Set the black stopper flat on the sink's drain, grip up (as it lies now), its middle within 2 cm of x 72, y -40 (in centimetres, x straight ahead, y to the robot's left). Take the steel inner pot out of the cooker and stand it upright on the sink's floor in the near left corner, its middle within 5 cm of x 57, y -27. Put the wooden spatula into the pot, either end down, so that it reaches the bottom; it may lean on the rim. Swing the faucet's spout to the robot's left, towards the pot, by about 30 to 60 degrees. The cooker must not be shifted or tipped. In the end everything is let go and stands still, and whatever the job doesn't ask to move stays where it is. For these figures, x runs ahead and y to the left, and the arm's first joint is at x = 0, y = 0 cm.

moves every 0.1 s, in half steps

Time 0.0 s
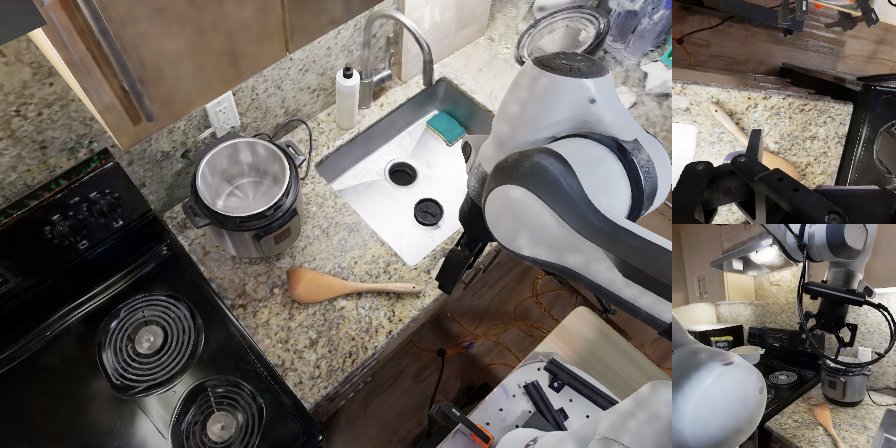C563 R542665312489597477437475426083e609580226

R503520522502502498460
R506542544504504497460
R510562565505506495460
R511556559505506495463
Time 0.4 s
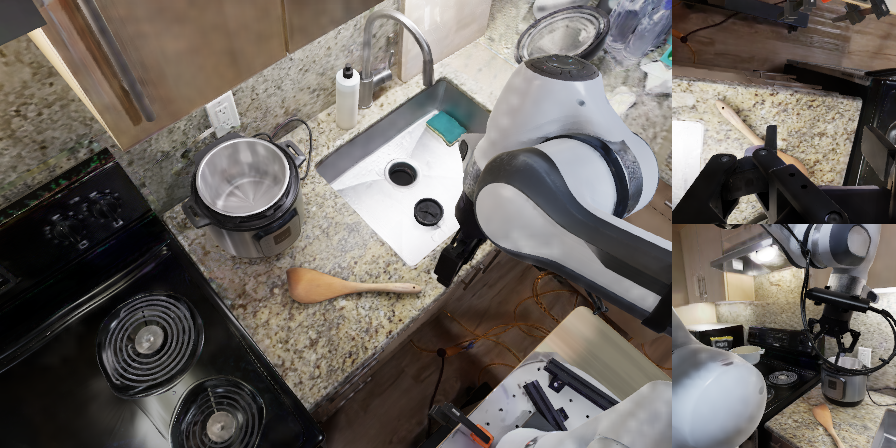C563 R542670316490597478435477428059e607579229

R513560563505504495471
R514562569507504495480
R517566576509504495489
R515554562507504495500
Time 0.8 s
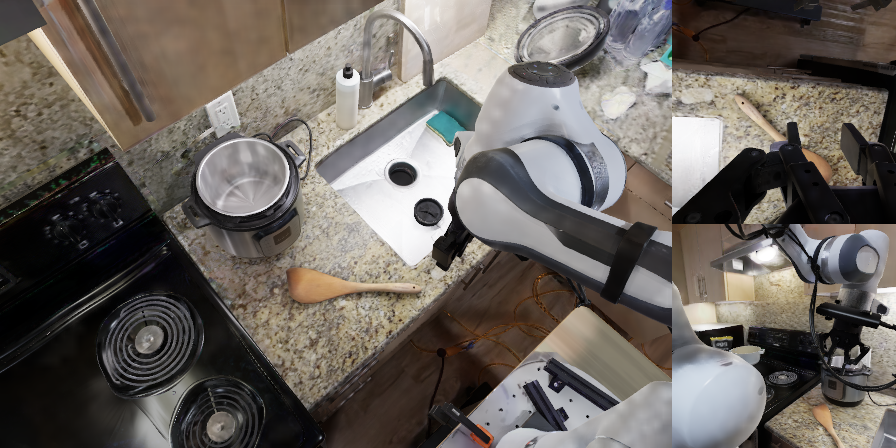C563 R543679324491598481432480430034e601577235

R515556564507502495500
R514558571507504495500
R515562579509504493500
R516550566507502495500
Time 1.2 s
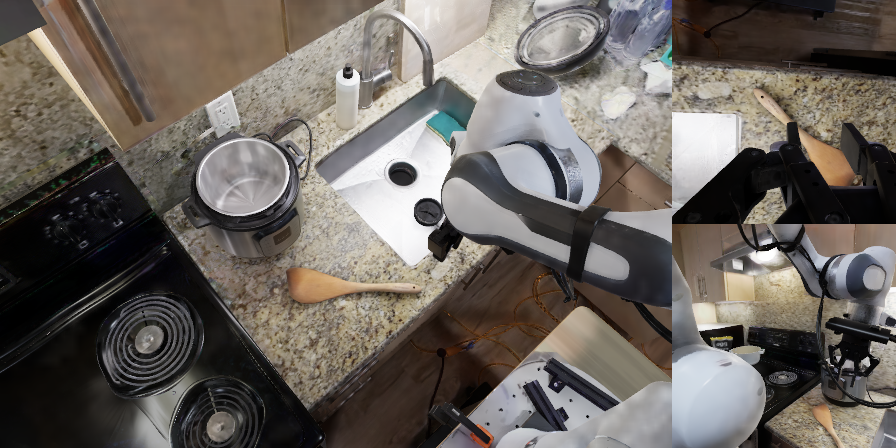C563 R545687332493598484429484431034e596575243

R514552571507502493500
R513554577507502493500
R515560587509504493500
R515548573507502495500
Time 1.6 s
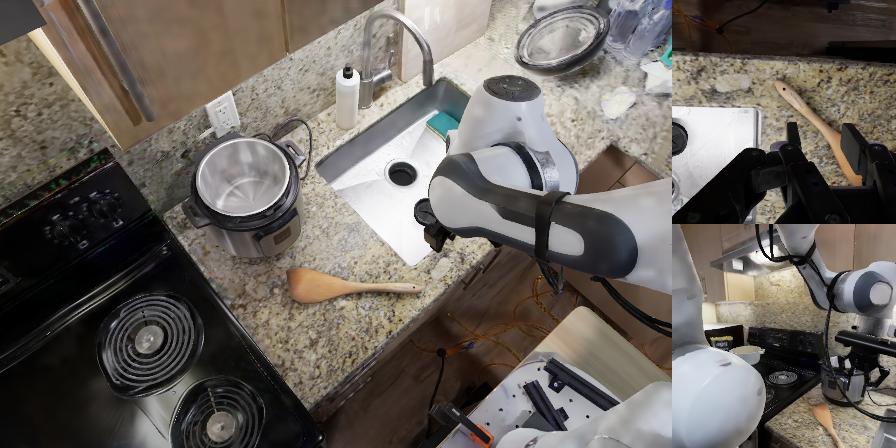C563 R546696340495599487427488433034e590575251

R515552575507502493500
R513554579507504495500
R513560587507504495500
R510550571505504495500
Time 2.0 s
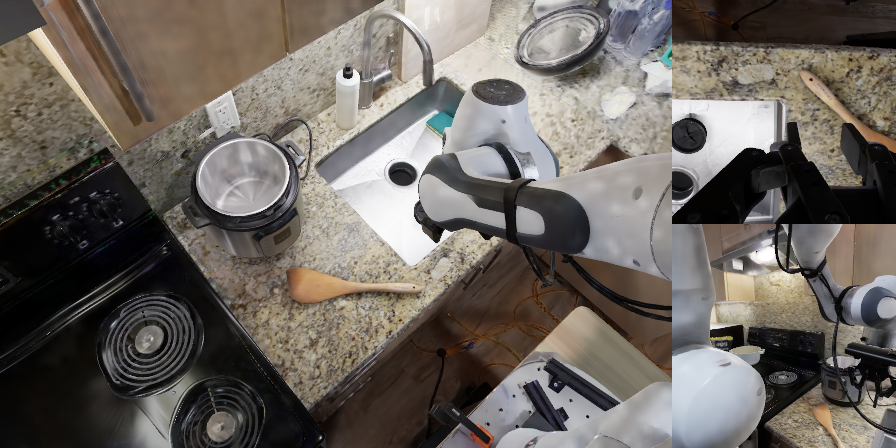C563 R548704349498600491425492434034e583576259

R509554574506504497500
R505556578506504497500
R506562586508506497500
R506550572506504497500
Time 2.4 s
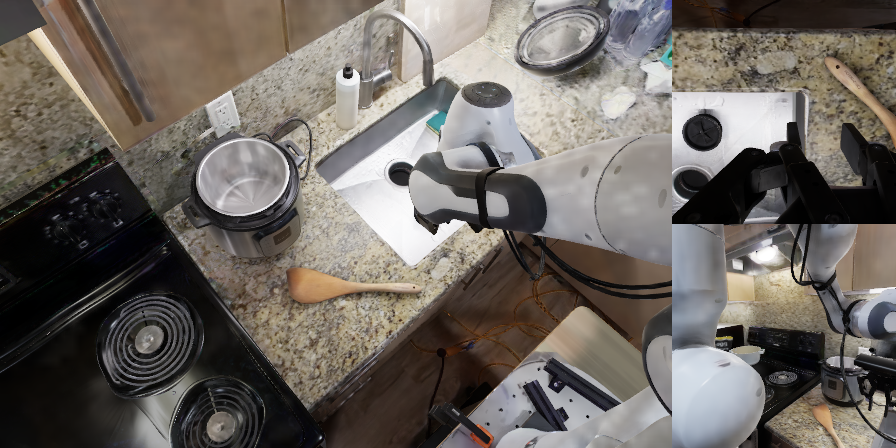C563 R549712357500600493423496436034e576578268

R507556576506504497500
R507558578506504497500
R508564586508506497500
R507552574506504497500
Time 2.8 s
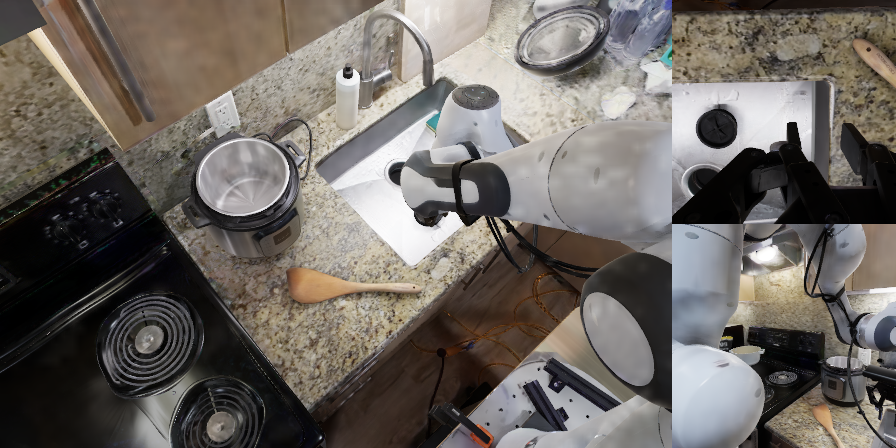C563 R551720366503600495421499439034e570583277

R507556576508504497500
R506558580508504497500
R506564586508506497500
R504552572506504499500
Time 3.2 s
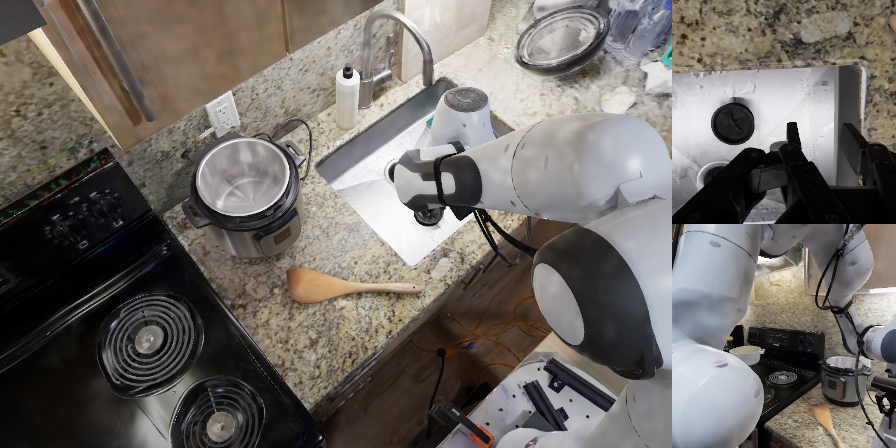C563 R552728374505600498419503441034e564588286

R503558574506504499500
R501562579508504499500
R500568585508504497500
R500556571508502499500
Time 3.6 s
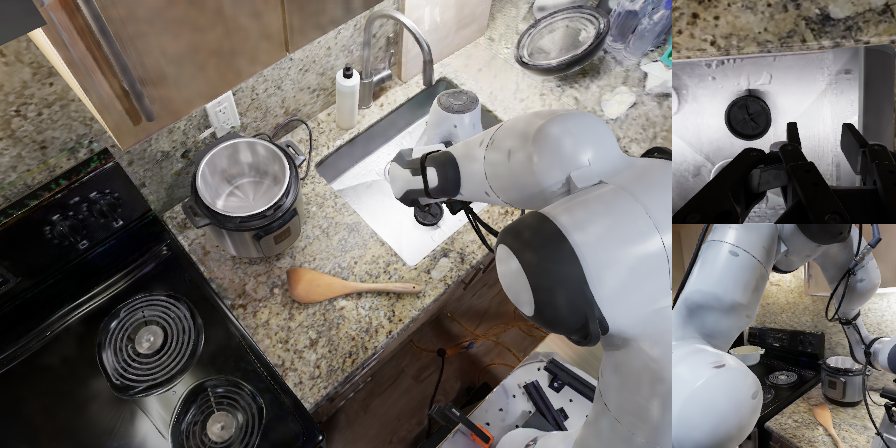C563 R554736383508600501418507443034e560595294

R498562571506504499500
R498568571508504499500
R499576577508506499500
R497562565506506499500
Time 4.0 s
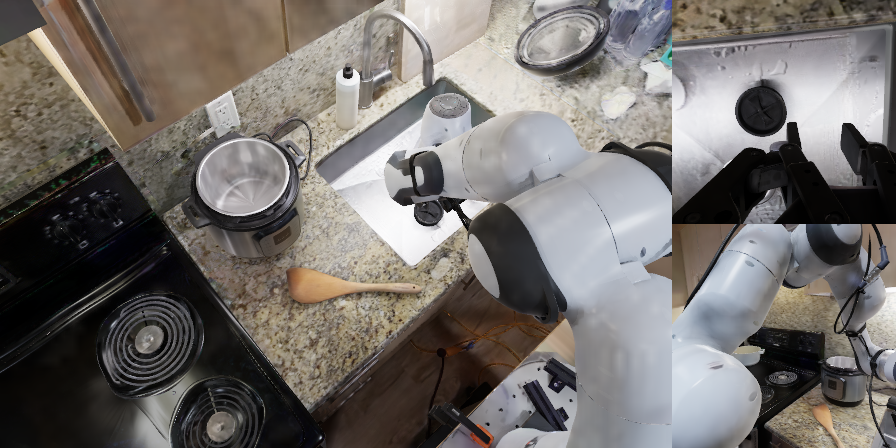C563 R555745390510599503417510444034e556604301

R497570561506506499500
R497576561506506501500
R497584563508508501500
R496570555506508501500
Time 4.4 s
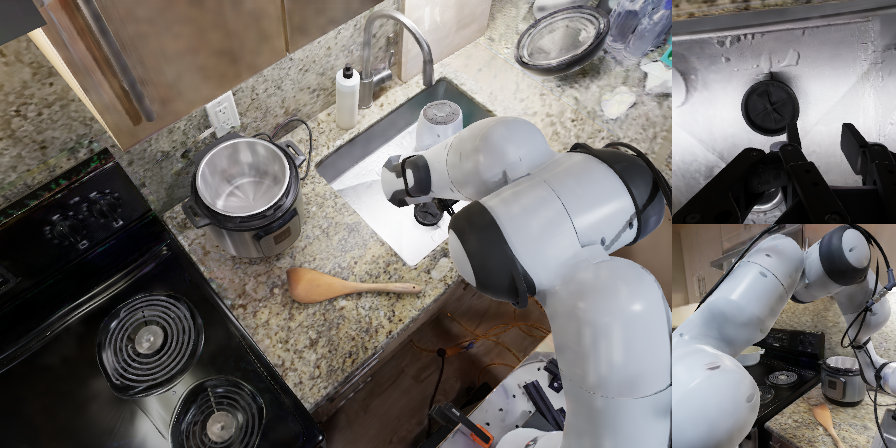C563 R556755396512599504417512446034e554613307

R498576553506508501500
R493580551506508501500
R493586551506506501500
R492574546506506501500
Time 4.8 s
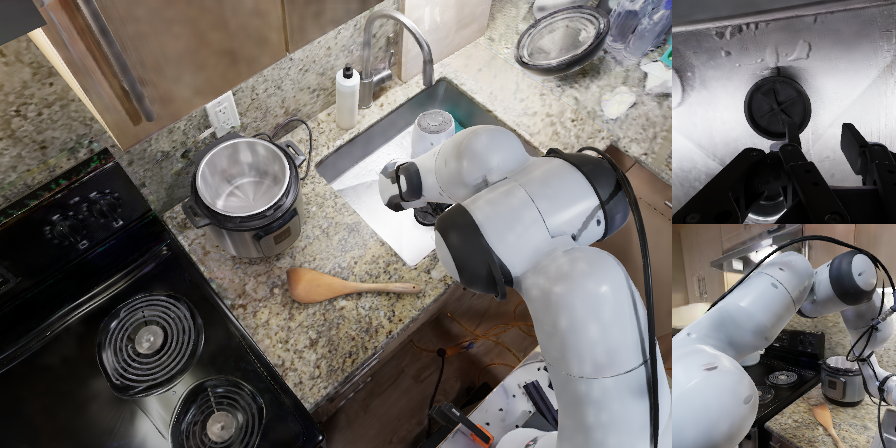C563 R557766401513599505416514447034e553622312

R494570543507506503500
R494560541507506503500
R494552539507506503500
R493544535507506503500
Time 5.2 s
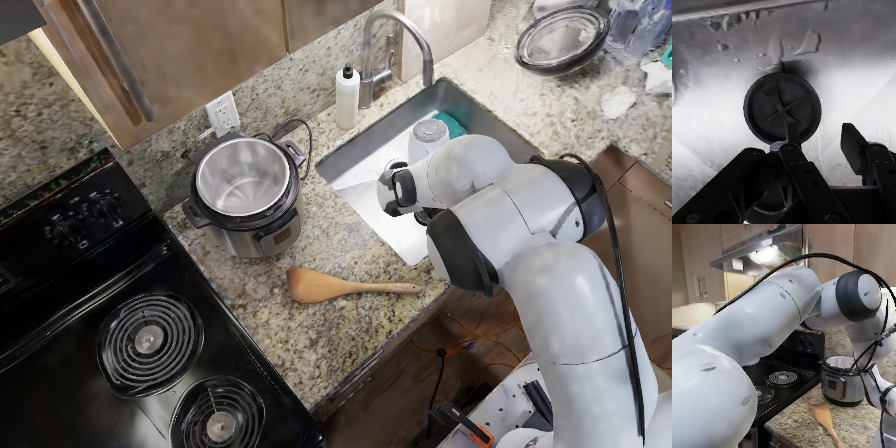C563 R557774404515599506416516448034e552631316

R490538532505506503500
R490532528505506503500
R492528525505504505500
R491524523505504505500
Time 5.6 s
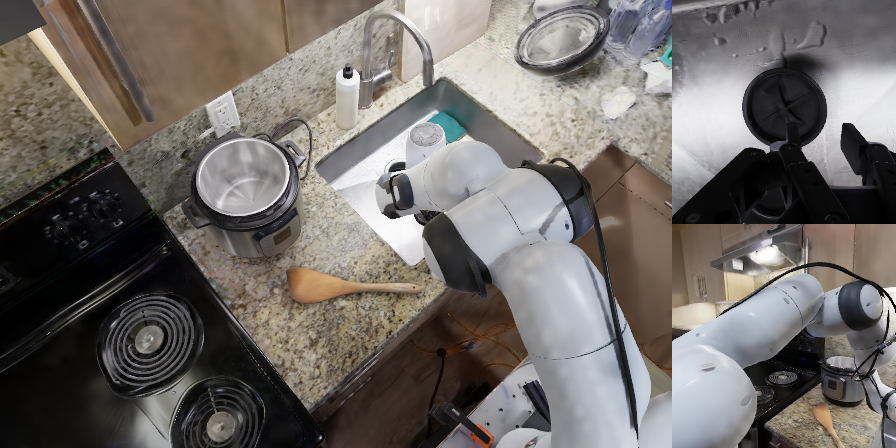C563 R557779406515599507416517449034e552635317

R493524523505504505500
R493524523505504503500
R493518519503504504500
R492514517503504504500
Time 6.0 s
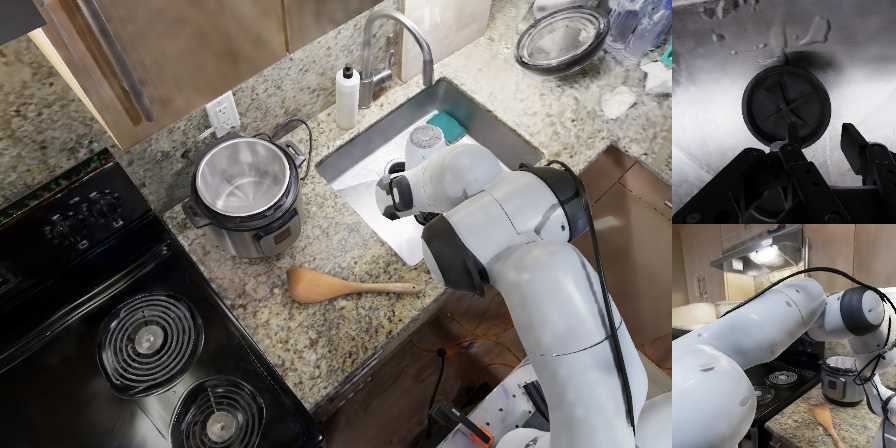C563 R557781407515599508416517449034e552638318

R492508515503504504500
R494504513503506506500
R494504513503506506500
R494502511503504504500
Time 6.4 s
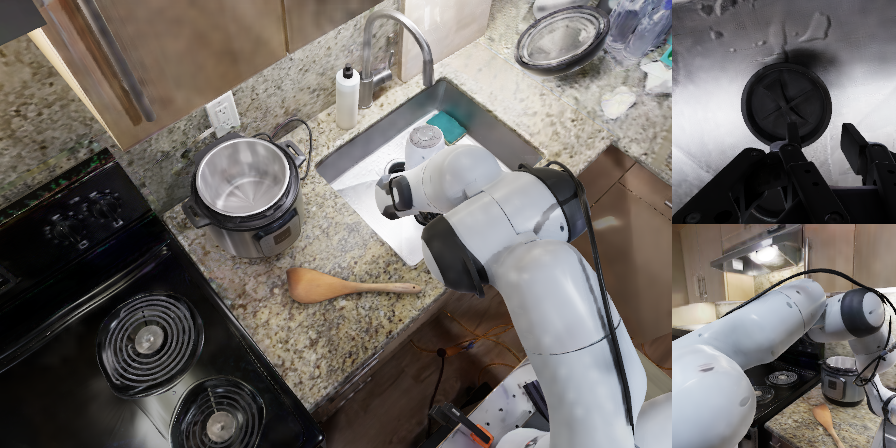C563 R557782408515599508415516450034e552639318

R496504511
R495504507
R496504503
hold
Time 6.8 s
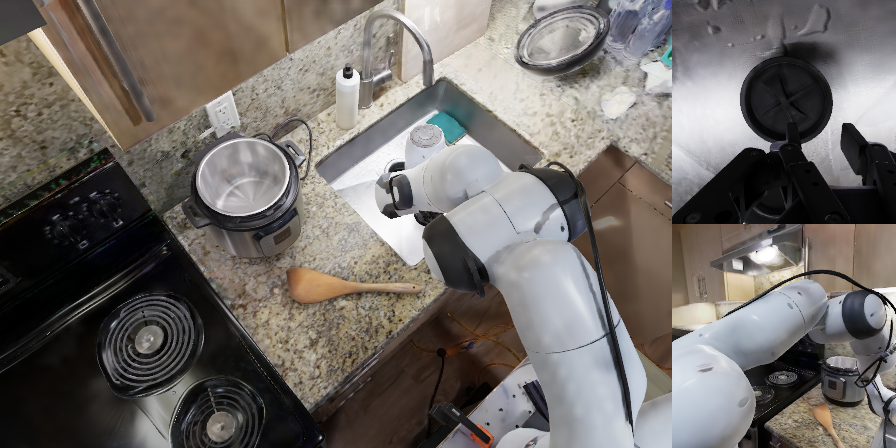C563 R556782409514599508415516451034e553639318

hold
hold
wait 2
R499516492500500500491
R498532484500500500491
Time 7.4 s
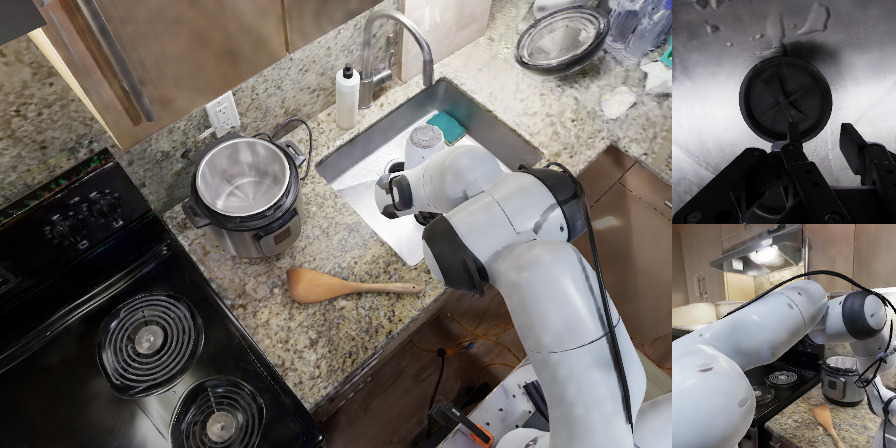C563 R556783409514599509415516451029e553640319

R497540480500500500493
R499544482
R500540488
R501532494
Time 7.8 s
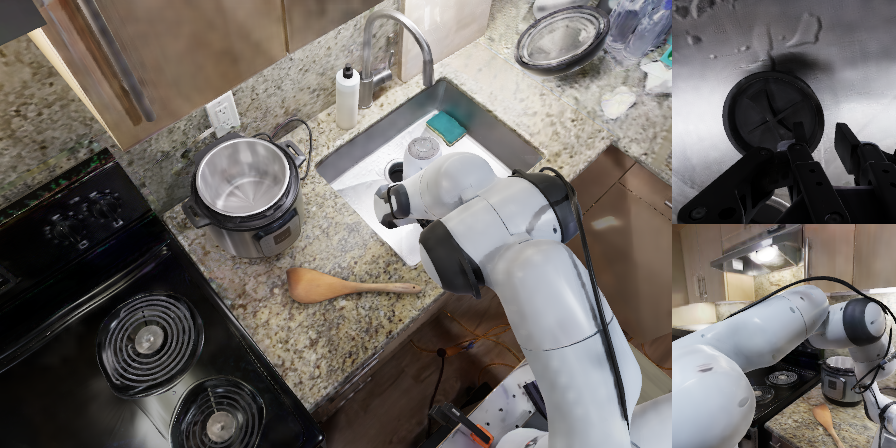C563 R556789406514599508415516450025e552643319

R500522500
R500518502
R499518504
R499518504
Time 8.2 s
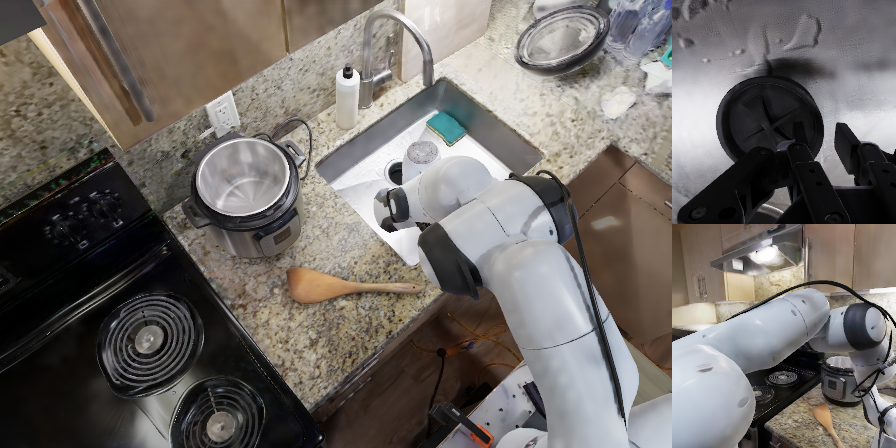C563 R556792405514599508415516451025e552646319

R498520502
R500518502
R500514502
R501508504
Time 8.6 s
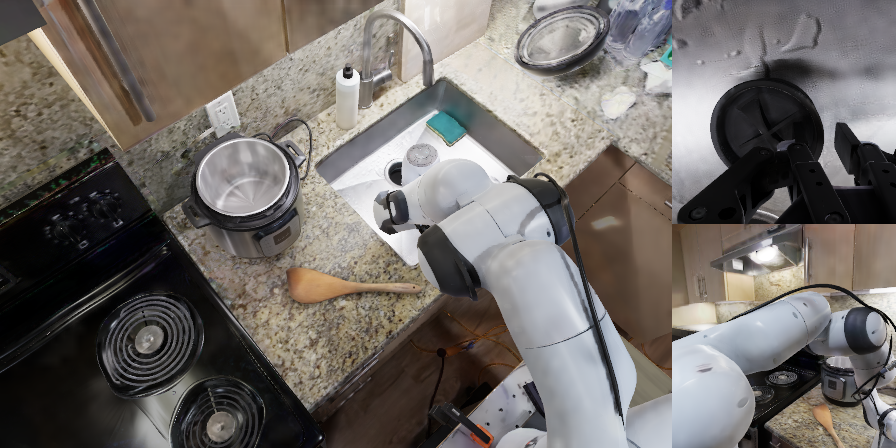C563 R556794405514599508415516451025e552648320

R499504504
hold
hold
hold
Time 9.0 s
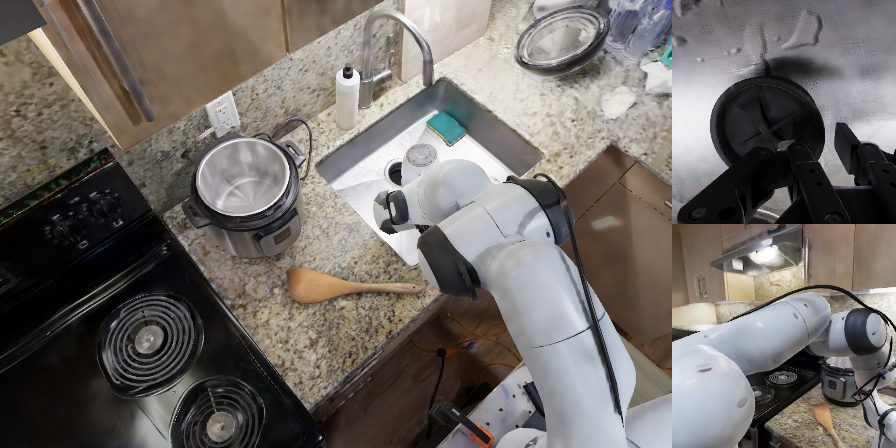C563 R556795406514599509415516451025e552648320

hold
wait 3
R500498498500500500475
R500498498500500500475
R500498498500500500478
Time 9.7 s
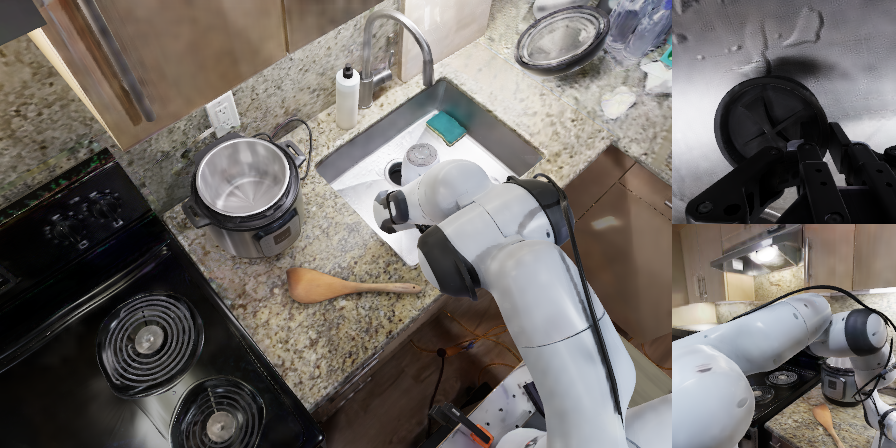C563 R556794407513599509415516451011e553649320

R501500496498500500486
R503502492498500500492
R503502492498500500492
R503502492498500500492
R503502492
R503502492
R503502492
R503502492
R500464498498498500492
R497424507500494500492
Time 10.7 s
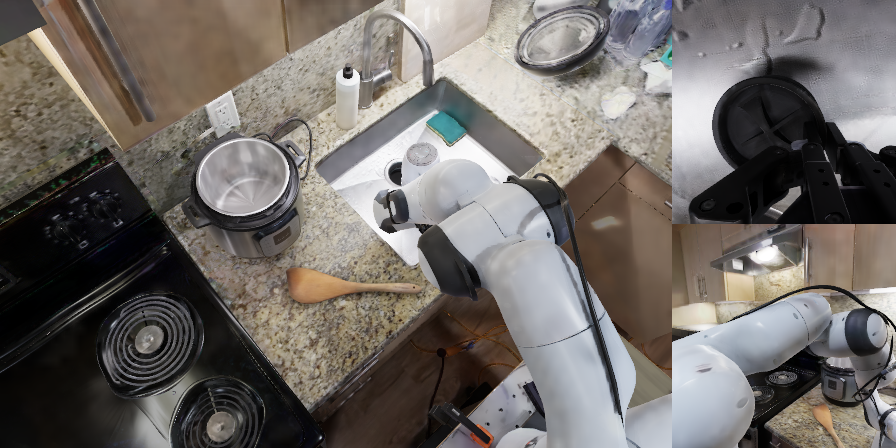C563 R555794407513599510414516451008e553648320

R483404539504480499492
R474390569508464499492
R468410587510454497492
R467438594512452496492
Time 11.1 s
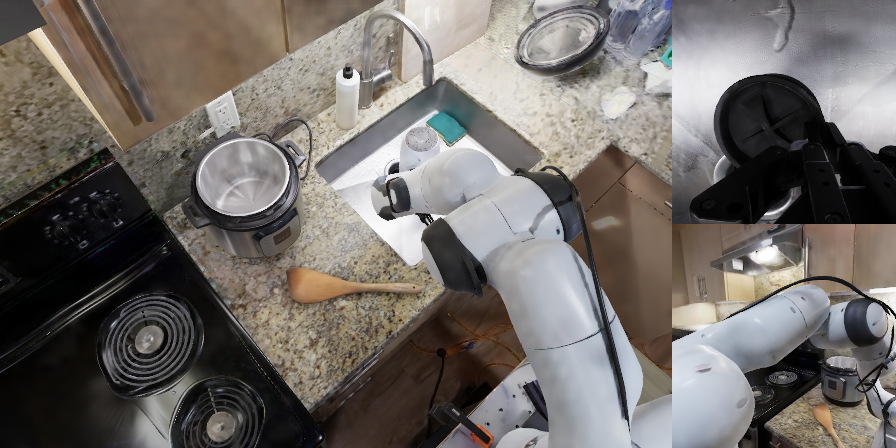C563 R551783416511598516422518440008e553643320

R476466582510460497492
R476498582510460497492
R475520591511458494492
R475532591511460494492
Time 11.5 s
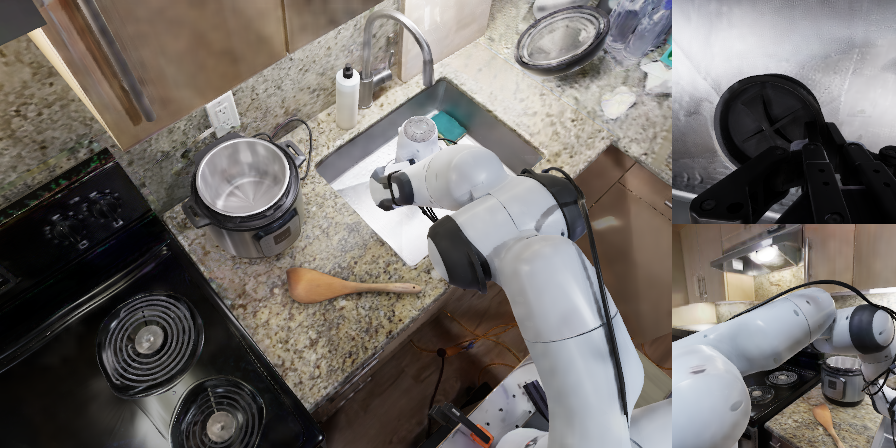C563 R548781425508597521434521428008e556647321

R476540586511464494492
R477542578512468496492
R478536572510472497492
R481530563508476497492
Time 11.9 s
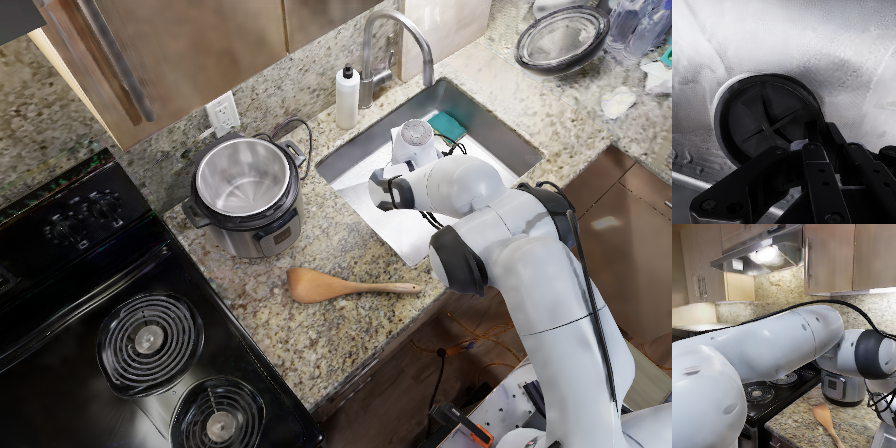C563 R545788432505597526443524422008e559659323

R484520555507480495492
R487516546505484495492
R487512538505486495492
R488512532503488495492
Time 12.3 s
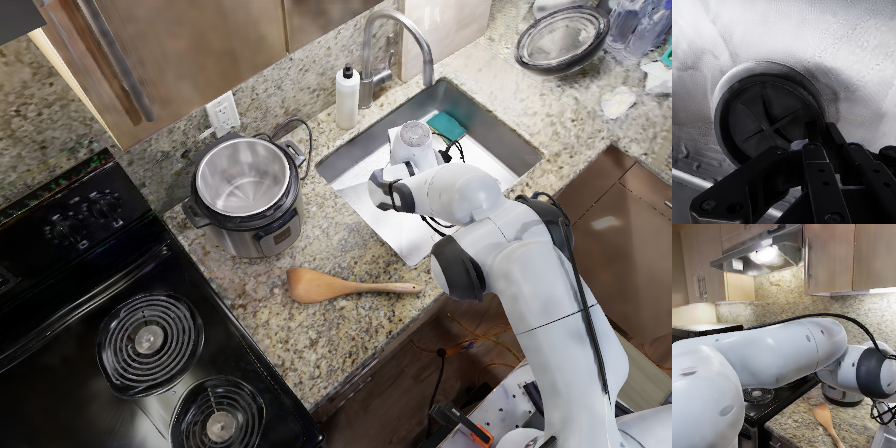C563 R545792436504596527446525420008e561667323

R490512528503490495492
R492510525503492495492
R491510523503492495492
R493506519503492495492
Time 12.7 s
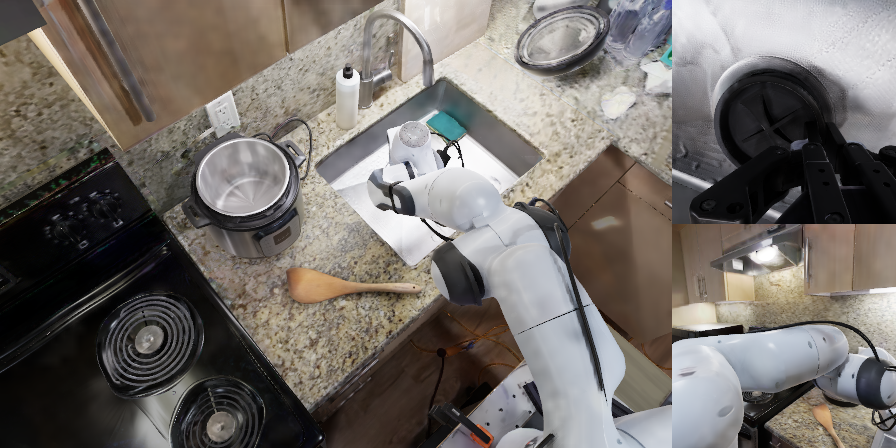C563 R544794438503596528446525419008e562672322

R494506515503492495492
R493506509501492496492
R495506507501492496492
R495506505501492494492
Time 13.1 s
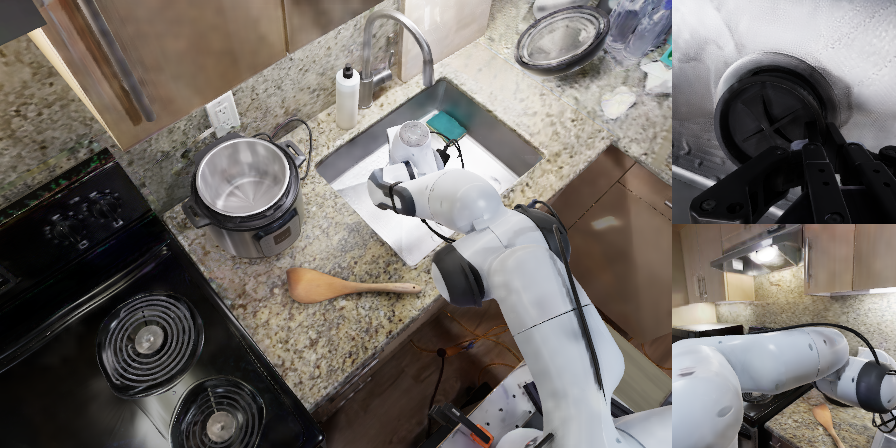C563 R544794439503596529447526420008e563674322

R495506505501492494492
R495506505501492494492
R495504505501494496492
R496504503
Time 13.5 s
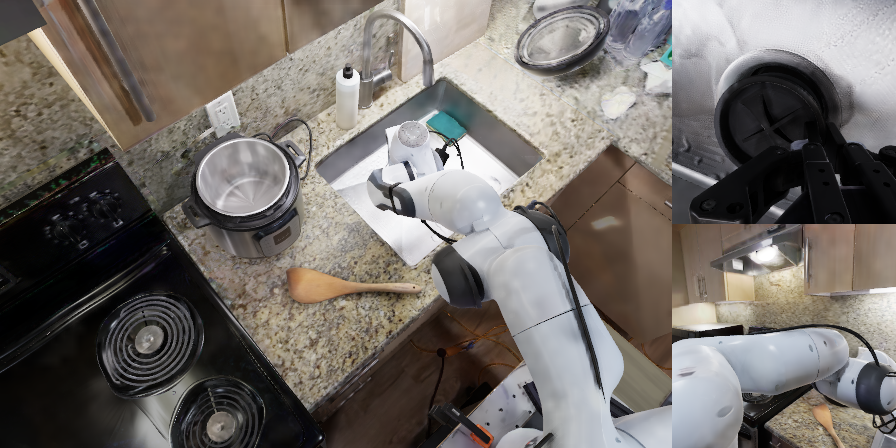C563 R544794439503596529448526419008e563674322

R496504503
R496504501
R498504500
R498504500
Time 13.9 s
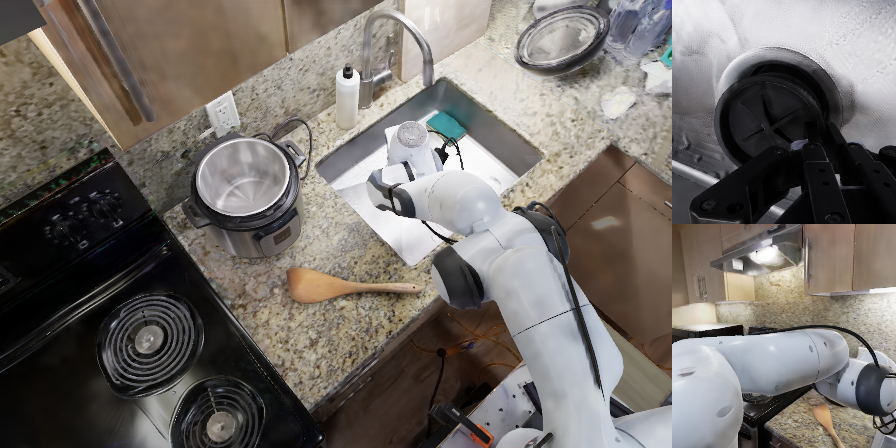C563 R543794440504596529449527418008e563675322

hold
hold
hold
hold
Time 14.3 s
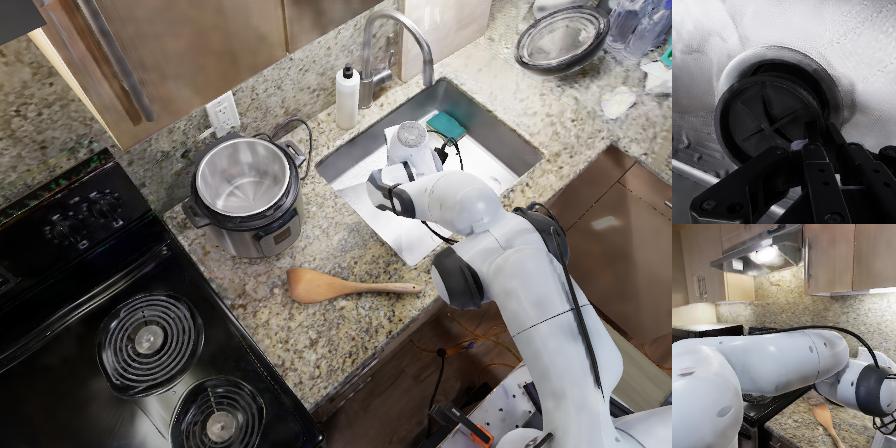C563 R543794440504595529449527418008e563675322

R500504498498498498514
R500504498498498498514
R500504498500498498513
R499496504502498500505
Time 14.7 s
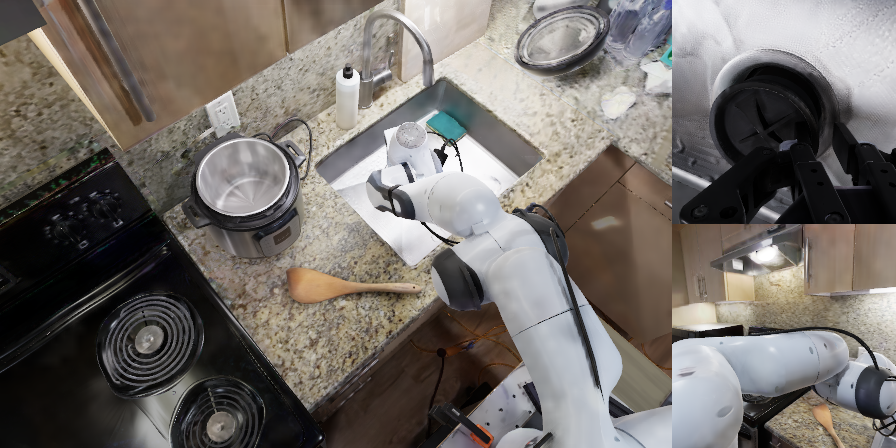C563 R543795439504596528449526418022e563676321

R501494504
R501494504
R501494504
R501494504
R501494504
R501494504
R501494504
R501454496
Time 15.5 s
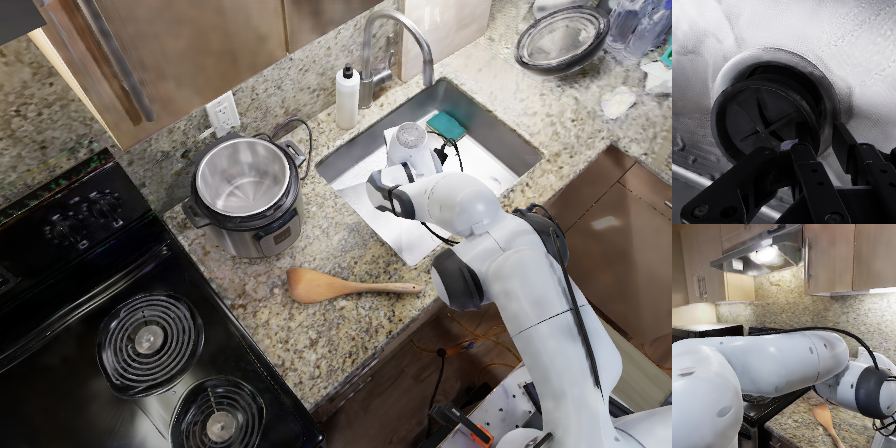C563 R543795439504596529450527418021e563675322

R503416490
R503380465500504502522
R499354439499508504522
R495344408499512508519
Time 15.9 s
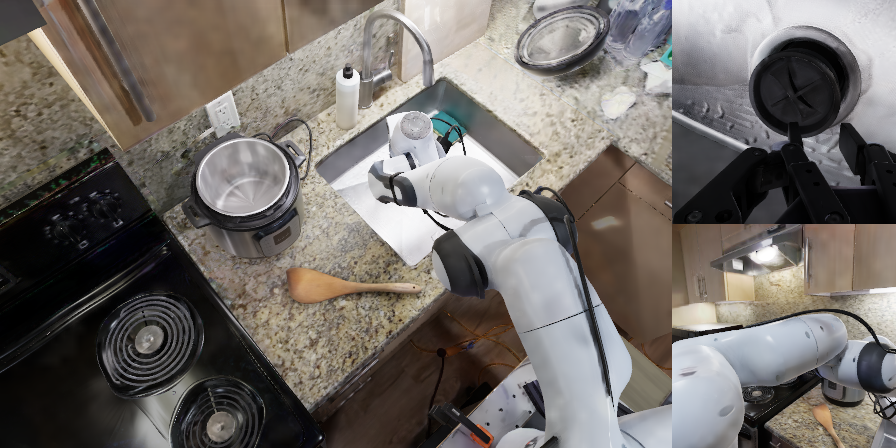C563 R542779444502593537449533420036e561661323

R497390399495512507510
R508412361489516508500
R510422347492518511500
R501394356498520514500
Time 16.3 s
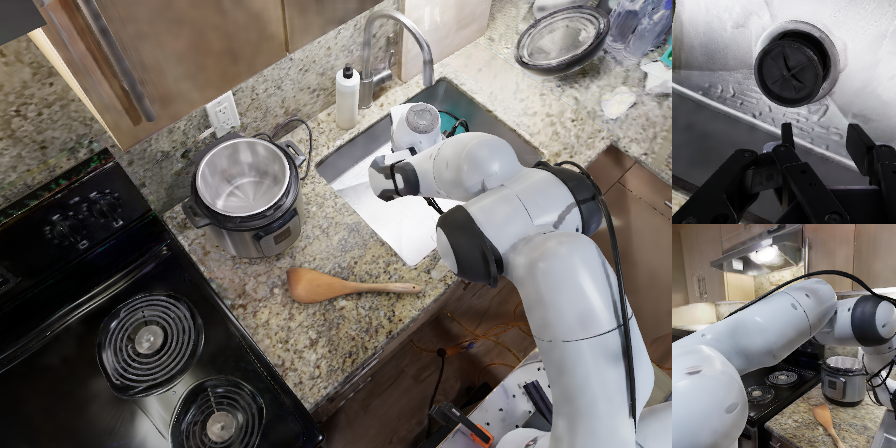C563 R541764435500592538446532423042e558638320

R499404385498518512500
R486388387500518514500
R476378388502520516500
R461370384505522518500
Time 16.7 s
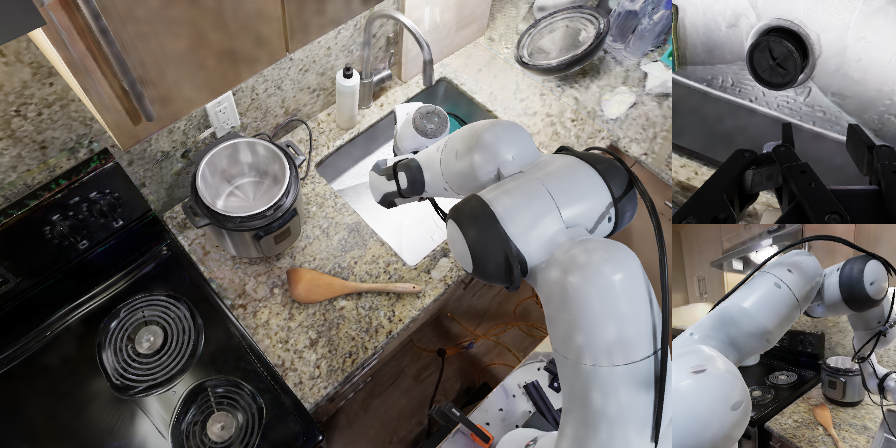C563 R538749425497591541439531427042e557621313

R470400403502518514500
R466398402504520514500
R456398407504520514500
R442392405506522515500
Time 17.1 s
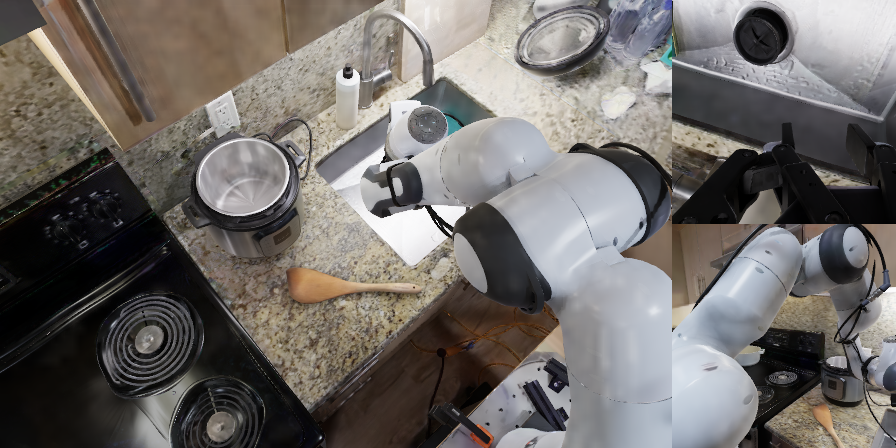C563 R530734415494589545434530432042e554608303

R421386404508522515500
R411386404509524517500
R410388406509524517500
R410392408507524519500
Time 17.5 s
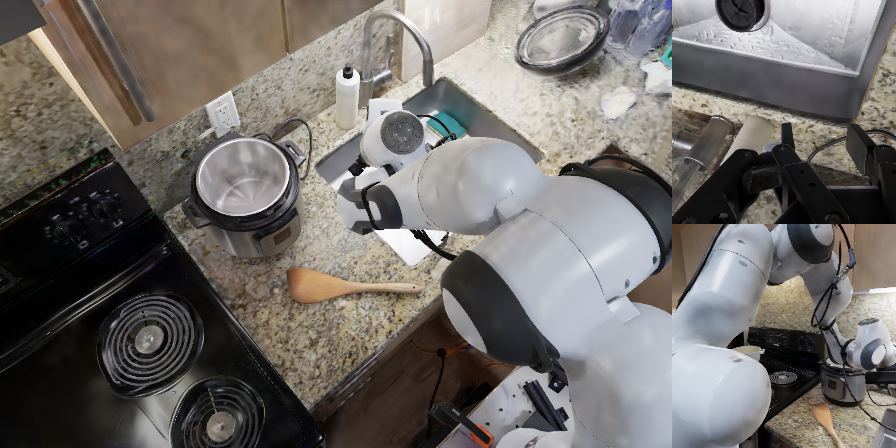C563 R514718406492586551427530438042e546599288

R412396412507524519500
R415398415507524519500
R422418424505522518500
R430438433500520516500
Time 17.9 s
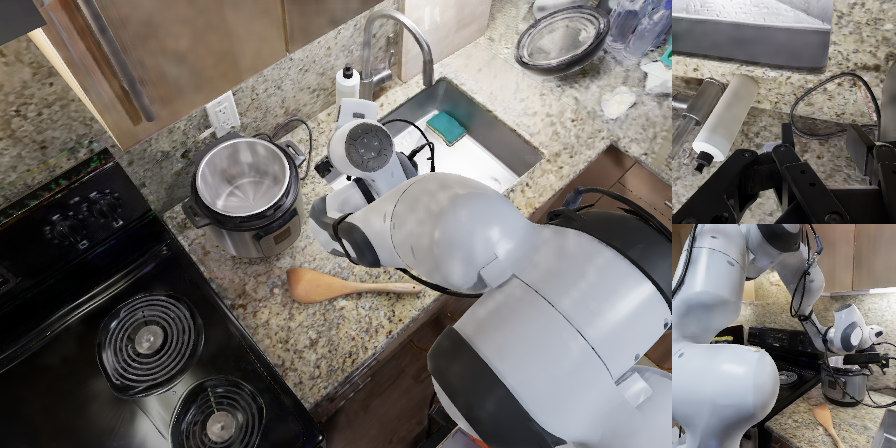C563 R497703397490581558421529446042e540594272

R437454444500518514500
R464470461497516510500
R459480470497516508500
R448488475499516508500
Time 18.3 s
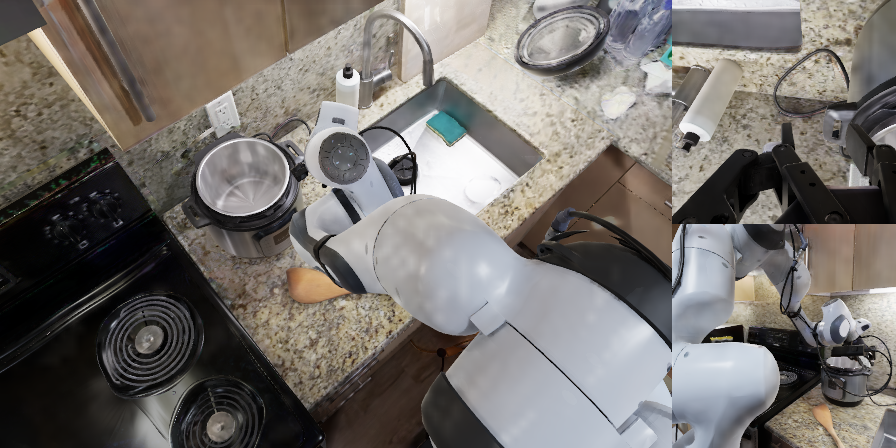C563 R489697391488579560418526449042e538593265

R434490479501516508500
R439492487501514506500
R443498494501514506500
R452502501501514504500
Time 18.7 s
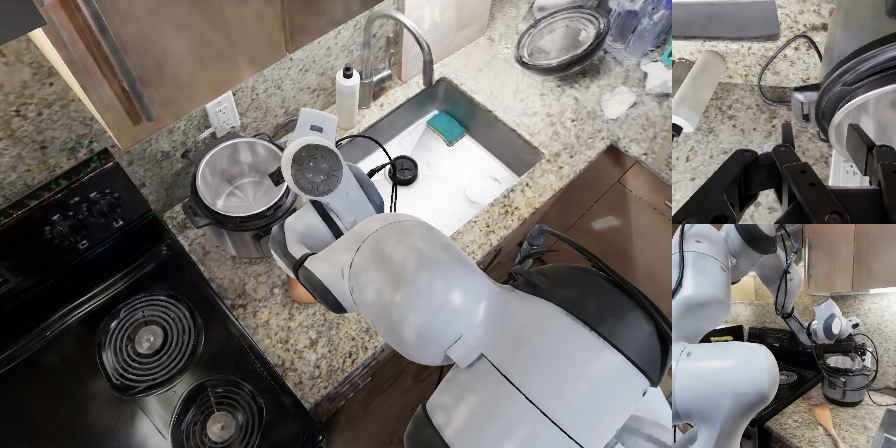C563 R478696388487578562415523452042e533595261

R458502506501514504500
R464502505501512504500
R470502504501512504500
R476502503499512504500
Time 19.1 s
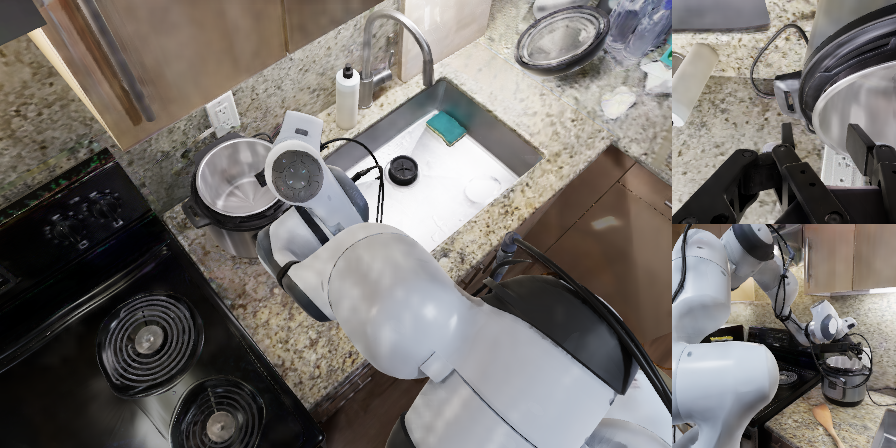C563 R472696388487576563414523454042e529598259

R480502503499512504500
R480502501499510504500
R482500501498510502500
R482502499496510503500
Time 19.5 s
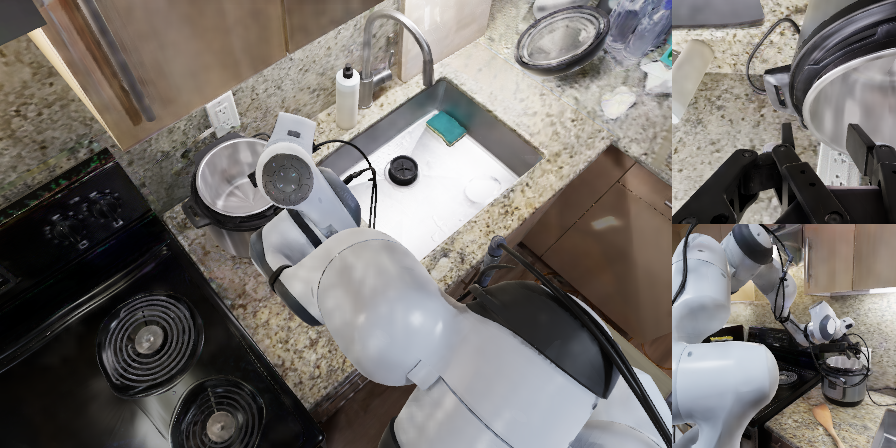C563 R469696388487576564413523455042e527600259

R486500500496510503500
R492500501496510503500
R498500500496510503500
R502502500496508503500
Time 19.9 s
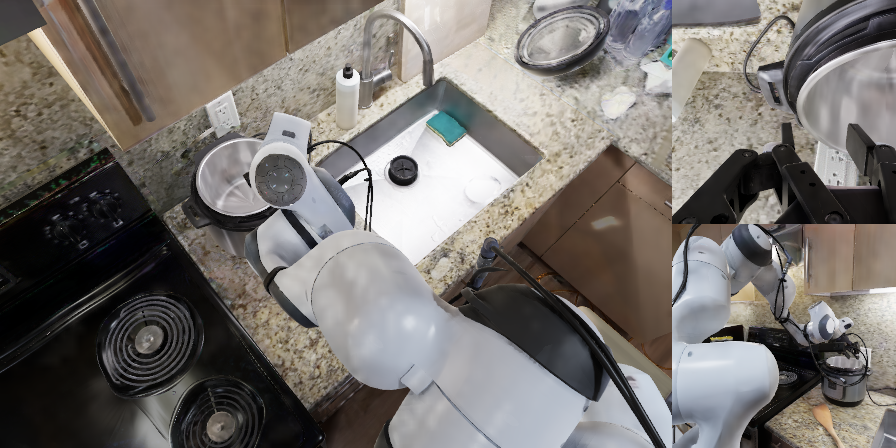C563 R467696388487576564413523456042e526601258

R502502500496508503500
R502500498496508503500
R502500498496508503500
hold
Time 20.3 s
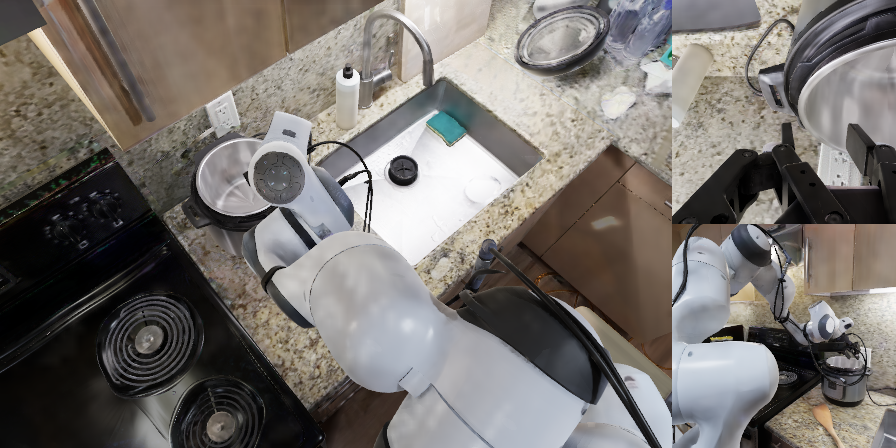C563 R468696388489576564412521458042e526601258

hold
hold
hold
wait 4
R498514512508498485505
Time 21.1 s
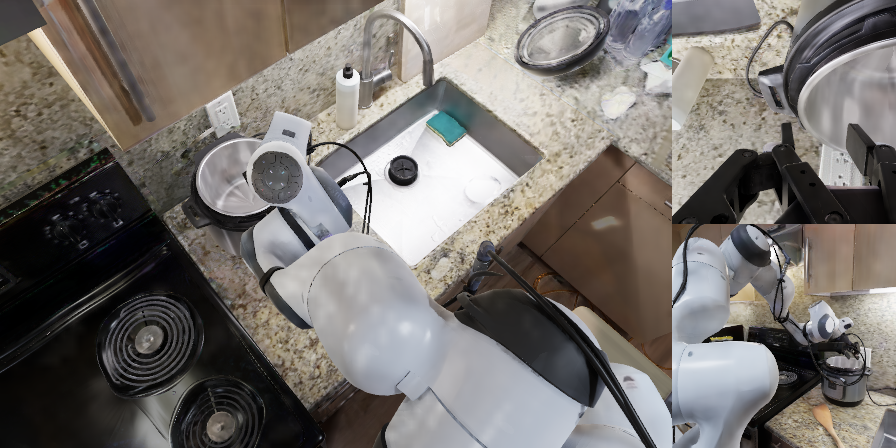C563 R468696388489577563411521459042e525603257

R494526527514498470505
R492538540520498457500
R487546548527498450500
R487552552529498449500
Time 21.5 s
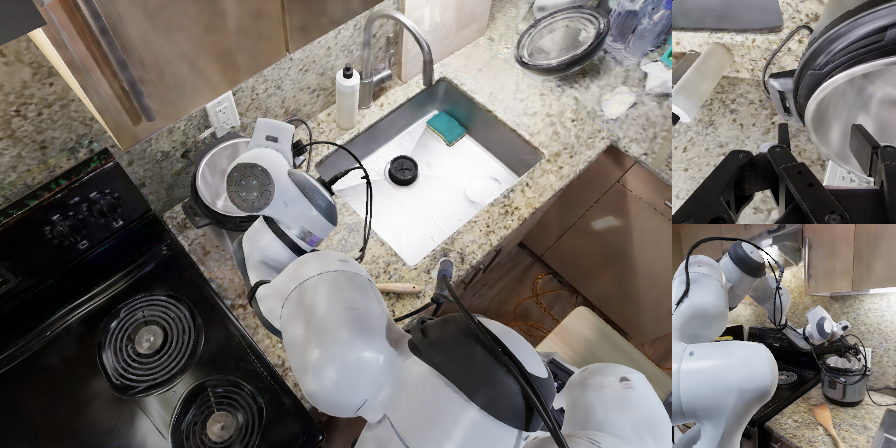C563 R467701391502574568417539461047e518612255

R492554554529498451500
R494542545523500462500
R503536538517500475500
R509528531512500484500
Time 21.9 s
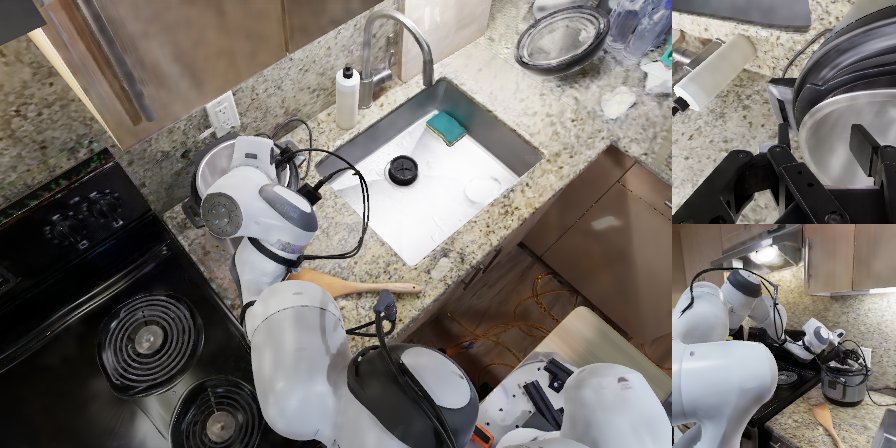C563 R467709396514565574425556465047e510627253

R514524524508498489500
R513514518505500491500
R511514517503498493500
R508512515
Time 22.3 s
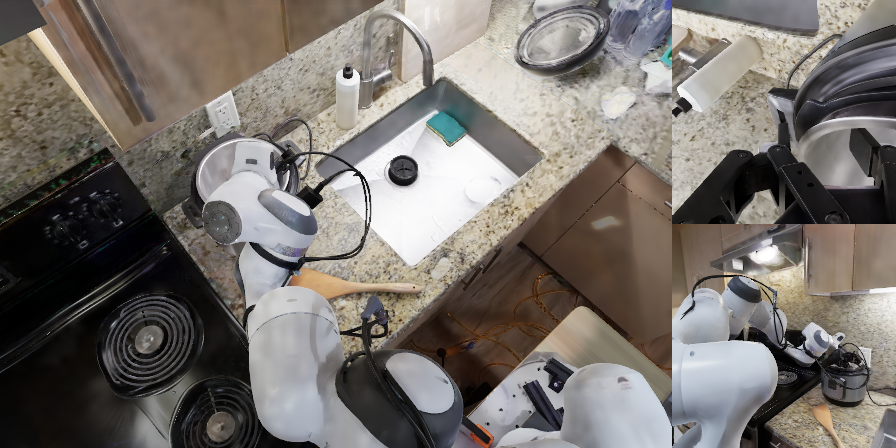C563 R468712397517563576427560466047e508632253

R510514515
R510518515503498495500
R510520513
R508520513
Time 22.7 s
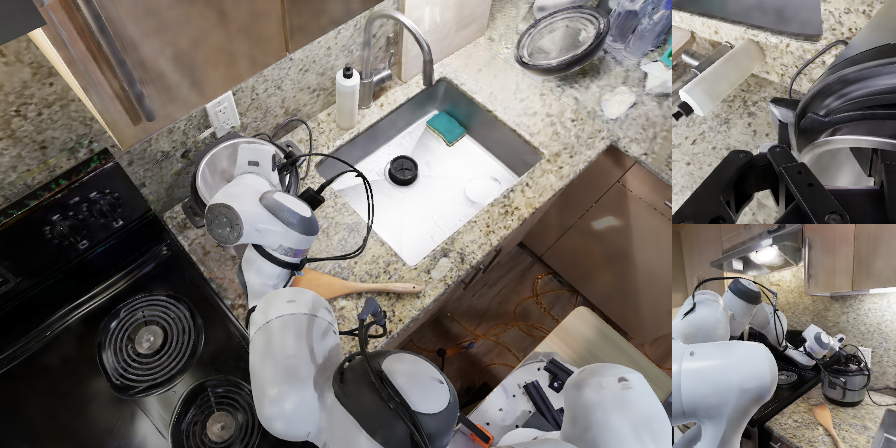C563 R469714397518562576428561467047e508633253

R504516512
R500510512
R498504512
R497502510
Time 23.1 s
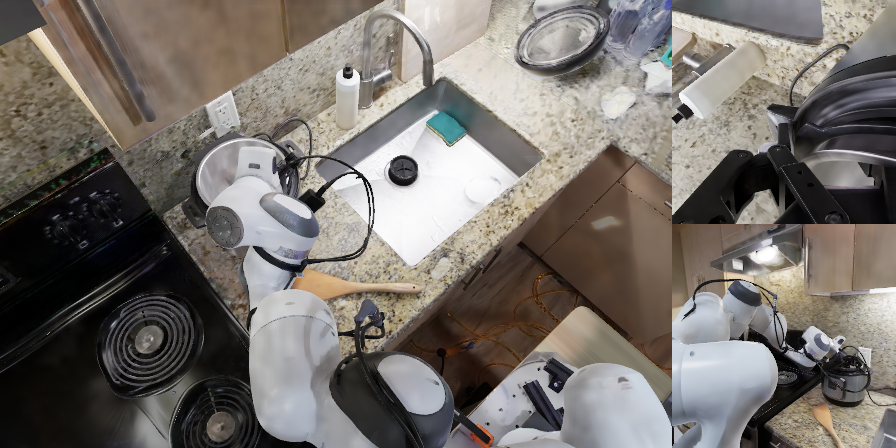C563 R470715398519562576428562467047e507634253

R500502512
R500502512
R499504510
R499504506
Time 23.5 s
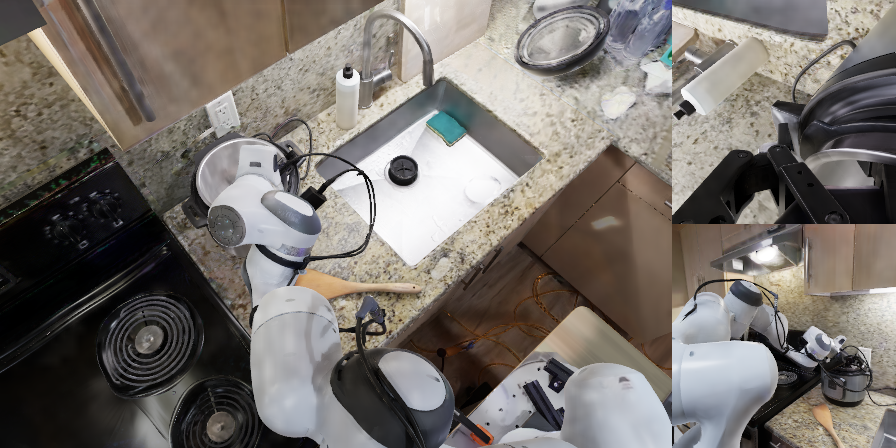C563 R470715399518561577429562468047e507634254

R496506501
R495506497
R497504494
R497504494
R497504494
R497504494
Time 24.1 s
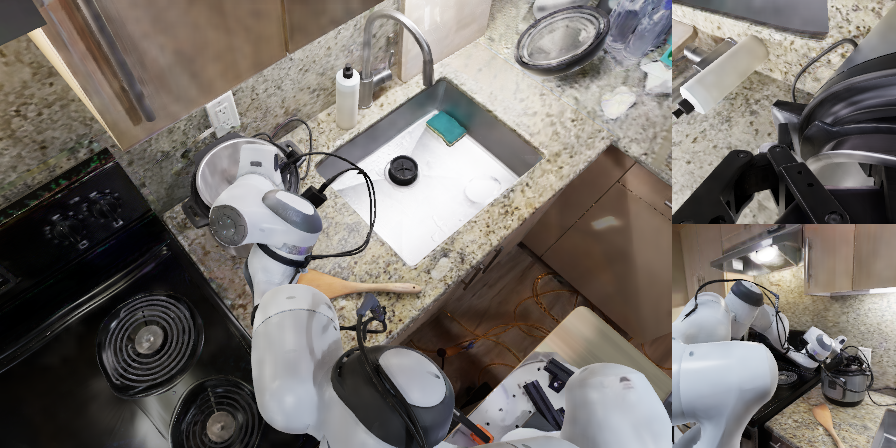C563 R470715400518561577429562467047e507634255

R497504494498500500460
R497504494498500500460
R497506494498500500460
R505508495498502498463
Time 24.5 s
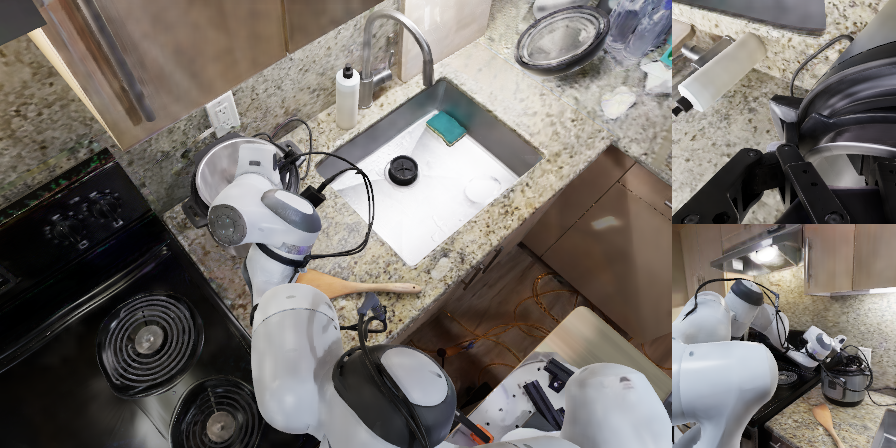C563 R469714400517561577428562467037e508634255

R505508495498502498463
R505508495498502498463
R505508495
R505508495
R505508495
R505508495
R505508495
R505508495
R505508495
R505508495
R505508495
R505508495
R505508495
R505508495
R505496493
R503482493496500501490
R501476492
R501472492494500503490
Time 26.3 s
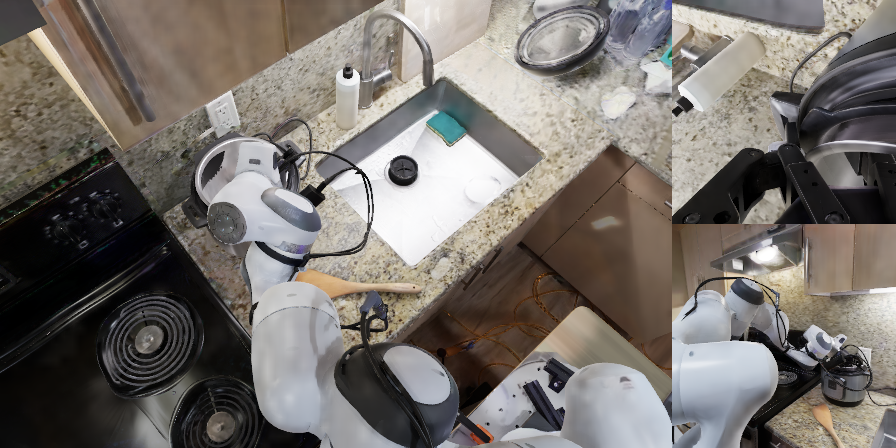C563 R469713399516562577427560467035e508632255

R503474492493500505465
R501476492493498507466
R501474492490498514467
R499474492489496520468
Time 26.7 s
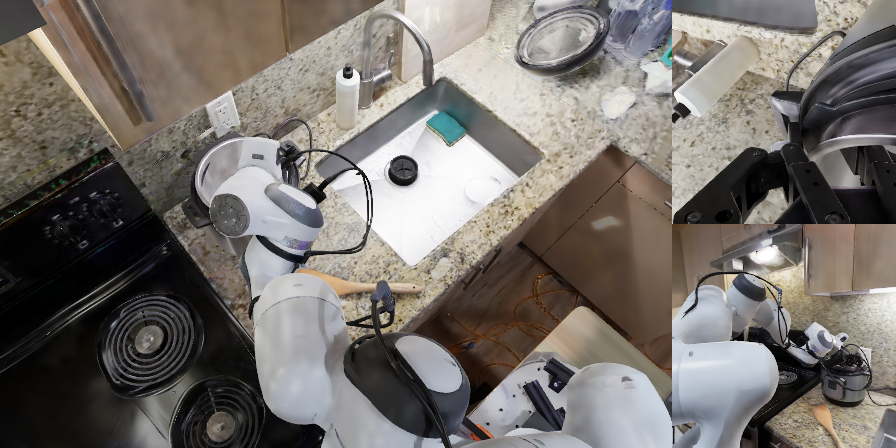C563 R469713399514565575423555467031e510628257

R499470492486496526468
R499468492483496533470
R497464490479496537472
R496462488478494542474
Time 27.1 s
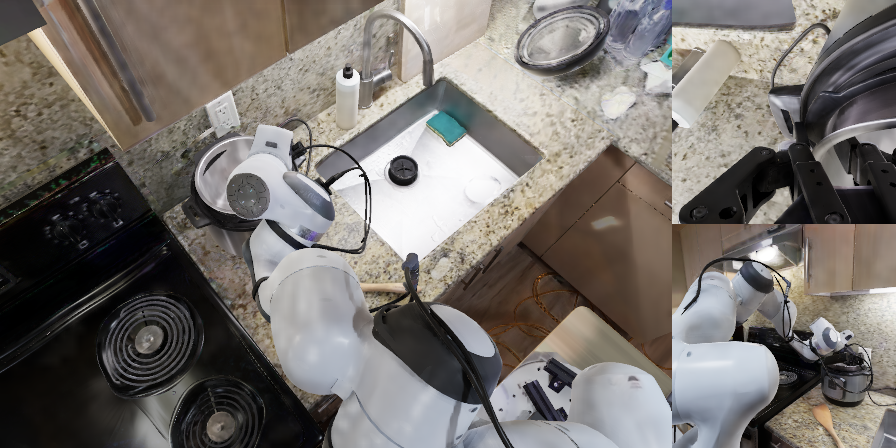C563 R468710400503571570415539464022e515620262

R496456488478494542477
R498452486478494544479
R500438486480494543482
R500422488482494545483
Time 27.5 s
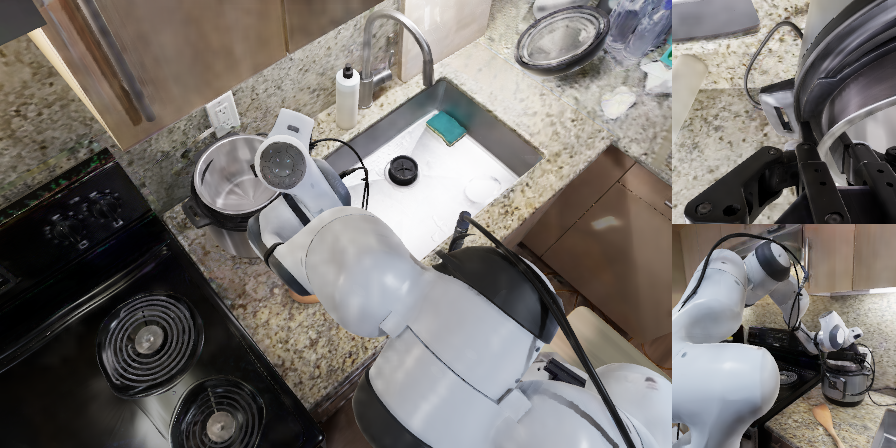C563 R467707399487578561410516460015e525608272

R501408492482496545485
R503398493484496545486
R505398493484496545487
R512412488484498541487
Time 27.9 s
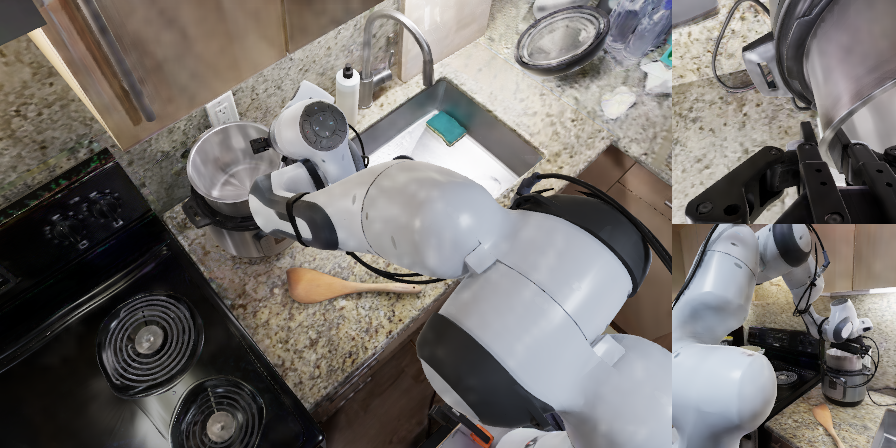C563 R465693400467578554410490458014e540598280

R520428485483500537490
R524444484483500533490
R526458484482500529490
R526468484481500525490
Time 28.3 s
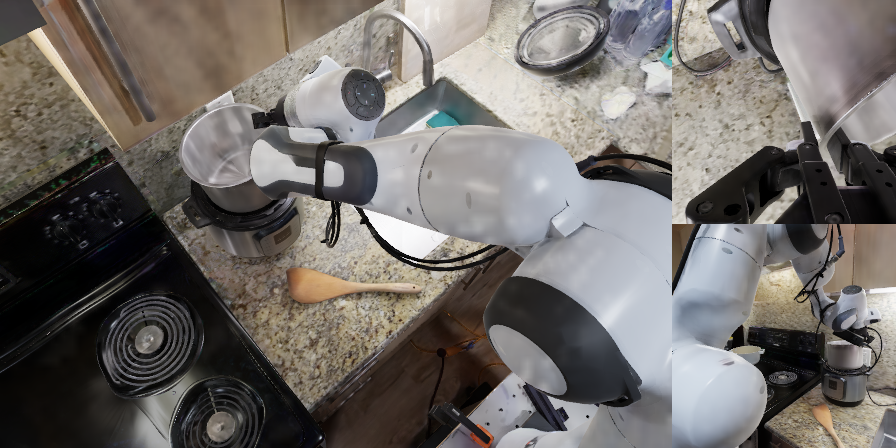C563 R464679400452572549414470459013e553591283

R524474482483500519490
R519476479482500517490
R513476476484498512490
R509476477483498509490
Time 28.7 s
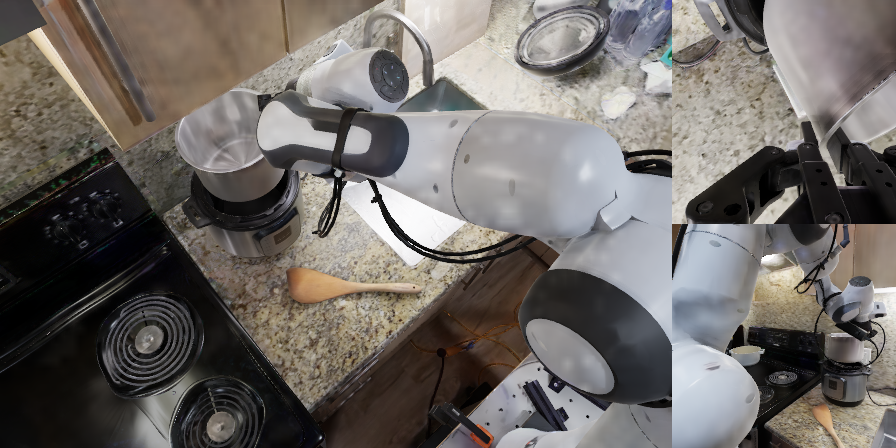C563 R466670400445569547417462460013e558588282

R509494478484498504490
R510512482486500502490
R510526486486502502490
R512536488486502500490
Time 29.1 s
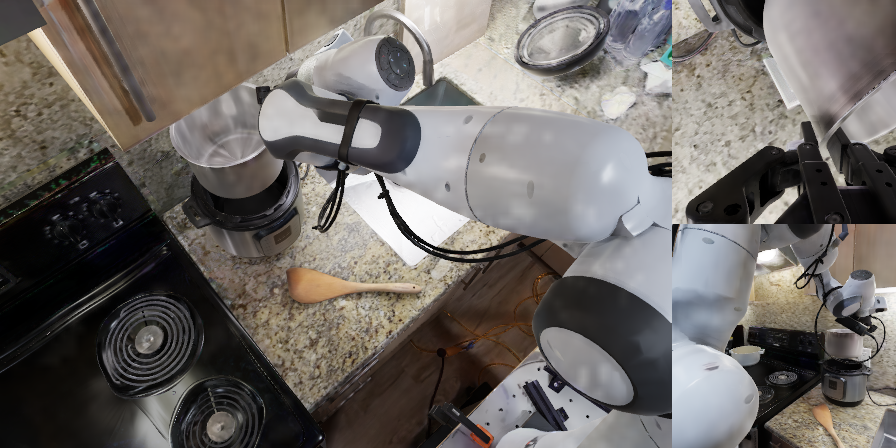C563 R465666399444569546418460459013e560587280

R512540488486502500490
R512538488486502500490
R513534492490504499490
R510526497494502499490
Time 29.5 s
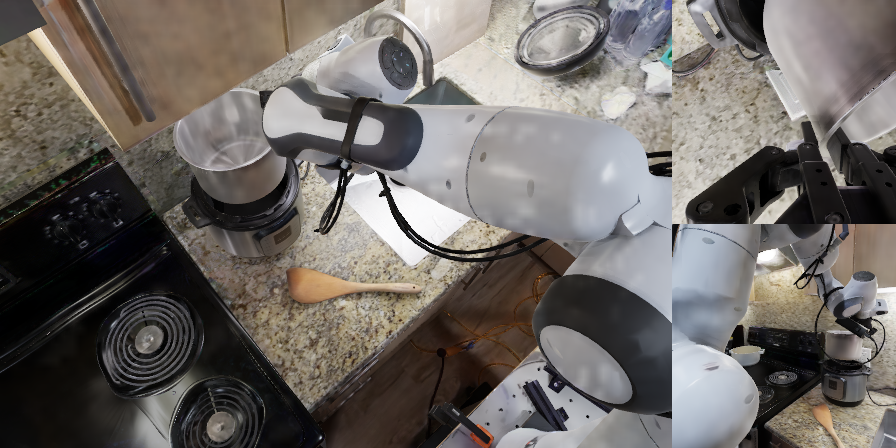C563 R467669398444571543418458461013e560587281

R504516497
R496508499
R494502499
R496498501
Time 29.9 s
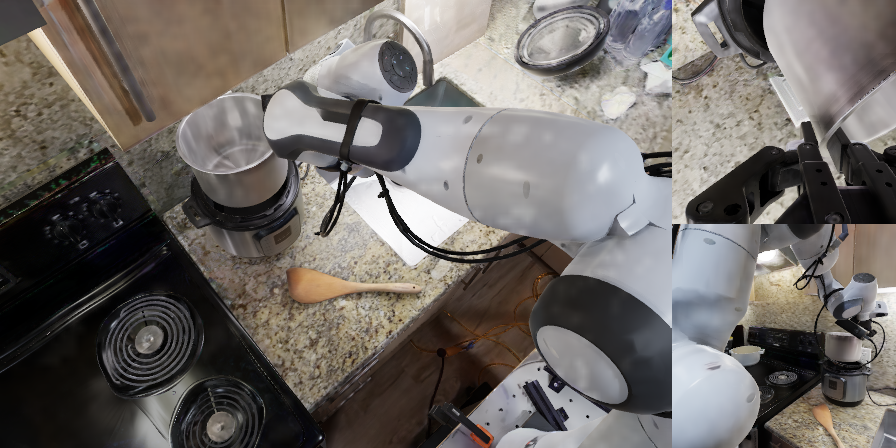C563 R467671397444572542418458462013e560587281

R498498502
R501498504
R501498504
R501498504
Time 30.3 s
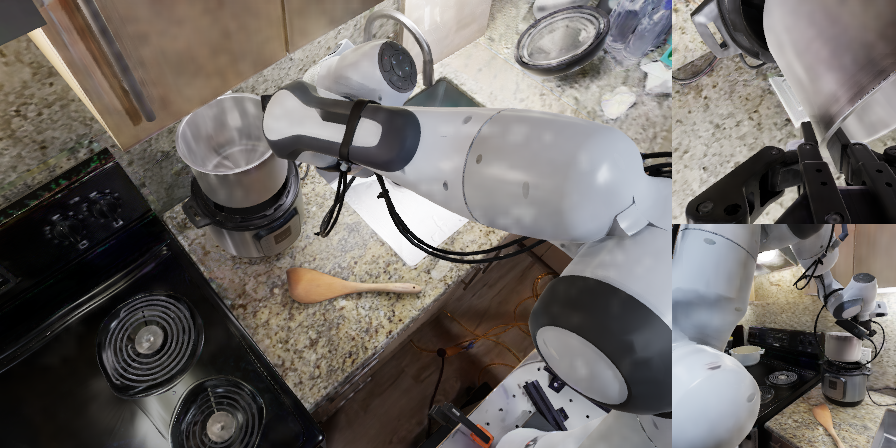C563 R467671397444572542417458462013e560587281

R499498504
R498498502
R527498508502496502490
R557498514503492504490
R584500520503486504490
R572498512500488502490
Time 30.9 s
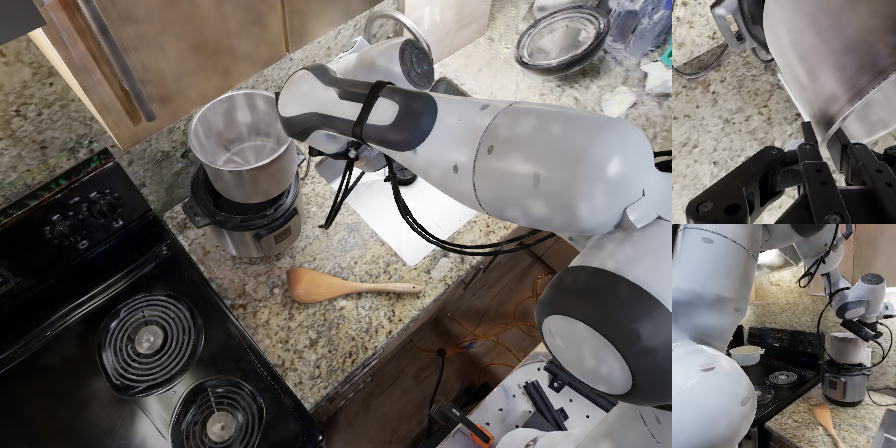C563 R474672401442570542419457460013e562587282

R575496503500486502490
R574492493500484502490
R581492488500480502490
R564494485500484502490
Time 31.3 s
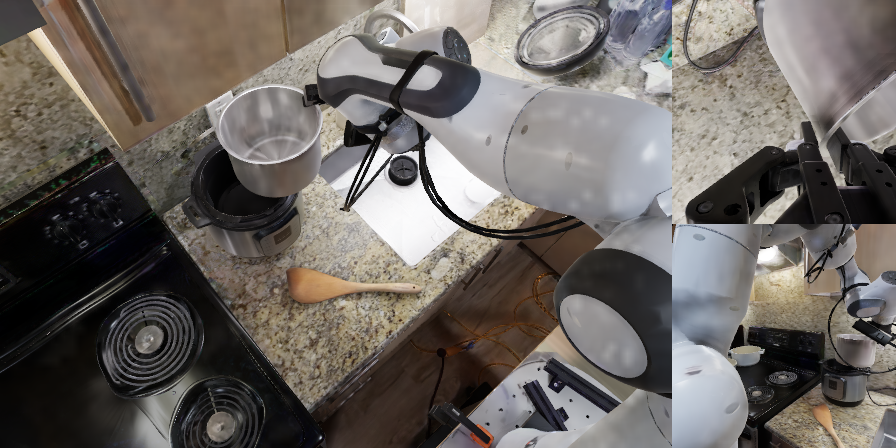C563 R485672405439569539422457455013e566586283

R571494486500484502490
R575496485500484502490
R585498488500482502490
R569498486500486502490
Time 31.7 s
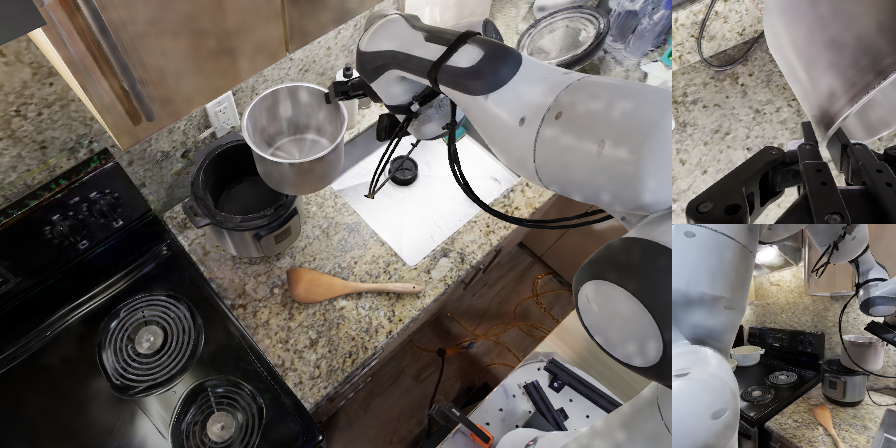C563 R496672407436568535426456450013e571585283

R573502487500486502490
R575508489500484502490
R585512490498482502490
R567508488498486502490
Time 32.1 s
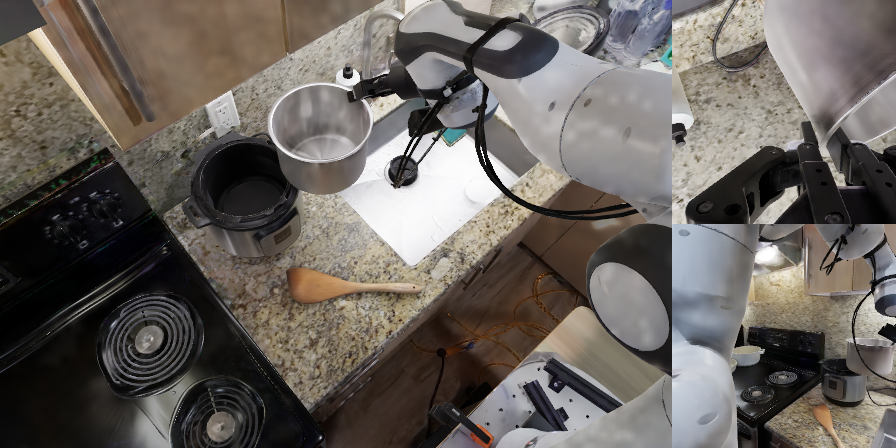C563 R507673409433568532429456445013e574585284

R572514492498484502490
R570522494498482502490
R577530499498478502490
R559528500498484502490
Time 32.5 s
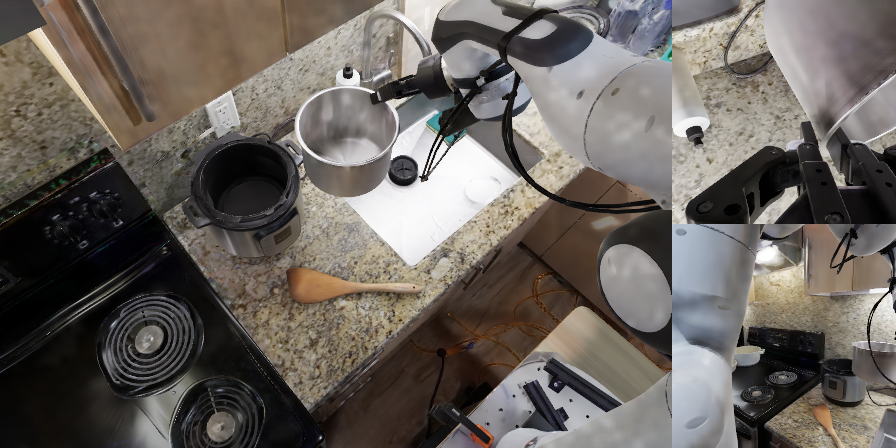C563 R518675409431567527434456439013e577585285

R560536507498482502490
R558544512498480502490
R565552517498478502490
R551544515498482500490
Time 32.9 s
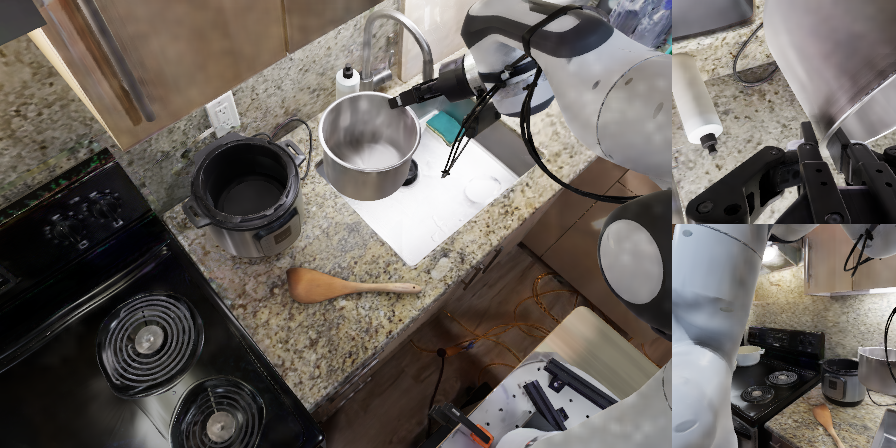C563 R527681411428566522439456434013e580587289

R553552517498480500490
R553558515496478501490
R557566516496476501490
R546554513496480499490
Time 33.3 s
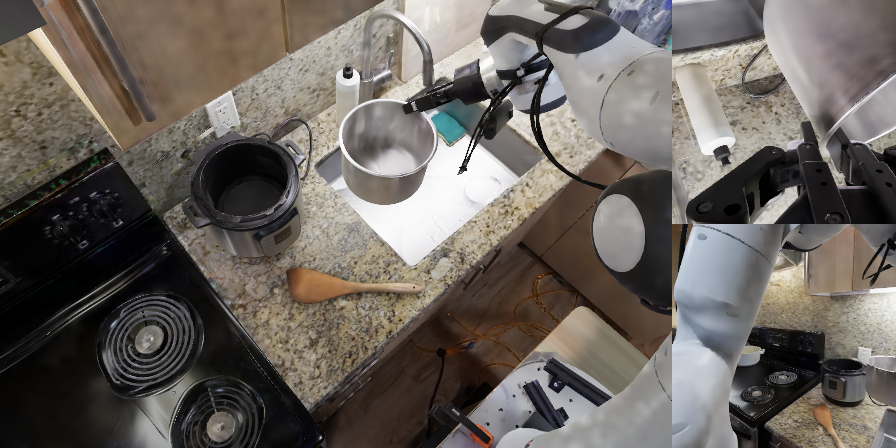C563 R535688413426566517445456429013e583592296

R549560515496480499490
R548564513496478499490
R553572515496476501490
R542558510496480501490
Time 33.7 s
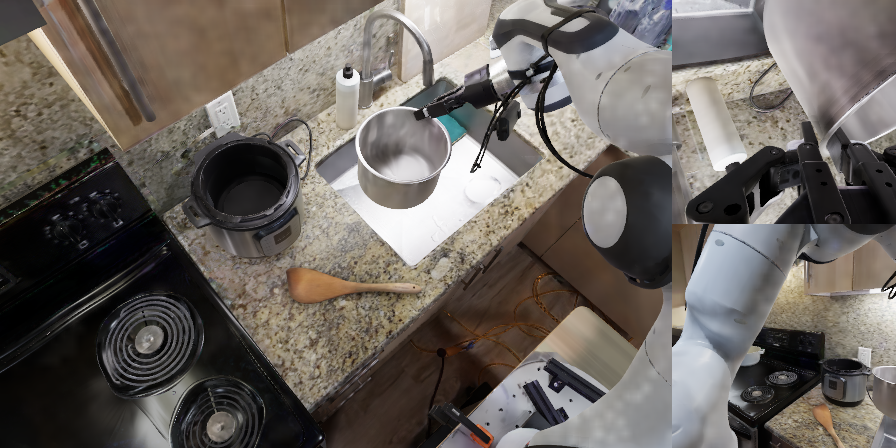C563 R542696416426566511450456425013e586598303

R544566512494480501490
R546570511494478501490
R550578511494476501490
R550590511496478501490
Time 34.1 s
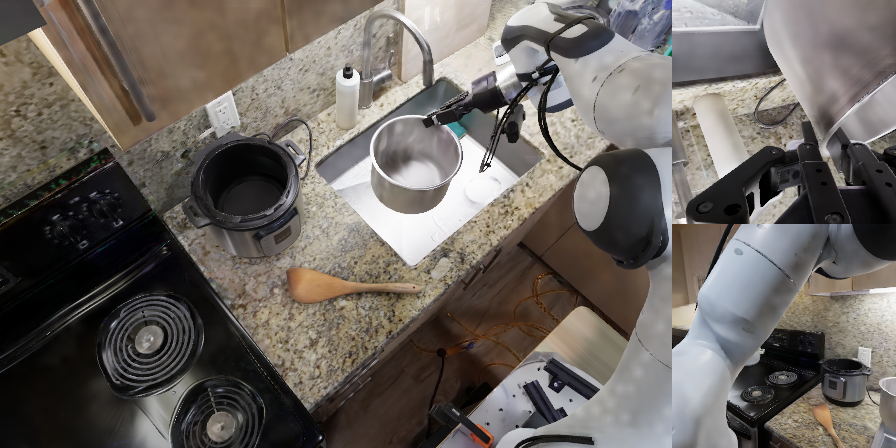C563 R548705418425566505457456421013e588606310

R548598509496480501490
R539600506494482501490
R529602502494486501490
R520602499494488501490
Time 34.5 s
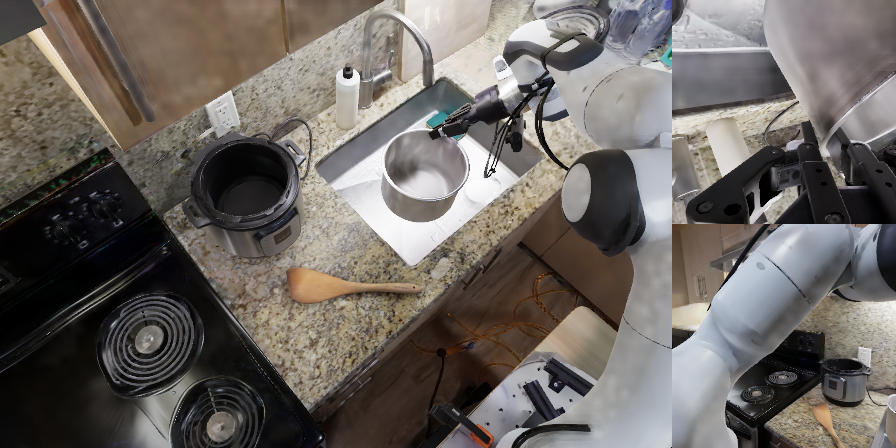C563 R554719420425566501461457419013e591616317

R516598498494490501490
R513598494494492501490
R511600494494494501490
R511596492496496501490
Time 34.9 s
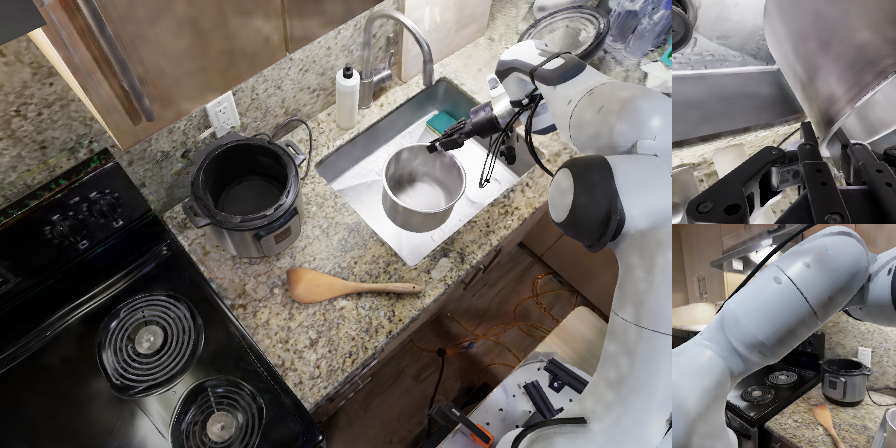C563 R555733420425566498463456418013e592626321

R511600494
R510602497
R508598499
R506600499
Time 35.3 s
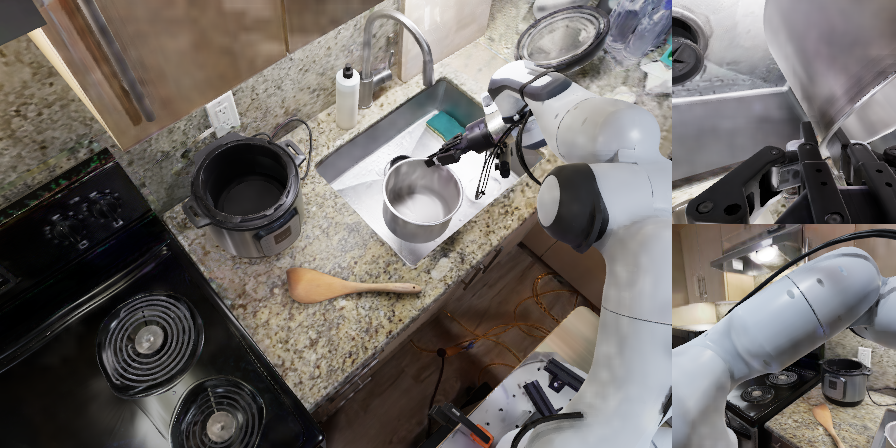C563 R556747419425567497464456418013e592634324

R504596501
R502588502
R500568502
R499556504
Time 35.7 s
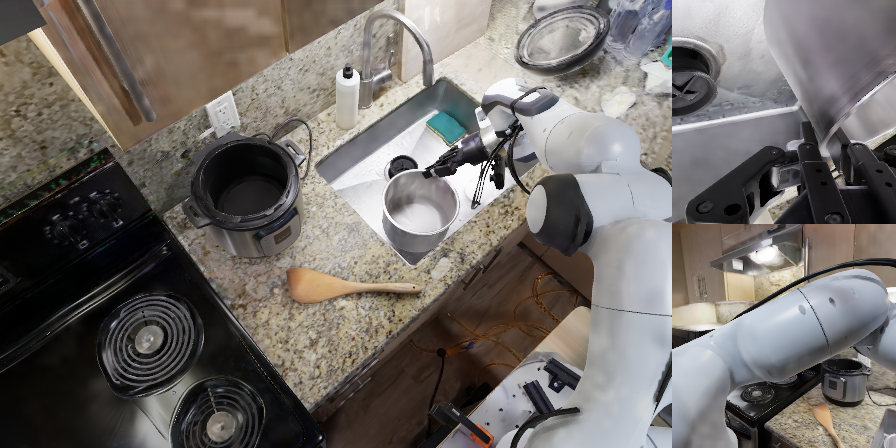C563 R556758419426567496464456418013e592643326

R499546504500500502490
R498540502
R500534500
R500532498
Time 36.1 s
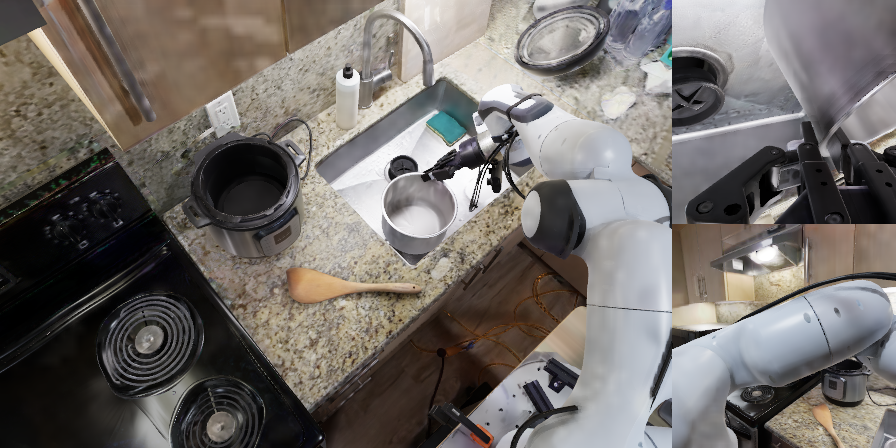C563 R556763420426567497464456418013e592648327

R499530496500500502490
R499530496
R499530496
R499530494
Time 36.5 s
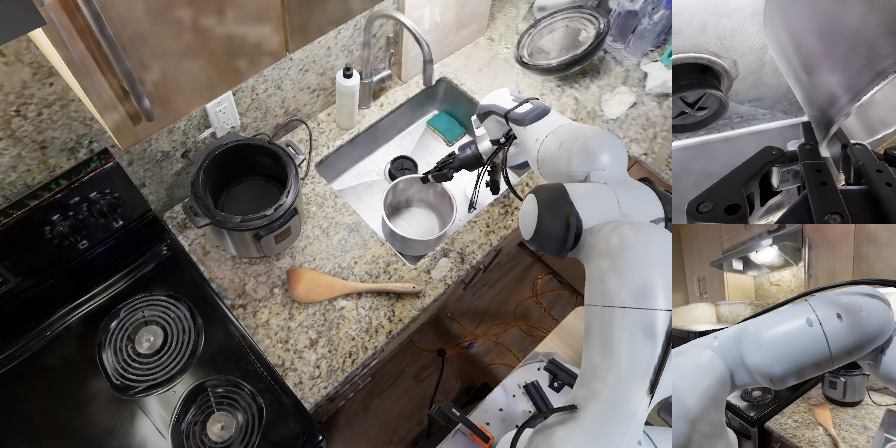C563 R556766420426567497464457417013e592650327

R499526494
R499520494
R499514494
R499512494
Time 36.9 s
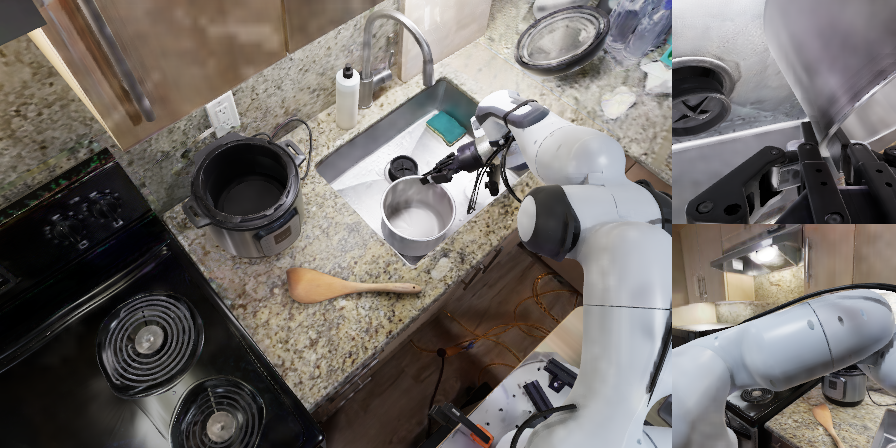C563 R556767420426567497464457417013e593652327

R499512492
R501512492
R503512493
R503510493
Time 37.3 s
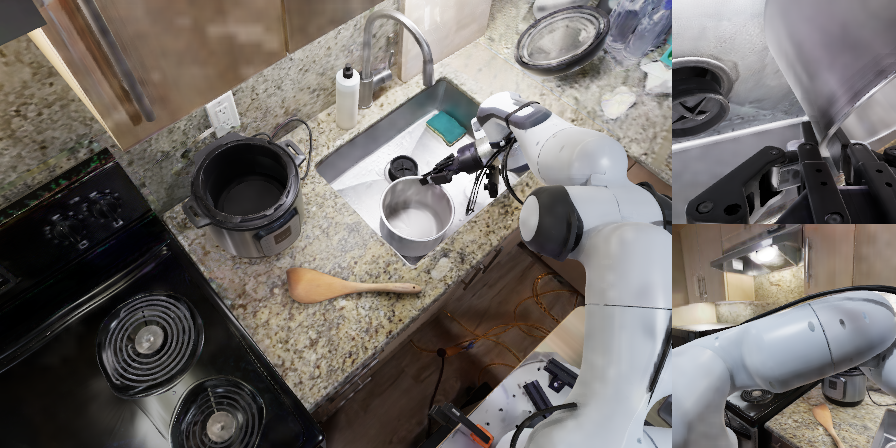C563 R556768420425566498464456417013e594653327

R503508493
R501508494
R501508496
R503508495
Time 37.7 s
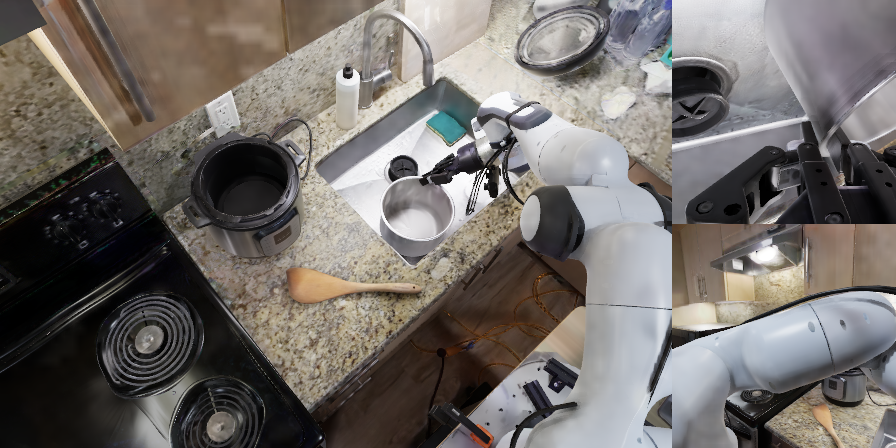C563 R556768420425566497465456417013e594653327

R503508495
R503508495
R503508495
R503508495499500496521
R503508495499500496521
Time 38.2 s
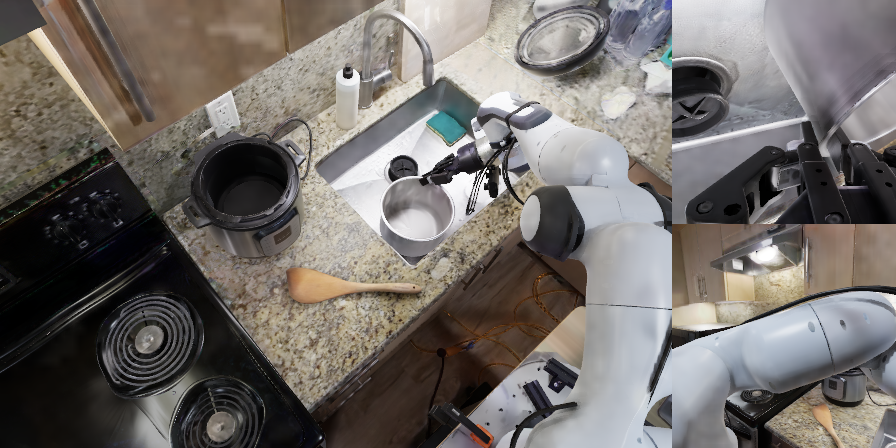C563 R556768420425566497465456417017e594653327

R503508495499500496521
R500502500502502500513
R499492504502502500505
R497486507
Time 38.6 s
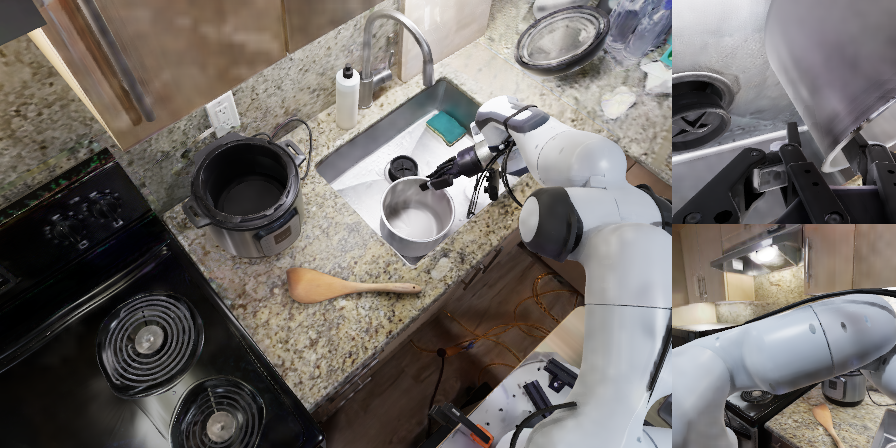C563 R557771419426567497464456418034e594654327

R497486507
R497486505
R499486504
R498490502
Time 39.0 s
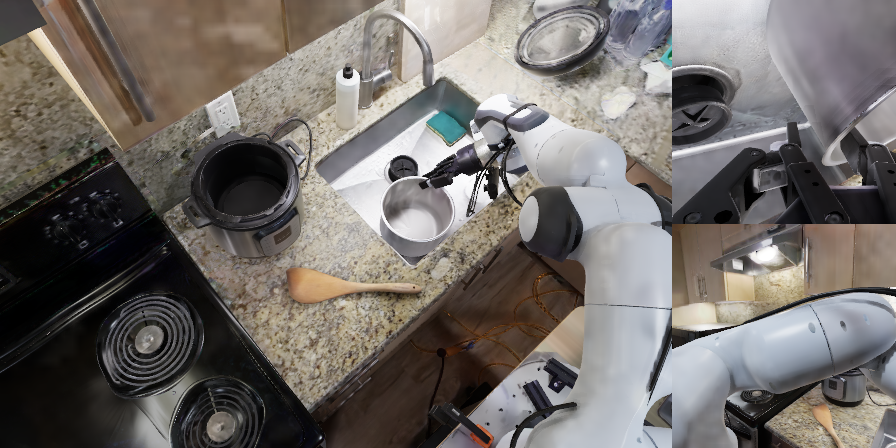C563 R556769420426567497464457417034e593653327

R500494498
R499498494
R523470495
R548440495
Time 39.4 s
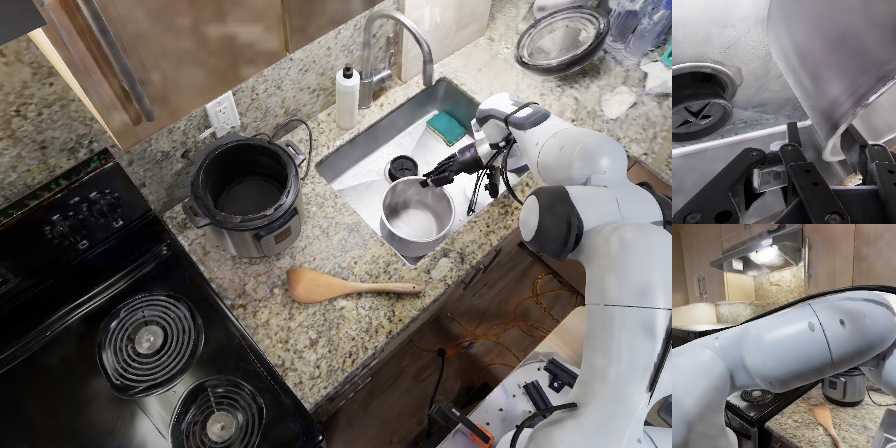C563 R557768420426568498463457417034e594651327

R542412472503494495513
R528392445505490491513
R498400417506484487511
R473418401508480483500
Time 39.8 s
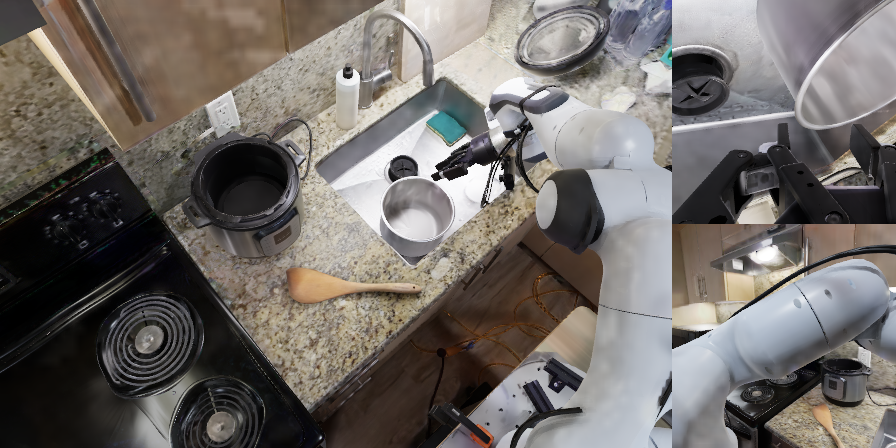C563 R562755417429570499463461416047e594637324

R460438393507480479500
R467464410505482481500
R469468412507482481500
R473466413509482480500
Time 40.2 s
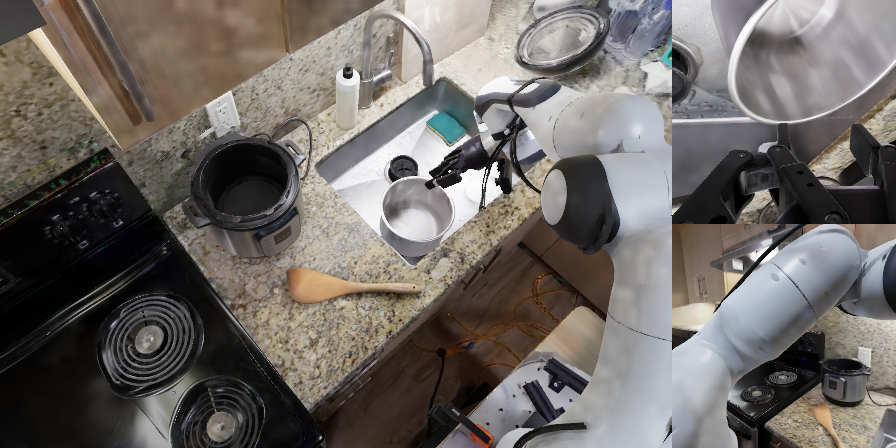C563 R555748406435576496465466413047e588621319

R473460409509480478500
R479466428508482483500
R475462427509482480500
R471464425509482480500
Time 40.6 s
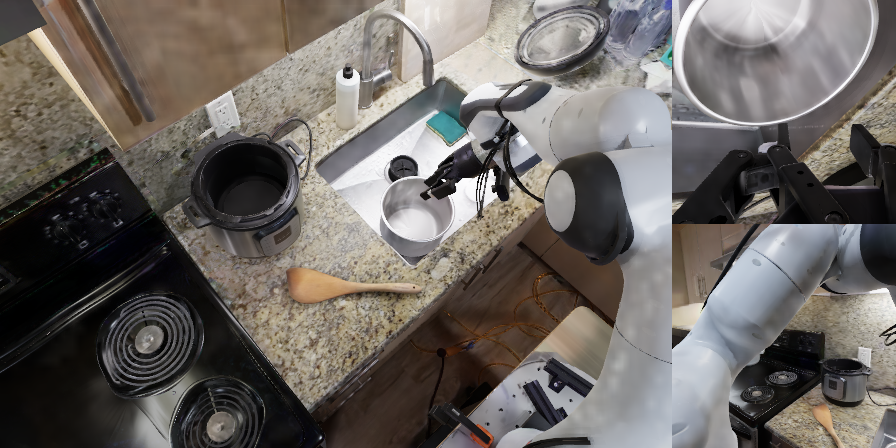C563 R551743396441581495468471410047e583610313

R466464418511480478500
R474470435510482482500
R470472432510480482500
R469474428511480480500
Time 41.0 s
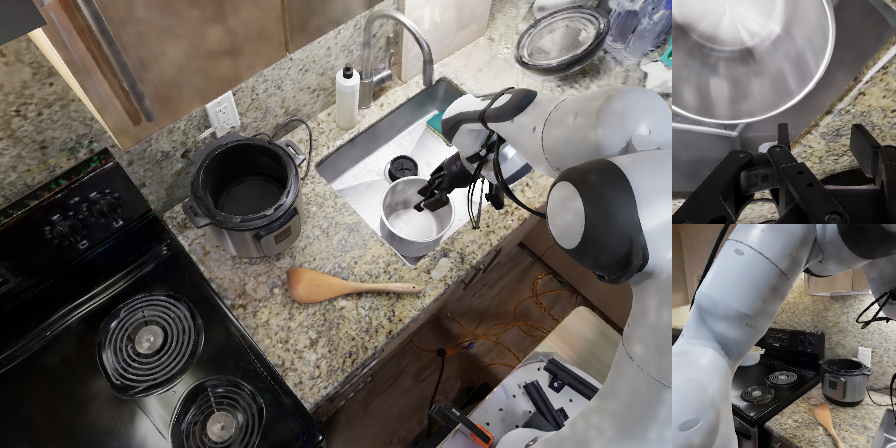C563 R546740386448585495471477407047e578601305

R464476420511480478500
R471480438510482482500
R466484436510482484500
R464488434510482482500
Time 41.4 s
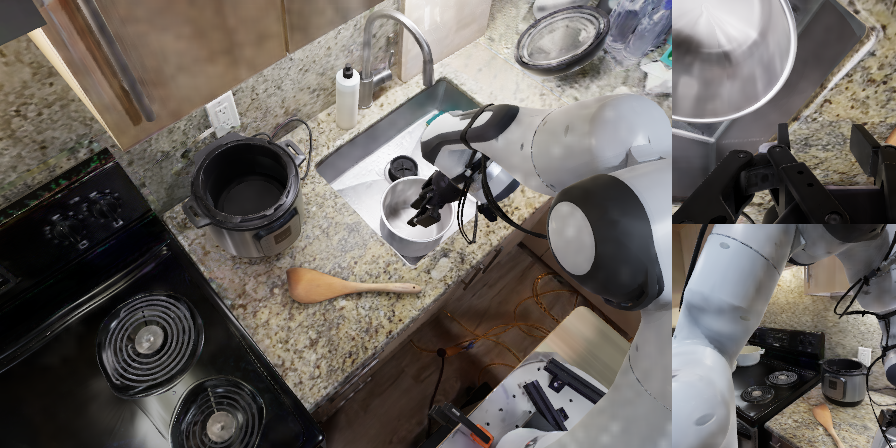C563 R541738375456590495476483405047e574595298

R461494427511482480500
R466492444508484485500
R459496441508484485500
R455502442510484484500
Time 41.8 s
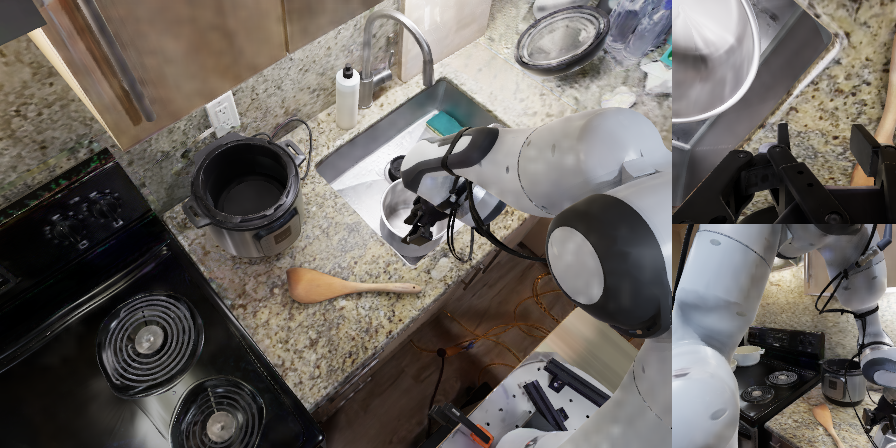C563 R536739365463593495481488403047e570591293

R450508435510484482500
R456504450508488485500
R454510448508488485500
R452514448508486487500
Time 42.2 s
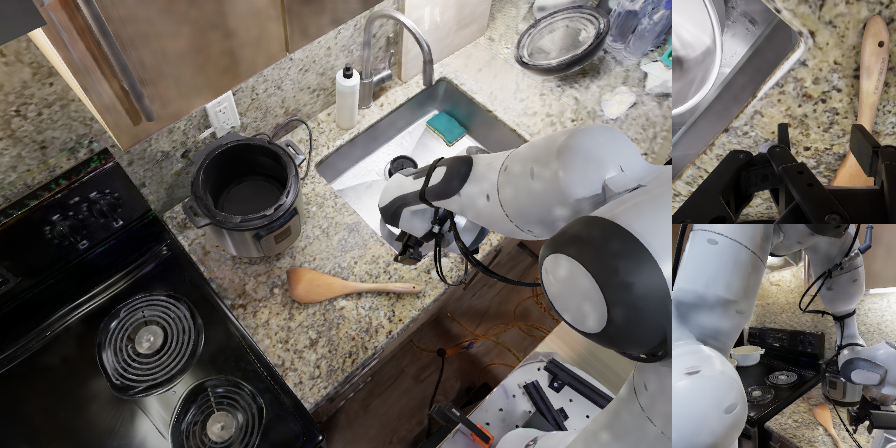C563 R531742355471596497485492401047e566590289

R451518444510486486500
R455514456508488489500
R456512462506488489500
R457508470507490491500
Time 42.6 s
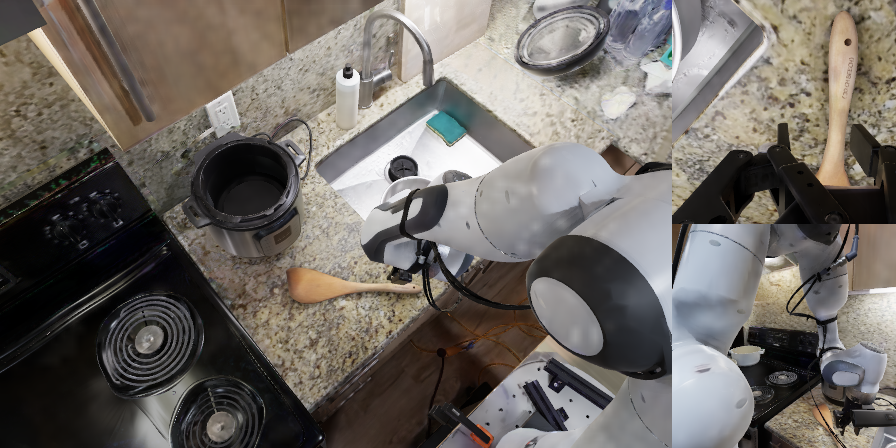C563 R528745346478597498489496401047e562589287

R460508477505490493500
R461506481505492495500
R464506487505492495500
R464506491506492497500
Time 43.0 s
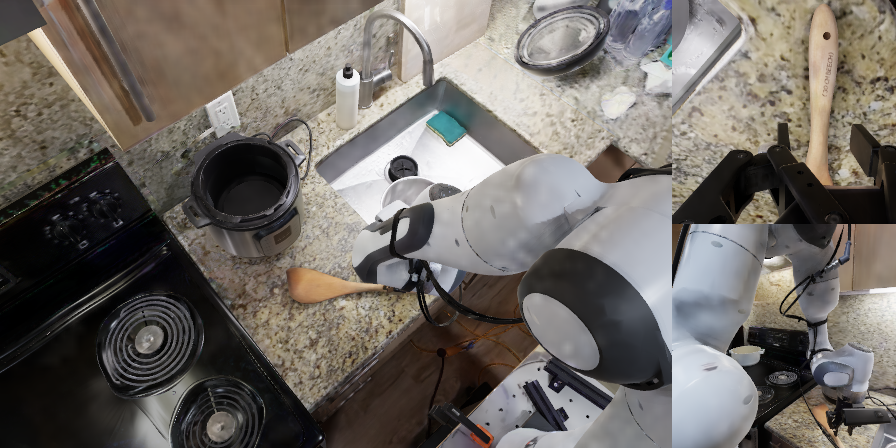C563 R525747341481598499492498400047e560589285

R467506493504492497500
R467506495504494497500
R465506497504494497500
R465506497504494497500
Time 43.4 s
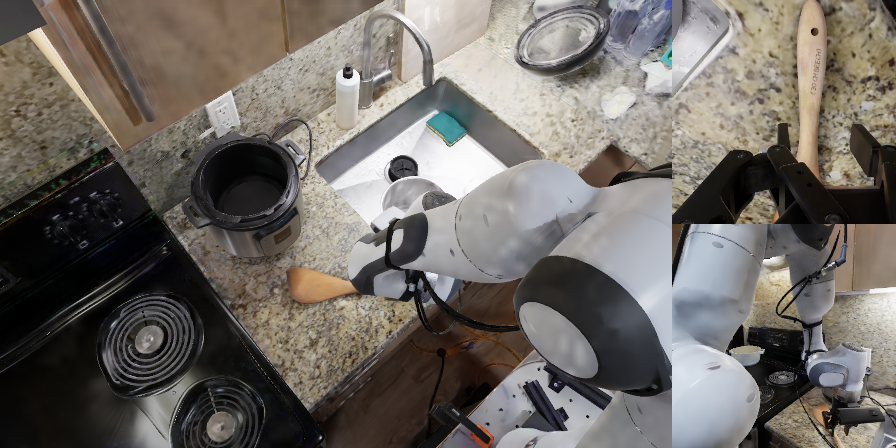C563 R524748339483599500493499400047e559589284

R468506501504494499500
R471504506
R473504510
R473504512
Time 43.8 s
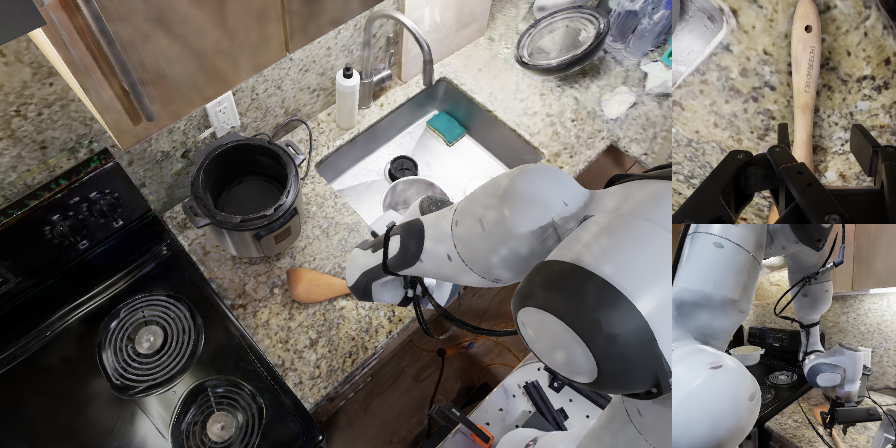C563 R524748338484599501494500400047e558589284

R471504512
R471504512
R473504512
R480504513
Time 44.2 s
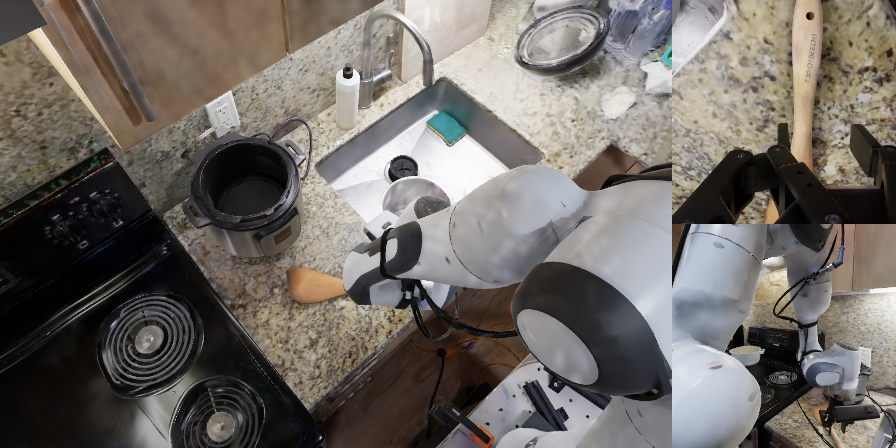C563 R521748338484599501496501400047e558590284

R490506512
R497506510
R501506506
hold
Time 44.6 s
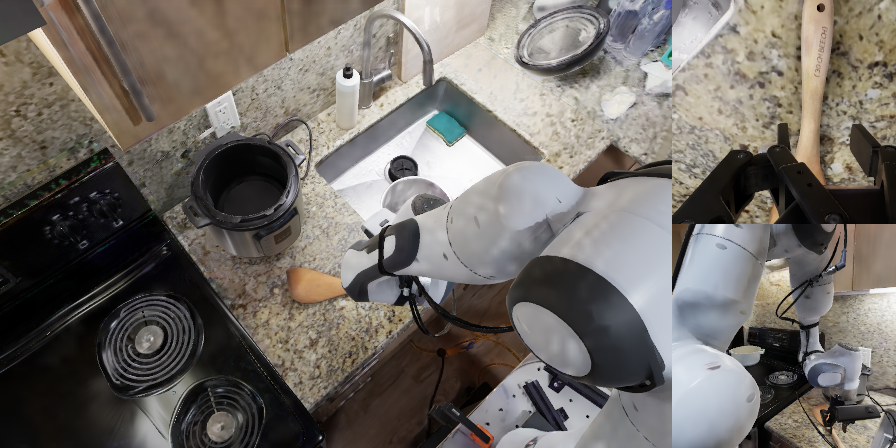C563 R520748339483599501495501400047e557591285

hold
R499498496
R500496498
R500496498
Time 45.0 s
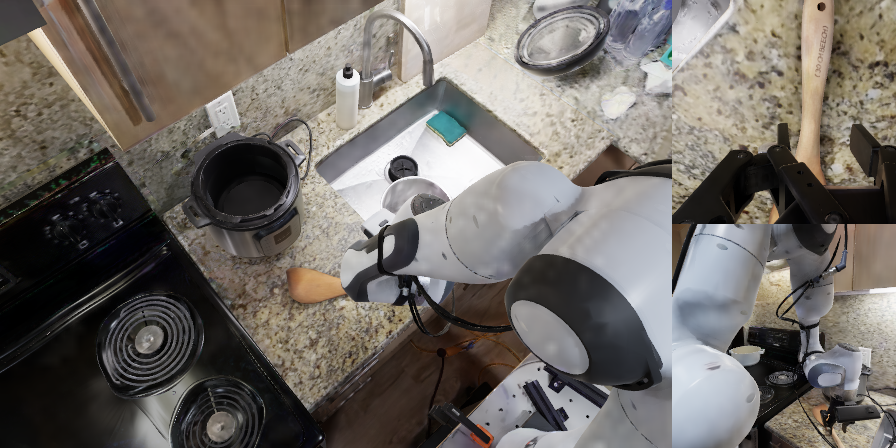C563 R520749339483599501495500400047e557591286

R502496498
R502496498
R502496498
R502496498
R502496498
R502496498
R502496498
R502496498
R502496498
R502496498
R498512498
R496526501
R494536501500502498500
R494544503
R495542505
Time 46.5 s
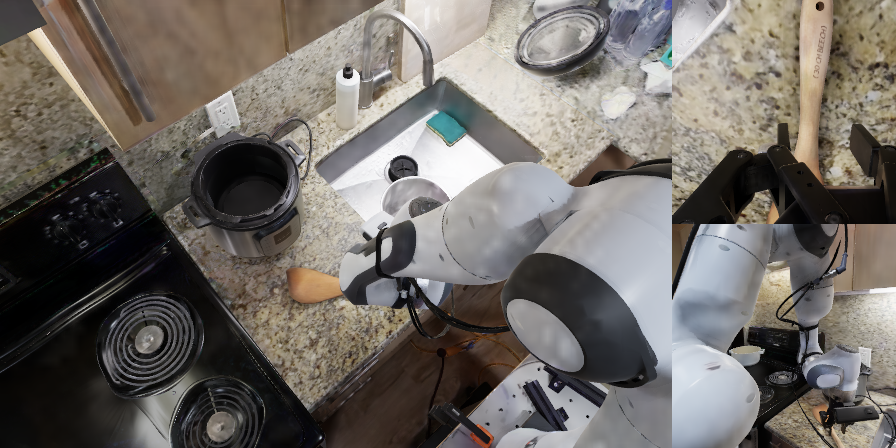C563 R520750339484599501496501400047e556592287

R491542507
R489540510
R488538512
R490540512
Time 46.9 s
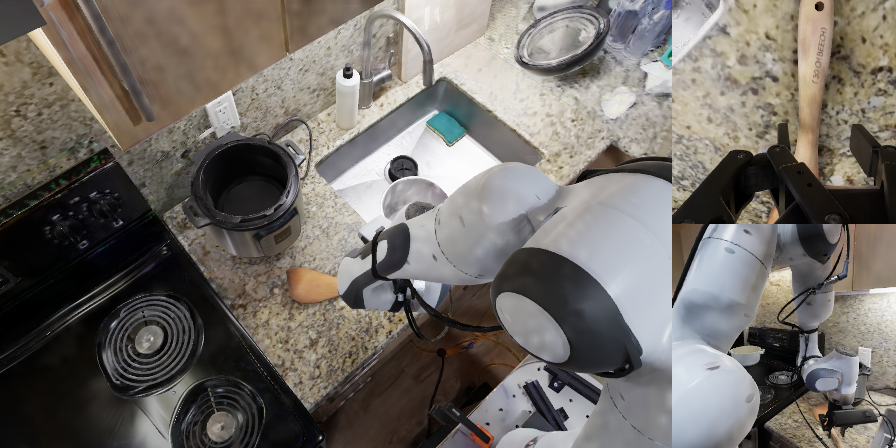C563 R520753338485599501496501400047e555594289

R490540512
R490536512
R492530511
R492524511
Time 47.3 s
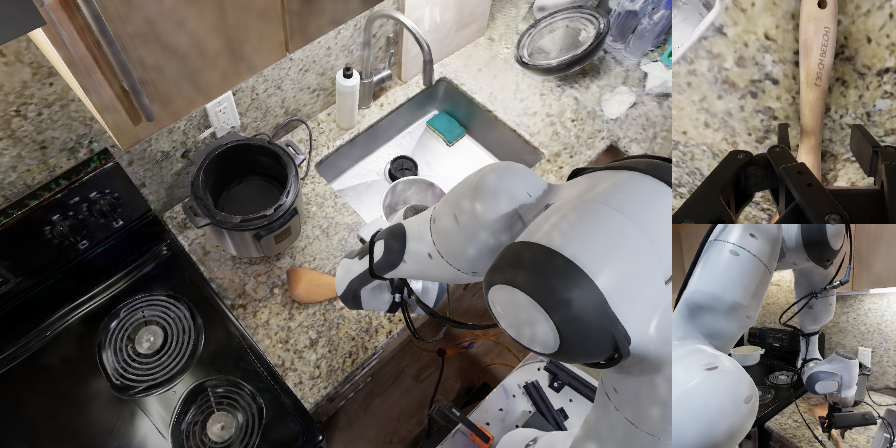C563 R519756338485599501495501400047e554596291

R494520511
R493520509
R493520509
R495518509
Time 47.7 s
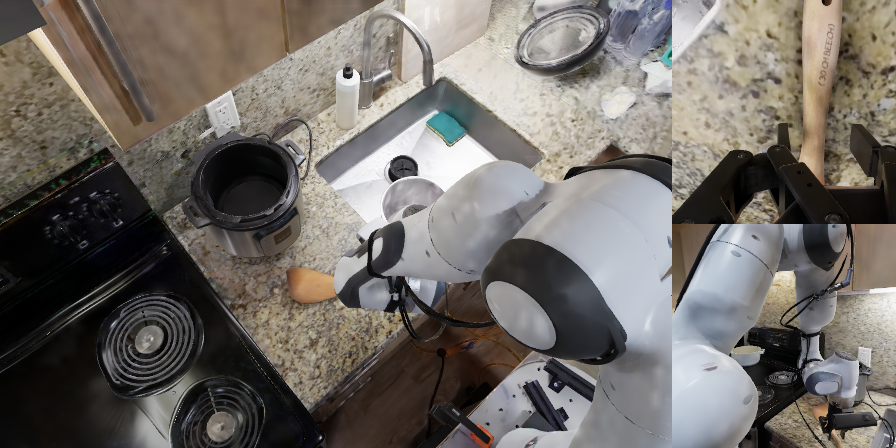C563 R519757339484599501495500400047e554597292

R497514507
R499508504
hold
hold
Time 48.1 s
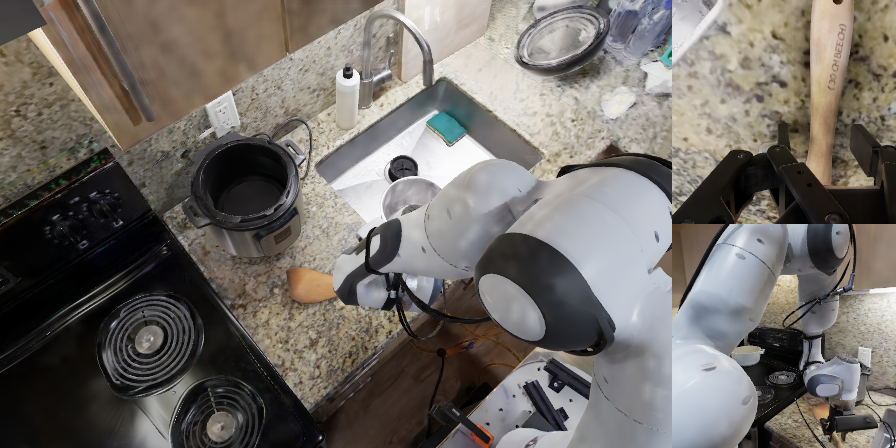C563 R518759340484599501495500400047e554598294

R500496498
R500496498
R502496498
R502496498
R502496498
R502496498
R502496498
R502496498
R502496498
R502496498
R502496498
R502496498
R502496498
R502496498
R501498496
R503498495
R501500496
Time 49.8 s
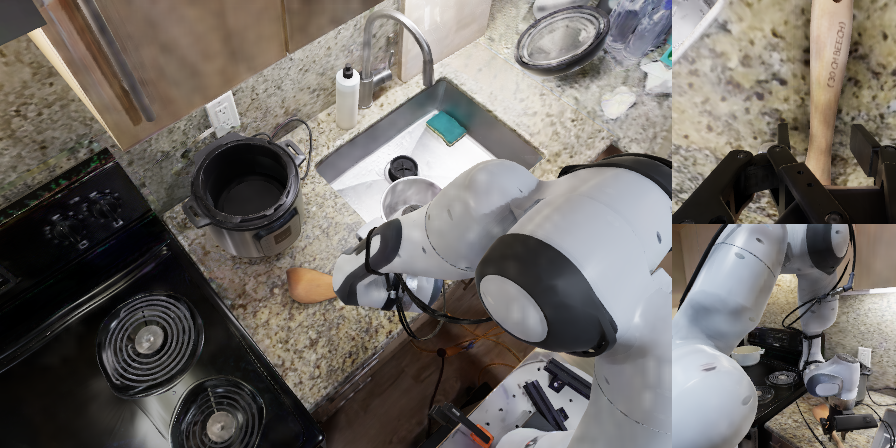C563 R518758340484599501495500400047e554598293

R502500498
hold
hold
hold
R498500500500500502460
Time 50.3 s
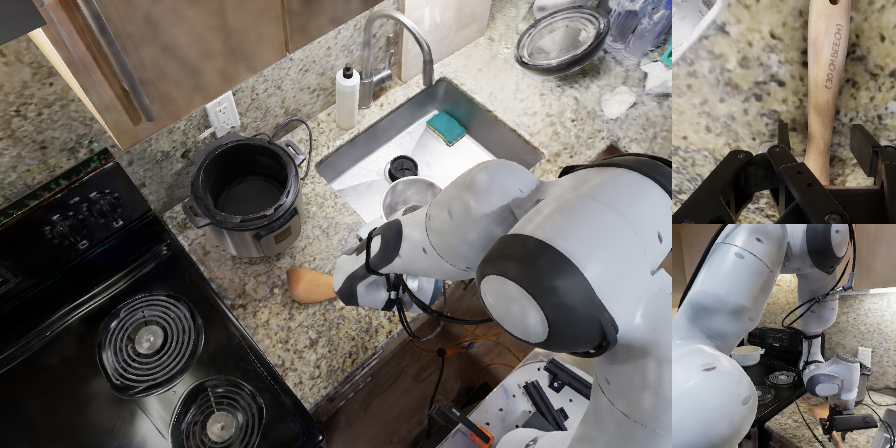C563 R519758340484599501495500400046e554598293

R498500500500500502460
R500500500500500500460
R502500502500500500464
R502500502500500500473
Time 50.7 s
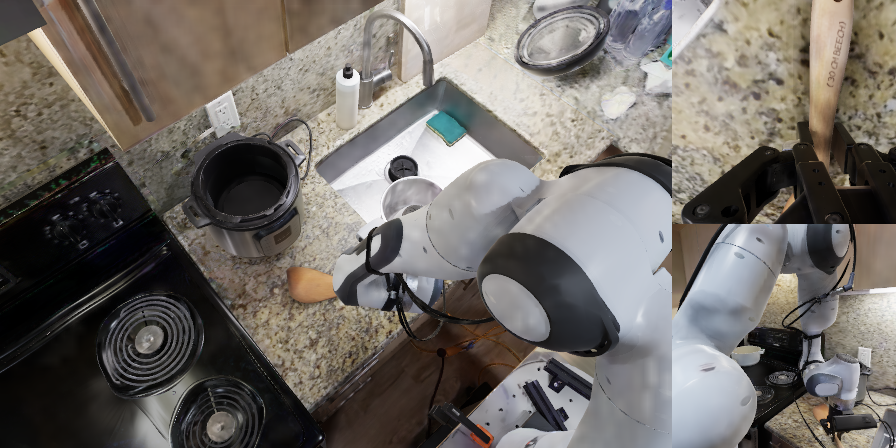C563 R518758339483599501494500400018e554598293

R502500502500500500482
R502500502500500500482
R500500502500500500482
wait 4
R503462504
R505426507499500496490
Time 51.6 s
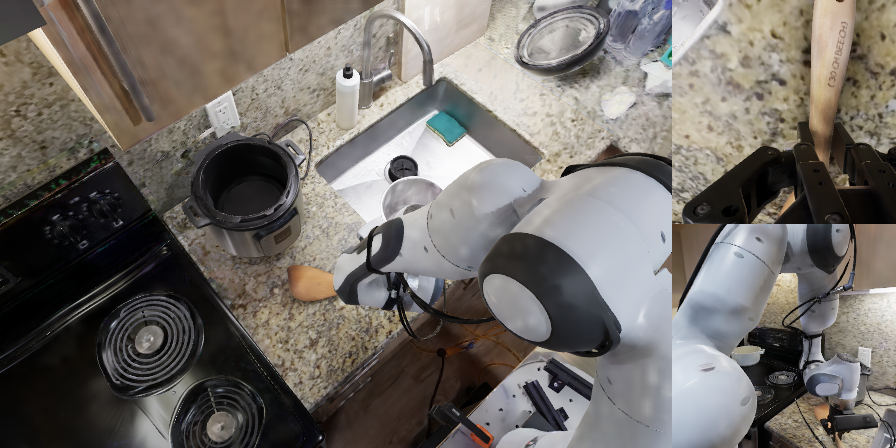C563 R519757341484599502494501400018e554597292

R521392519498498488490
R532372524497500480490
R548370536496502470490
R563378541495504462490
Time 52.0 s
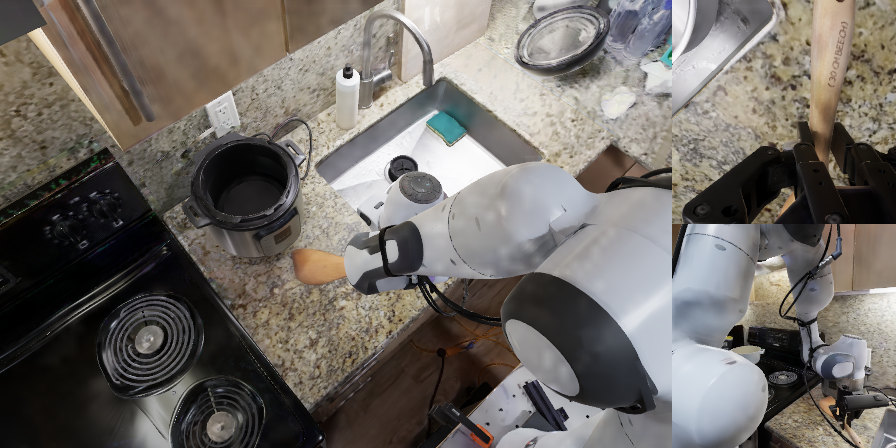C563 R524741347493600502497501400018e556588280

R578392553494506456490
R585404570495508452490
R580424579497508454490
R575442582500506458490
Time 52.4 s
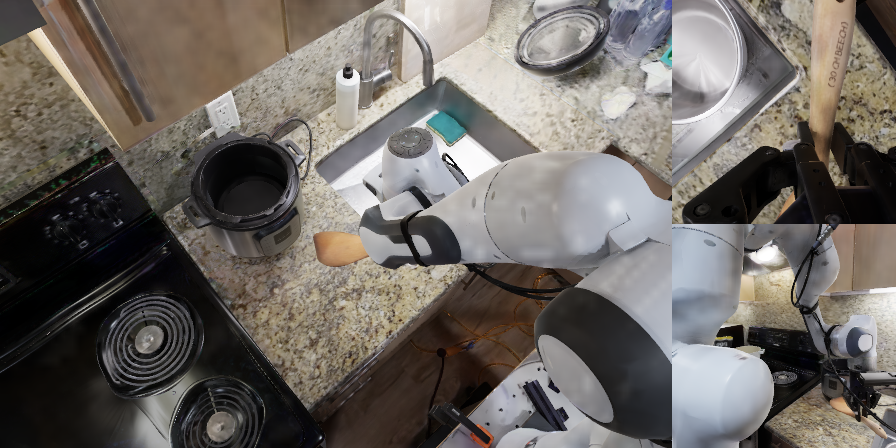C563 R535726355512599499497499400018e560584275

R568456579500506460490
R568470581500504460490
R571482585500504460490
R572488589502504459490
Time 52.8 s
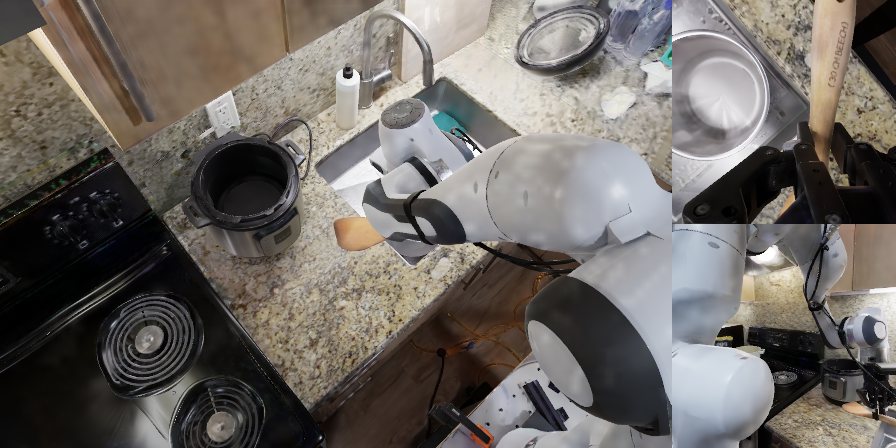C563 R545720364526596498497498400018e559585277

R574494592502504459490
R577498596502504459490
R577498598502504459490
R579498600502504459490
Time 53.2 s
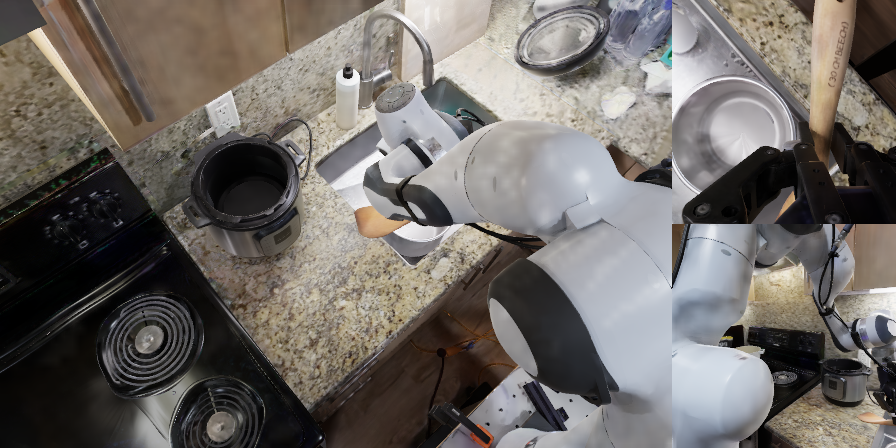C563 R555720374539592497496498400018e554590282

R579498600502502459490
R574496594502502461490
R556496577501502467490
R549496570502500469490
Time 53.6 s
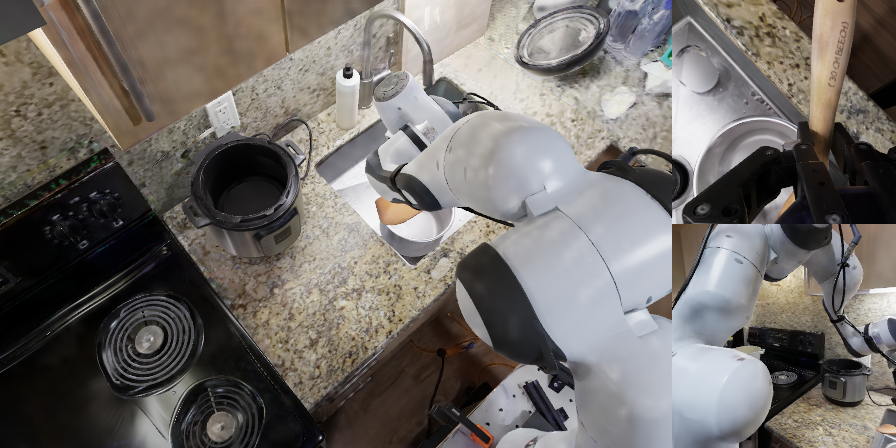C563 R564720384550586496494499400018e550596289

R543494562500500472490
R541492559500498474490
R538492553501498476490
R535492549501498478490
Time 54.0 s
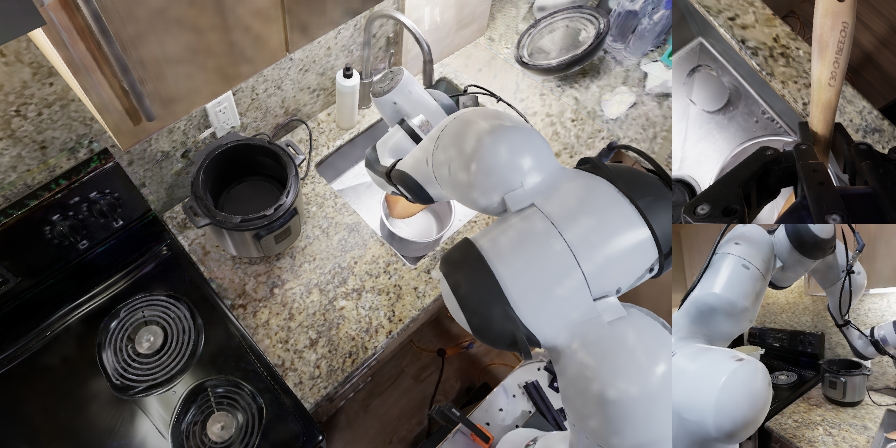C563 R568720389556583496494499400018e548601292

R531492544501500480490
R528492540501500482490
R526492539501498482490
R526492537501498482490
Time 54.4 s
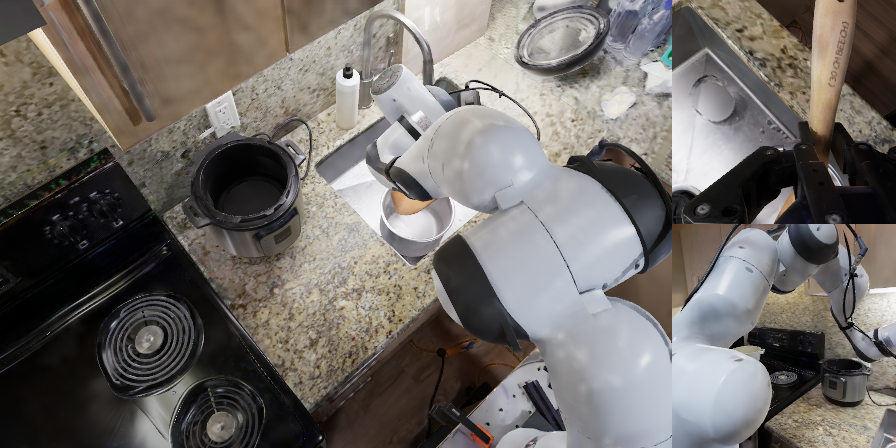C563 R571720392559581496494499400018e547603294

R523492535501498482490
R520492529502498484490
R516492526500498486490
R513492522500500488490
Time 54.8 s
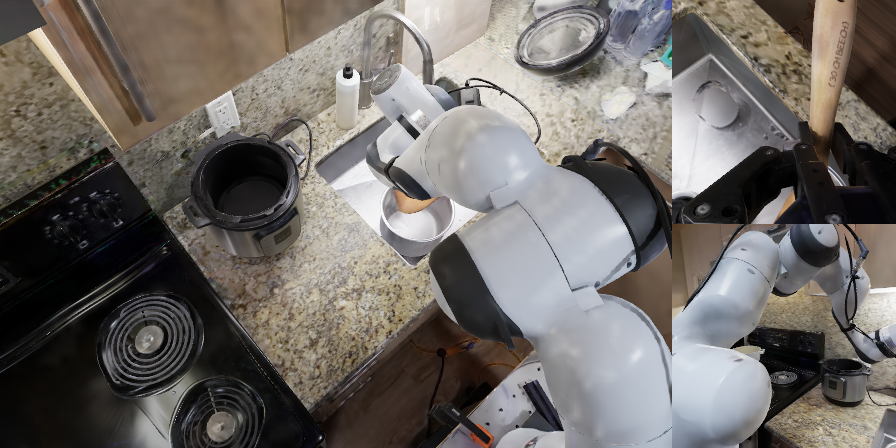C563 R572720393561579496495499400018e546604295

R511492523500500488490
R511492521500500488490
R511494521500500488490
R509496519503498490490
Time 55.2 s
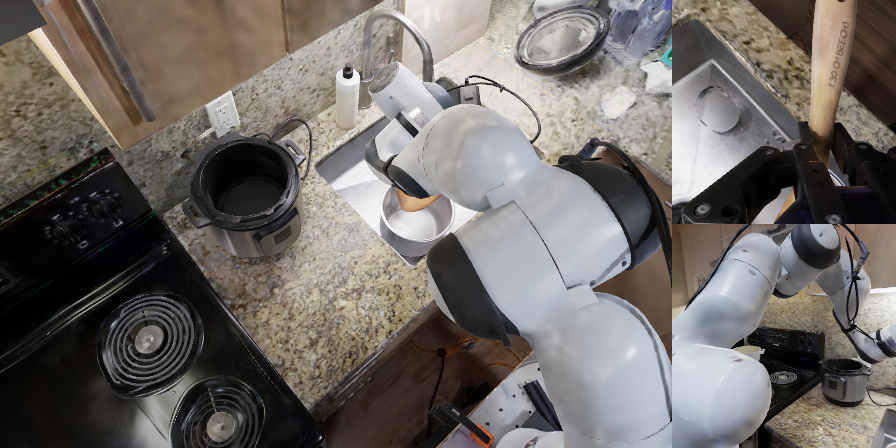C563 R573719394563578496495499400018e546605296

R506498513503500492490
R503500508
hold
hold
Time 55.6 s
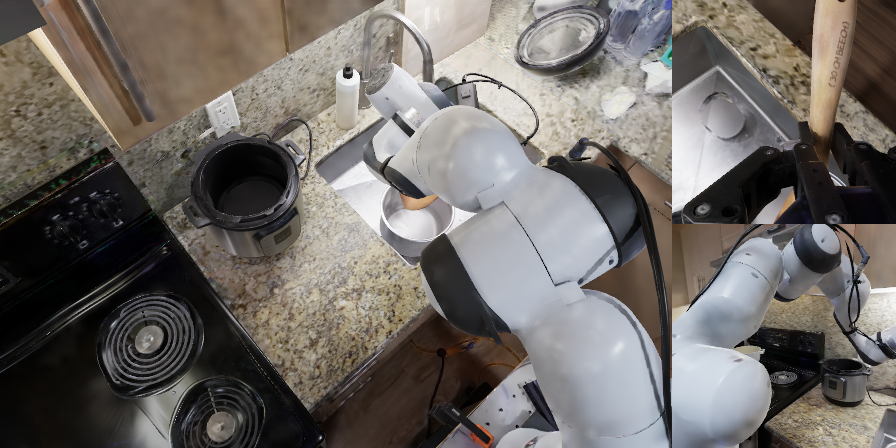C563 R574719396565576496495499400018e545607297

R499496496
R499496496
R499498494
R497498494
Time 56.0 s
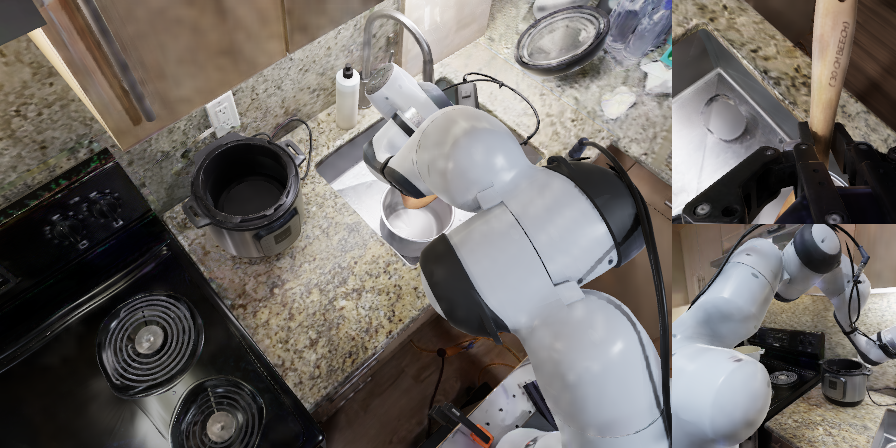C563 R574719396565576497494500400018e545608297

R497498494
R499498494
R499498494
R501498494
R501500494
R501500494
R501500494
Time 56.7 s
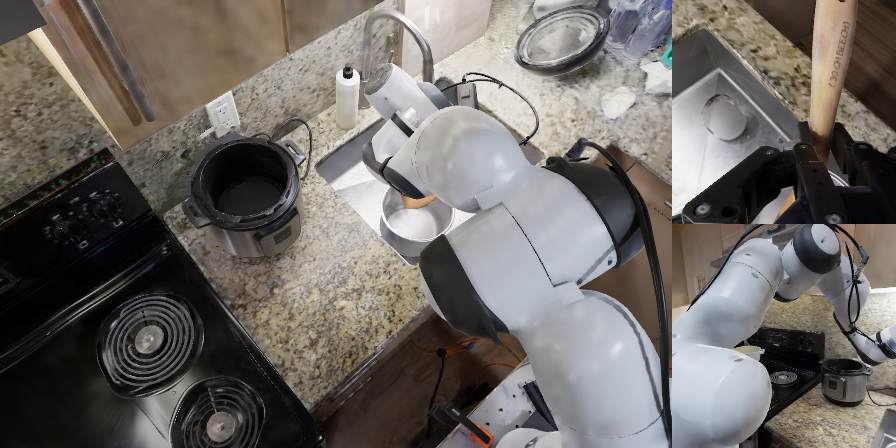C563 R574719396566575497494500400018e544607297

R499500496
R499498496
hold
hold
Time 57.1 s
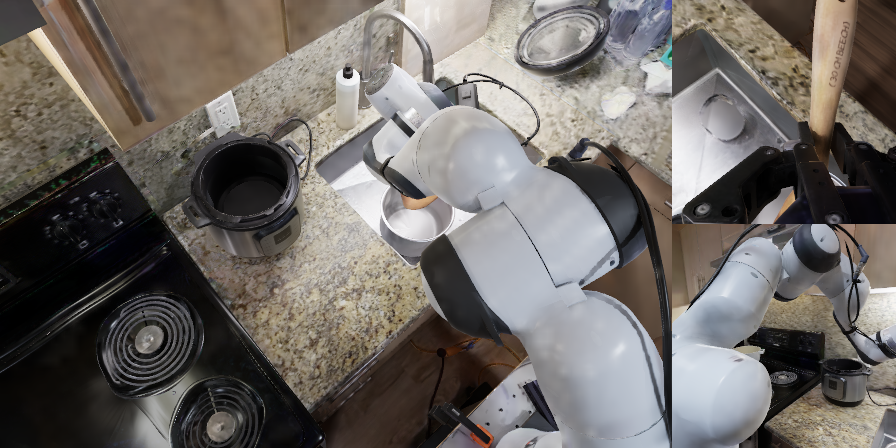C563 R574719396565576496494500400018e545607296

hold
hold
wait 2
R498532502
R498562502
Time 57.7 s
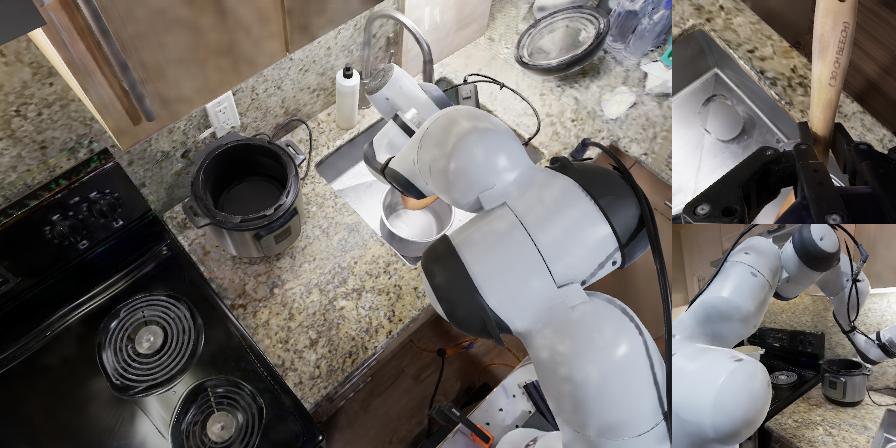C563 R574719395565576496494500400018e545607296

R499580504
R497602508
R500614514
R500612516
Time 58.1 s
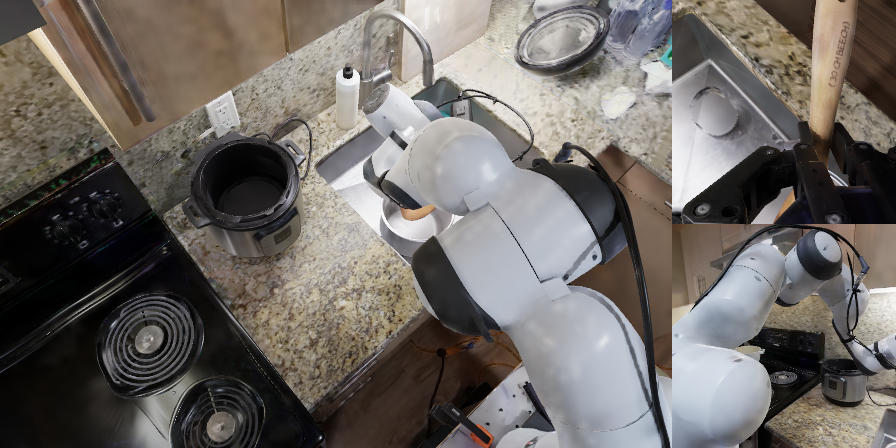C563 R574730393566575496495500400018e543611299

R501614518
R497614521
R495608523
R493602523
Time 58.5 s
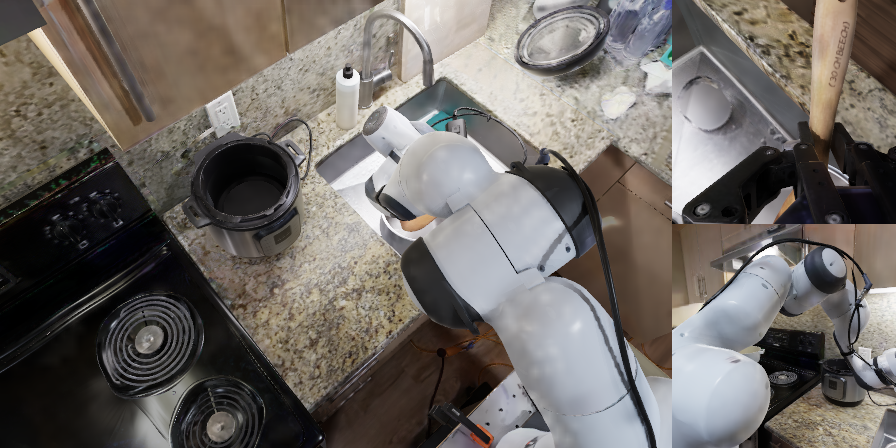C563 R575743393566575497496500400018e541618303

R493592523
R493582523
R493572523
R493564523501502506490
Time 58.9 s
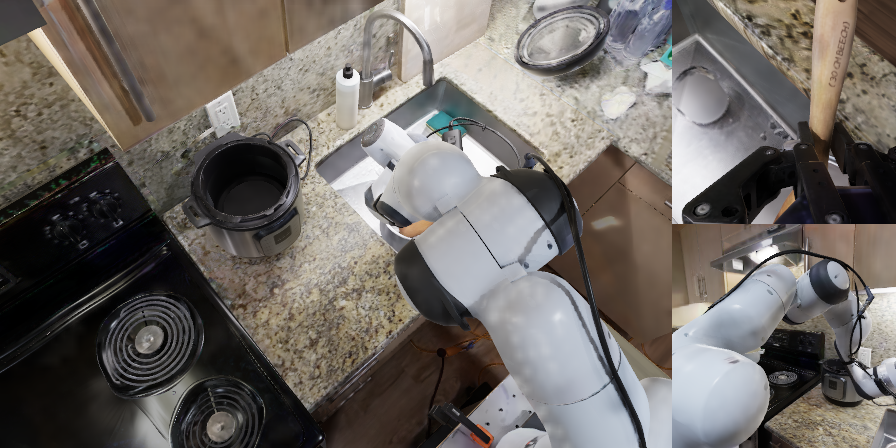C563 R575751393567574497496500400018e540624305

R493552521501502506490
R493548519501502506490
R493546519501504506490
R492548517501504506490
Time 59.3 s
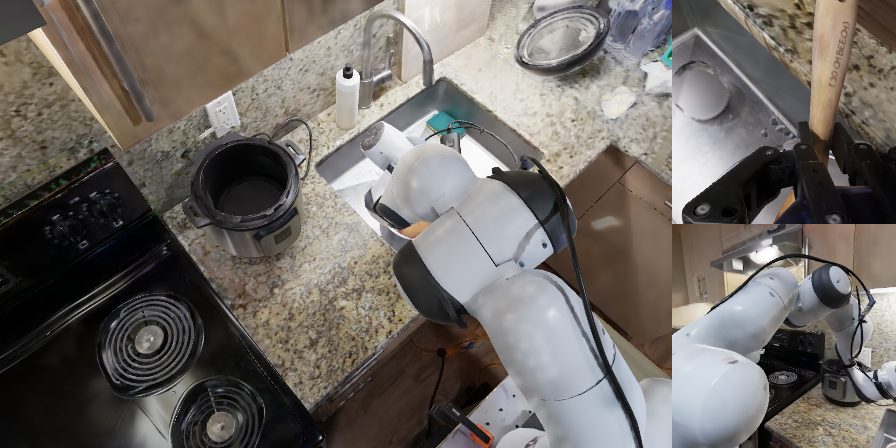C563 R574754394566575497496500400018e540627306

R494550517501504506490
R496552517
R496548517
R494542515501502504517
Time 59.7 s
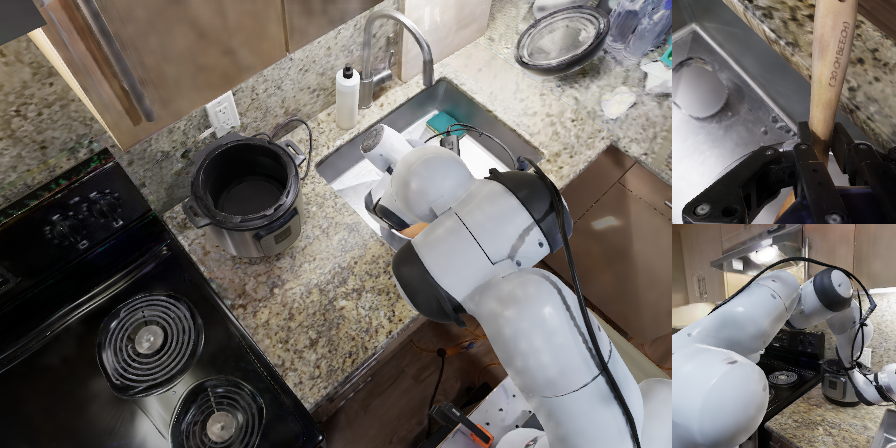C563 R575757394566575497496499400018e540628307

R494536515501502504517
R494532515501502504517
R494532515501502506510
R494532515
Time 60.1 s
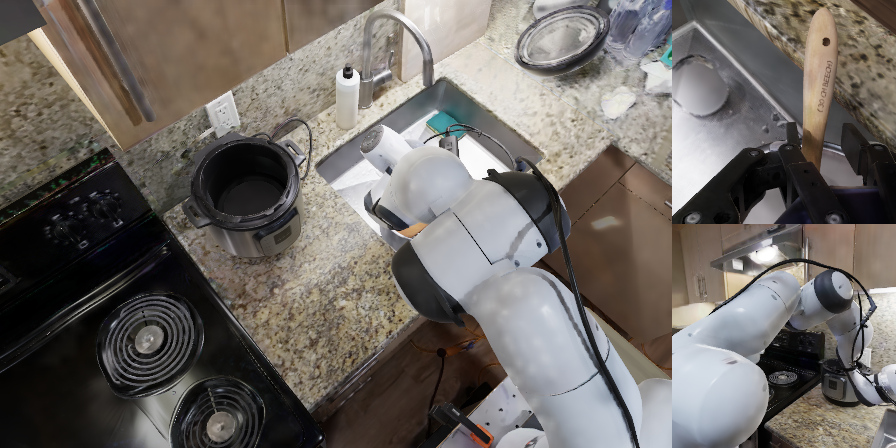C563 R574758394566575497496500400035e540630308

R498530512
R499522508
R499512506
R498502502
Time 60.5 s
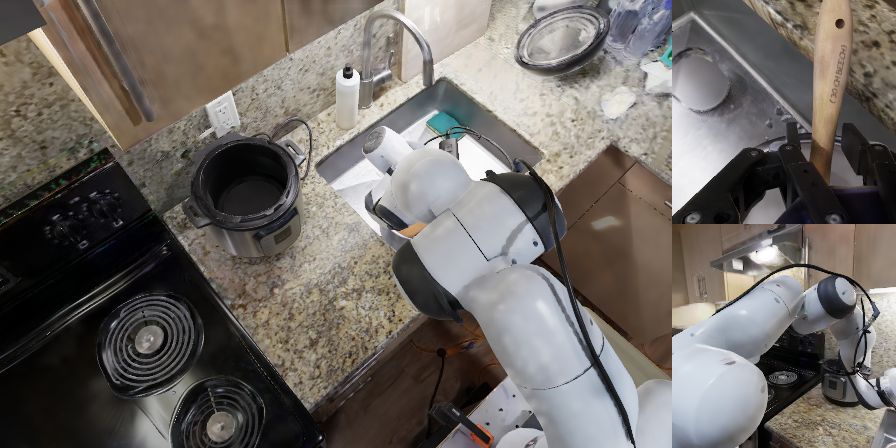C563 R574762396565576497495500400035e540632309

R496496501
R498494498
R499494496
R501496496
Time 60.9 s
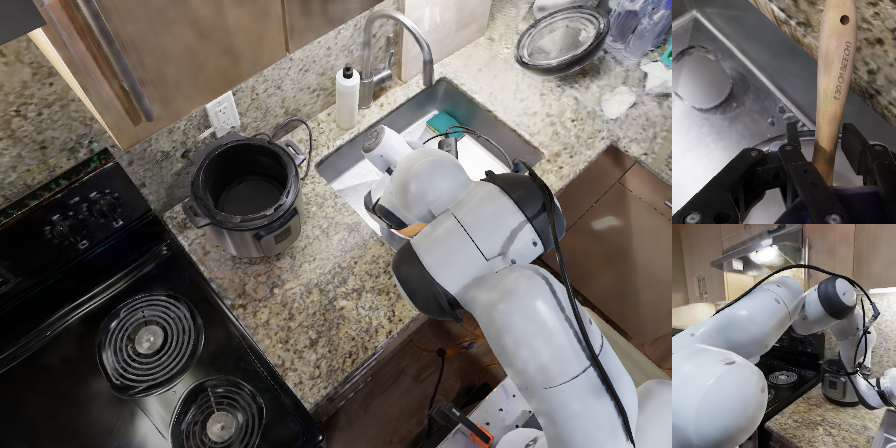C563 R574762396565576497495500400035e540633309

R501496494
R501496494
R501496496
R501496496
R501496496
R501496496
R501496496
R501496496
R501496496
R501496494
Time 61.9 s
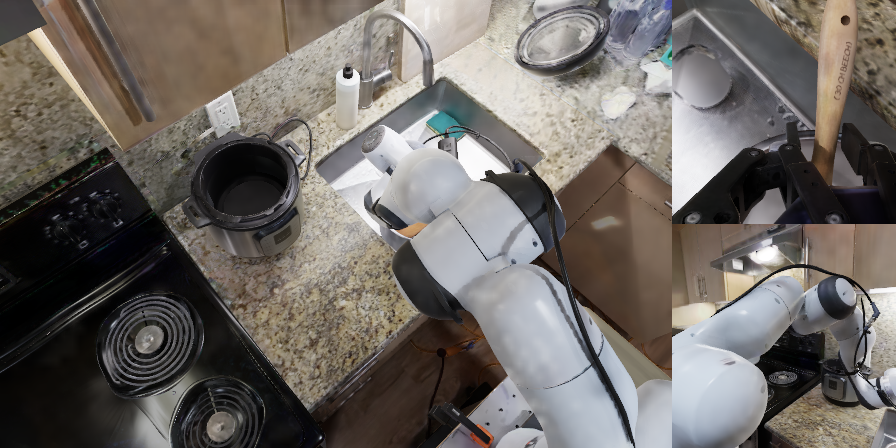C563 R574762396564576497495500400035e540633309

R501496496
R501496496
hold
hold
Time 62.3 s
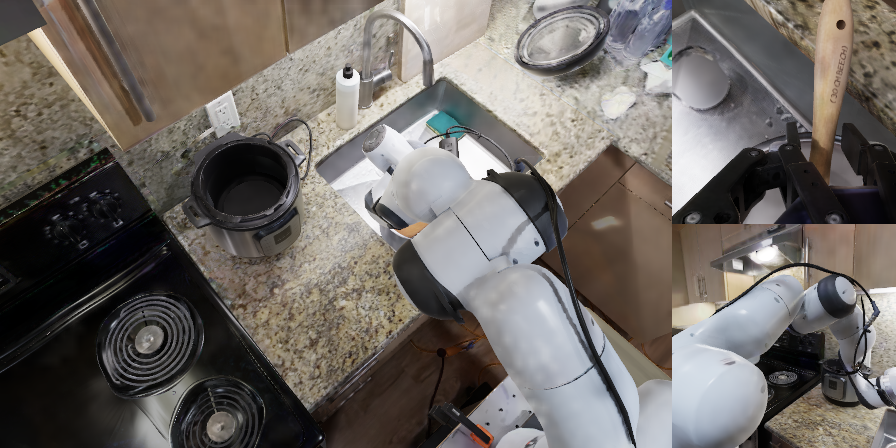C563 R574761396564577496495500400035e540632309

hold
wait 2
R474470504
R448440506502502502500
R443412514508508513540
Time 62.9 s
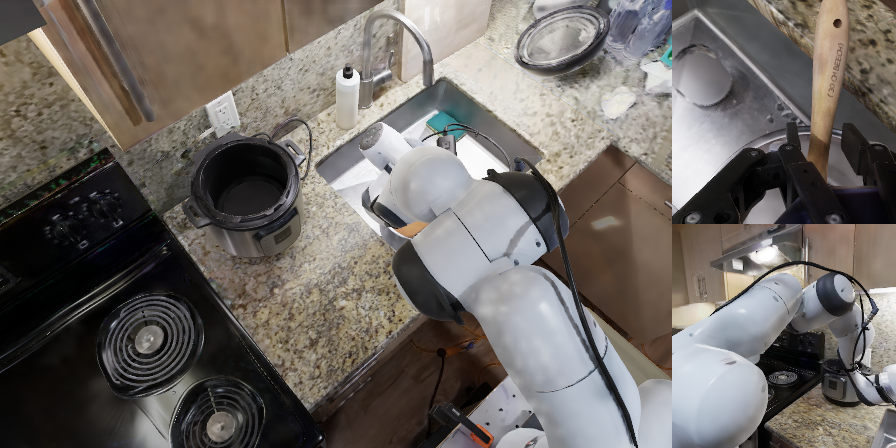C563 R570758396563577497495500400036e541629308

R449396524512512527540
R476402528516518538540
R502414526518520544538
R514428528519520550530
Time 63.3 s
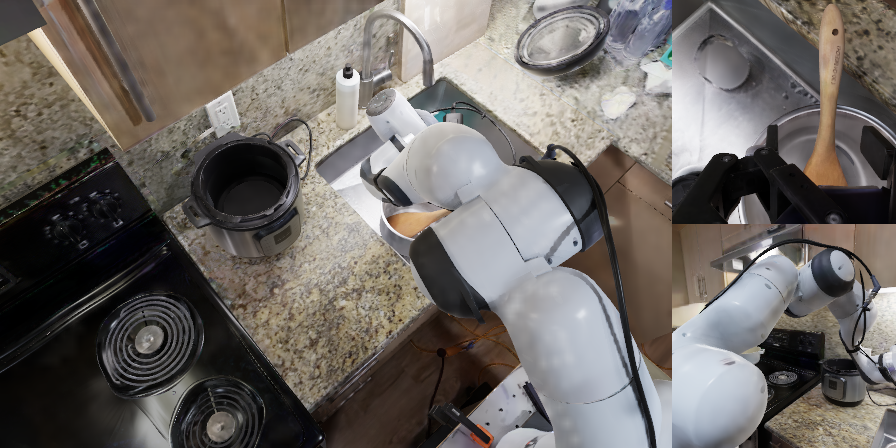C563 R565743401550587500487507401066e546618305

R516440528522520551522
R510444527522518551513
R506442527521518549505
R500442530521518549500
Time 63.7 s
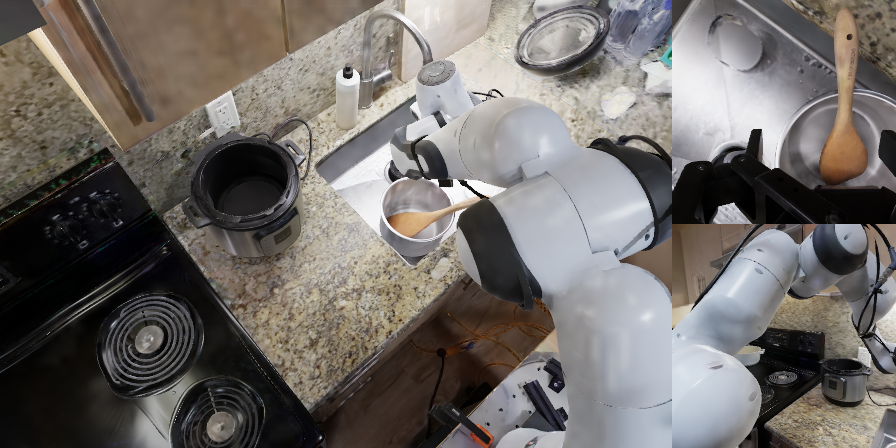C563 R568734406527596505474513404083e557607304

R499440533523518549500
R497440537523518549500
R498442539523518549500
R498442541523518547500
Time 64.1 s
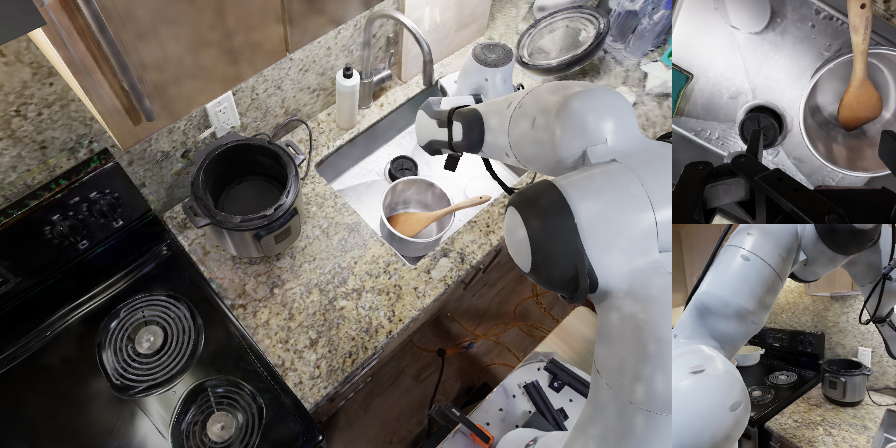C563 R567725412503599515461515409083e568600302

R498444545523518547500
R497446547525518545500
R495448551525518545500
R494450553523518545500
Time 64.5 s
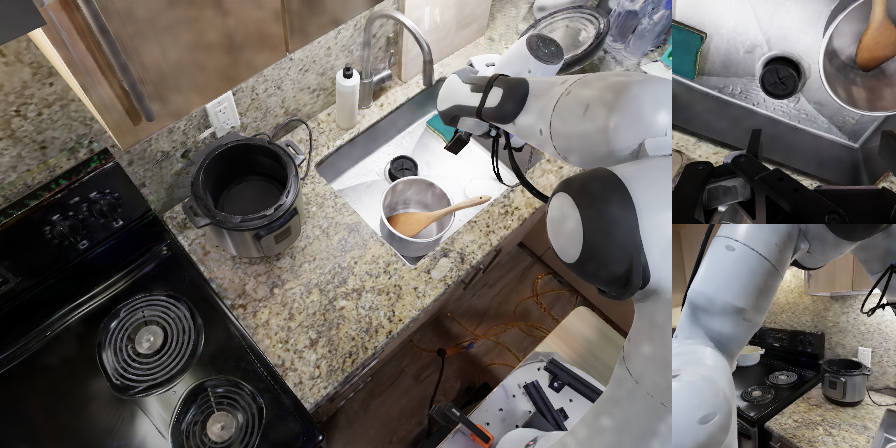C563 R566716419480594527449513415083e577597301

R492452556523518545500
R491452560523518545500
R489452566523518545500
R488452572523520545500
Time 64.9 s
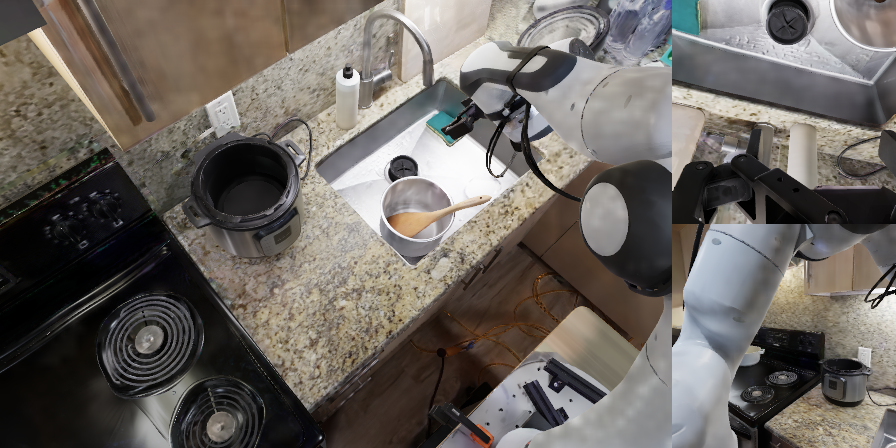C563 R563708425461584539439508421083e584596300

R489452578525520545500
R490454582525520545500
R490458586523522545500
R498478571517516532500
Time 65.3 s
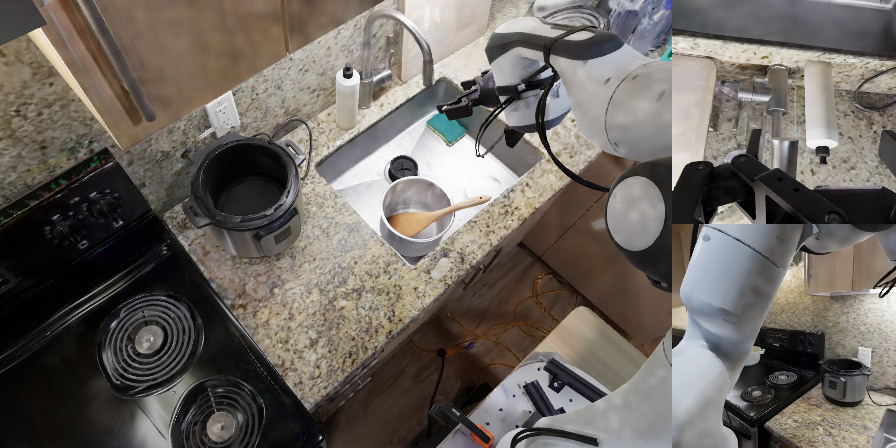C563 R560698432448568551431502428083e589596301

R506498556511510519500
R508512541505506509500
R507514535503504506500
R509514531
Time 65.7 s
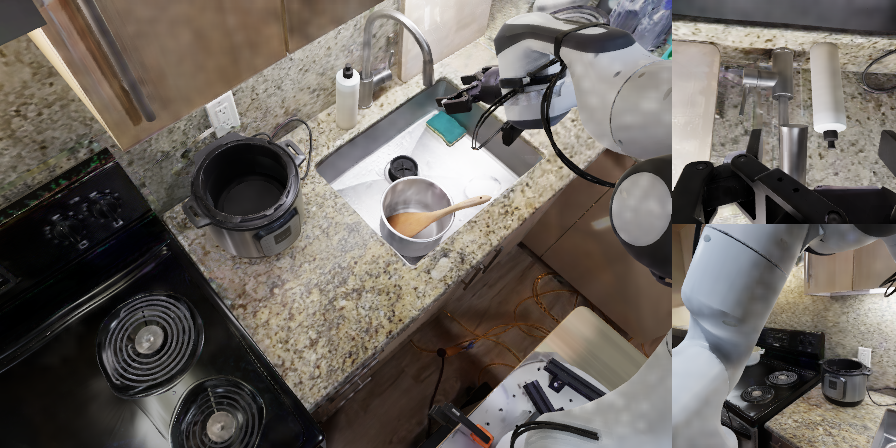C563 R559697435446564554429500429083e591597302

R511512531
R512512527
R509510519
R504506512
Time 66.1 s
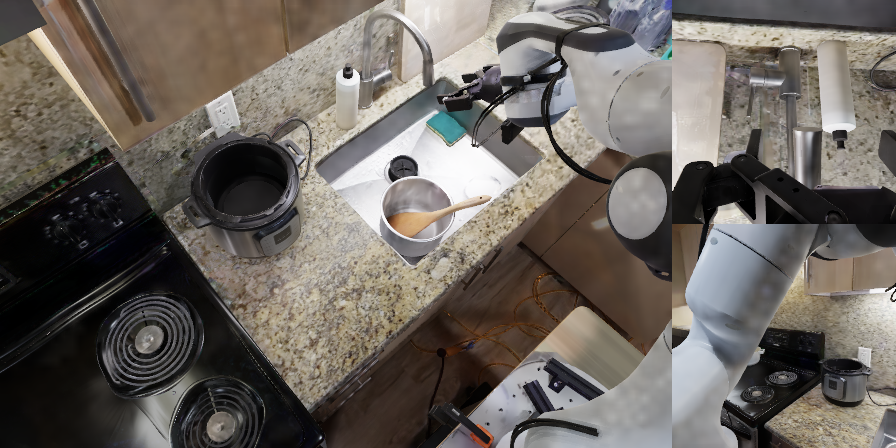C563 R561699438446563555429499430083e592600304

R501500504
R498496500
R497496496
R499496496
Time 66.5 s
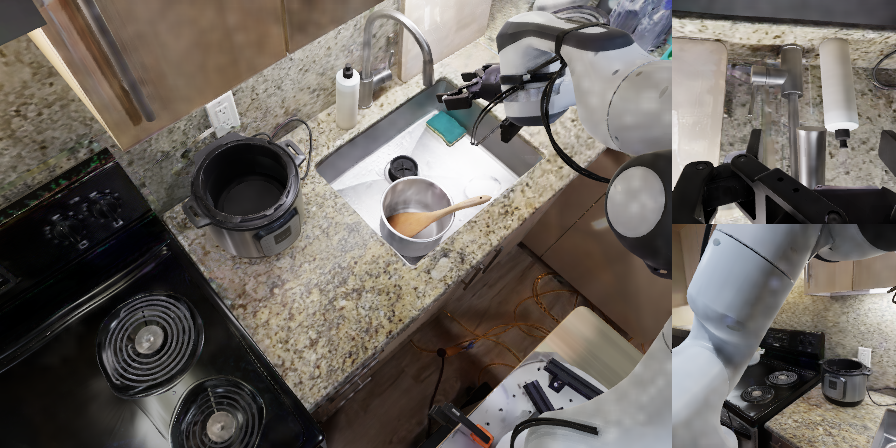C563 R560699439445563555429500430083e592601305

R501498494
R501498494
R501498494
R501498494
R501498494
R501498494
R501498494
R501498494
R501500494
R501500494
R501502494
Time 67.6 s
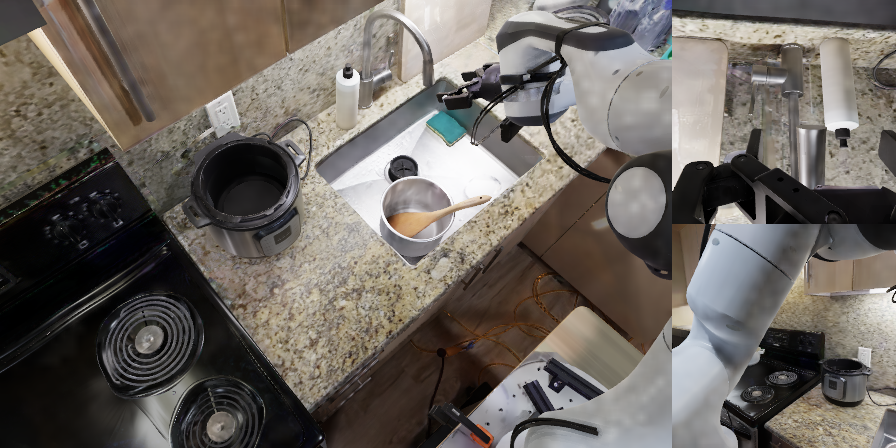C563 R560699439446563556428500430083e592600305

R501502496
hold
hold
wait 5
R472502516
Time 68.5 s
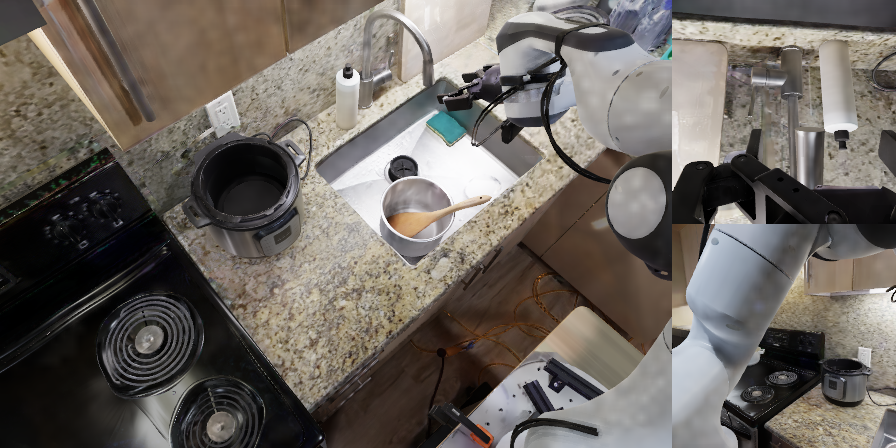C563 R560699438446563555429500430083e592600305

R448504534
R451504535
R441508551
R437516564
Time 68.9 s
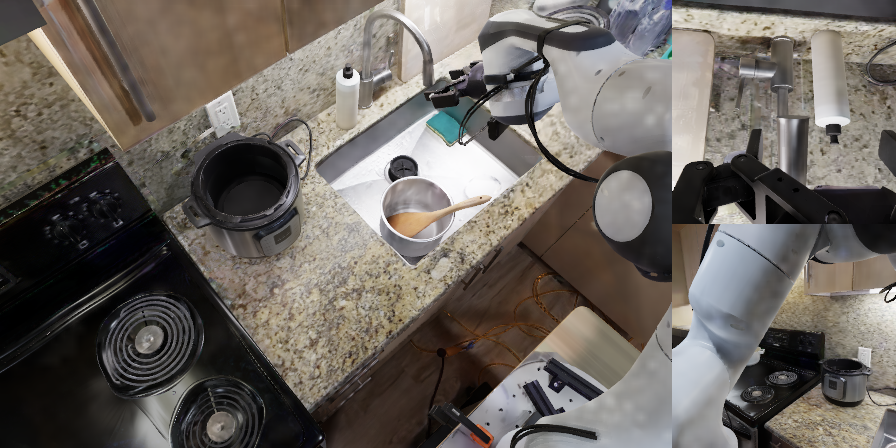C563 R552698440445563555429500429083e589601306

R452520562
R448522542500504500500
R442522521500506500500
R435516499500508500500
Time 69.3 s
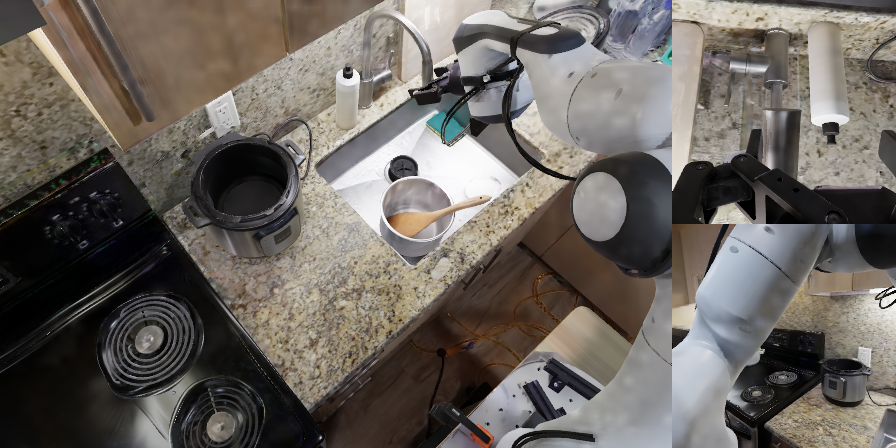C563 R544699443447564555429501430083e585603308

R425512483500510502500
R417510470499510504500
R414510462499508504500
R416506462500508502500
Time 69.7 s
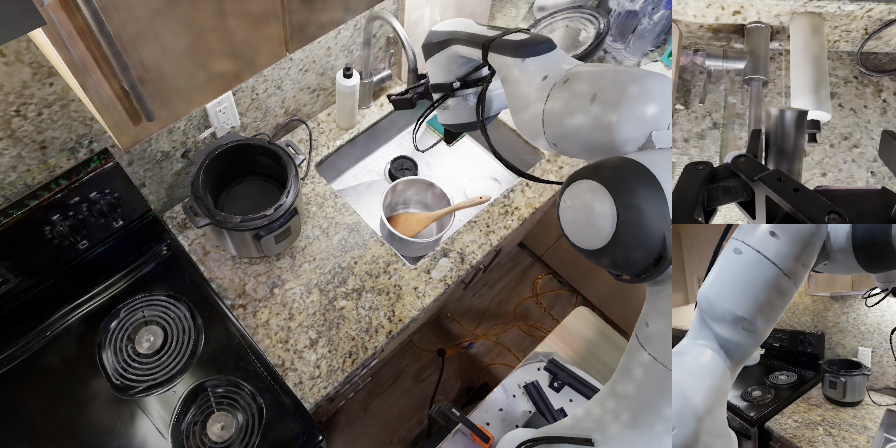C563 R532700439449564558425500434083e580603308

R416502464500506502500
R419500471500506500500
R428500478
R439500485500504502500
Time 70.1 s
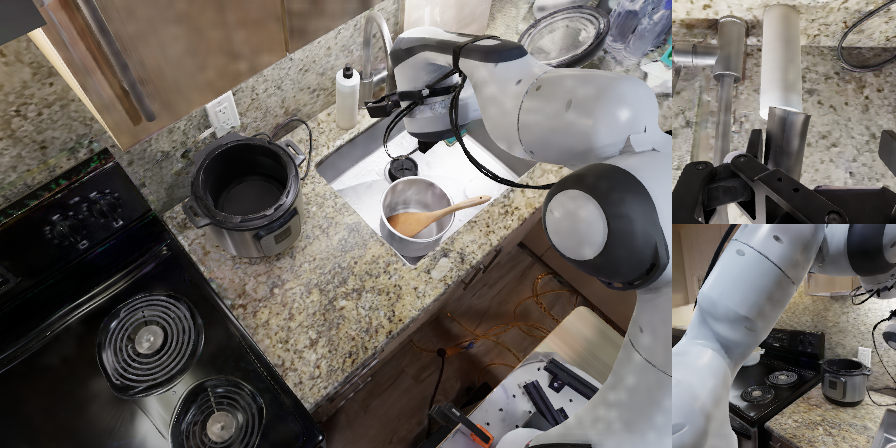C563 R520700435451564559423501436083e576603307

R460500492
R469500498501506504500
R472500504
R471502506
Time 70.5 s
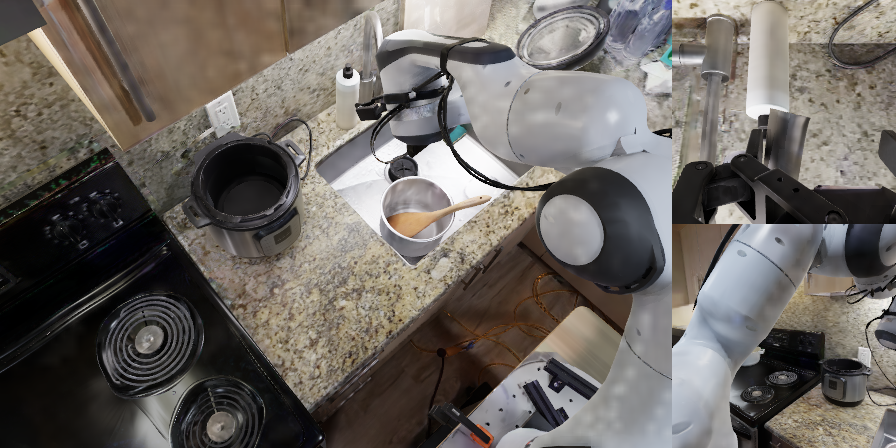C563 R516700433453564560422500438083e574603306

R469502509
R469502511
R469502513501504504500
R470502515501504504500
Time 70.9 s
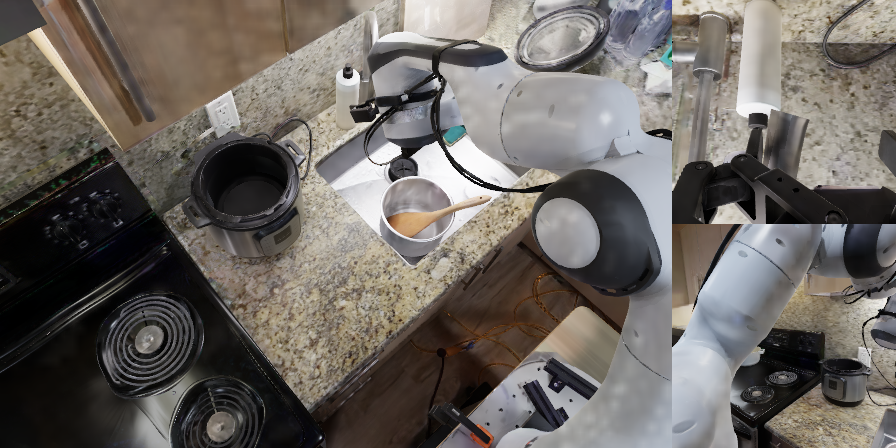C563 R513700431453565560422502437083e572603306

R470502516501506504500
R476504518501506506500
R483506519501504506500
R487506522501504506500
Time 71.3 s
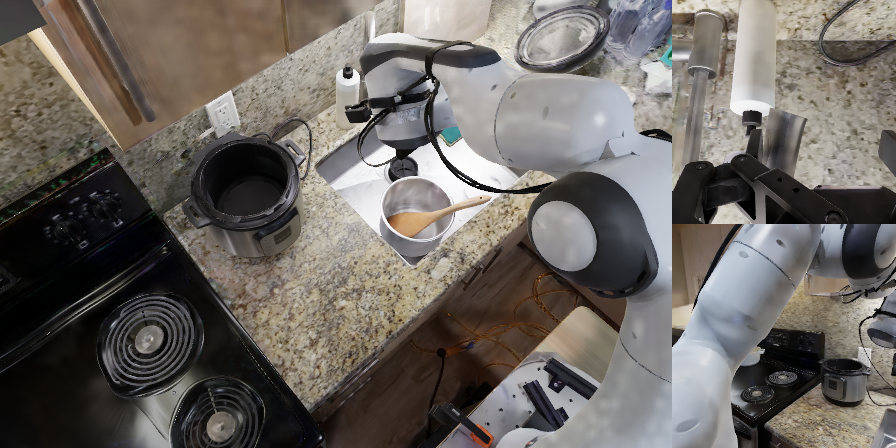C563 R511699431454565561421501438083e571603306

R489508524
R489508524
R489508522
R491506520
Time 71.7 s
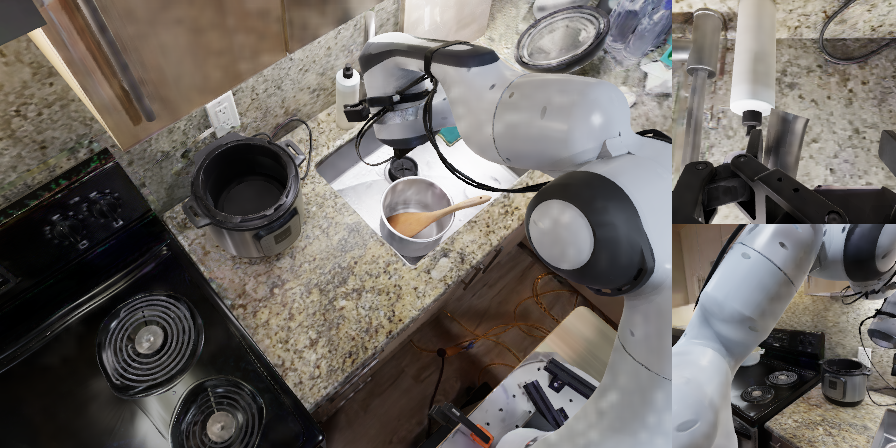C563 R510700432454564561421500439083e571604307

R496504517
R499502510
R503498506
R502496502
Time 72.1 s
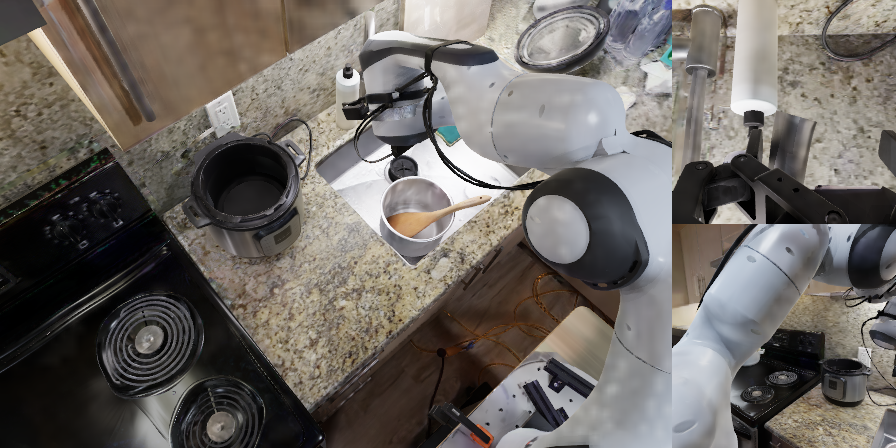C563 R509701434453563562420500439083e571606309

R502496498
R499498494
R499498494
R501498494
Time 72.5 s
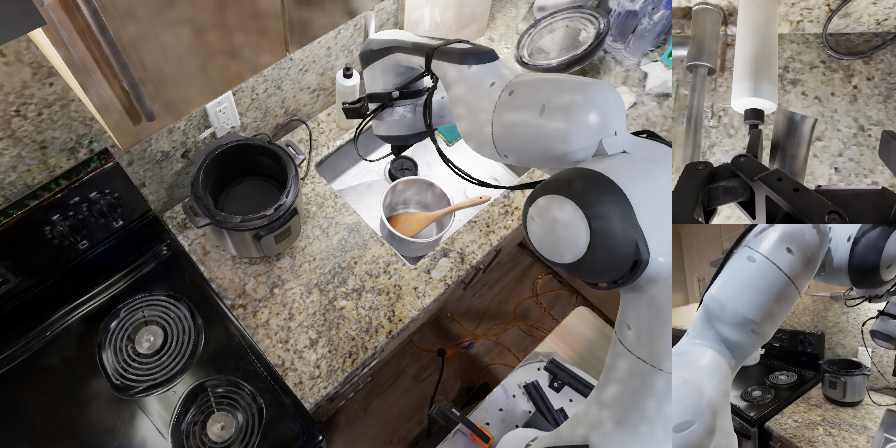C563 R509701434453563562420500439083e571606309

R503500495
R503500495
R503500495
R503500495
R503500495
R503500495
R503500495
R503500495
R503500495
R501498496
R501498496
R529488488
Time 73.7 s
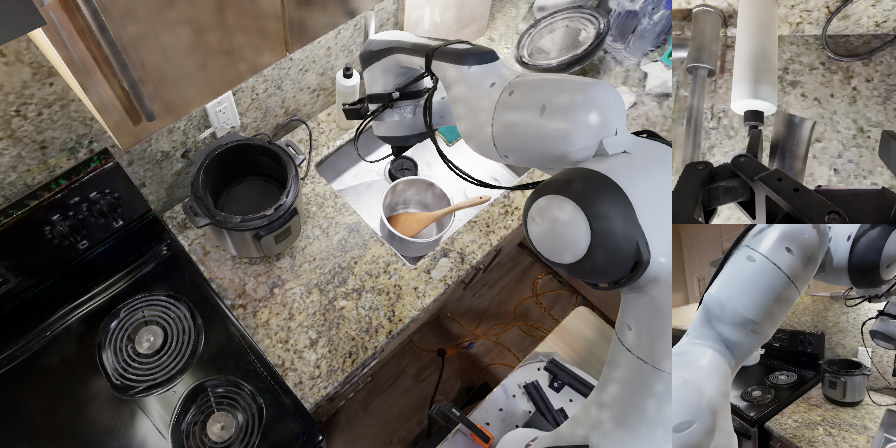C563 R510701434453563562420500439083e572606308

R555480478
R571472459
R569464444
R553462436499496504500
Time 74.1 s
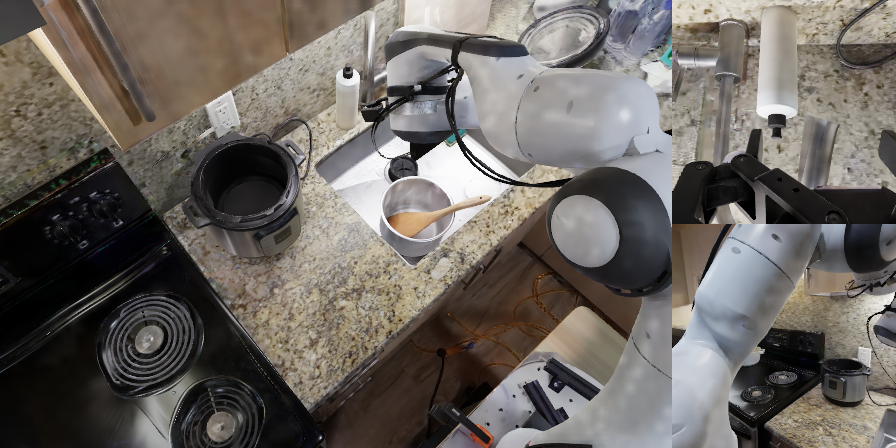C563 R521698430456564563419502441083e576600304

R528468443499494504500
R517472447499494504500
R509478452499494504500
R508480458501494504500
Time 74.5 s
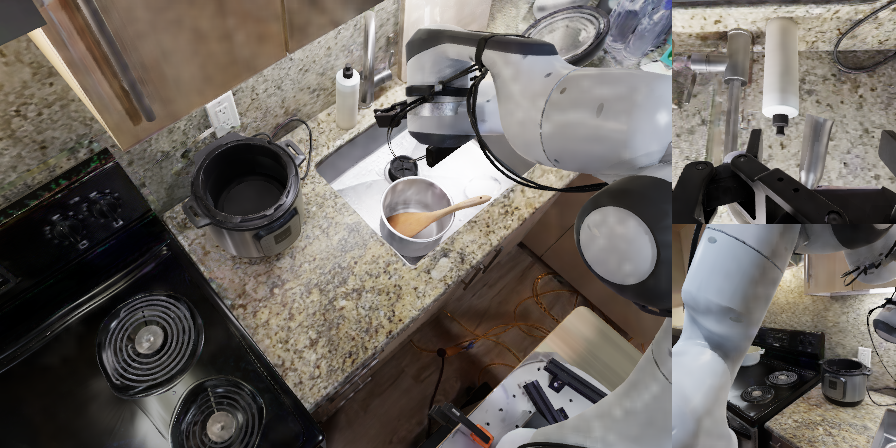C563 R527695423456565562419502441083e578594298

R507482465501494504500
R504482471501494506500
R501482478501494506500
R499484482501494506500
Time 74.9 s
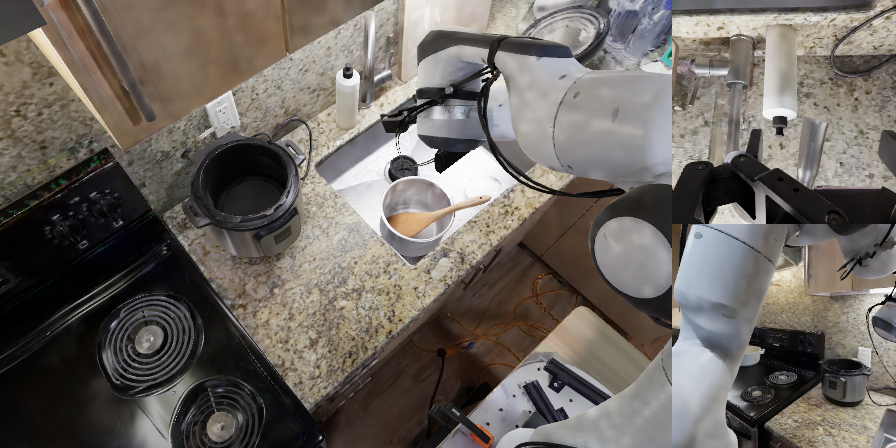C563 R530693419456565562419502441083e579591294

R498484484501494506500
R496484484501496506500
R494484487501496506500
R491486491501496506500
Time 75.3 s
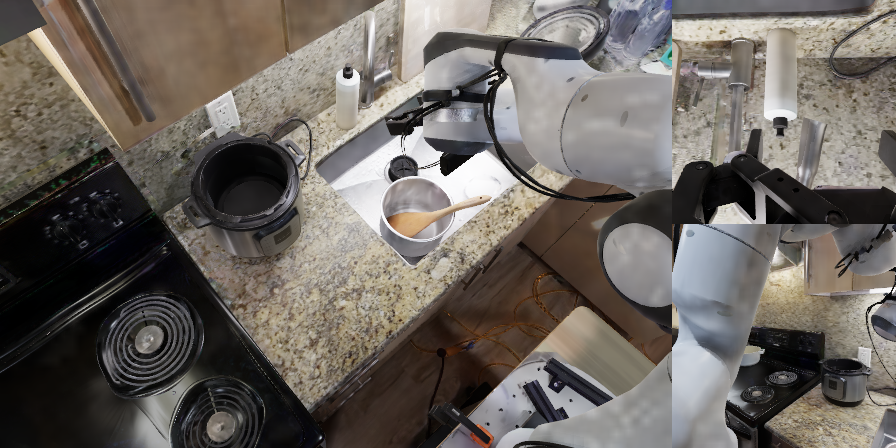C563 R532693417456565562419502441083e580589292

R487486496501494506500
R484488498501496506500
R484490502501496506500
R482492503501496506500
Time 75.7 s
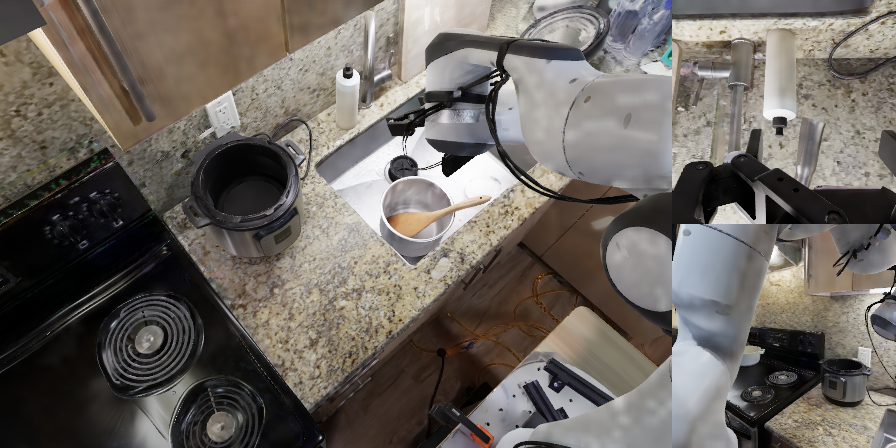C563 R532692416456565562420502441083e580588291

R482492503501496506500
R486492504501496506500
R490492503
R495494505
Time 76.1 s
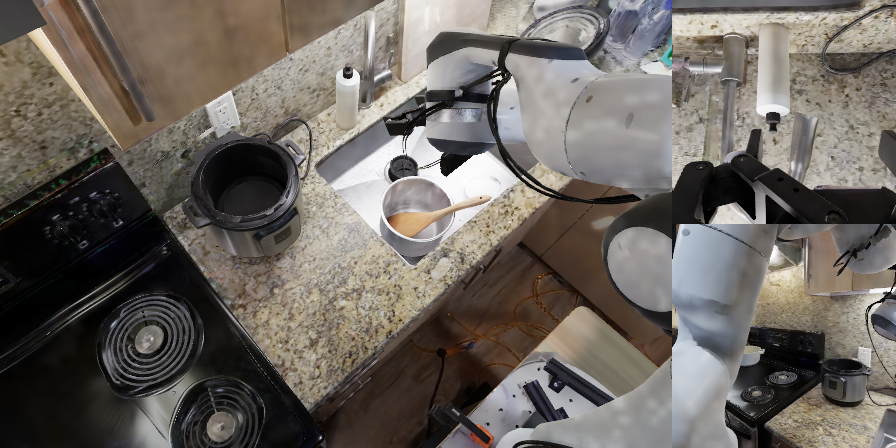C563 R530691416453564561421500439083e580588291

R499498504
R498500502
hold
hold
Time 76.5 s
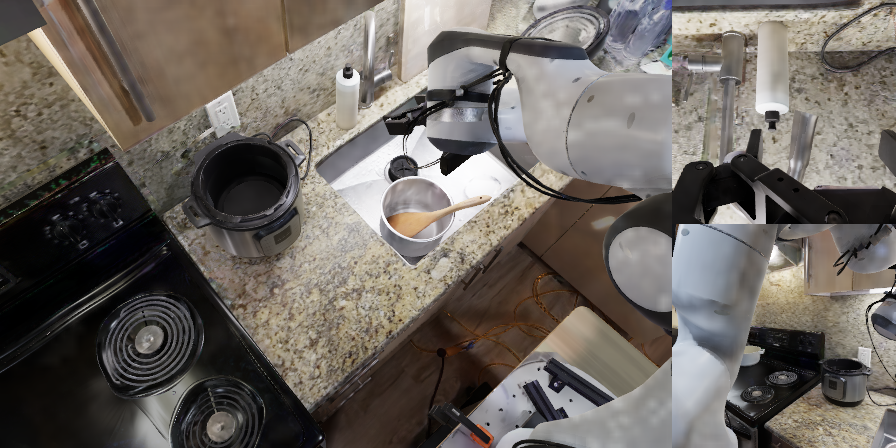C563 R530691416453564561421500439083e580588291

hold
hold
hold
hold
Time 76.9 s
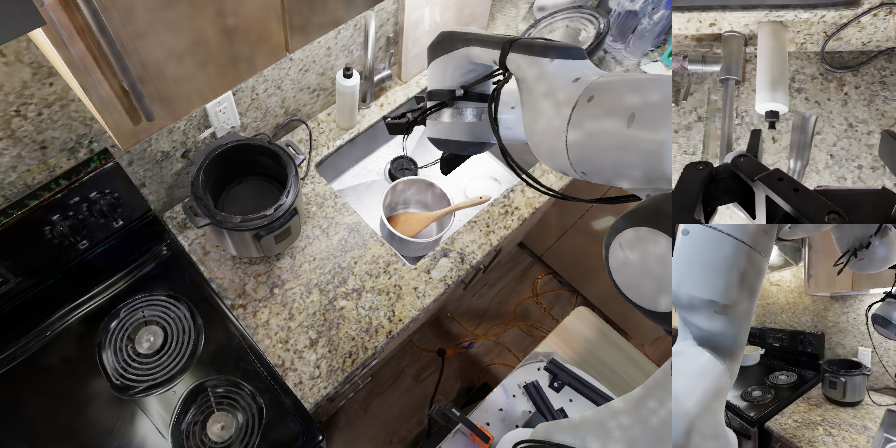C563 R530691416453564561421500439083e580588291

hold
hold
hold
hold
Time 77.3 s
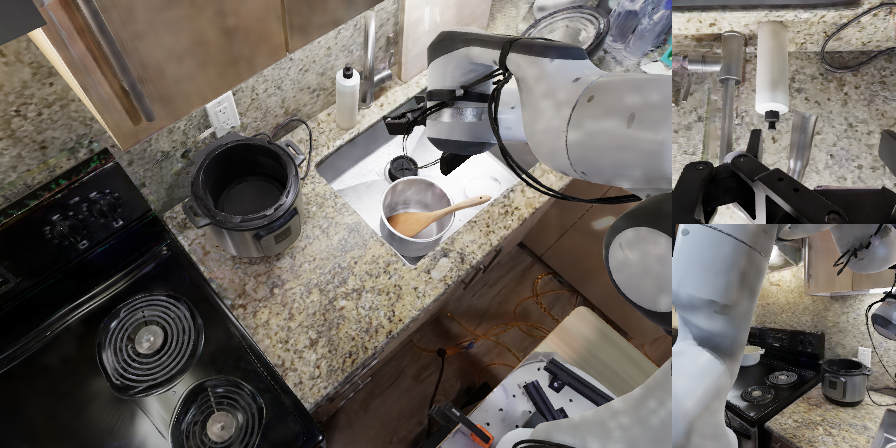C563 R530691416453564561421500439083e580588291

done
